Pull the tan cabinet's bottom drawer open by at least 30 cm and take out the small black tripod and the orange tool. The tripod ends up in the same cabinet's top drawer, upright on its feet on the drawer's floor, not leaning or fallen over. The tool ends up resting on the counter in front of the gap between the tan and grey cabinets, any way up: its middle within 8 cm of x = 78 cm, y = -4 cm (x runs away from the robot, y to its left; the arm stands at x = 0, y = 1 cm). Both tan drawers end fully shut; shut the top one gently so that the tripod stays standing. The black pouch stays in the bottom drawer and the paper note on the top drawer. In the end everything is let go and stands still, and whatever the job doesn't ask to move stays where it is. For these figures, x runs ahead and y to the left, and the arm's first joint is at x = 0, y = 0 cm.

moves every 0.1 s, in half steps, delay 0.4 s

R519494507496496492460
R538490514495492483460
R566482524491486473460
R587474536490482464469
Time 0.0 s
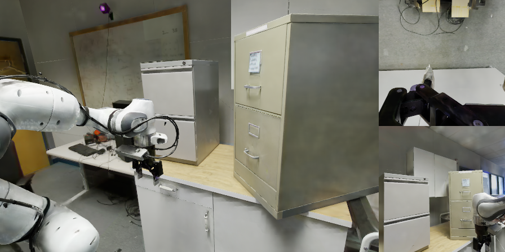C515 R450616438496600498416498554083e390528339

R581474536490486469478
R585474540489484466487
R593472543488484464500
R582474537488486468500
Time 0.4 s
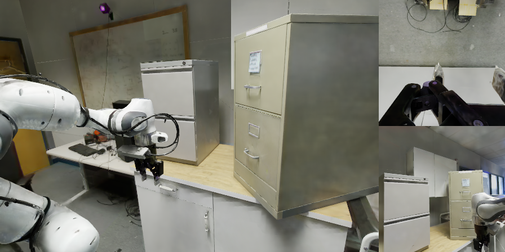C515 R456615439506600495414507550053e391528341

R585472540488486468500
R591470542487484465500
R582472539490486469500
R585472542491486467500
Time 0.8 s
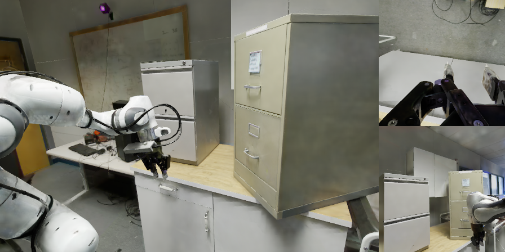C515 R467612443522597491412524542040e392526346

R590470544490486464500
R579472540493488468500
R582472543491488467500
R588470545490486464500
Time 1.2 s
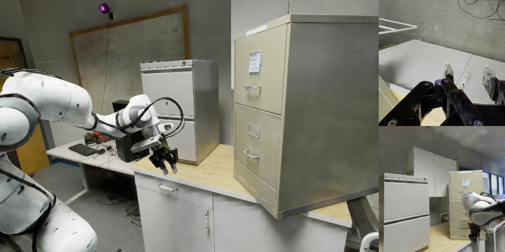C515 R477609447536592488414538533040e395524352

R579472540492488469500
R582472543493486468500
R588468545492486465500
R577470541493488468500
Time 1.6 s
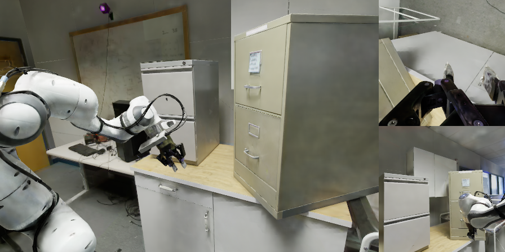C515 R488606450552584486419554525040e397524357

R582470545493486468500
R586470549492484465500
R578472544494486470500
R581472547495486468500
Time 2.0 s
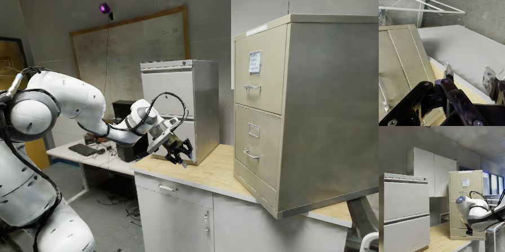C515 R499603454565574486427567516040e400523362

R586470549493484466500
R575470545494486470500
R575474545494486470500
R571474545495486473500
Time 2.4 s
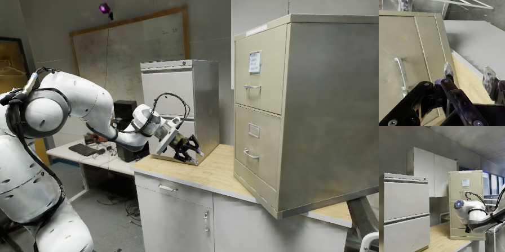C515 R509600458577563488437578507040e404523367

R569474545495486473500
R556478540497488480500
R549480535498490482500
R543480533499490485500
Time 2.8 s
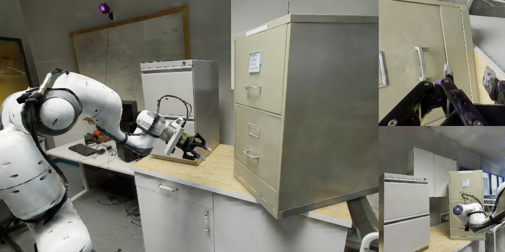C515 R519597462586550490450586499040e408523371

R538480531501490485500
R535482528500492487500
R531484526502492488500
R529486526502494490500
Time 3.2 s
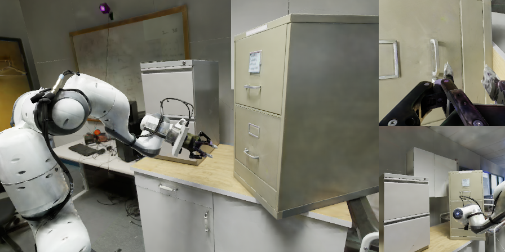C515 R526595465591542493458591494040e411524374

R530486524502494490500
R528486523502494490500
R525486520503494492500
R519488518502496494500
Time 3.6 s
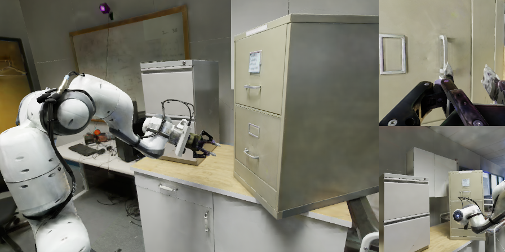C515 R529594467593537495463592491040e413524376

R513488516503496497500
R512488515
R512490515
R512490515
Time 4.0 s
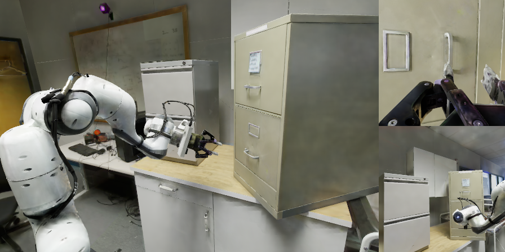C515 R532594467594534496466593490040e414524376

R510492512
R507496509
R502498505
hold
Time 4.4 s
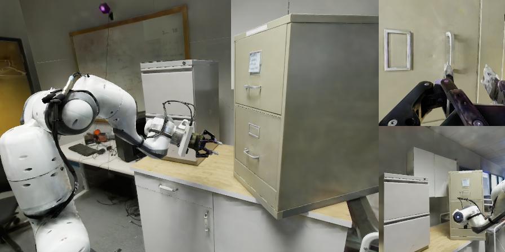C515 R532593468594534497466594490040e415524377

hold
hold
hold
hold
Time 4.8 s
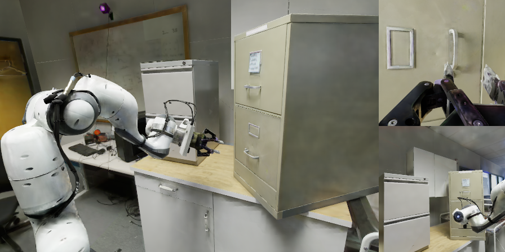C515 R533592469594533498467594491040e415524377

hold
R525508496
R551518493
R577528492
R596534493
R604538496
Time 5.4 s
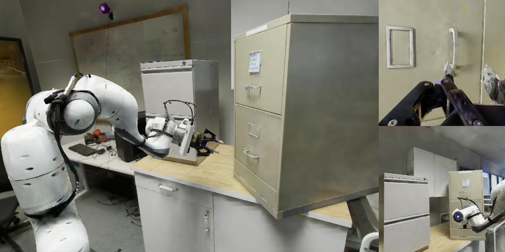C515 R533592469594533498467594491040e416525378

R578528501
R573528504500502500500
R568524506
R566520505
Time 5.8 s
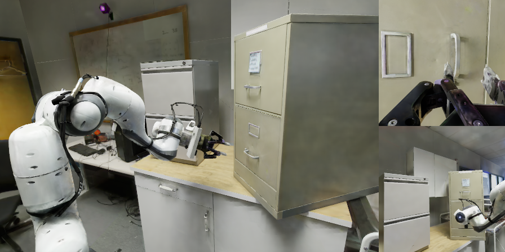C515 R545596467594533498467594491040e421526380

R565520503
R552514504
R544512503
R535508504
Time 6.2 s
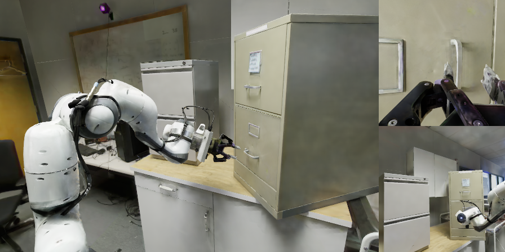C515 R554600466594533497467594491040e428529383

R530508505
R528506504
R524506505
R524506505
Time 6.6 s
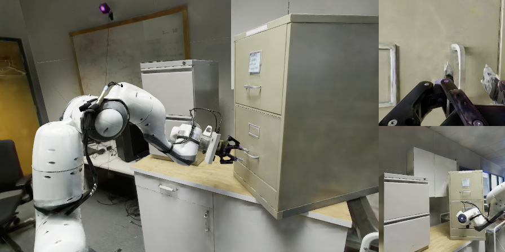C515 R561602466594533496467594491040e433531386

R522506504
R522504504
R518504502
R514502503
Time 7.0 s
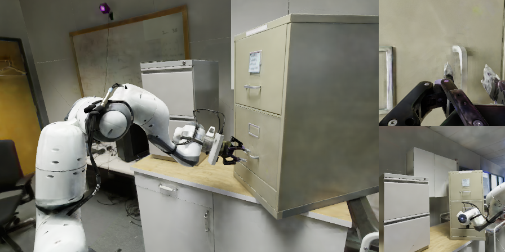C515 R564603466594533496467594491040e435532386

R509500503
R505498504
R505498504500500500460
R503498503500500500460
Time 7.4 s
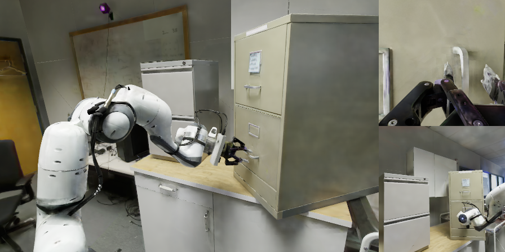C515 R566604466594533496467594491040e436532387

R501500503500500500463
R499500504500500500472
R499500502500500500481
R497502501500500500489
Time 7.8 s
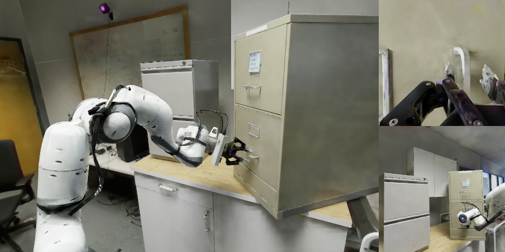C515 R567604466594533497467594491028e437533387

R497502501500500500488
R497502501500500500488
hold
hold
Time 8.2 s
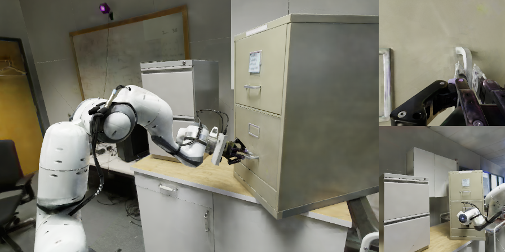C515 R567603466594533497467594491012e437533388

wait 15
R470502493
R445502486
R416502480
R387502471
R364502465
R378502468
R371502468
R368502466
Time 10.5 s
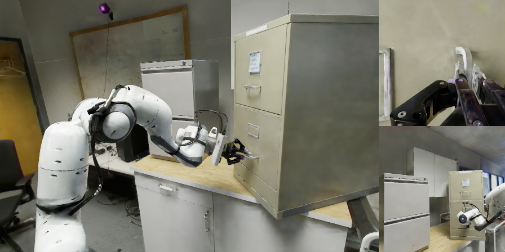C515 R565603465595532496468594491012e435532387

R362502464
R381502469
R376502467
R371502468
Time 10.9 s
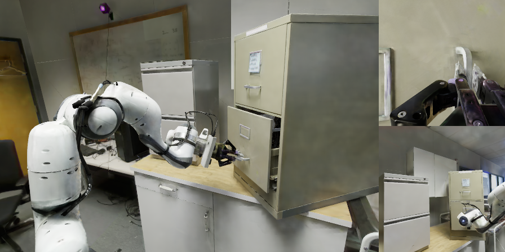C515 R553603462595531497469595491012e427528383

R362502464
R381502469
R376502467
R371502468
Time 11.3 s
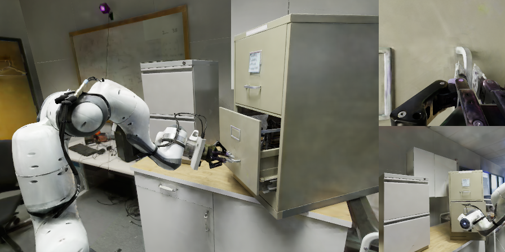C515 R542603459595531497469595491012e420525378

R364502465
R385500471
R379500468
R375500469
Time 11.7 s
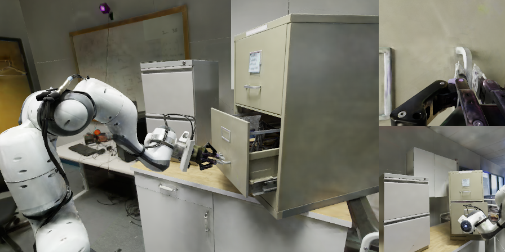C515 R531603456595531497469595491012e412524373

R368500466
R387500471
R383500472
R379500470
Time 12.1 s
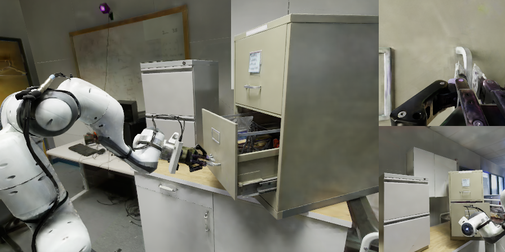C515 R519603453595531497469595491012e405523368

R371500468
R391500473
R387500471
R383500472
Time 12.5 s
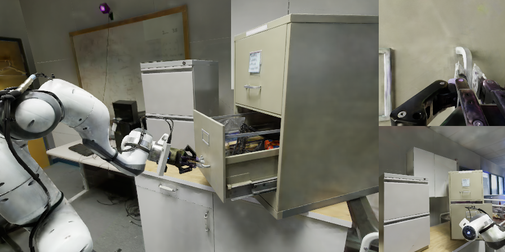C515 R508603450595531496469595491012e398523361

R375500469
R394500474
R391500473
R388500474
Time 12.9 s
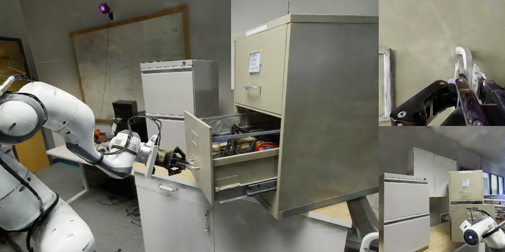C515 R496603447595531496468595492012e391525355

R381500471
R400500476
R396500475
R396498475
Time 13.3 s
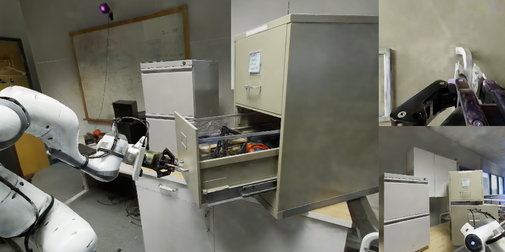C515 R484603444595531496468594492012e386527347

R394498474
R404498477
R411498480
R425498483
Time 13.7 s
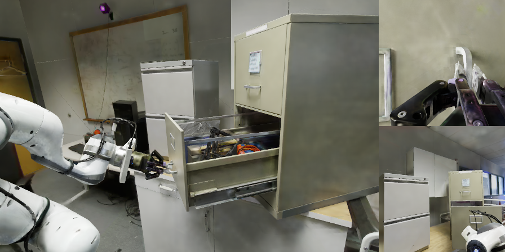C515 R473603441595531496468595492012e383530340

R435498487
R443498487
R448498490e504514467
R452498491e505512470
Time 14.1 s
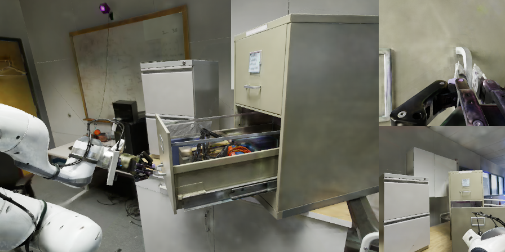C515 R463603438595531496469595492012e382533334

R452498491
R454498492
R454498492
R460498492
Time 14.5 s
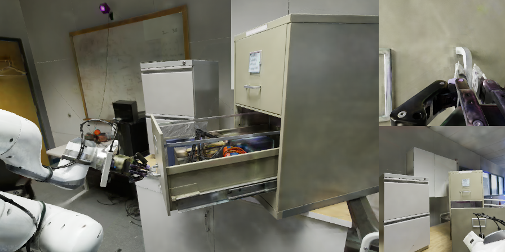C515 R458603437595531496469595492012e382534331

R464498493
R470498495
R472498496
R474498497
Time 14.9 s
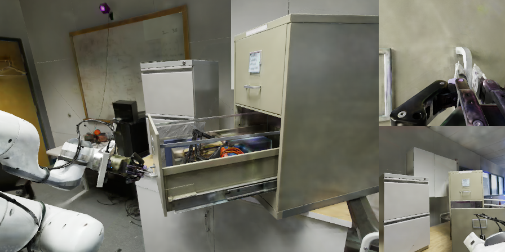C515 R456603436595531496469595492012e383534330

R474498497
R474498497
R474498497
R474498497
R474498497
R474498497
R474498497
R474498497
R474498497
R474498497500498504528
R474498497500498504528
R474498497500498504528
R484496490499502504519
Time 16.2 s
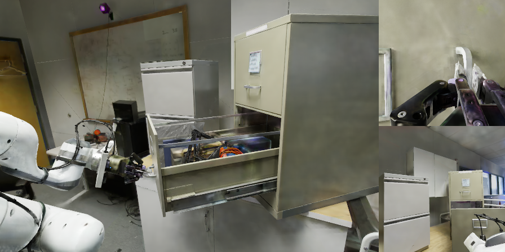C515 R455603436595531496469595492012e383534329

R498496489499504504511
R507496488
R508496490
R509498493
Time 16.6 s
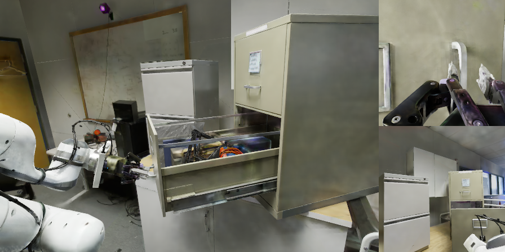C515 R451604437595532499468594492038e383535328

R508500495
R505500498
hold
hold
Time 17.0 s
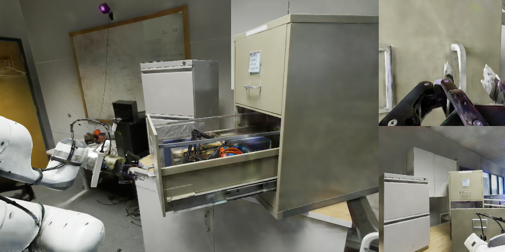C515 R451603436594533498467594492040e383536326

hold
R475486493
R452472485502502501500
R449434481512512509518
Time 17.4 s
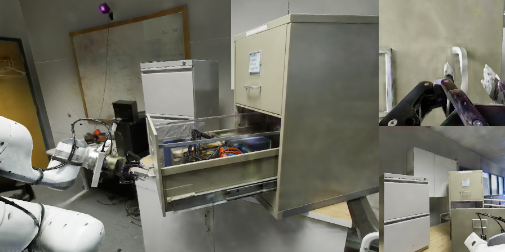C515 R452603436594533497466594492040e382536326

R456400480520520514518
R476378483528528521515
R493372485531532526507
R505374487534534530500
R512376490534536530500
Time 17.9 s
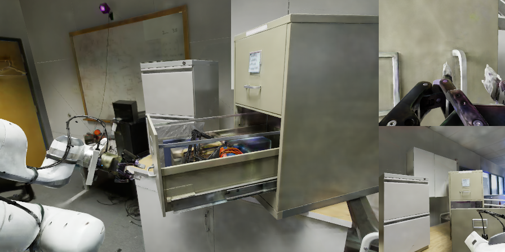C515 R446597433593536493464593497051e382538324

R512378490533538531500
R512378491531538531500
R513380494531538531500
R513382499531538531500
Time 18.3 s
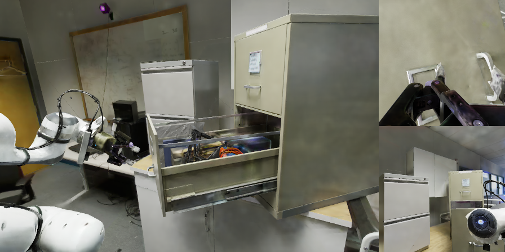C515 R445578430586548486454587518058e380540321

R521390506531538531500
R529396513533538531500
R541406522533540533500
R552416528533540533500
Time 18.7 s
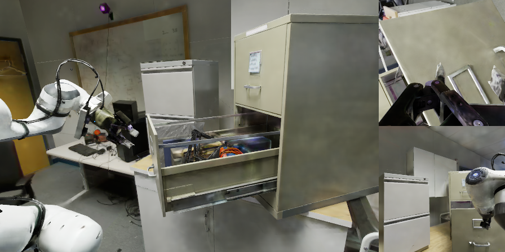C515 R446560427576562481448575541058e378538325

R564428534533542531500
R573436540535542532500
R582450545535542532500
R589458548533540531500
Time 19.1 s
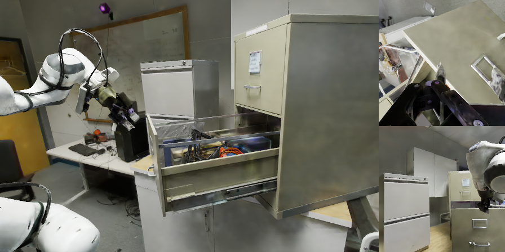C515 R450546427562576481446559560058e379534333

R570470541525532524500
R574480542523530523500
R577486545523530523500
R574488542522530521500
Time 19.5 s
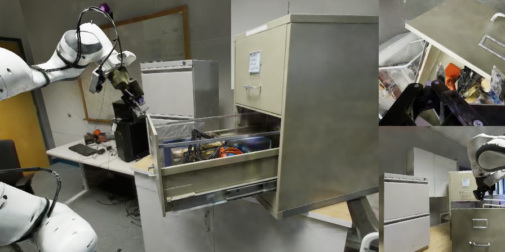C515 R460537431547587486451539577058e384529343

R584494544522530521500
R589498548522528521500
R588502550521526518500
R577502545518522515500
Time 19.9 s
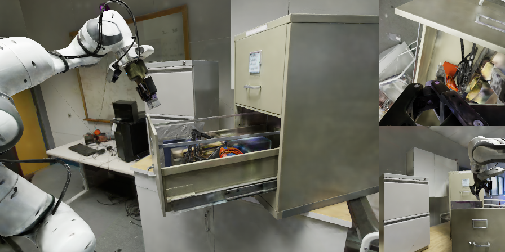C515 R469535436536593491456525586058e391525351

R570502543516520510500
R560500539514520509500
R553500535512518507500
R551500529512516507500
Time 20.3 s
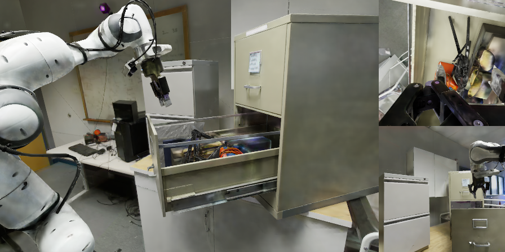C515 R479536440526597497463513592058e398523357

R546502525511514504500
R542502524509514503500
R540502523509514503500
R539502523509514503500
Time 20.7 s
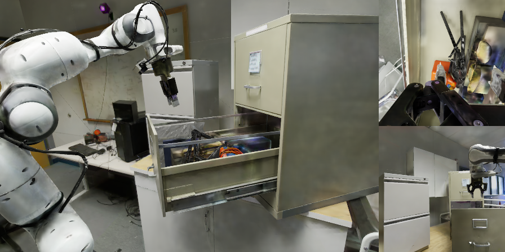C515 R485536443521598500467507594058e403523362

R539504521509514503500
R535504519508512503500
R531504515506510502500
R527502514504510501500
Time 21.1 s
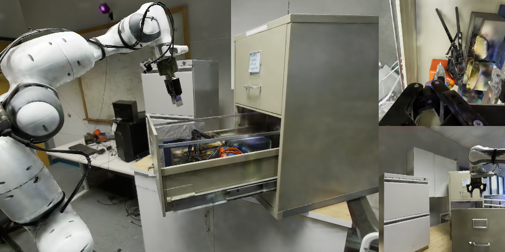C515 R488536445519598503469503595058e405523364

R523502513503510499500
R521502512503510499500
R519502511503510499500
R518504509503508499500
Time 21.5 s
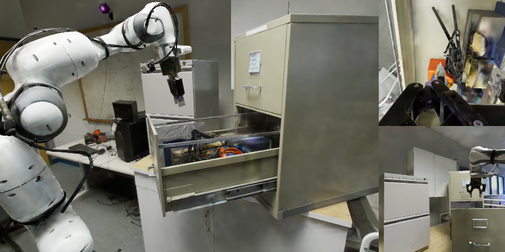C515 R490536446518598504470501595058e407523365

R514502507
R507502505
R501500503
hold
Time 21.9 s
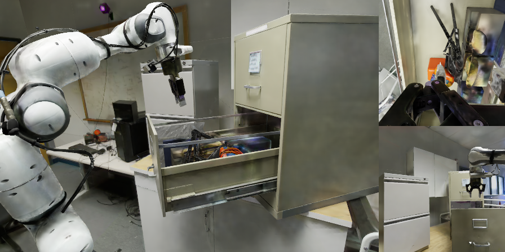C515 R491536447518598505473500596058e408523366

hold
hold
R500500496
R500500496
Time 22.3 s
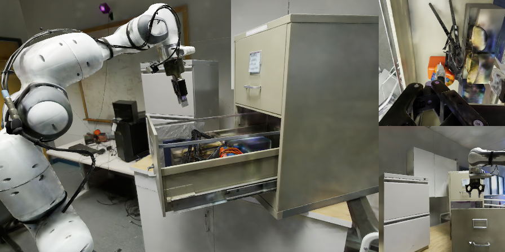C515 R493536448518598505475500597058e409523366

R500500496
R500500496
R500500496
R500500496
R506526500502498490500
R514552503502498482500
R520580503506498472500
R517602500505498468500
R512610496506498466500
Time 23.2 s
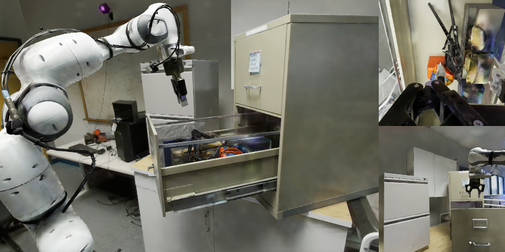C515 R493536448519598506475499597058e408523365

R509612493504500472500
R506604489502500477500
R506588489502500484500
R508572490500500487500
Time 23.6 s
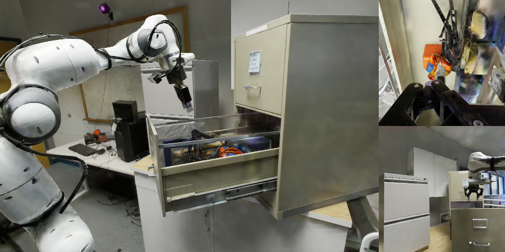C515 R499546452532594510473498596058e403523360

R510558491499500491500
R510548489
R512540490
R510530489
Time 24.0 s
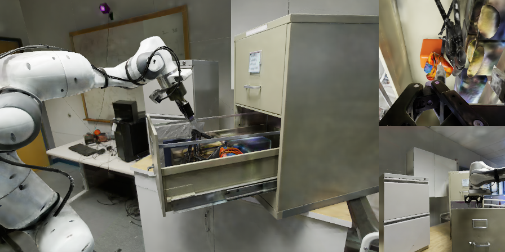C515 R501558452540591513472499596058e398524355

R510526489
R510524489
R510522489
R512524490
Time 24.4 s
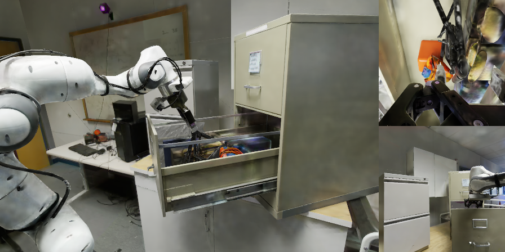C515 R502564453541590513472499596058e397524354

R514524490
R512522490
R510518491
R510516491
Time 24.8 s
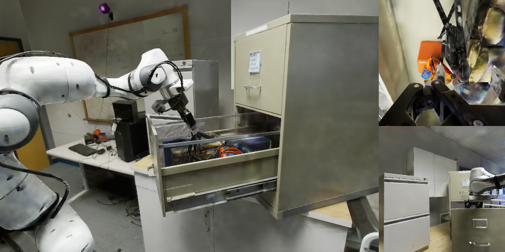C515 R502566453541590513472499596058e397524354

R509512493
R508512490
R507510492498502499460
R504506495498502499460
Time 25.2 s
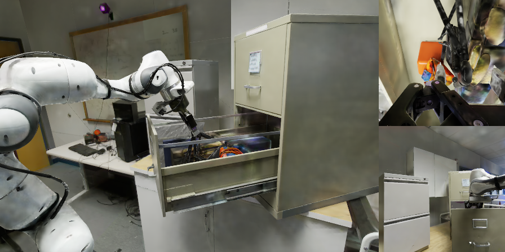C515 R503567453541590513472499596058e397524354

R501502498500502500460
R497500501500502500460
R497500501500500500463
R497500501500500500467
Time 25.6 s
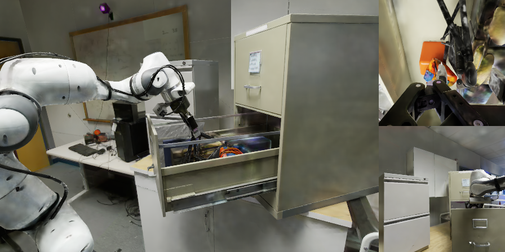C515 R504569452542590512473500596046e397524354

R497500501500500500467
R497500501500500500467
hold
hold
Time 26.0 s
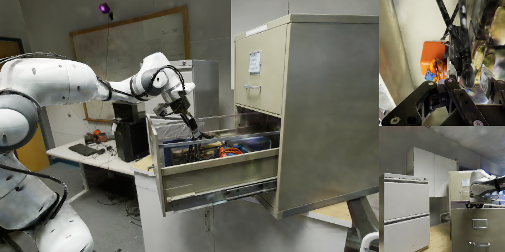C515 R504569452542590512473500596033e397524354

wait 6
R498474499
R498448499
R496404499
R492364497
R489338496
R485328499
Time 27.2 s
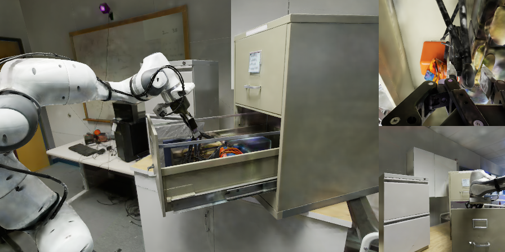C515 R504568452543590512473500596033e397524354

R489338502499496504490
R491352507498494506490
R499398515497494508490
R504440518497494508490
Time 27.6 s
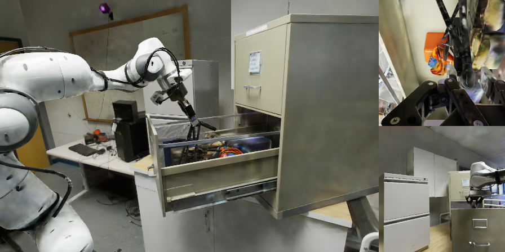C515 R502550450545589512475499597033e397524355

R506472519497492508490
R505486517497492508490
R502488511498492506490
R499484508498492506490
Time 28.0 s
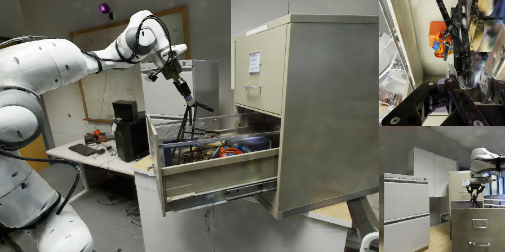C515 R501533449545588512476499597033e399523357

R497482508500494504490
R498482506
R500486504
R502492501
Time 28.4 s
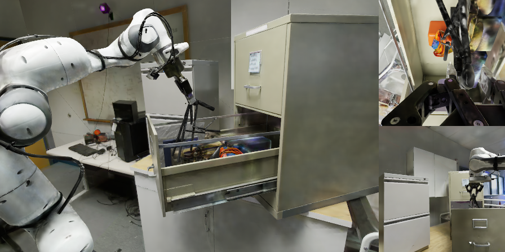C515 R501533450544589511475501597033e401523360

hold
hold
hold
hold
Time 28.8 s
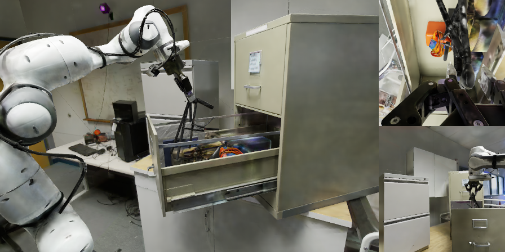C515 R501531451542590512473500596033e403523361

hold
hold
hold
hold
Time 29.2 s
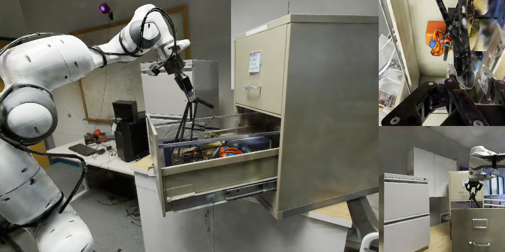C515 R501531451542590512473500596033e403523361

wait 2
R490478511500492496490
R479452522501482492490
R466412541503468486490
R455380552503460480490
R447362562504454478490
R445358567504452478490
R441366579504452478490
R442376589506452477490
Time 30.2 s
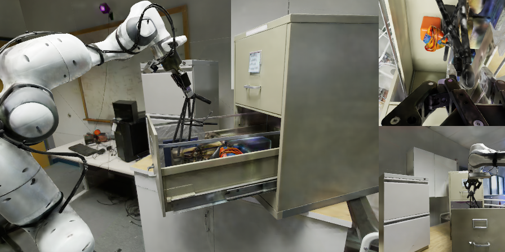C515 R497523455545588518461500592033e403523361

R445400591508456479490
R448420590509462482490
R453432587511466483490
R471448568510476484490
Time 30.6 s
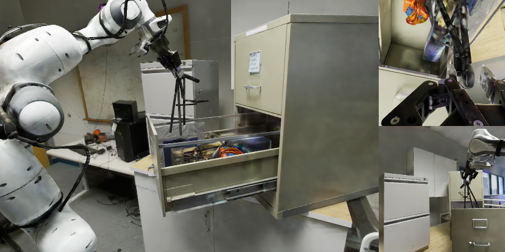C515 R487503464549581533441503580033e404523363

R470456570512478485490
R464462574513478483490
R452462585515476482490
R460470568512480485490
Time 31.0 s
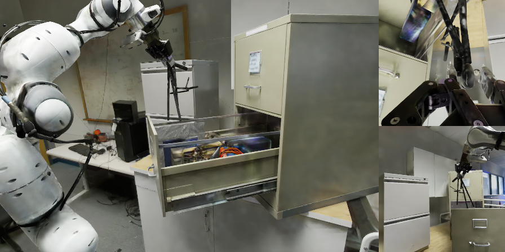C515 R478494475548576544428505569033e405523366

R457480570513480488490
R455488571514480486490
R447490581516478485490
R457496565513482488490
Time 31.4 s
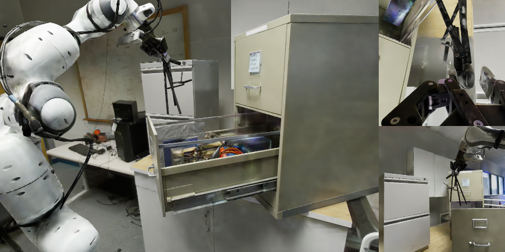C515 R472490484547571553422506562033e405523367

R454506562512480490490
R451512563512476490490
R445518569512472490490
R455516552510478491490
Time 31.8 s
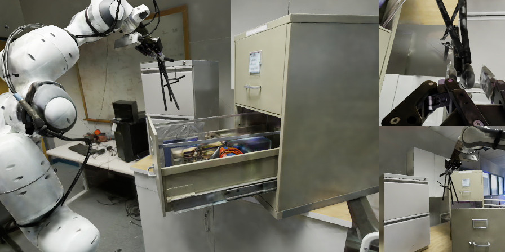C515 R465488495545565561416507554033e405523367

R456528550509478493490
R454536549509474493490
R450544556510470495490
R461536541508476495490
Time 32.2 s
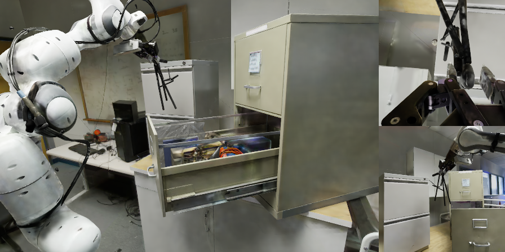C515 R458491505539562569411506545033e405523367

R467546537505476498490
R470552536504474500490
R466562541504470500490
R474550531504476500490
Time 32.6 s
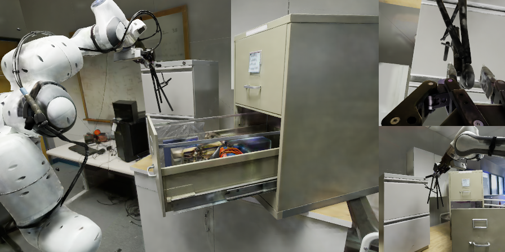C515 R451496513530559575406506533033e404523367

R475554533504476500490
R474560535504474501490
R471568543503470503490
R481554535504478501490
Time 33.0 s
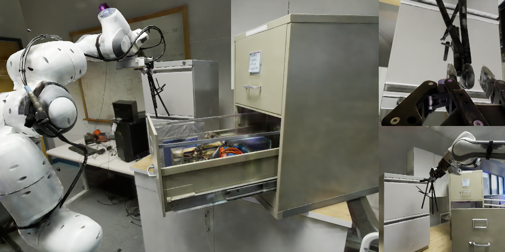C515 R446505519519560578402504520033e405523367

R481556540504478501490
R478558543504476501490
R472566547505470504490
R482552538506478502490
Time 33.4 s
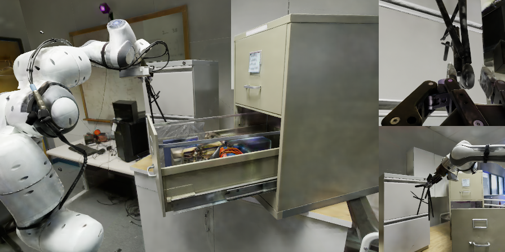C515 R442515523506562578400501507033e406523367

R483554541504478501490
R480558542504476501490
R475566546503472503490
R482552538504478501490
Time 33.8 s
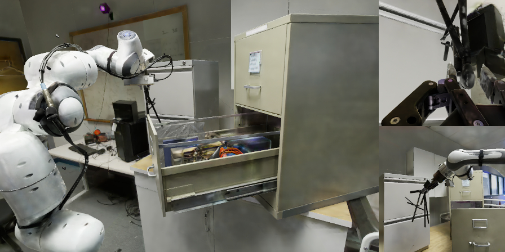C515 R438525529494563578400498494033e408523371

R481556540502480501490
R478558541500480500490
R473566545497476501490
R480552537497480501490
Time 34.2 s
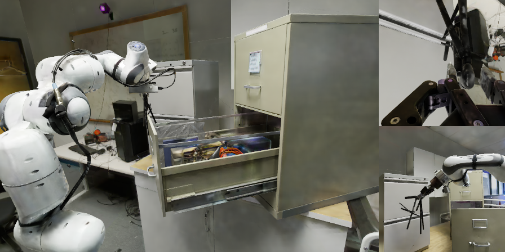C515 R434535535483563576402496481033e409524375

R481552540496482500490
R481550546494482498490
R475556550494478498490
R481542546496482499490
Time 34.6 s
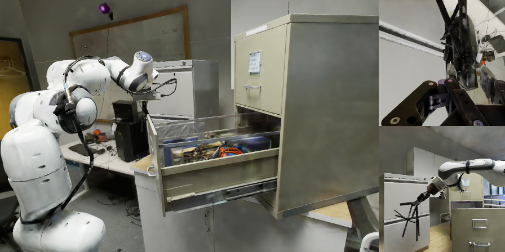C515 R430545540475564573404495471033e411525381

R481546551494484498490
R481550553491486495490
R475556557489484494490
R480544548492488493490
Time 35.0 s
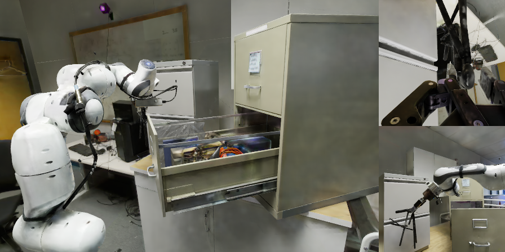C515 R427555544469567567407494463033e412527387

R485550552489488490490
R487554553488490487490
R483562558485488484490
R488548549488492487490
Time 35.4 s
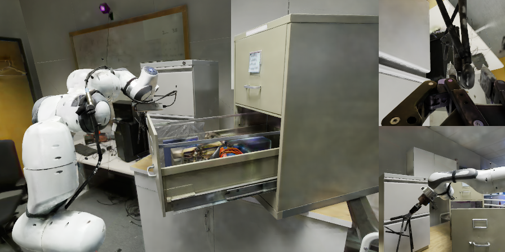C515 R423564550465571562410493457033e414530395

R489550553486494486490
R488554555484496486490
R487560559483496483490
R491546552486498486490
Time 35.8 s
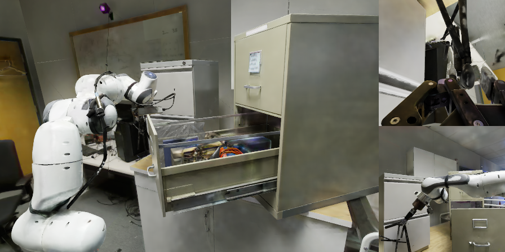C515 R419574556465576555413496451033e415534404

R492550557486498486490
R495554556486498486490
R495556556486500486490
R496548552488500487490
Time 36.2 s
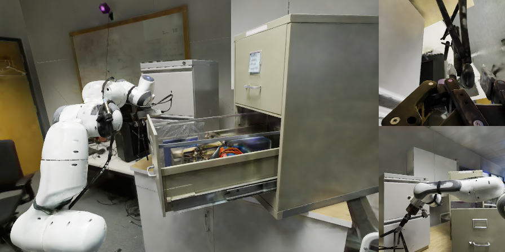C515 R416583562468582547415497447033e415540413

R502544541491502490490
R510536531495504492490
R515530523498506495490
R516522514498506495490
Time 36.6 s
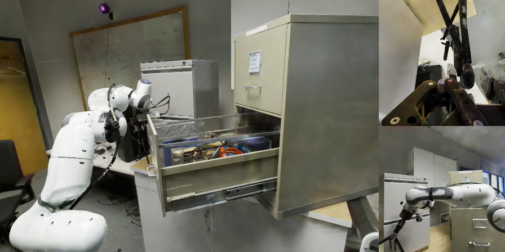C515 R412593567472587540417498444033e414548422

R515516512500506496490
R515512512500506496490
R513512511501506496490
R513512511501506496490
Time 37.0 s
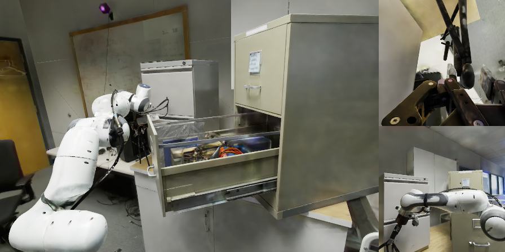C515 R411600570473589537418498444033e414553427

R512514513502506494490
R512510513502506494490
R513508511502506494490
R515508512501506496490
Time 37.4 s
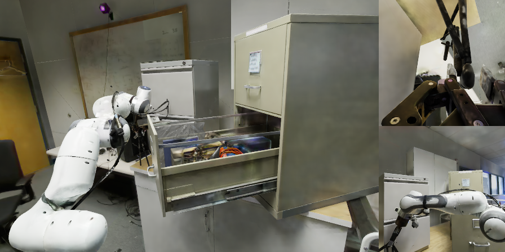C515 R411602570473589536418497444033e414554428

R517506513503506497490
R517506513503506497490
R517506513503506497490
R514506509501506496490
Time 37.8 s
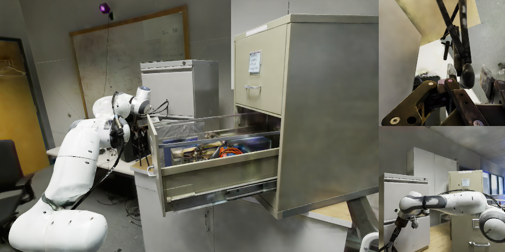C515 R411603570473589536418498443033e414555428

R509504503
R508502501
R506502500
R504502500
hold
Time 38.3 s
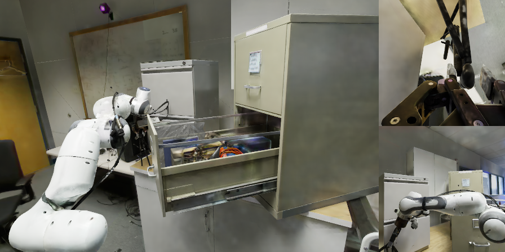C515 R412603572475589537416500445033e414555428

hold
hold
R498502499500498500525
R498502499500498500525
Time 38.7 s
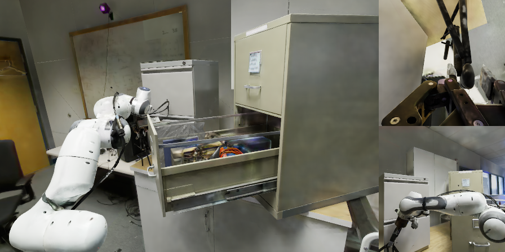C515 R413603572476589538416500446033e414555428

R498502499500498500525
R498500499499498502518
R496498499499498502510
R496496499
R496496499
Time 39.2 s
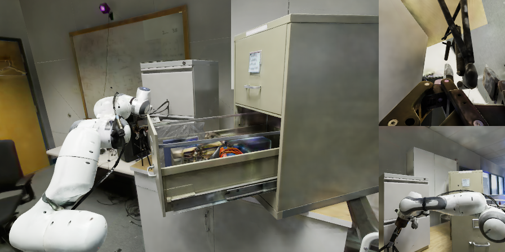C515 R413604572476590537416500446048e415555428

R496496499
R498496499
R498496499
hold
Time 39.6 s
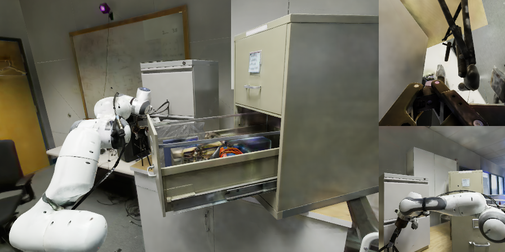C515 R413604572476590537416500446058e415555428

hold
R505476487
R511450476
R519416454501508503516
R524390430502516505516
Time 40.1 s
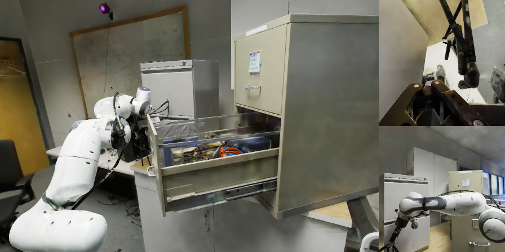C515 R413603572476590537416500445058e415555428

R517384402503532510513
R510394376501544513505
R502408362503552516500
R502422356505556517500
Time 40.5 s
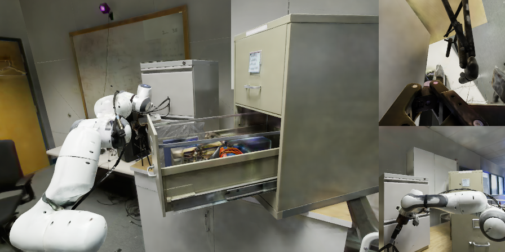C515 R416595570476589540415501447069e415551425

R508430352505558517500
R513436349505560517500
R517438349507560515500
R519438349507560515500
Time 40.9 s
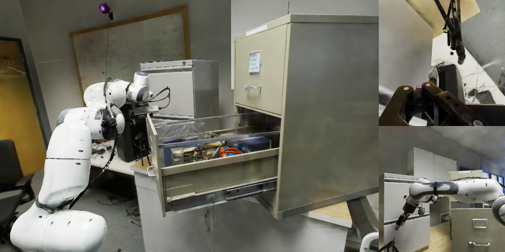C515 R418576559480586546407497464074e414539411

R523442351506560513500
R524444353507562511500
R530450355507562511500
R533454359507562511500
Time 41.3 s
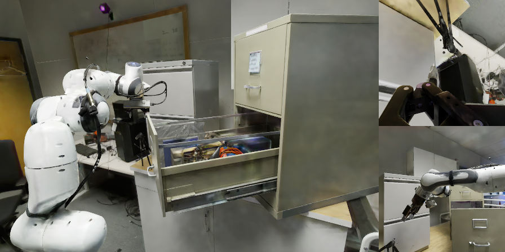C515 R419563542485583553401489489074e410528391

R536464366505558508500
R540472374504554508500
R534486391502546505500
R535492394500544506500
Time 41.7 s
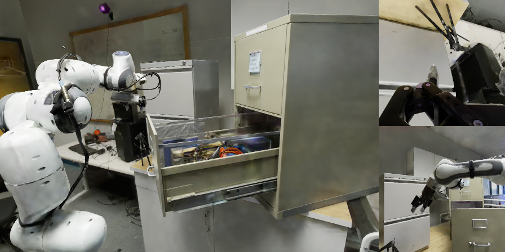C515 R421551525495581558403483516074e407523372

R537496394500546506500
R537498401498542506500
R542498398499544504500
R543498394499544504500
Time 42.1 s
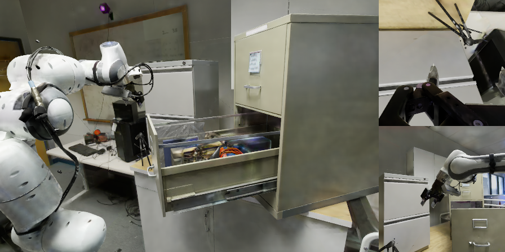C515 R426543512505580560409479536074e403523358

R543502401497542503500
R546506398497544503500
R549508395497546503500
R549510403497542503500
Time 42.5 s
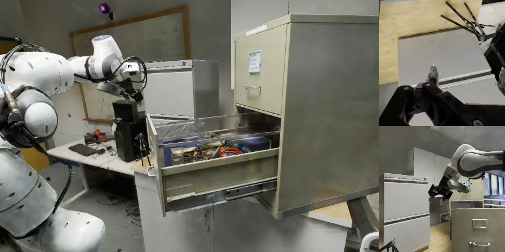C515 R431539501514580558418476552074e400524350

R552510400495544502500
R552512398495544502500
R550512403496542500500
R553512402496544500500
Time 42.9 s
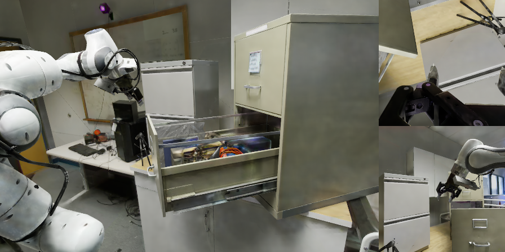C515 R437537489522582553430476567074e396526344

R554512400496546500500
R550514403495544502500
R551514402497544503500
R554512400497544503500
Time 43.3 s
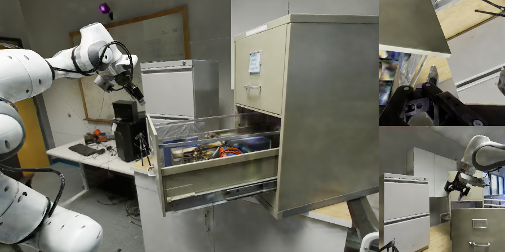C515 R444535477530583547443476579074e392528340

R552512406496542500500
R552510404496544500500
R553510402496544500500
R550508410496542500500
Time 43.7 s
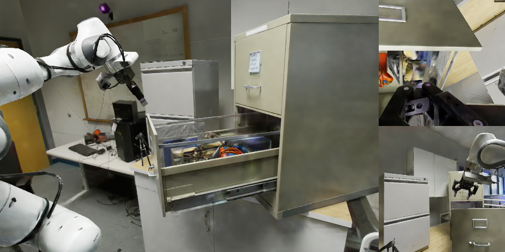C515 R451534465537585538460477589074e388529337

R555508409497544503500
R559508409497546503500
R552508421497542503500
R560512424498544506500
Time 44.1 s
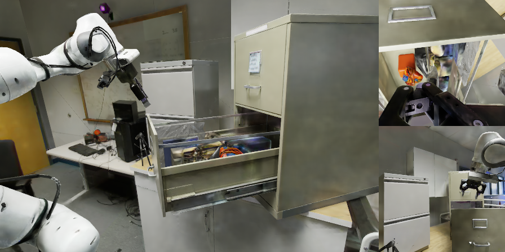C515 R458534453542586529477479595074e385531336

R566516424497548508500
R557516438498540506500
R568522444497544508500
R574526448499548508500
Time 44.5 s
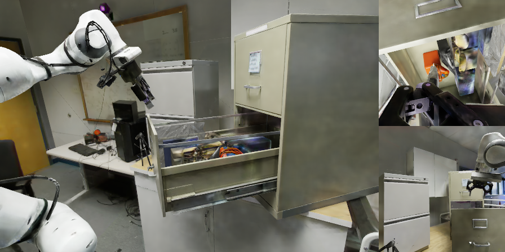C515 R465534443545587519495481598074e382531337

R562524459499540508500
R571530464498542510500
R576536468500544511500
R565530473499538508500
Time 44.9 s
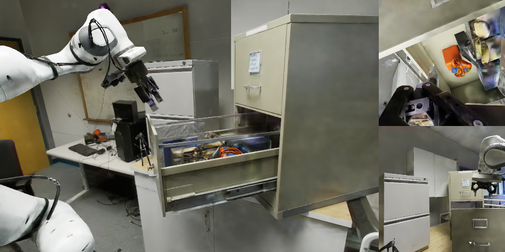C515 R473536434546589509515482597074e381530340

R571538479500540511500
R576544483500542511500
R567538486500538511500
R573544493500540511500
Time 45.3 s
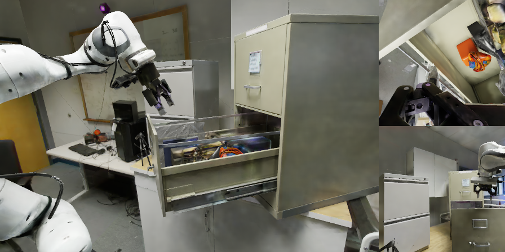C515 R483540431542591502533483593074e384528346

R577548499502542511500
R572548501502540511500
R576552507502540511500
R577556511504540512500
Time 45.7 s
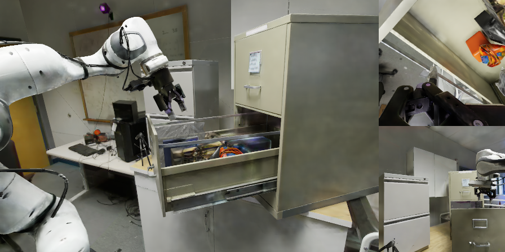C515 R492545430538593496549484586074e389525352

R575554515504540512500
R577556518506540513500
R578558520508540514500
R573556521508540514500
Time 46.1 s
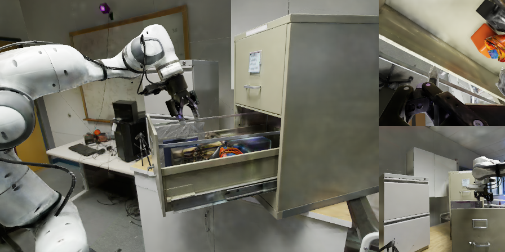C515 R502553431531594490564486576074e398524359

R575556523509540516500
R576556526509540516500
R571554526509540516500
R571556526507540515500
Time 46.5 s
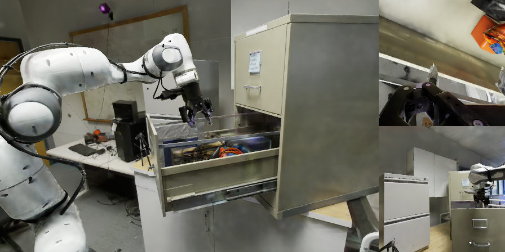C515 R514561433525596487577489563074e408523367

R568554525507540515500
R560548522507536515500
R546536519506530513500
R539528516507526511500
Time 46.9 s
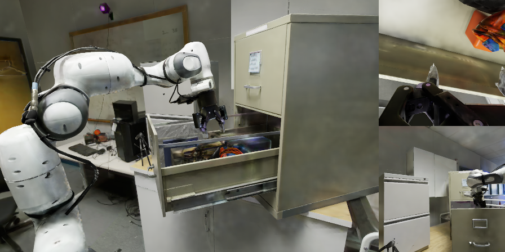C515 R525569437517598486587492549074e420525374

R531522515505524508500
R525518513505522508500
R520516509504520508500
R516514508504518506500
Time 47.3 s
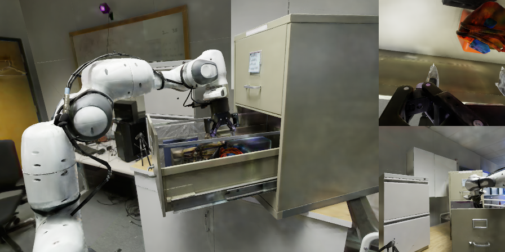C515 R533576439510599486593496537074e430528380

R514512507504516506500
R511512506504516506500
R511512506504514506500
R509512505504514506500
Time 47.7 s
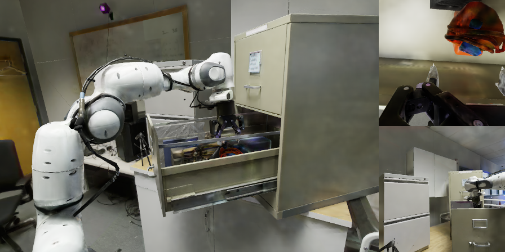C515 R537579441507599486595498530074e435531383

R505508504502512505500
R501506503502510505500
R497502501503508503500
R496500500503508503500
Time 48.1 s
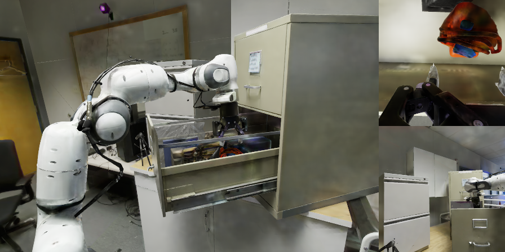C515 R540580441505599487596499527074e438532384

R494500500503508503500
R494502500501508503500
R496502500501506503500
R496502500
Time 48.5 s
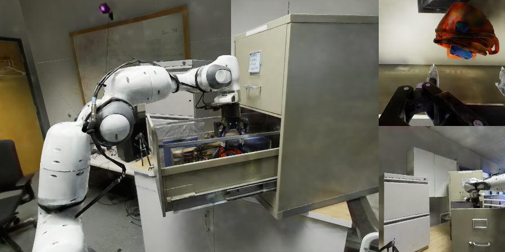C515 R541581442504599487597499526074e440533385

R497502503
hold
hold
hold
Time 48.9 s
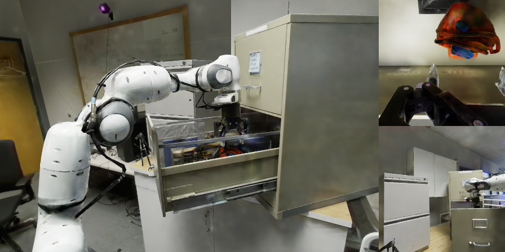C515 R540581441502599488597500523074e440533385

hold
hold
hold
R508516496500502500500
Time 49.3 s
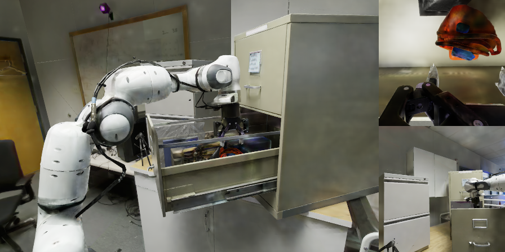C515 R540581442502599488597501522074e440534385

R513534494502504501500
R516550491504506501500
R518562492504506500500
R515566493505504498500
R509566493
R503562492
R496560492
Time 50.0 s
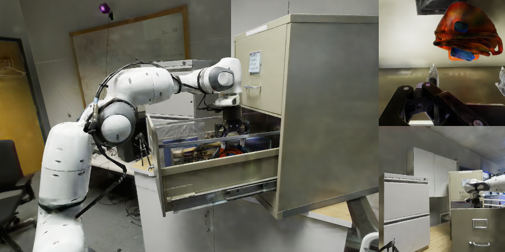C515 R541585441500599488598502520074e441534385

R495558492
R493554489
R491542488
R490534488
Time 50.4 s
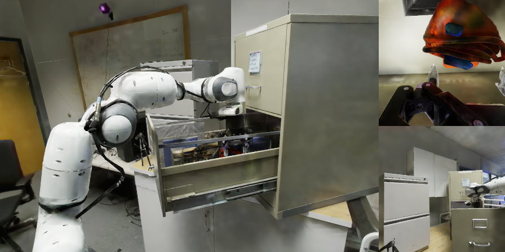C515 R544594441500599488598502519074e442534385

R489528490
R489524490
R488524491
R488518491
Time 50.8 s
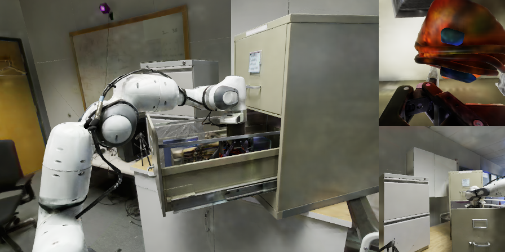C515 R544601440500599488598502519074e442534385

R488518491
R489518490
R489518490
R489514490
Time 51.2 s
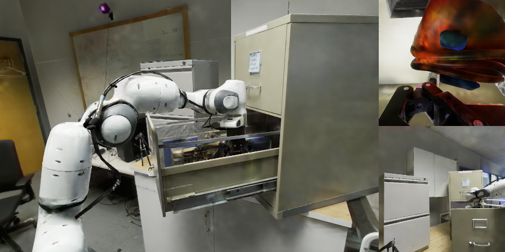C515 R544604440500599488598502519074e442534385

R488510491
R488504493
R489502494
R489502494504498495460
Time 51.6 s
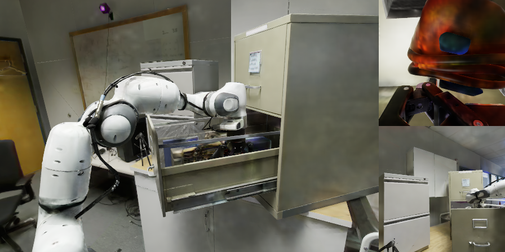C515 R544606440500599488598502519074e441534385

R489502494504498495460
R488504493503498497460
R488510493501498498460
R489512494499498502460
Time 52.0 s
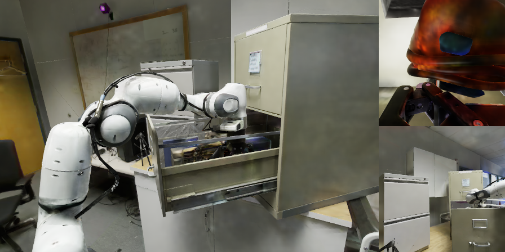C515 R544606440500599488598502519071e441534384

R491512495499498504460
R491514495499500504460
R492512497
R494512498
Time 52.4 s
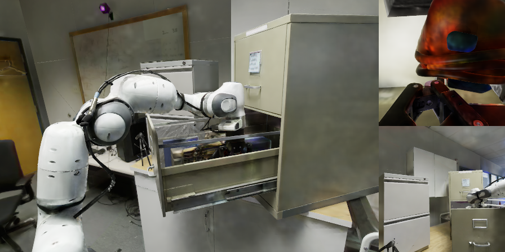C515 R544605439503600491598498519059e439532383

R494512498
R494512498
R494512498
R494512498
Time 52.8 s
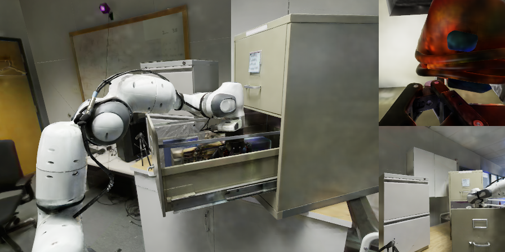C515 R543605439503600491598498519059e438532382

R494512498
R494512498
R494512498
R494512498
R494512498
R494512498
R494512498
R494512498
R494512498
R494512498
R494512498
R491484497
R489458496
R479412494
R474368495
R463330495
R477348500504498495490
R467344498506498496490
R449350494508496496490
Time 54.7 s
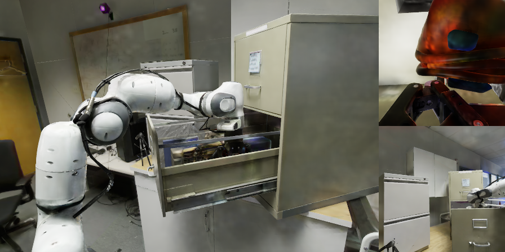C515 R540603437500599489598503519058e437531382

R428344493508496496490
R444372495506496496490
R434368493508496495490
R427366490508496495490
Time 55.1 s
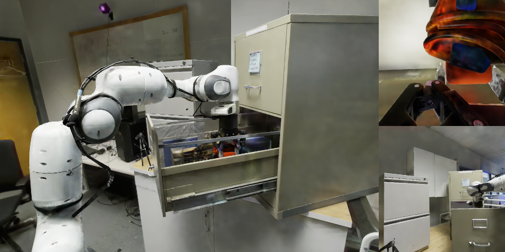C515 R533587435499599489598503519058e432529379

R414358485510496497490
R403348481510496495490
R428376486508496495490
R428374486508498495490
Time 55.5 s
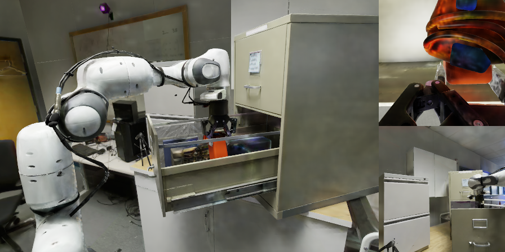C515 R523573434499600491598503520057e425526375

R426372486510498495490
R416362486510498497490
R406350484512498496490
R431374490510500495490
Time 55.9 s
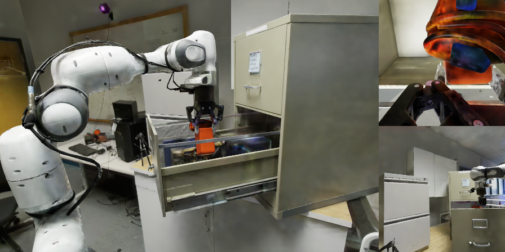C515 R510559431499600493597503522057e417524371

R435378491510500495490
R440382491508502495490
R459404496508502496490
R478424502508504495490
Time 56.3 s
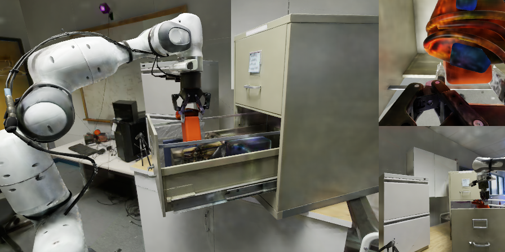C515 R496546428498600496597503525057e411523368

R493442506507504494490
R504454508506504496490
R506458507506504496490
R506458507506504496490
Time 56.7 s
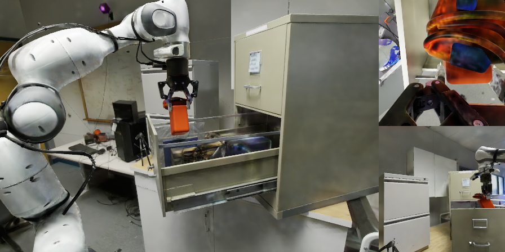C515 R488537426498600497597503526057e408523366

R508456507506504496490
R508456507507502494490
R508458507507502494490
R507464505507500494490
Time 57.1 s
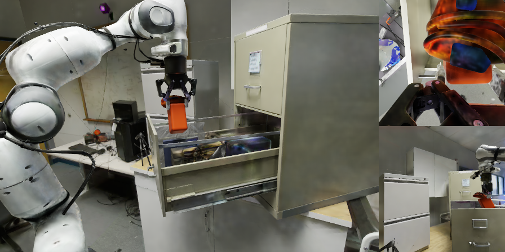C515 R488536426497600497597503525057e408523366

R504472501507500494490
R501482498
R499492497
hold
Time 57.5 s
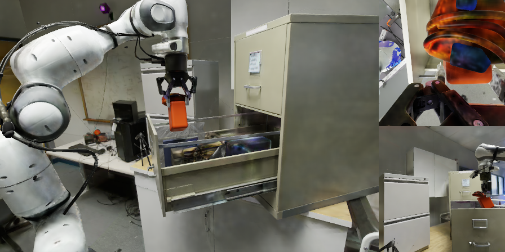C515 R489533427498600498597502524057e410523367

R498504499
R498504499
R499504497
R499504497
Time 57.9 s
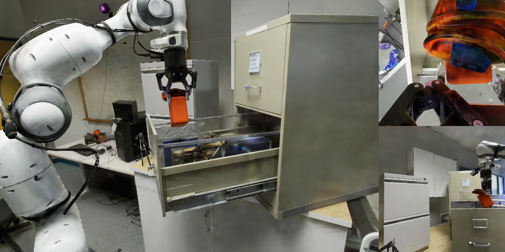C515 R489530427500600500597500524057e411523367

R499504497
R499504497
R499504497
R499504497
R499504497
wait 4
R504500501
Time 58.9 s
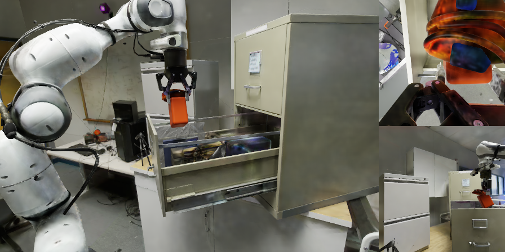C515 R488531427499600500597501524057e410523367

R506500502
R504500501
hold
hold
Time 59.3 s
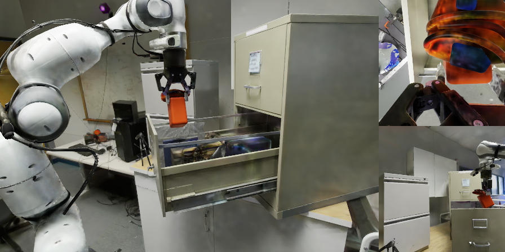C515 R488531426500600500597500524057e410523367

hold
R484476496501508503490
R466452494503514503490
R434418488505526504490
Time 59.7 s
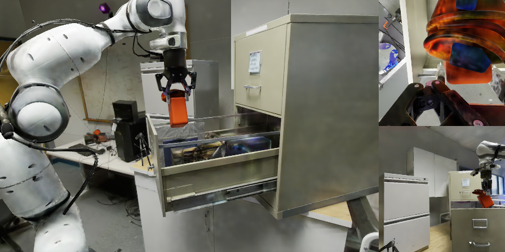C515 R488531426500600500597500524057e410523367

R406392483505536504490
R394404482501536503490
R390426485495532502490
R395452491490528503490
R425474496490522503490
R429496497487518501490
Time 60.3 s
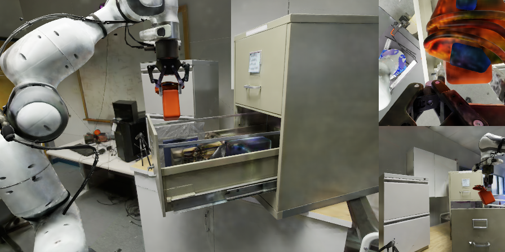C515 R479520424500600504599500512057e409523366

R428512493480516501490
R417524489475516499490
R431524485477514498490
R432538481476512495490
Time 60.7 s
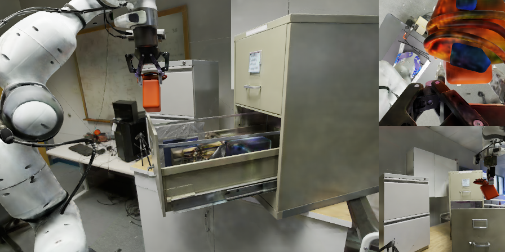C515 R465514422500600502600500503057e405523365

R432548477476510495490
R426560475474510497490
R442552479476510495490
R449562481479508492490
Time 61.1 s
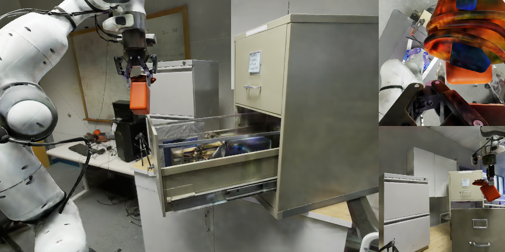C515 R454517423499600495600501499057e400523364

R458572482482506491490
R461584486484504492490
R471568487486504491490
R476576489490502492490
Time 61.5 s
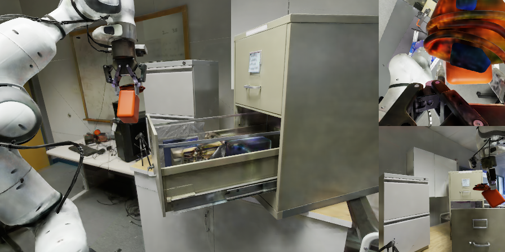C515 R444524421498599486600502498057e393524359

R482582491495500492490
R483594494496500492490
R485576494496500494490
R483580494498498495490
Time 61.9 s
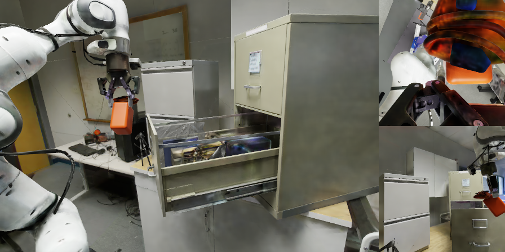C515 R438534421499598481600501499057e386526354

R484584498501496498490
R482592502501494496490
R485574499501494498490
R486576497501494498490
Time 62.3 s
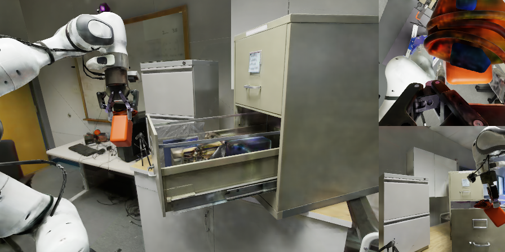C515 R437546421501598480600499501057e380529348

R484580498501492498490
R483588500501490496490
R485572499501492496490e464526476
R485574499501492496490e462526475
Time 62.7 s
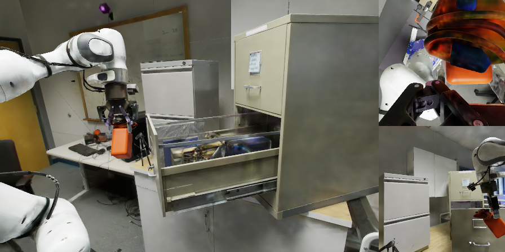C515 R435558422502598481600499503057e375532343

R485576499501492496490
R485586501501492496490
R488568498501492496490
R486572497501492496490
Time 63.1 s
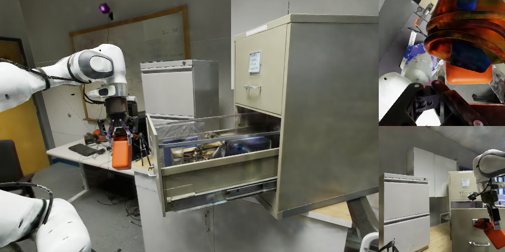C515 R433570423502598483600499507057e372535339

R485574499501492496490
R482582502501490496490
R485566501501492498490
R485570499501492498490
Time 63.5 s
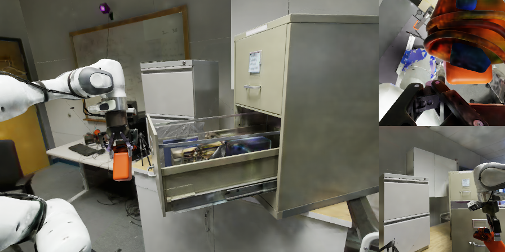C515 R432582423503599484599499511057e368538336

R485572501501490496490
R484582503501490496490
R485564501501492496490
R485568499501492496490
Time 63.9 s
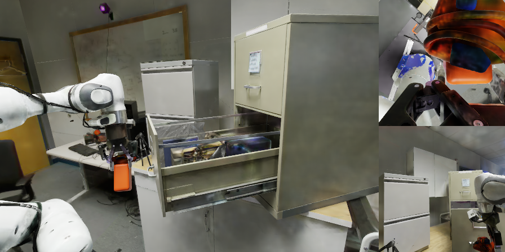C515 R430594424503599485599499514057e367540332

R485570501501490496490
R484580503501488496490e483518489
R485564501500490496490e484514492
R493566502500492496490
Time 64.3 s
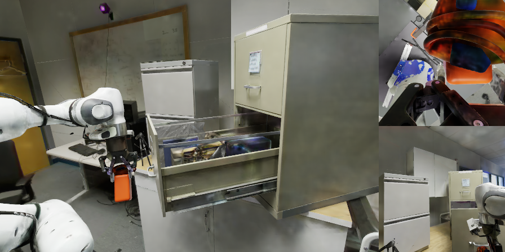C515 R429606425504599487598498518057e366542330

R499570504501490496490
R500560506501492498490
R521540508499492497490
R540518513
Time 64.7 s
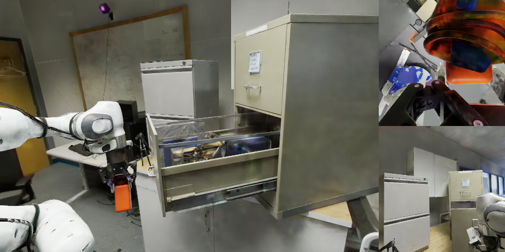C515 R427618426505599488598498522057e365543329

R549502518
R551496517
R550492514494498500490
R549486512494498500490
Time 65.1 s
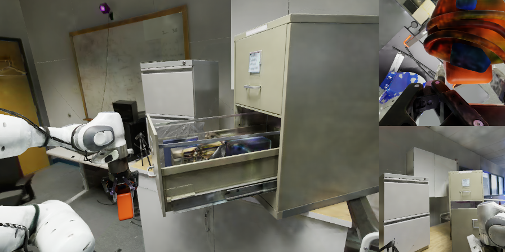C515 R429626427506599491597496525057e365543330

R548482514494498500490
R550480514492496499490
R550480514492496499490
R556480516492496497490
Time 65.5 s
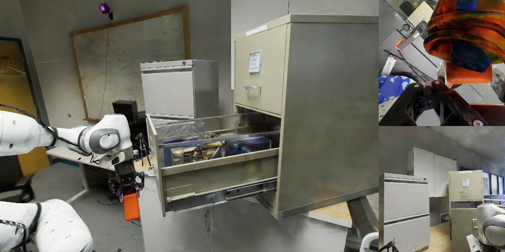C515 R435628428506600492597496524057e366540334

R573480521494496498490
R589480524494496498490
R610480532494498498490
R625480535
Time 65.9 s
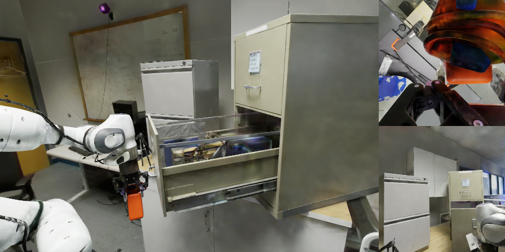C515 R438628429505599491597497524057e368537337

R637480540
R644482542
R637482540
R639482540
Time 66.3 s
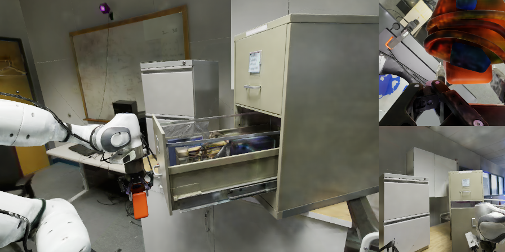C515 R445628431505599491597497525057e372533343

R639482540
R640482541
R619482535
R621482536
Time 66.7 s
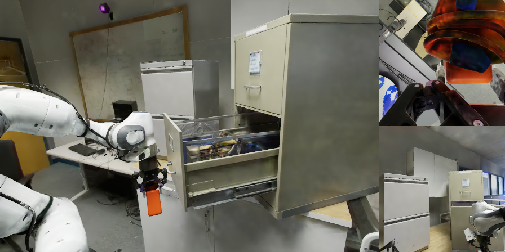C515 R459628435505599491597497524057e380528353

R625482535497496497490
R633482538497496497490
R617484535497496497490
R625484537498496495490
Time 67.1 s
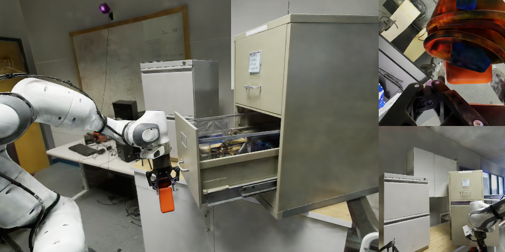C515 R471628438504599490597498524057e390525360

R631484538498496495490
R639484540498496495490
R621484536498496495490
R627484538498496495490
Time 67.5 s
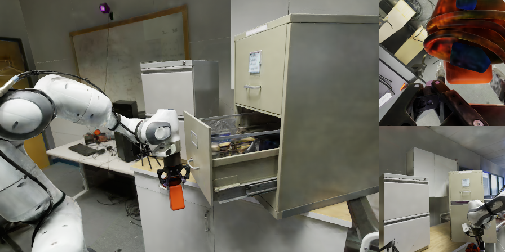C515 R482628441504599490597498524057e399523366

R633484538498496495490
R639484540497496497490
R621484536497496497490
R627484536497496497490
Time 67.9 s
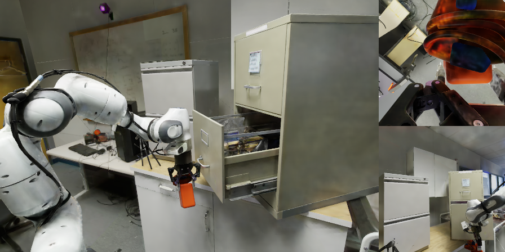C515 R493628444504599490597498524057e408523371

R629484537495496496490
R634484536495496496490
R616484532494496498490
R620484533494496498490
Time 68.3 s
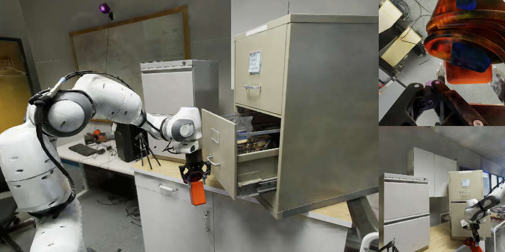C515 R505628447505600491597498524057e418525375

R624484535494496498490
R632484536494496498490
R616484532495496496490
R622484534495496496490
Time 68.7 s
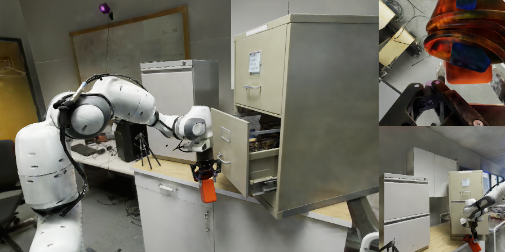C515 R517628451505600491597497524057e427527379

R624484535495496496490
R624484535494496498490
R614486531495496496490
R608486531495496496490
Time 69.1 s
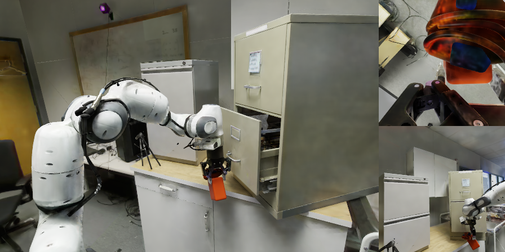C515 R528628454505600491597498524057e437531383

R597486527495496496490
R585486523495496496490
R575486521495496496490
R566486518493498495490
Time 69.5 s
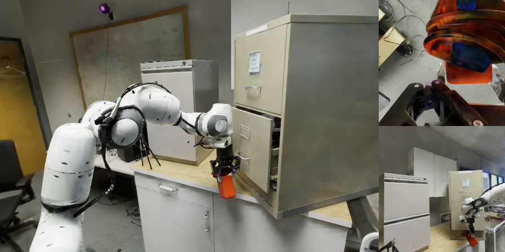C515 R539628456504600491597498524057e445537387

R560486516493498495490
R557486514493498495490
R554488516493496495490
R500500500500500500490
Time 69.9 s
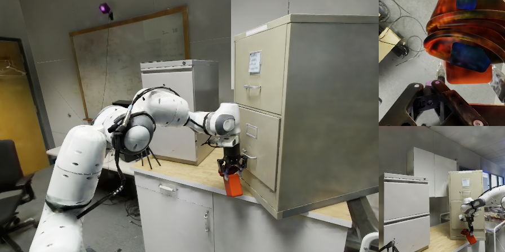C515 R546628458504600492597498524057e450541389

hold
hold
hold
hold
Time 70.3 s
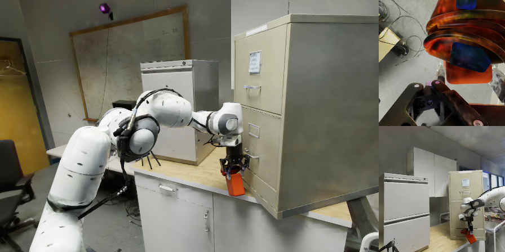C515 R548628459503600491597499524057e452543390

hold
R479494511499498497490
R456490522
R440486546503494499490
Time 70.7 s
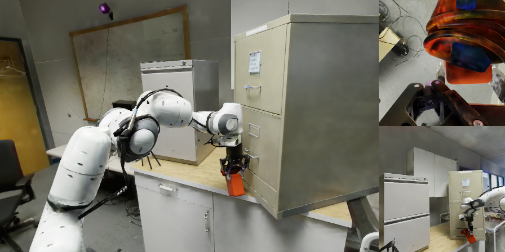C515 R548628459503600491597499524057e452543390

R426484567508492503490
R424484574509490503490
R434488582516490508490
R445492586519488511490
R455496588520486514490
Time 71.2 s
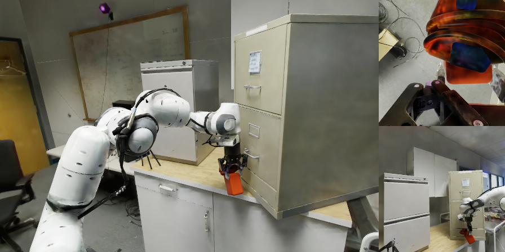C515 R544628464505600494596497527057e450542391

R462500592522484515490
R467502601524482515490
R474504606525482518490
R476502611527482519490
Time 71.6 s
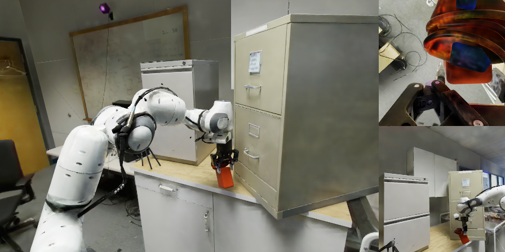C515 R537626476502600503595497531057e449541392

R477502615529482519490
R479500614529482519490
R479500616529482519490
R478500618529480519490
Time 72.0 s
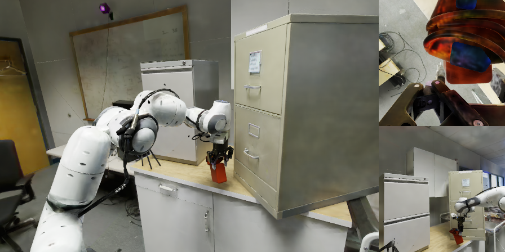C515 R532627489495599515593499538057e451544394

R478500613528482517490
R483518594524486515490
R486530574519490513490
R488536555513492511490
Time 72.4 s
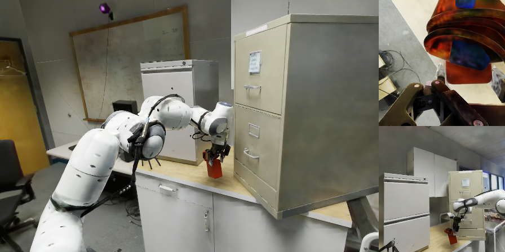C515 R529627503487596527589499545058e455549397

R487536540509494510490
R488528532505494508490
R486520527505496508490
R485524522504496508490
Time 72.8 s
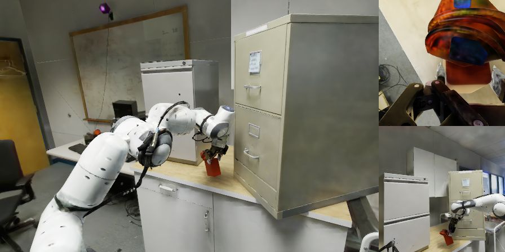C515 R528632512482592534587498549058e459554400

R484528522504496508490
R482534519502496507490
R482540519502496507490
R482544519502496507490
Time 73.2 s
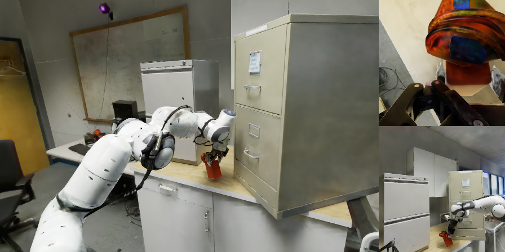C515 R529634513482592536587498550057e460556401

R482544519502496507490
R480544518502496507490
R479542516501496509490
R479542516499496508490
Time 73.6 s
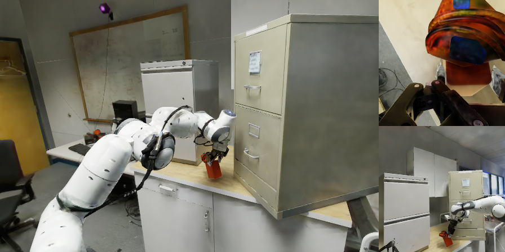C515 R529634513482591536587497549057e461557401

R479542516499496508490
R479542516499494508490
R479542516499496508490
R479542516499496508490
R500500500500500500490
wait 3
R503506492
R507512486
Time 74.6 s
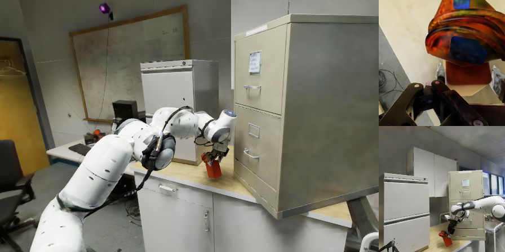C515 R529634514482591537587497549057e461557401

R511516481
R514522473
R514524473
R510524474
R506524477
R503522480
R500522483
R501522481
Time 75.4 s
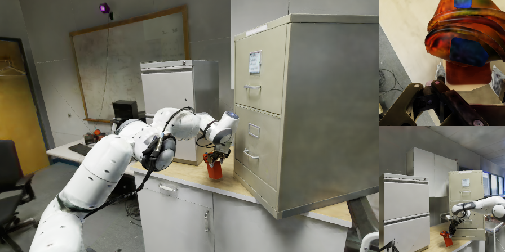C515 R532636511482591538587497549058e462557399

R498522482
R497520484
R494518487
R493516491
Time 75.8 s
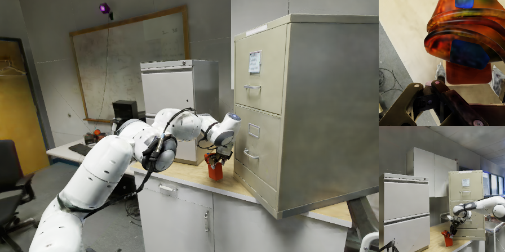C515 R533637509482591538587497549058e462557399

R492516493
R492514493
R492514493
R490510492
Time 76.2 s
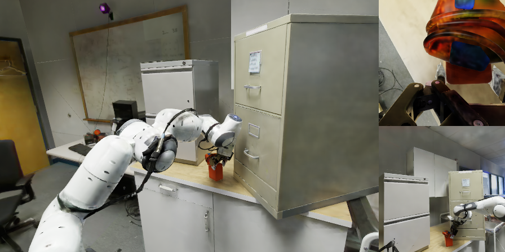C515 R534638508482591538587497549058e463557398

R490510492
R490510492
R490510492
R492510493
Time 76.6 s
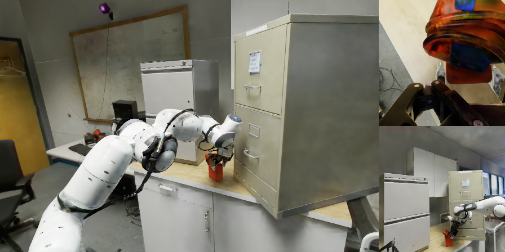C515 R534638508482591538587496549057e462557398

R492510493
R492510493
R492510493
R492510493
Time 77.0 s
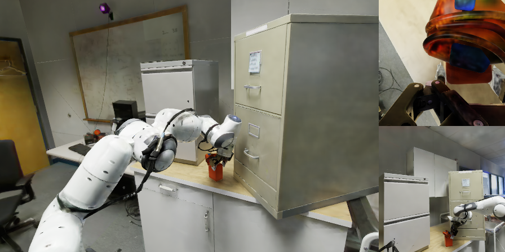C515 R534638508483591539587496549058e462556398

R492510493
R492510493
R492510493497498501517
R492510493497498501517
R491510495497498501517
R494504493497500501511
R503488497
R507482498
R507482498
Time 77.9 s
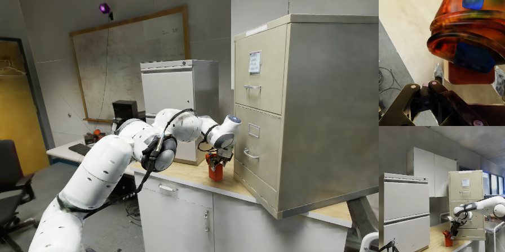C515 R533641508482591538587497550071e462556398

R507484498
R504486500
R503492499
hold
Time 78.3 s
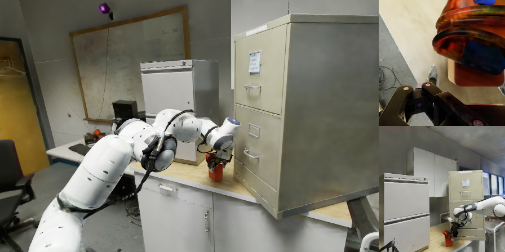C515 R532641507482591537587497550074e462556398

hold
R496502499
hold
hold
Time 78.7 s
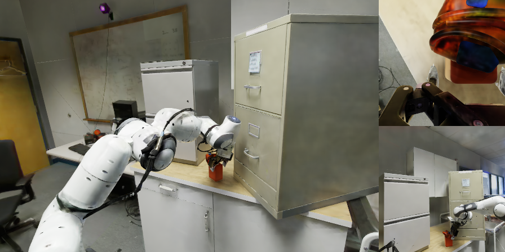C515 R533639507483591538587496549074e462556398

hold
hold
hold
hold
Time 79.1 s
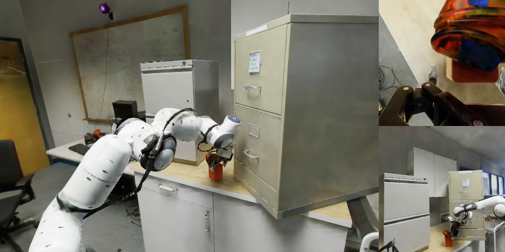C515 R533639507482591537587497549074e462556398

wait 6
R503472497
R507444492
R507402481498496499500
R507368470494494498500
R497368463486484491500
R488382457476476483500
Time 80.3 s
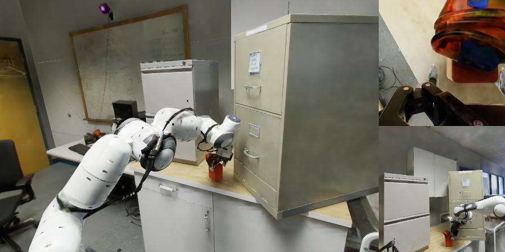C515 R533637507482591537587497549074e461555397

R481418459470468476500
R478446466467464473500
R479464471466460470500
R481472470466458470500
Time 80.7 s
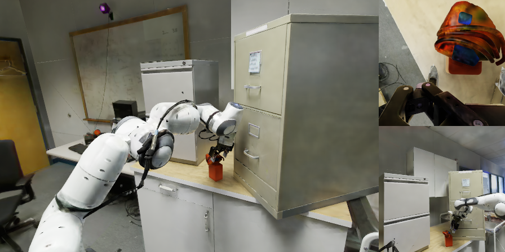C515 R533619503481593533584498554074e459553398

R483470466465458472500
R483466464467458473500
R486460463467456473500
R487456461467456473500
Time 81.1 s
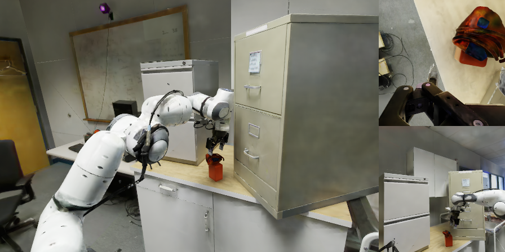C515 R529612500489598514573498568074e455551401

R487450459467454473500
R487446459465454472500
R488440457465454474500
R489436455467454475500
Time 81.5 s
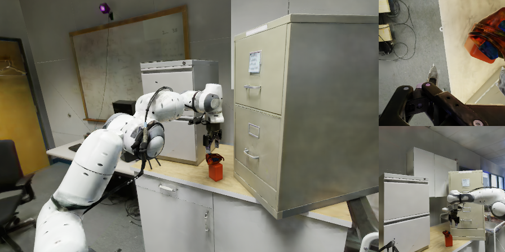C515 R525607497500600497559502581074e451550404

R489428455466454477466
R492424452466452477466
R491418448463452478469
R492414446463450478478
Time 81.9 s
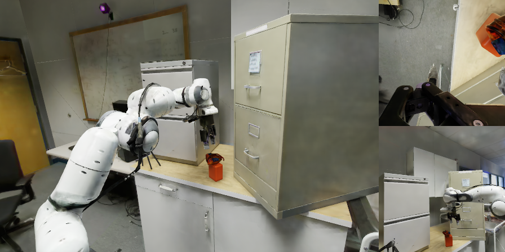C515 R522600493514598483543510590074e446547406

R493408444463450480487
R494404442463450480500
R493398438463450480500
R496396437463450480500
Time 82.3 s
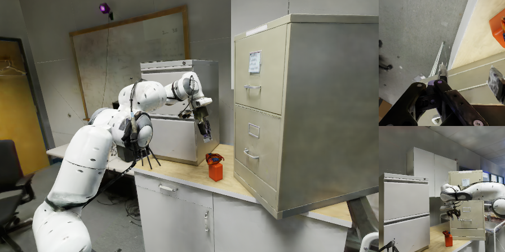C515 R521588489528592473525520595044e440544406

R494392436460450481500
R494392436460448481500
R494394440460448481500
R497398444460448481500
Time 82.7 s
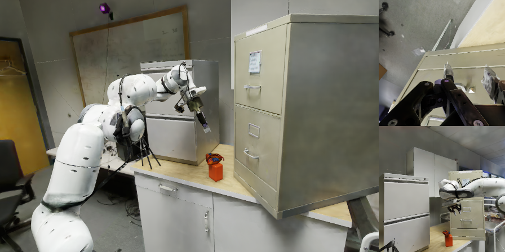C515 R520573483543585468507532595040e435539403

R503406450461448479500
R510412457461446479500
R516422461461444479500
R523428461461444479500
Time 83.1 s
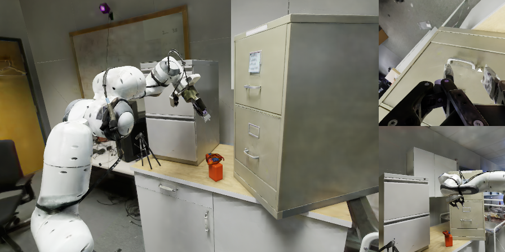C515 R519556476556576466491546588040e428533397

R529436462461444479500
R533442463461444479500
R535450468459444478500
R538456471459446478500
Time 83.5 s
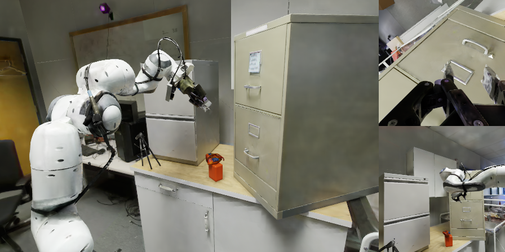C515 R521542471569566470477560577040e422529389

R541466477459446478500
R544472480460444481500
R547480483460444481500
R549482484460444481500
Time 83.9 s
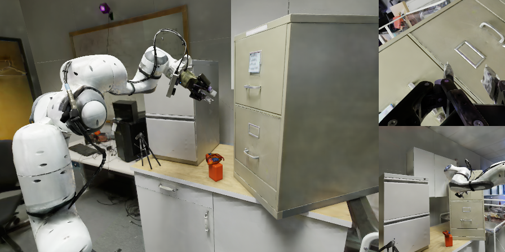C515 R527531468580556479466572561040e417525381

R547486488461444479500
R547488489461444479500
R545490493460446481500
R543492492460446481500
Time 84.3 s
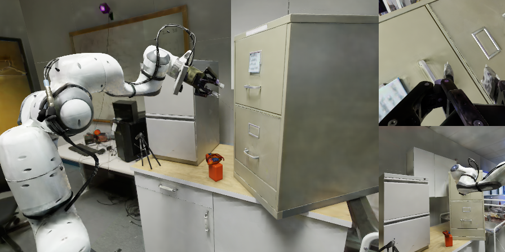C515 R536525465588547491460582541040e413524375

R544492497462446482500
R543494499462444482500
R550510508471456487500
R552524515477466492500
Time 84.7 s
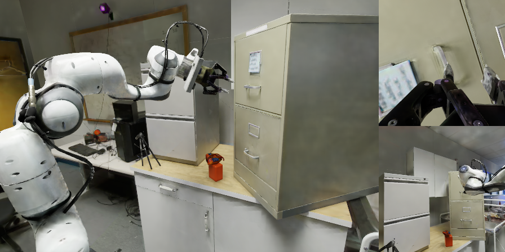C515 R545521464592540506460590519040e412523371

R552534526482474496500
R549534535486478497500
R537524533491484497500
R533516531493486495500
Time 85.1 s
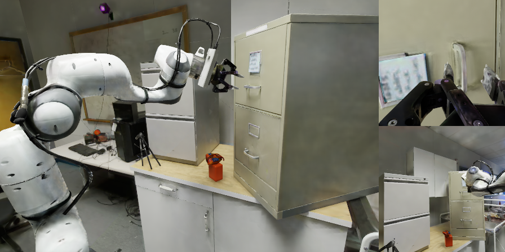C515 R555518461592534518465594500040e414524370

R528512529495488496500
R526510527495488496500
R525510524495490496500
R521510523496490499500
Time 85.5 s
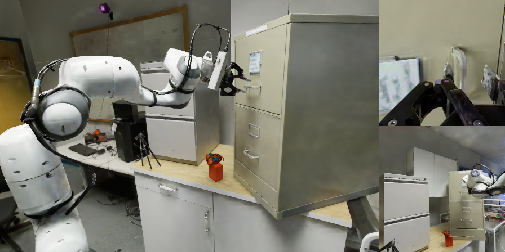C515 R561523463591535521465594495040e418524372

R519512524496490499500
R519512524497490497500
R520512522495490496500
R516510521495490496500
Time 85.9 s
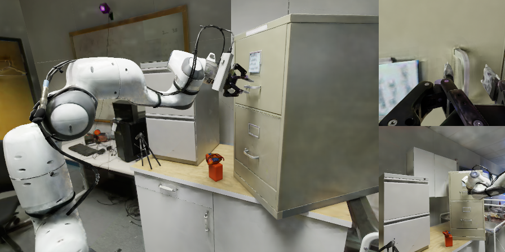C515 R564524464591535521465594494040e421525374

R510506519495490496500
R506504517495490496500
R503504516495490496500
R503504516495490496460
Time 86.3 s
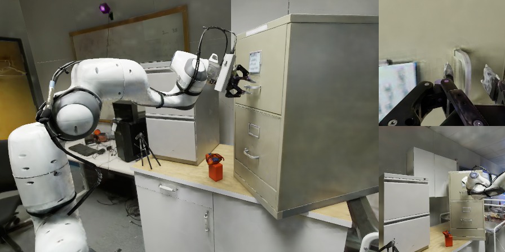C515 R567525465591535521465594495040e423525375

R503506516495490496460
R501506513496490499463
R500506511498494499472
R497504508500496500481
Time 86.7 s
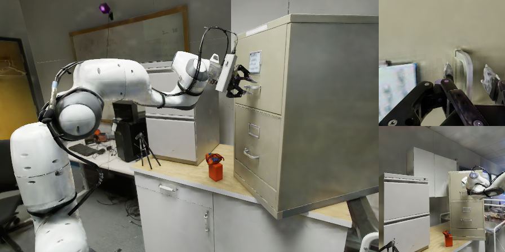C515 R567524465591535521466594494037e424526376

R496502505500498500488
R496502505500498500488
R496502505500498500488
R496502505
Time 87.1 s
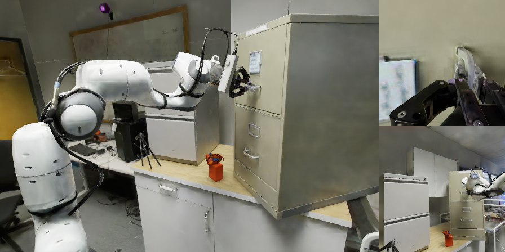C515 R568525467591534524467594491012e425526376

R496502505
R496502505
R496502505
R496502505
R496502505
R496502505
R496502505
R496502505
R496502505
R496502505
R496502505
R496502505
R496502505
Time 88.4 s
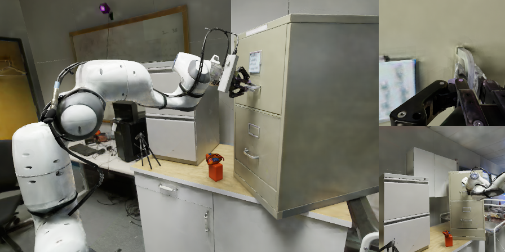C515 R568525467591534524467594491012e424526376

R496502505
R496502505
R496502505
R467502496
R440502489
R411502482
R382502474
R359502467
R371502469
R362502469
R359502467
R353500465
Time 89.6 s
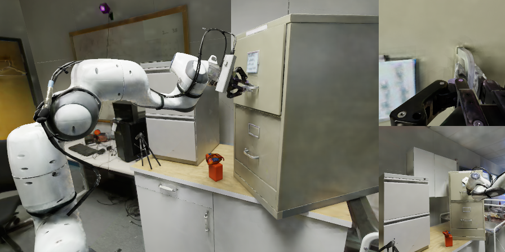C515 R563525465591534525467594491012e420525373

R372500470
R367500468
R363500467
R355500466
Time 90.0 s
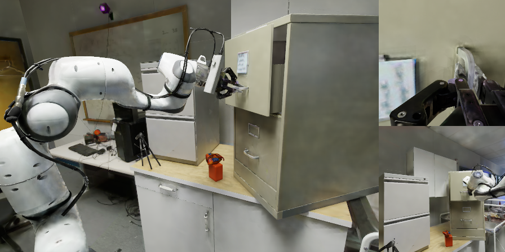C515 R551525462590534526467594490012e411523367

R372500470
R369500469
R365500467
R357498466
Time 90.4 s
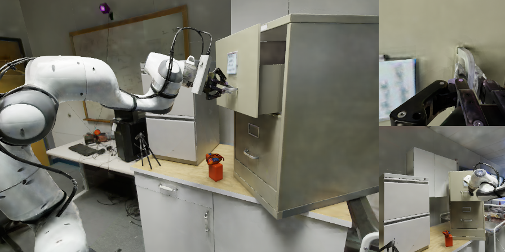C515 R540525459590535526467594490012e402523361

R376498472
R371498469
R367498468
R359498467
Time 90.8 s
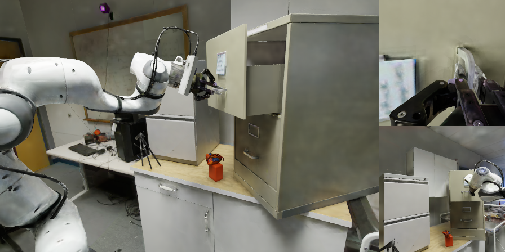C515 R528525456590535525467594489012e393524355

R376498472
R371498469
R367498468
R361498468
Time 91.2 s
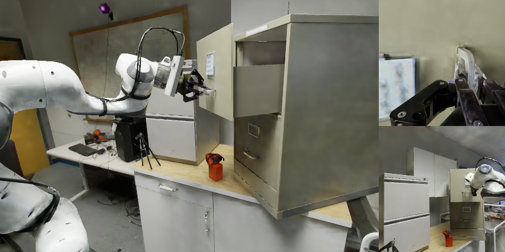C515 R517525453591535525467594489012e385527349

R378498472506502500490
R374498471506500500490
R371498469506500500490
R362498469506500500490
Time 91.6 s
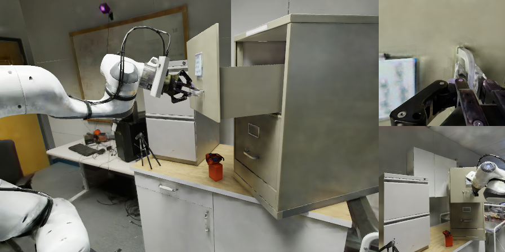C515 R505525450591535524467594489012e379531342

R382498474506500500490
R376498472506500500490
R374498471506498500490
R366498470
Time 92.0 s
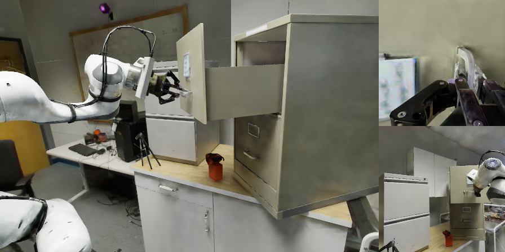C515 R493525447591535523467594489012e373535336

R384498474
R380496473
R378496472
R378496472
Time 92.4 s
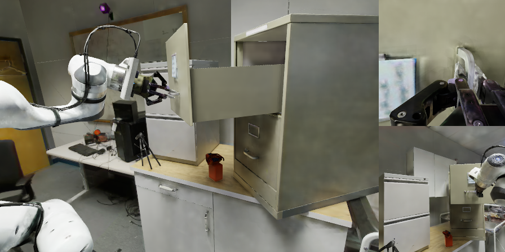C515 R482525443591535523467594489012e368541330

R387496476
R396496477504498500490
R407496481504498500490
R417496482504498500490
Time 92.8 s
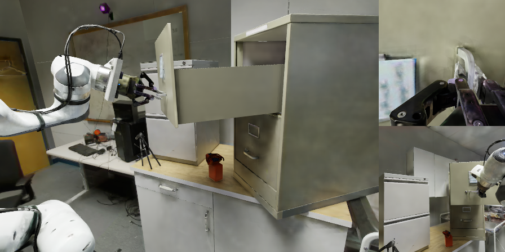C515 R470525440591535523467594489012e365546324

R426496486506496500490
R433496486506496500490
R438496488506496500490
R440496489504498500490
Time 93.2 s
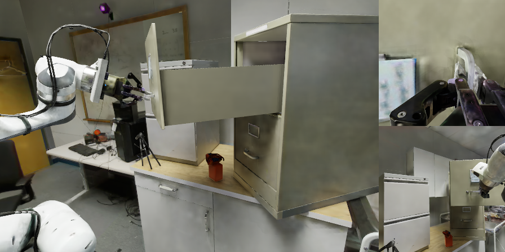C515 R461525438591535522467594489012e363550320

R440496489
R440496489
R444496490506498500490
R450496492506496500490
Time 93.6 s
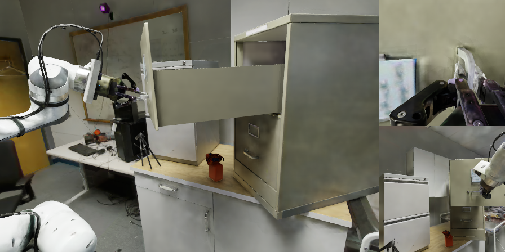C515 R457525437591535523467594490012e363552318

R456496492506496500490
R460496494506496500490
R462496494506498500490
R462496494506498500490
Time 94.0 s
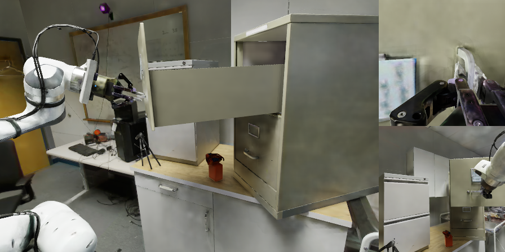C515 R455525436591534523467594489012e362553318

R462496494506498500490
R462496494506498500490
R462496494506498500490
R462496494506498500490
R462496494506498500490
R462496494506498500490
R462496494506498500490
R462496494506498500490
R462496494506498500528
R462496494506498500528
R462496494506498500528
R478498484506502502519
R496502477505506504511
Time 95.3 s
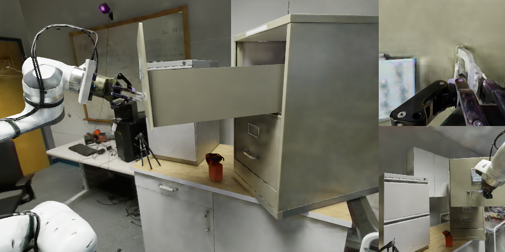C515 R454525436591534523467594490012e362554317

R508506479503506503500
R511506487501504503500
R511506493
R510506497
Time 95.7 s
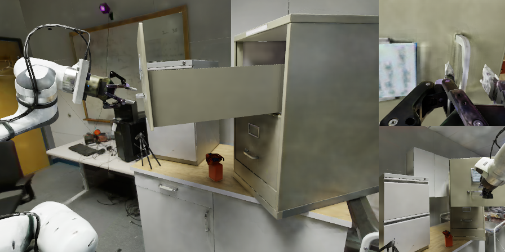C515 R448524437591533526469594490040e363555315

R506504500
R504504501
R503502503
hold
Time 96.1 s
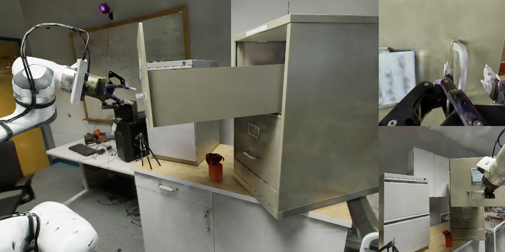C515 R449524435591534525467594492040e363555315

R476494502499498502518
R449486500500496504518
R435502521503492514515
R425516543504488523507
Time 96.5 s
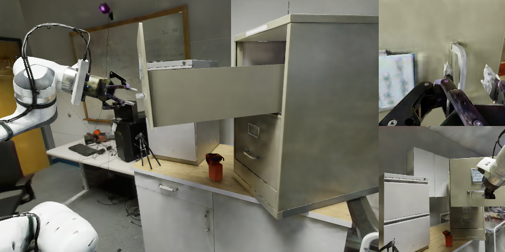C515 R449525435591534525467594491040e363555314

R427528559505486527500
R433536571504484529500
R439540580503484531500
R442542583503482533500
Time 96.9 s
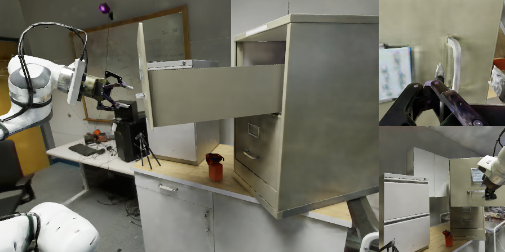C515 R443526437588538529463592491059e365555313

R440542587503482533500
R440540589505480532500
R442536589507480532500
R445534593507480532500
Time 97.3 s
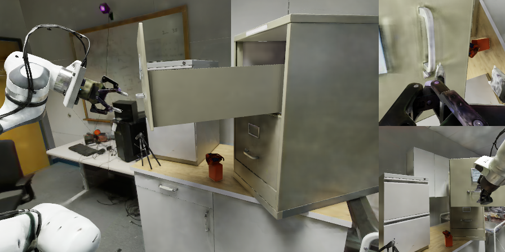C515 R435533446579549537451586490059e369552313

R447532593507480532500
R448530594507478532500
R450528597509478533500
R451526599509478533500e537454545
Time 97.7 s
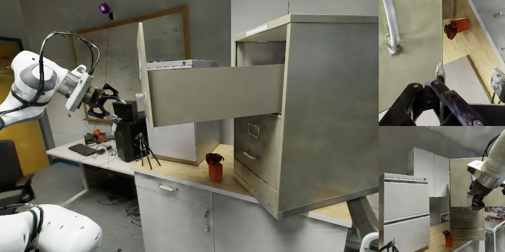C515 R427541456567560544439578486059e375546316

R453524598509478533500e536456547
R455522600510478531500
R458520604510478531500
R458518604508478531500
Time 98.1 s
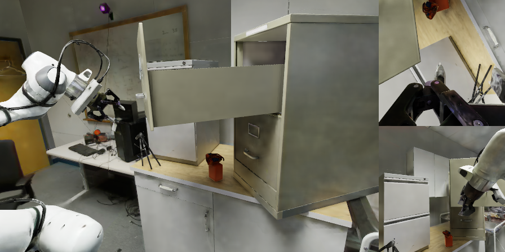C515 R420548468552568552429568482059e380541320

R461514605508476531500
R463512608508474531500
R464510608508474531500
R466508611509474529500
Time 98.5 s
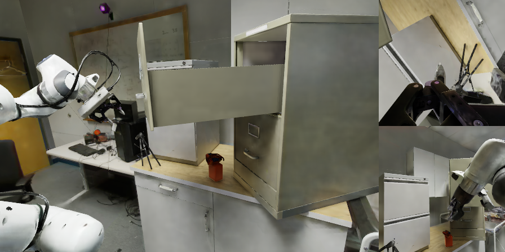C515 R414554480536573558421557478059e386535326

R469504612509474529500
R471502615511474528500
R480494589508480520500
R482496589510482519500
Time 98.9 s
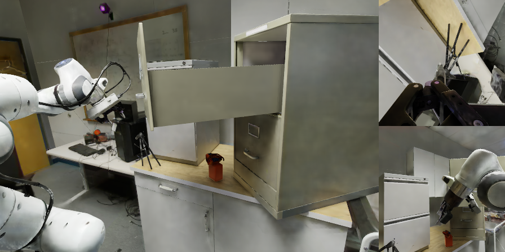C515 R408559493519575563416545471059e393530335

R481494593511482521500
R478496605513480524500
R488492585511484517500
R492496591511484517500
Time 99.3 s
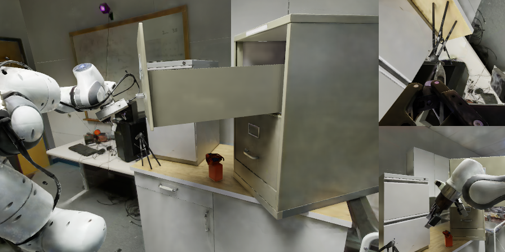C515 R405562505503575566414535464059e399525345

R492498597515486518500
R490500607516484521500
R497496589513488516500
R502500592514490514500
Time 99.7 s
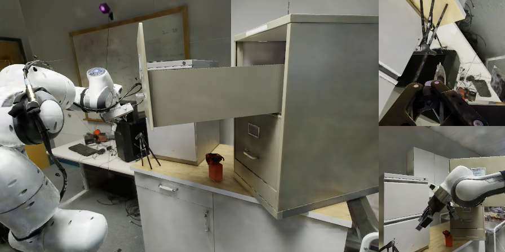C515 R401565516491573567413527459059e403524355

R505502598518492515500
R503504608519492518500
R508500588517494513500
R513504592517496513500
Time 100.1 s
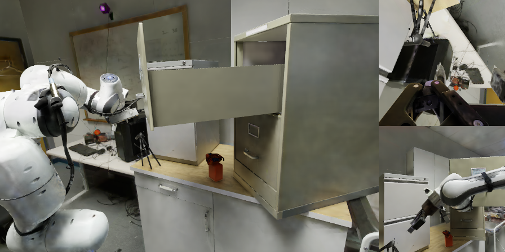C515 R399569526479570569413519454059e406523365

R515506597519498513500
R516508606522498516500
R519502588517500511500
R524508592518502509500
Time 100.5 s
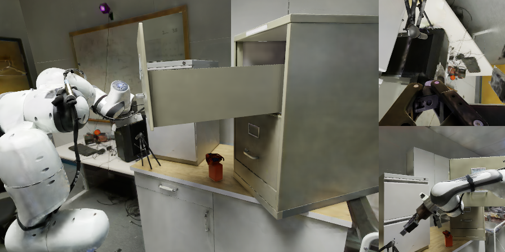C515 R398574537470564571413512452059e406524376

R526510597520504509500
R530514605523506513500
R530508586518506509500
R537514590519508507500
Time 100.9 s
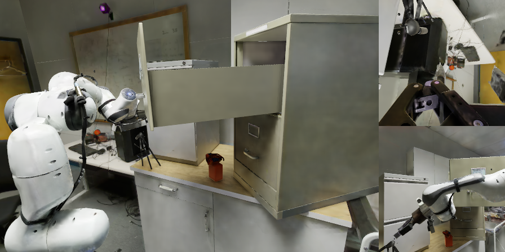C515 R398578547464558573413507452059e406526386

R539512591519510507500
R539512591520512509500
R537512584519512507500
R536508575517510506500
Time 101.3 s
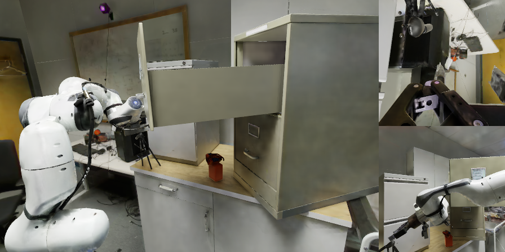C515 R399584557461551577412503453059e406530396

R535502568516510504500
R534496559516510504500
R532492552515510501500
R530490545515508501500
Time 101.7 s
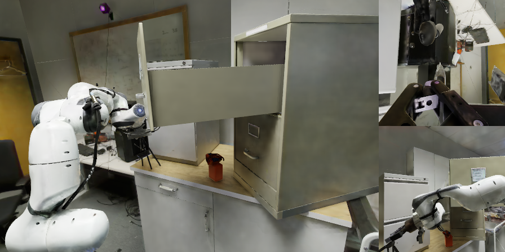C515 R402589566461545580410500456059e407534405

R530488541513508500500
R529488538513508500500
R529488536511508500500
R529490536511508500500
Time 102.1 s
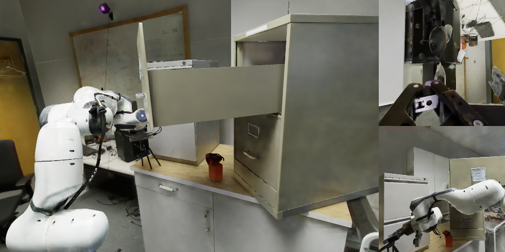C515 R403592571461541583409498458059e407537410

R527488531509508499500
R527484525510508497500
R527482520510506497500
R525478518510506497500
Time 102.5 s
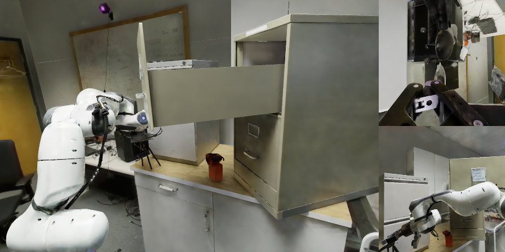C515 R404593574461539584409497459059e408539412

R526478516508506496500
R524480515508506496500
R520482514507504498500
R514490509
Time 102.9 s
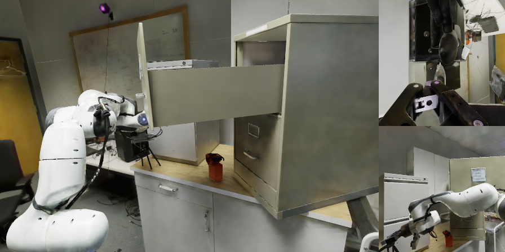C515 R404594575462538584408497460059e408540414

R507496505
hold
hold
R496500499
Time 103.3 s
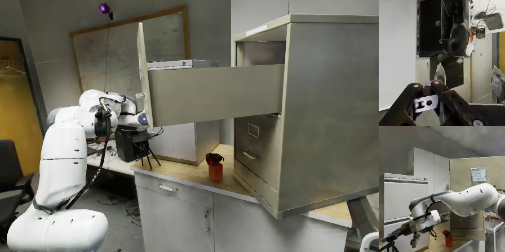C515 R407591577464536586408499462059e409540414

hold
hold
hold
R512516491491500497500
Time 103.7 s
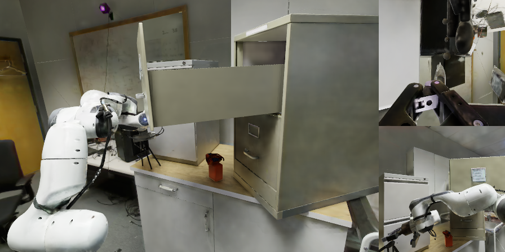C515 R407591578464535586408500462059e409541415

R524530487483500494500
R524534486483500494500
R523536483481500493500
R518538479481500493500
R513536477481500495500
R507534475482500496500
R503532474482500496500
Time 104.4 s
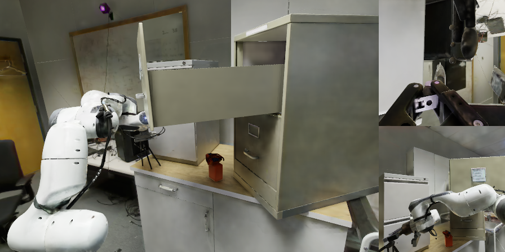C515 R410593577465540585407501462059e409541415

R503532474482498496500
R504532472482498496500
R504532472482498496500
R502532471482498496500
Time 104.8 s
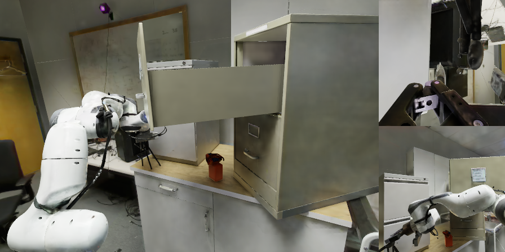C515 R412596577467545583407501462059e409541415

R501532468482498498500
R500526472485498499500
R499522474487498500500
R499518474489498500500
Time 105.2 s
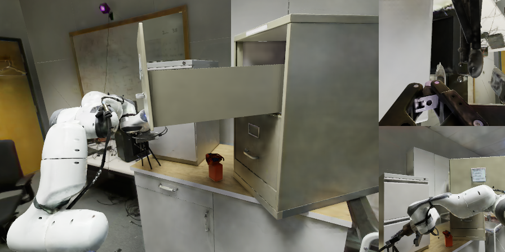C515 R413599576468549581407502463059e409541415

R498516476489498500500
R498514476489498500460
R498514476489498500460
R498510478491498501460
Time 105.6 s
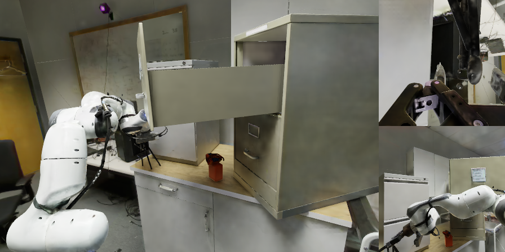C515 R413600575469551580407502463059e409541415

R497504480495498502460
R499498485497498501463
R502496490500500500468
R500496494500500500468
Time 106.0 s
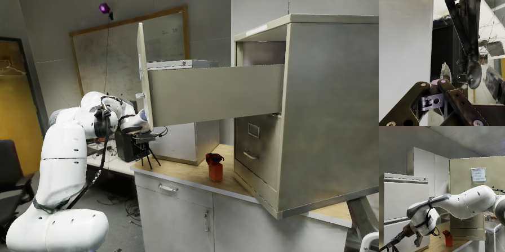C515 R413602574469554578407501462037e408541415

R498496499500500500468
R499496502
R499496504
R498496506
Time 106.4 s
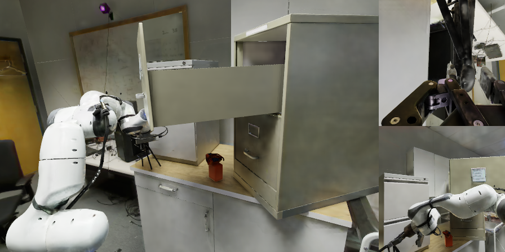C515 R413603572468555577408500462033e408540414

R498496506
R498496506
R498496506
R500496504
R500496504
R502496505
R502496505
R502496505
R502496505
R502498505
R500498504
R500500504
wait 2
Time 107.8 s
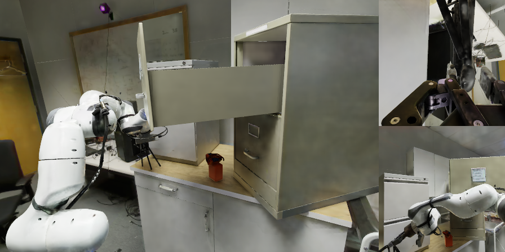C515 R412602572468555577408500462032e408540414

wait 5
R491476501
R482450498
R447424489
R412408478
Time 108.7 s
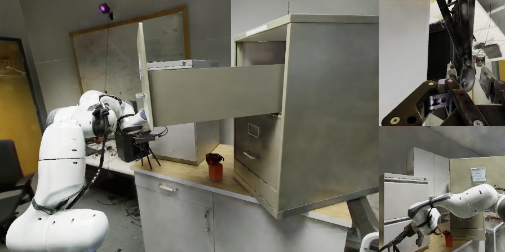C515 R412602572468555577408500462032e408540414

R392404469
R392408464
R431438466
R471472470
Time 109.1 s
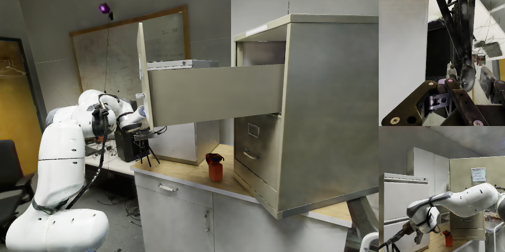C515 R408595573468555577408500462032e407539412

R501498473
R515510476497506497490
R515510476499504497490
R508506477
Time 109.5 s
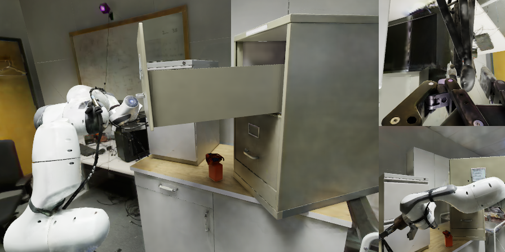C515 R392582572465553577408499460032e404536409

R504502478
R500498483
R498498489
R498498493
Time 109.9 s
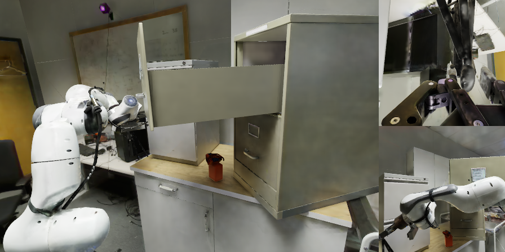C515 R394584571467554577408499461032e403535407

hold
hold
R500502506
R500500506
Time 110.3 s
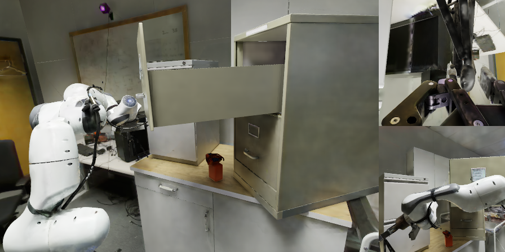C515 R394583568468554577408499462032e403534405

R500500506
R500500506
R500500506
R500500506
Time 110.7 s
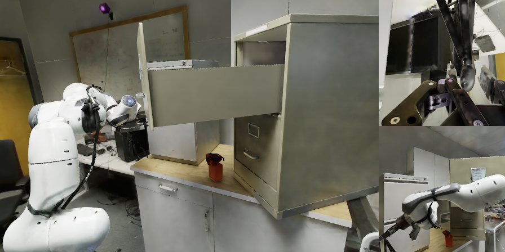C515 R394583568468555577408500462032e403534405

R500500506
R495476490504498506490
R488454474509496512490
R483416449513494517490
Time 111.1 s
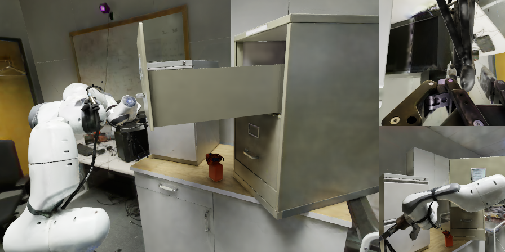C515 R394583568468554577408500462032e403534405

R477386423518492521490
R479368401520492520490
R480362386520492520490
R486364382520494516490
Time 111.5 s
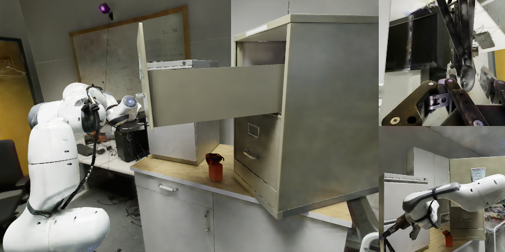C515 R394580567466550579408497462032e404532402

R492368382520498514490
R499372387520502509490
R508374392521508506490
R518374398521514501490
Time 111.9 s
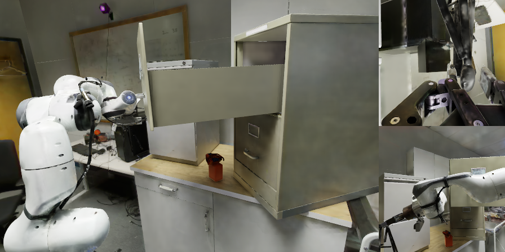C515 R393559557461536585408493461032e405528390

R525374403520520497490
R534376408519524494490
R539376412520528492490
R544378416519530490490
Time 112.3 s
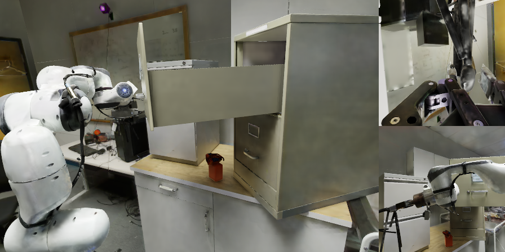C515 R395538545463524590407493464032e406524375

R544378420517532489490
R545376423517532487490
R545376425517532487490
R546376427519534488490
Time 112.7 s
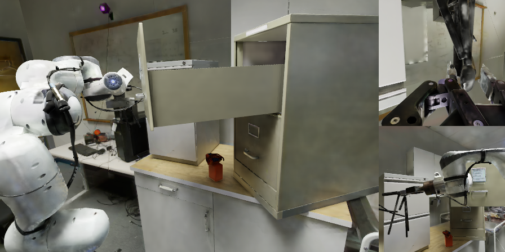C515 R402518533477513596403500477032e405523363

R546378427519534488490
R545380429519534488490
R546380432519534488490
R546378434519536488490
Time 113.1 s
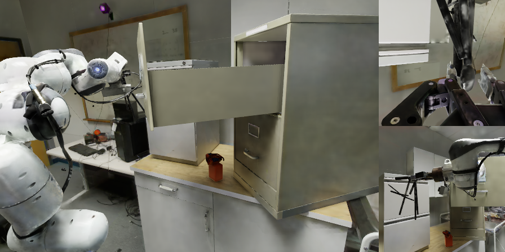C515 R410498523495504600400507494032e401524355

R547372436519536488490
R546368440519536488490
R547364443519536488490
R548364445519536488490
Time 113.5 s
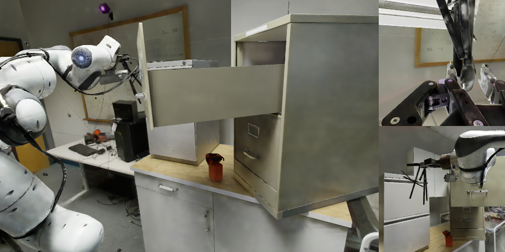C515 R419480512512492599402512513032e391525351

R547366447519534490490
R550370450517534489490
R551372453514534490490
R562378453510532491490
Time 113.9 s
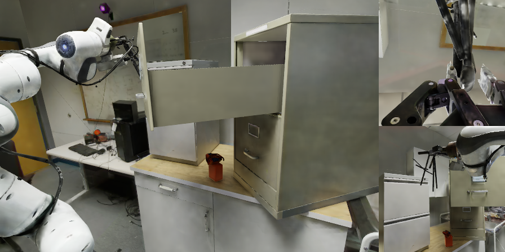C515 R427459501529479593407514533032e379528353

R573384452505530491490
R577404458500524496490
R580424463494518498490
R580436468491514501490
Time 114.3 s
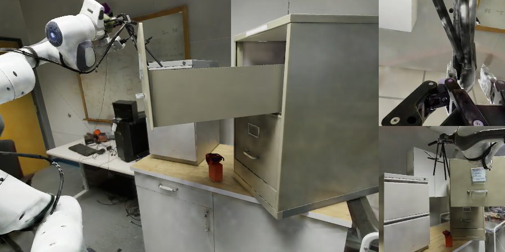C515 R435440490543468584414515550032e371531360

R562456482491508501490
R568466482489506502490
R576474483483504505490
R587474477479504505490
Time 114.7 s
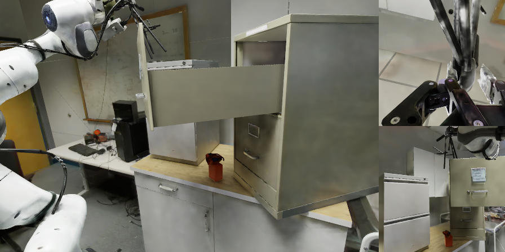C515 R445428482551465578421516559032e371531366

R571478486482502502490
R573484486478498502490
R576494490473496503490
R587498485471494504490
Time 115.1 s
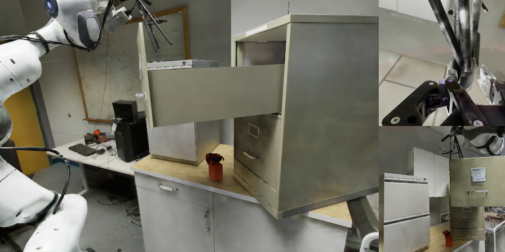C515 R455424476555470578422517561032e375529366

R572496490476496502490
R576502492475494504490
R577508492471492504490
R587512485468492507490
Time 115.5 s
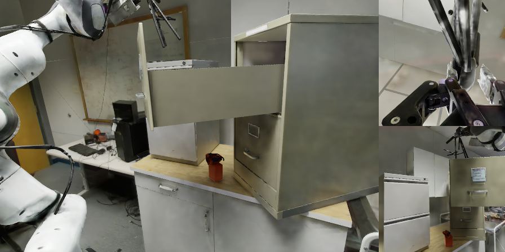C515 R465423472555478581422520559032e381527366

R570508489475494506490
R572514488475492506490
R574524489470488506490
R581532483467486509490
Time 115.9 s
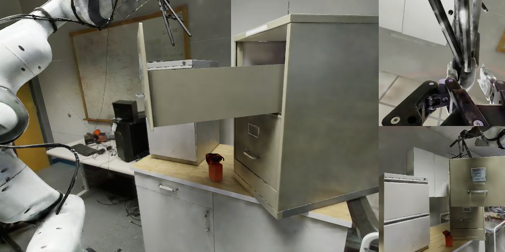C515 R476425468553489584419524554032e389525365

R582542479465482513490
R578550480467478515490
R565550486472478513490
R552560487474476514490
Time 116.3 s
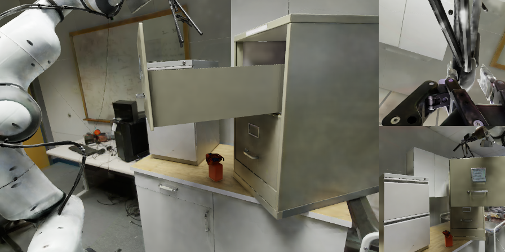C515 R486428464550502586417527548032e398523365

R541572487475474516490
R532572488475476516490
R522580487477476517490
R515586488479476518490
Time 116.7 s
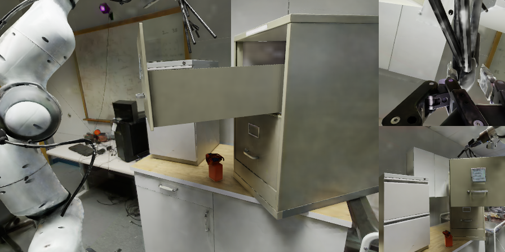C515 R496437459541519589411526536032e409523367

R509592488480476520490
R505598487480476520490
R502604484479476522490
R500610483481478523490
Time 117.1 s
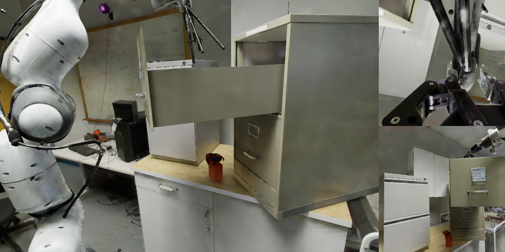C515 R499448457528532591405522521032e416524368

R502582484485484518490
R498584482485484518490
R495586479485484518490
R495592479484482520490
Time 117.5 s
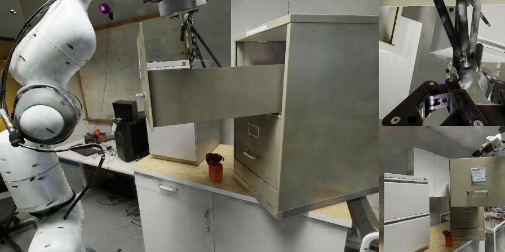C515 R499461456513542590401514507031e418524367

R497582480487486519490
R498574482490490516490
R499564487491494512490
R496556488495496509490
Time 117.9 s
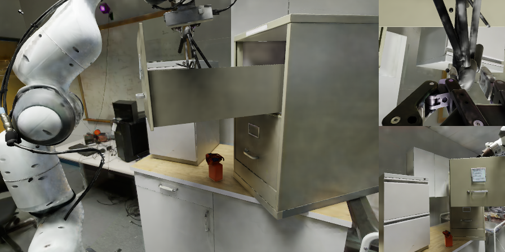C515 R498472455502548588400508498031e418524367

R492550486495498509490
R488544485495498507490
R488538485495500507490
R490536486495500507490
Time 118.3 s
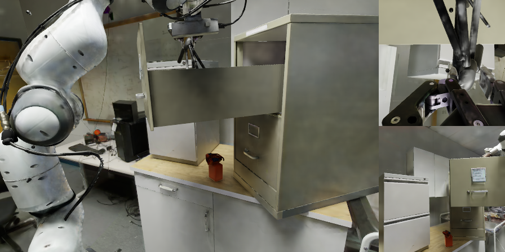C515 R500480454495551586400504493031e418524366

R492536486495502507490
R496536488496502505490
R496532488496502505490
R498524489496504505490
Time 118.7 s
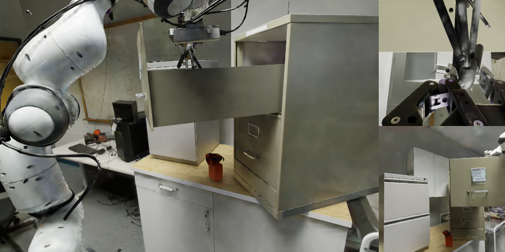C515 R499484454493551586400503491031e416523365

R500518489499504504490
R501516492499504504490
R501514492499504504490
R503512492499504504490
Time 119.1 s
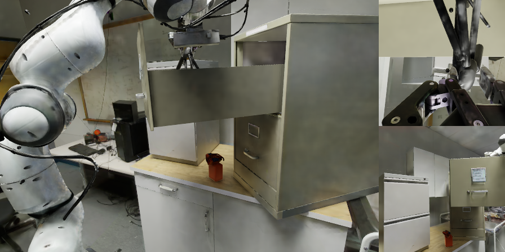C515 R498487454492552585401502489031e414523364

R503510492
R502506494
R501504496
hold
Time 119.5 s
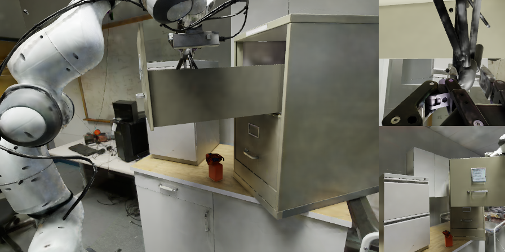C515 R498488453492552585401501490031e413523364

hold
hold
hold
R501498503502500501490
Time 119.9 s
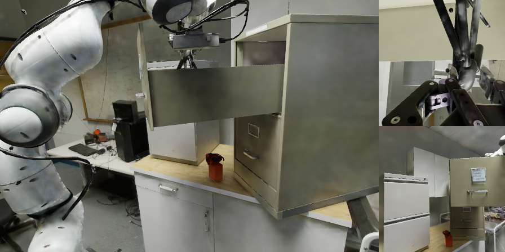C515 R498489452492552585400500491031e412523364

R501494503506498500490
R501490503513496500490
R499486502517494500490
R496484499520492499490
R497484497520492499490
R495486496522490499490
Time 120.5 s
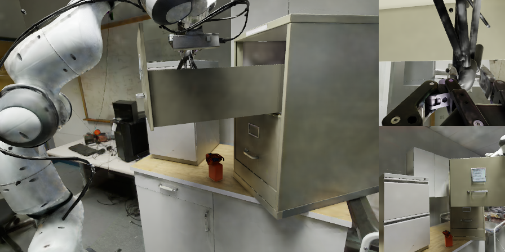C515 R498489452492551586400500491031e412523363

R495488496522490499490
R495494496522490499490
R495500496520490499490
R494504498516492497490
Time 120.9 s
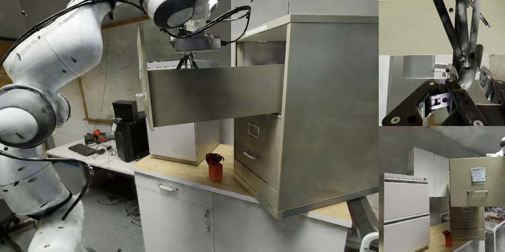C515 R499487453490545589401500489031e411523363

R492508499511494498490
R492502499510494497490
R492500499507496498490
R493500502507496498490
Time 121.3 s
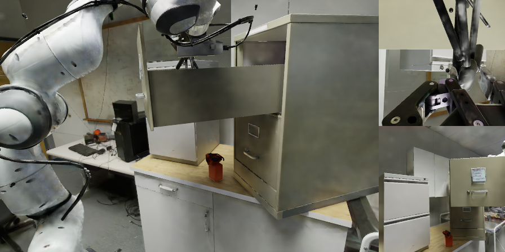C515 R499488452488538592401501486031e409523362

R493500502504494500490
R493500502504494500490
R494500504504494500490
R495500502504494500490
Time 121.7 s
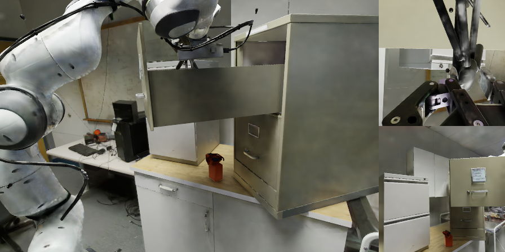C515 R499488452488537592401502487031e408523361

R495500502
R496500500
R496500499
hold
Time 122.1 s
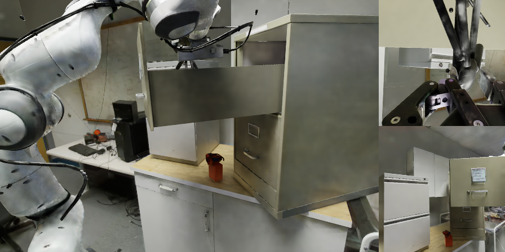C515 R499488452487535593401502485031e408523361

hold
hold
hold
R498500499498500499532
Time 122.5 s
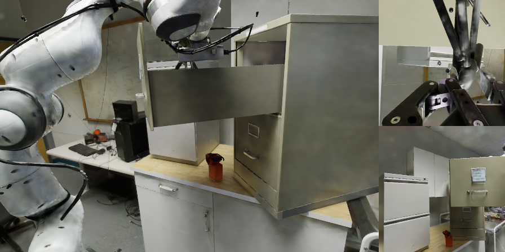C515 R498488452486534593401503484031e408523361

R498500499498500499532
R498500499498500499532
R500500500500500500525
R503500499500502500516
R504502500500502500508
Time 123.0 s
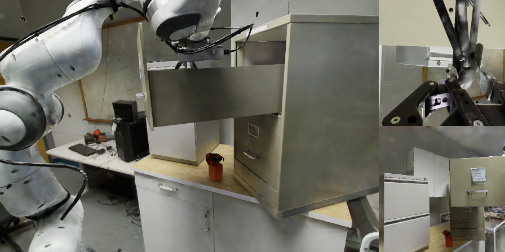C515 R498488452486534593401503484038e408523361

R504502500
R504502500
R504502500
R504502500
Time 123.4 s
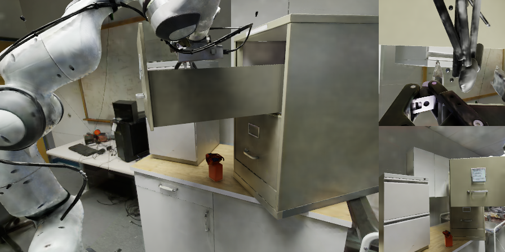C515 R498488452486535593401503484063e408523360

R504502501
R502502501
hold
R506490477
R510476455
R512472428497504501500
R507468411497506501500
R502468407497508503500
R498478406496514505500
R497488405495518507500
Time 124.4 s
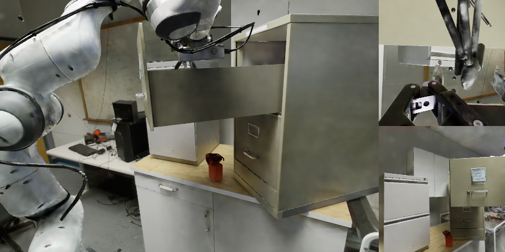C515 R500487447488534593401503486063e407523360

R494496406493520508500
R493508404491522507500
R494514402490524509500
R493518404492524510500
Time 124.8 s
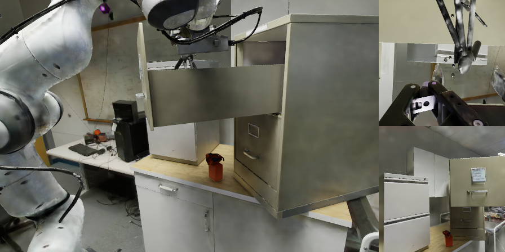C515 R502483433494534594400503493063e405523357

R487520402493524508500
R483520402493524506500
R479520405493524506500
R467518409497524503460
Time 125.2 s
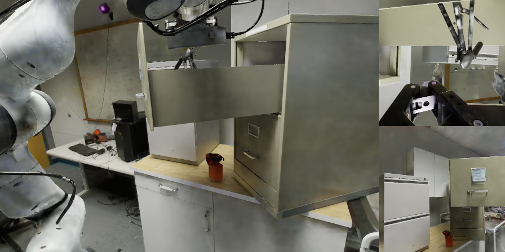C515 R503482418506536593400501506063e400524355

R458518412497524501460
R452520416499524497460
R440520427502522494460
R430520436503520491460
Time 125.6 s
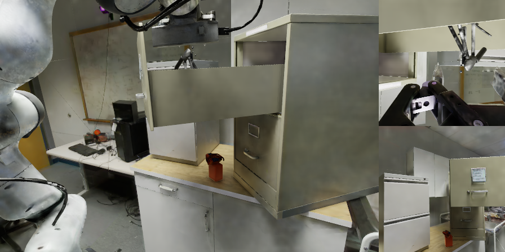C515 R501484404516537591402500517061e392525352

R423522442505518487467
R415524452504518482476
R410526461505516481485
R407528468506516479494
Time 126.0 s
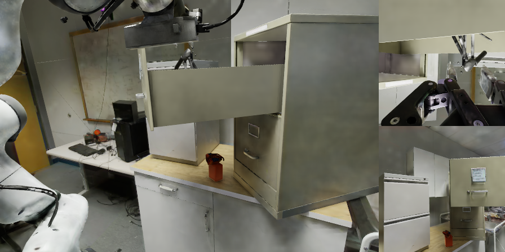C515 R494485391527535590404502528024e380528350

R409528498506518479500
R410528524506520477500
R418528544506520479500
R428526567505520481500
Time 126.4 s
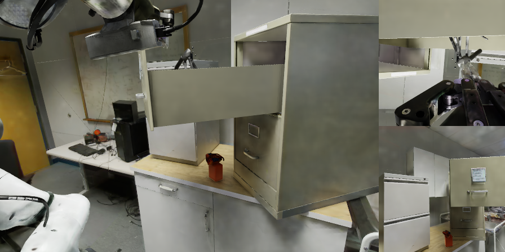C515 R482485383536529589407508535000e364536350

R442522577506518483500
R454516579509514486500
R469512567510512491500
R476510555509510493500
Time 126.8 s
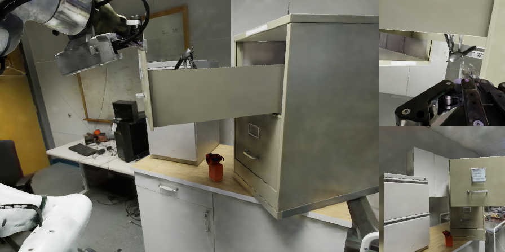C515 R469487386546521586411517543000e349547354

R482506544508510495500
R484502539508508496500
R487500536507508498500
R489498530505506498500
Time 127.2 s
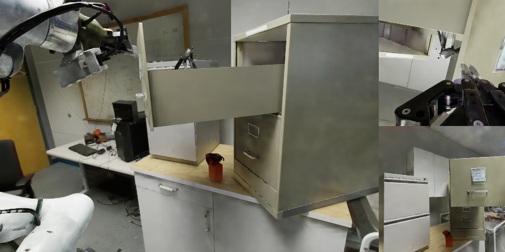C515 R463489396552516584415522548000e340557359

R492496527504506500500
R493496525504506500500
R495494526504506500500
R494496528504506500500
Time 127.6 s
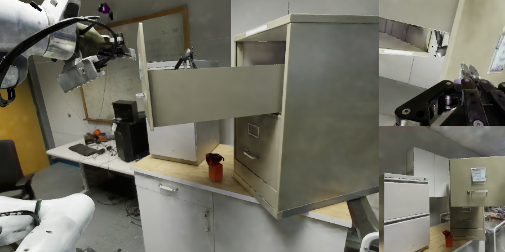C515 R460490401554513583417523551000e336561361

R496496522504506500500
R498496516504504500500
R500494511
R501494509
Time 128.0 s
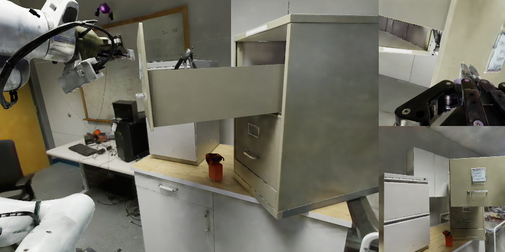C515 R459490403556511582418523552000e335564362

R503494510
R503494510
R502494507
R502496505
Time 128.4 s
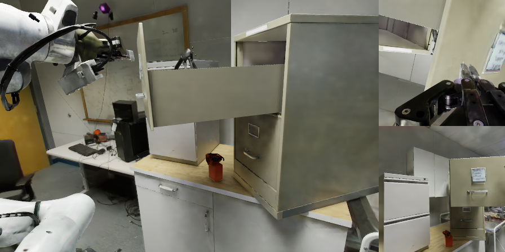C515 R458491404556511582418524553000e334565363

hold
hold
hold
hold
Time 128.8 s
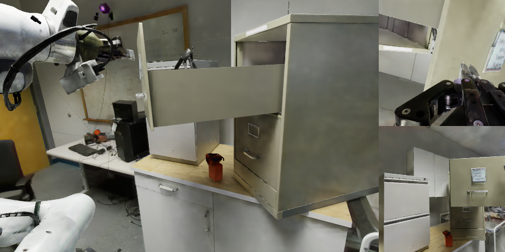C515 R459490405557510582419523554000e334565364

hold
R509498503
R519498505
R531498509
R541500511
R546502513
R548502514
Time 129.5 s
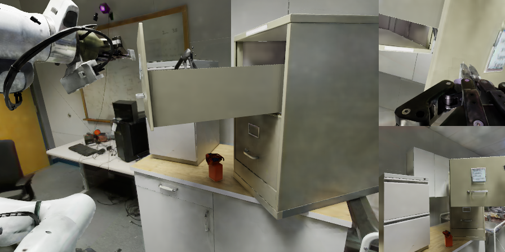C515 R459490406558509581419522555000e334564365

R548500514
R548498515
R558498517
R572498520
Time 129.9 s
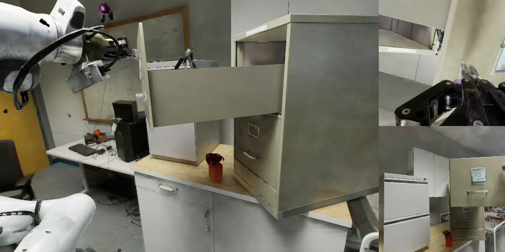C515 R464490407558509581420521556000e335563365

R589500524
R605500528
R622500532
R634500534494500500500
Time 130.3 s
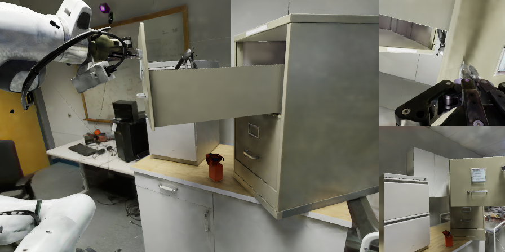C515 R465490407557509581419521555000e337561364

R624500533494500500500
R630500535494500500500
R632500536492498499500
R622500532492498497500
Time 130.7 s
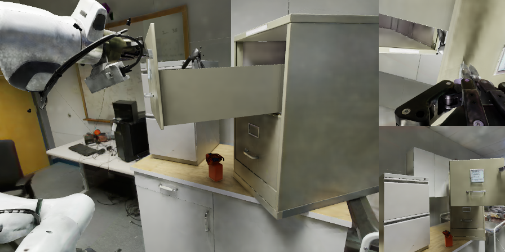C515 R474490410557508582419520555000e341555363

R628500534494498498500
R632500536494498498500
R624500533494500498500
R628500534494500498500
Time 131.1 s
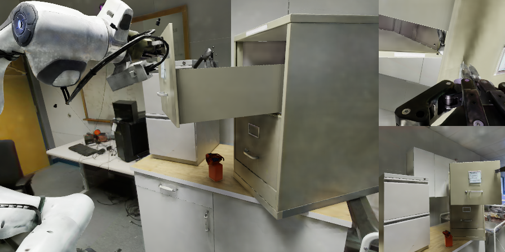C515 R486490413557508581419520555000e348547362

R634500536494500498500
R624500533494500498500
R630500535495500496500
R636500537495500496500
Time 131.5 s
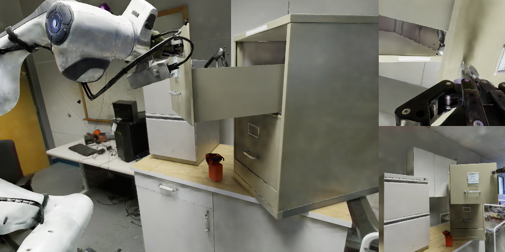C515 R498490416557509582419520555000e356540361

R626500534495500496500
R630500535495500496500
R634500536493500495500
R624500533495500496500
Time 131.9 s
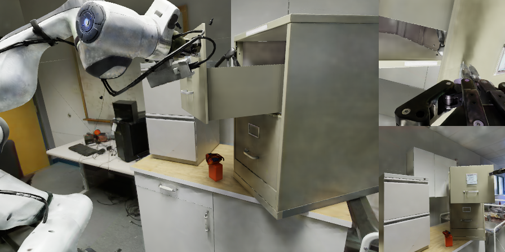C515 R510490419557509582419519555000e365534361

R630500535495500496500
R636500537496500494500
R626500534496500494500
R632500536496500494500
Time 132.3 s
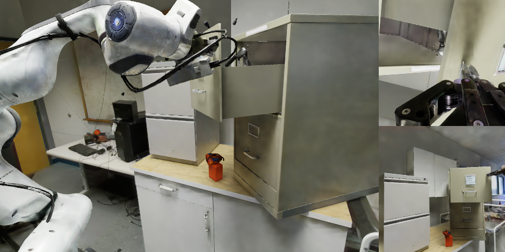C515 R522490423557510582419519555000e376529362

R636500535496500494500
R626500534496500494500
R632500536496500494500
R636502535496500494500
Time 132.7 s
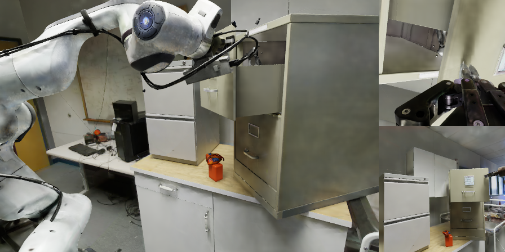C515 R534490426557510582418519554000e387525363

R626502534496500494500
R632502536496502492500
R636502537495502492500
R626502534495502492500
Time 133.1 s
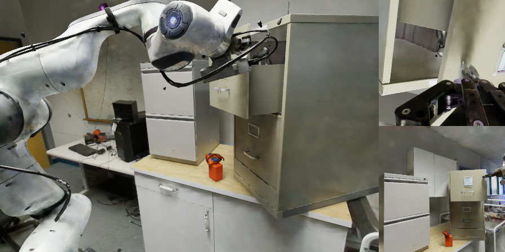C515 R546490429556510582418519554000e399523364

R630502535494502493500
R628502534492502493500
R614502531492502493500
R607502529494504493500
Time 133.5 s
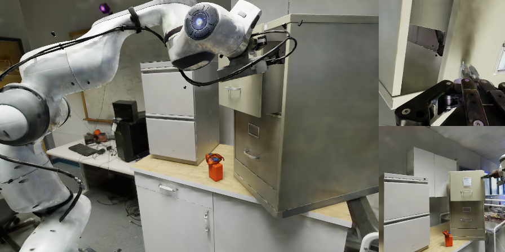C515 R558490432556509582418518554000e411523365

R599502526493504495500
R589502524495504496500
R574502519495504496500
R568504519495504496500
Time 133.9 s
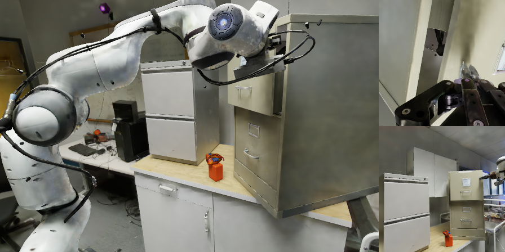C515 R569490435555509583418519553000e423525367

R562504516495504496500
R558504515493504495500
R557504514493504495500
R558504515495504496500
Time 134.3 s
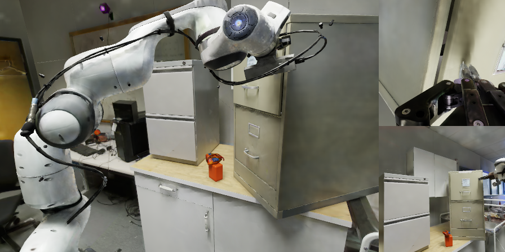C515 R576490437555509583418519553000e430527368

R564504517495504496500
R566504518496504494500
R567504516496504494500
R567506516498506495500
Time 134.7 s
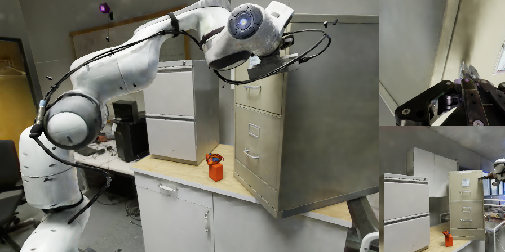C515 R577490437555510583417520553000e433528369

R500500500500500500500
hold
R490500498
R490502498
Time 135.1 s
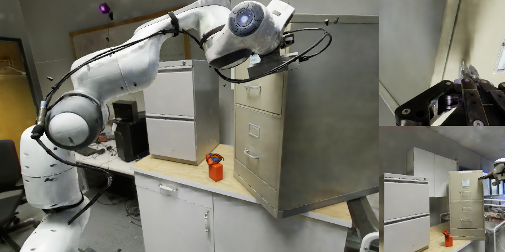C515 R577489437555510583417519553000e433528369

R463500495497500497500
R437500492493502495500
R412500485493502495540
R393500478491502495540
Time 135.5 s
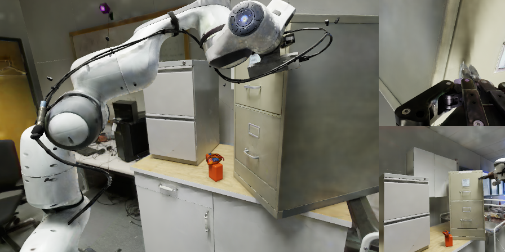C515 R577488436555510583417518553000e432527369

R386502473491500495540
R413512476491500495540
R414514473493500495540
R417516470492500497540
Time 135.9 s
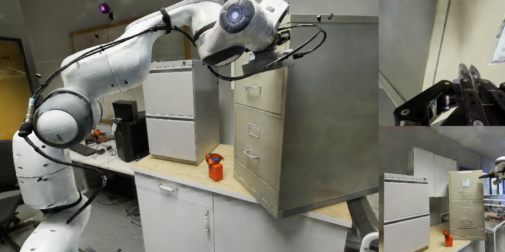C515 R570485435556509582418519554011e425526368

R418514468492498497540
R424512470492498497538
R429512474494496498529
R437514479494494498521
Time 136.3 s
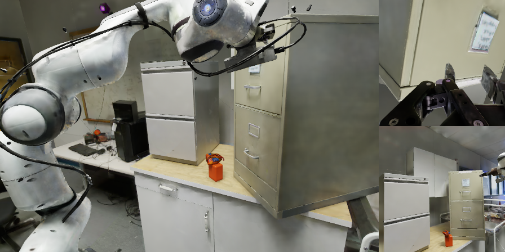C515 R558483431558509581419520555045e413523366

R444516484494494498512
R452516486494494500500
R459516491494494500500
R462516493494494500500
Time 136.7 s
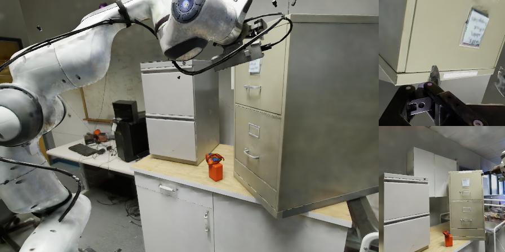C515 R549482427559509580420521556079e404523364

R467516492494494500500
R467514492494494500500
R467514490494494500500
R472514494496494500500
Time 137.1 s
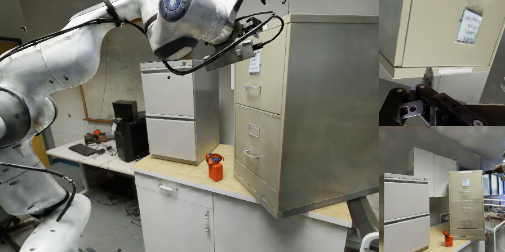C515 R545481425559509580420521556083e399523363

R478516496496494500500
R484516498496492500500
R487516500496492500500
R487514500496492500500
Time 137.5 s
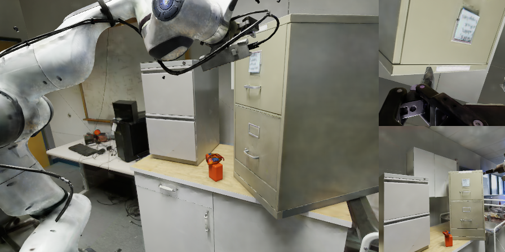C515 R542481424559509580420522557083e396523363

R489514502496494500500
R489510500496494499500
R491508501496496499500
R495504502
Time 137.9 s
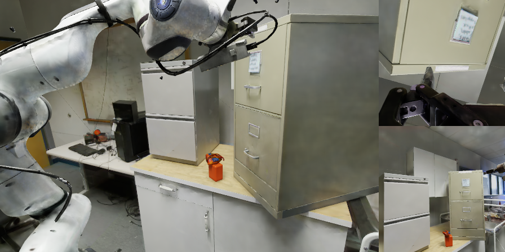C515 R541482424559509580420521556083e395523363

R497502503
hold
hold
hold
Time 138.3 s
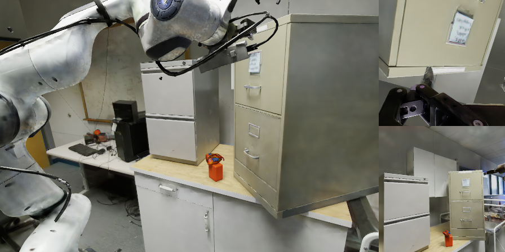C515 R540483424557511582419522554083e395523362

hold
hold
hold
hold
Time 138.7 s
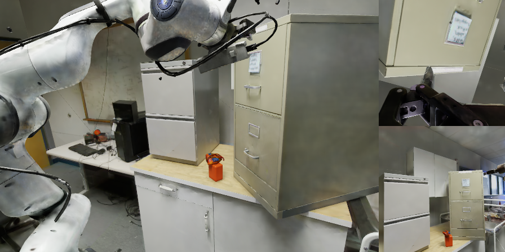C515 R540483424556511582418522553083e395524362

hold
hold
hold
hold
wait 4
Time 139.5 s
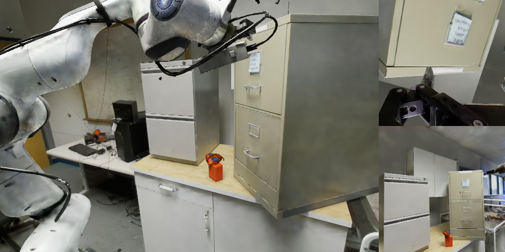C515 R540483424556511582418523553083e395524362

done
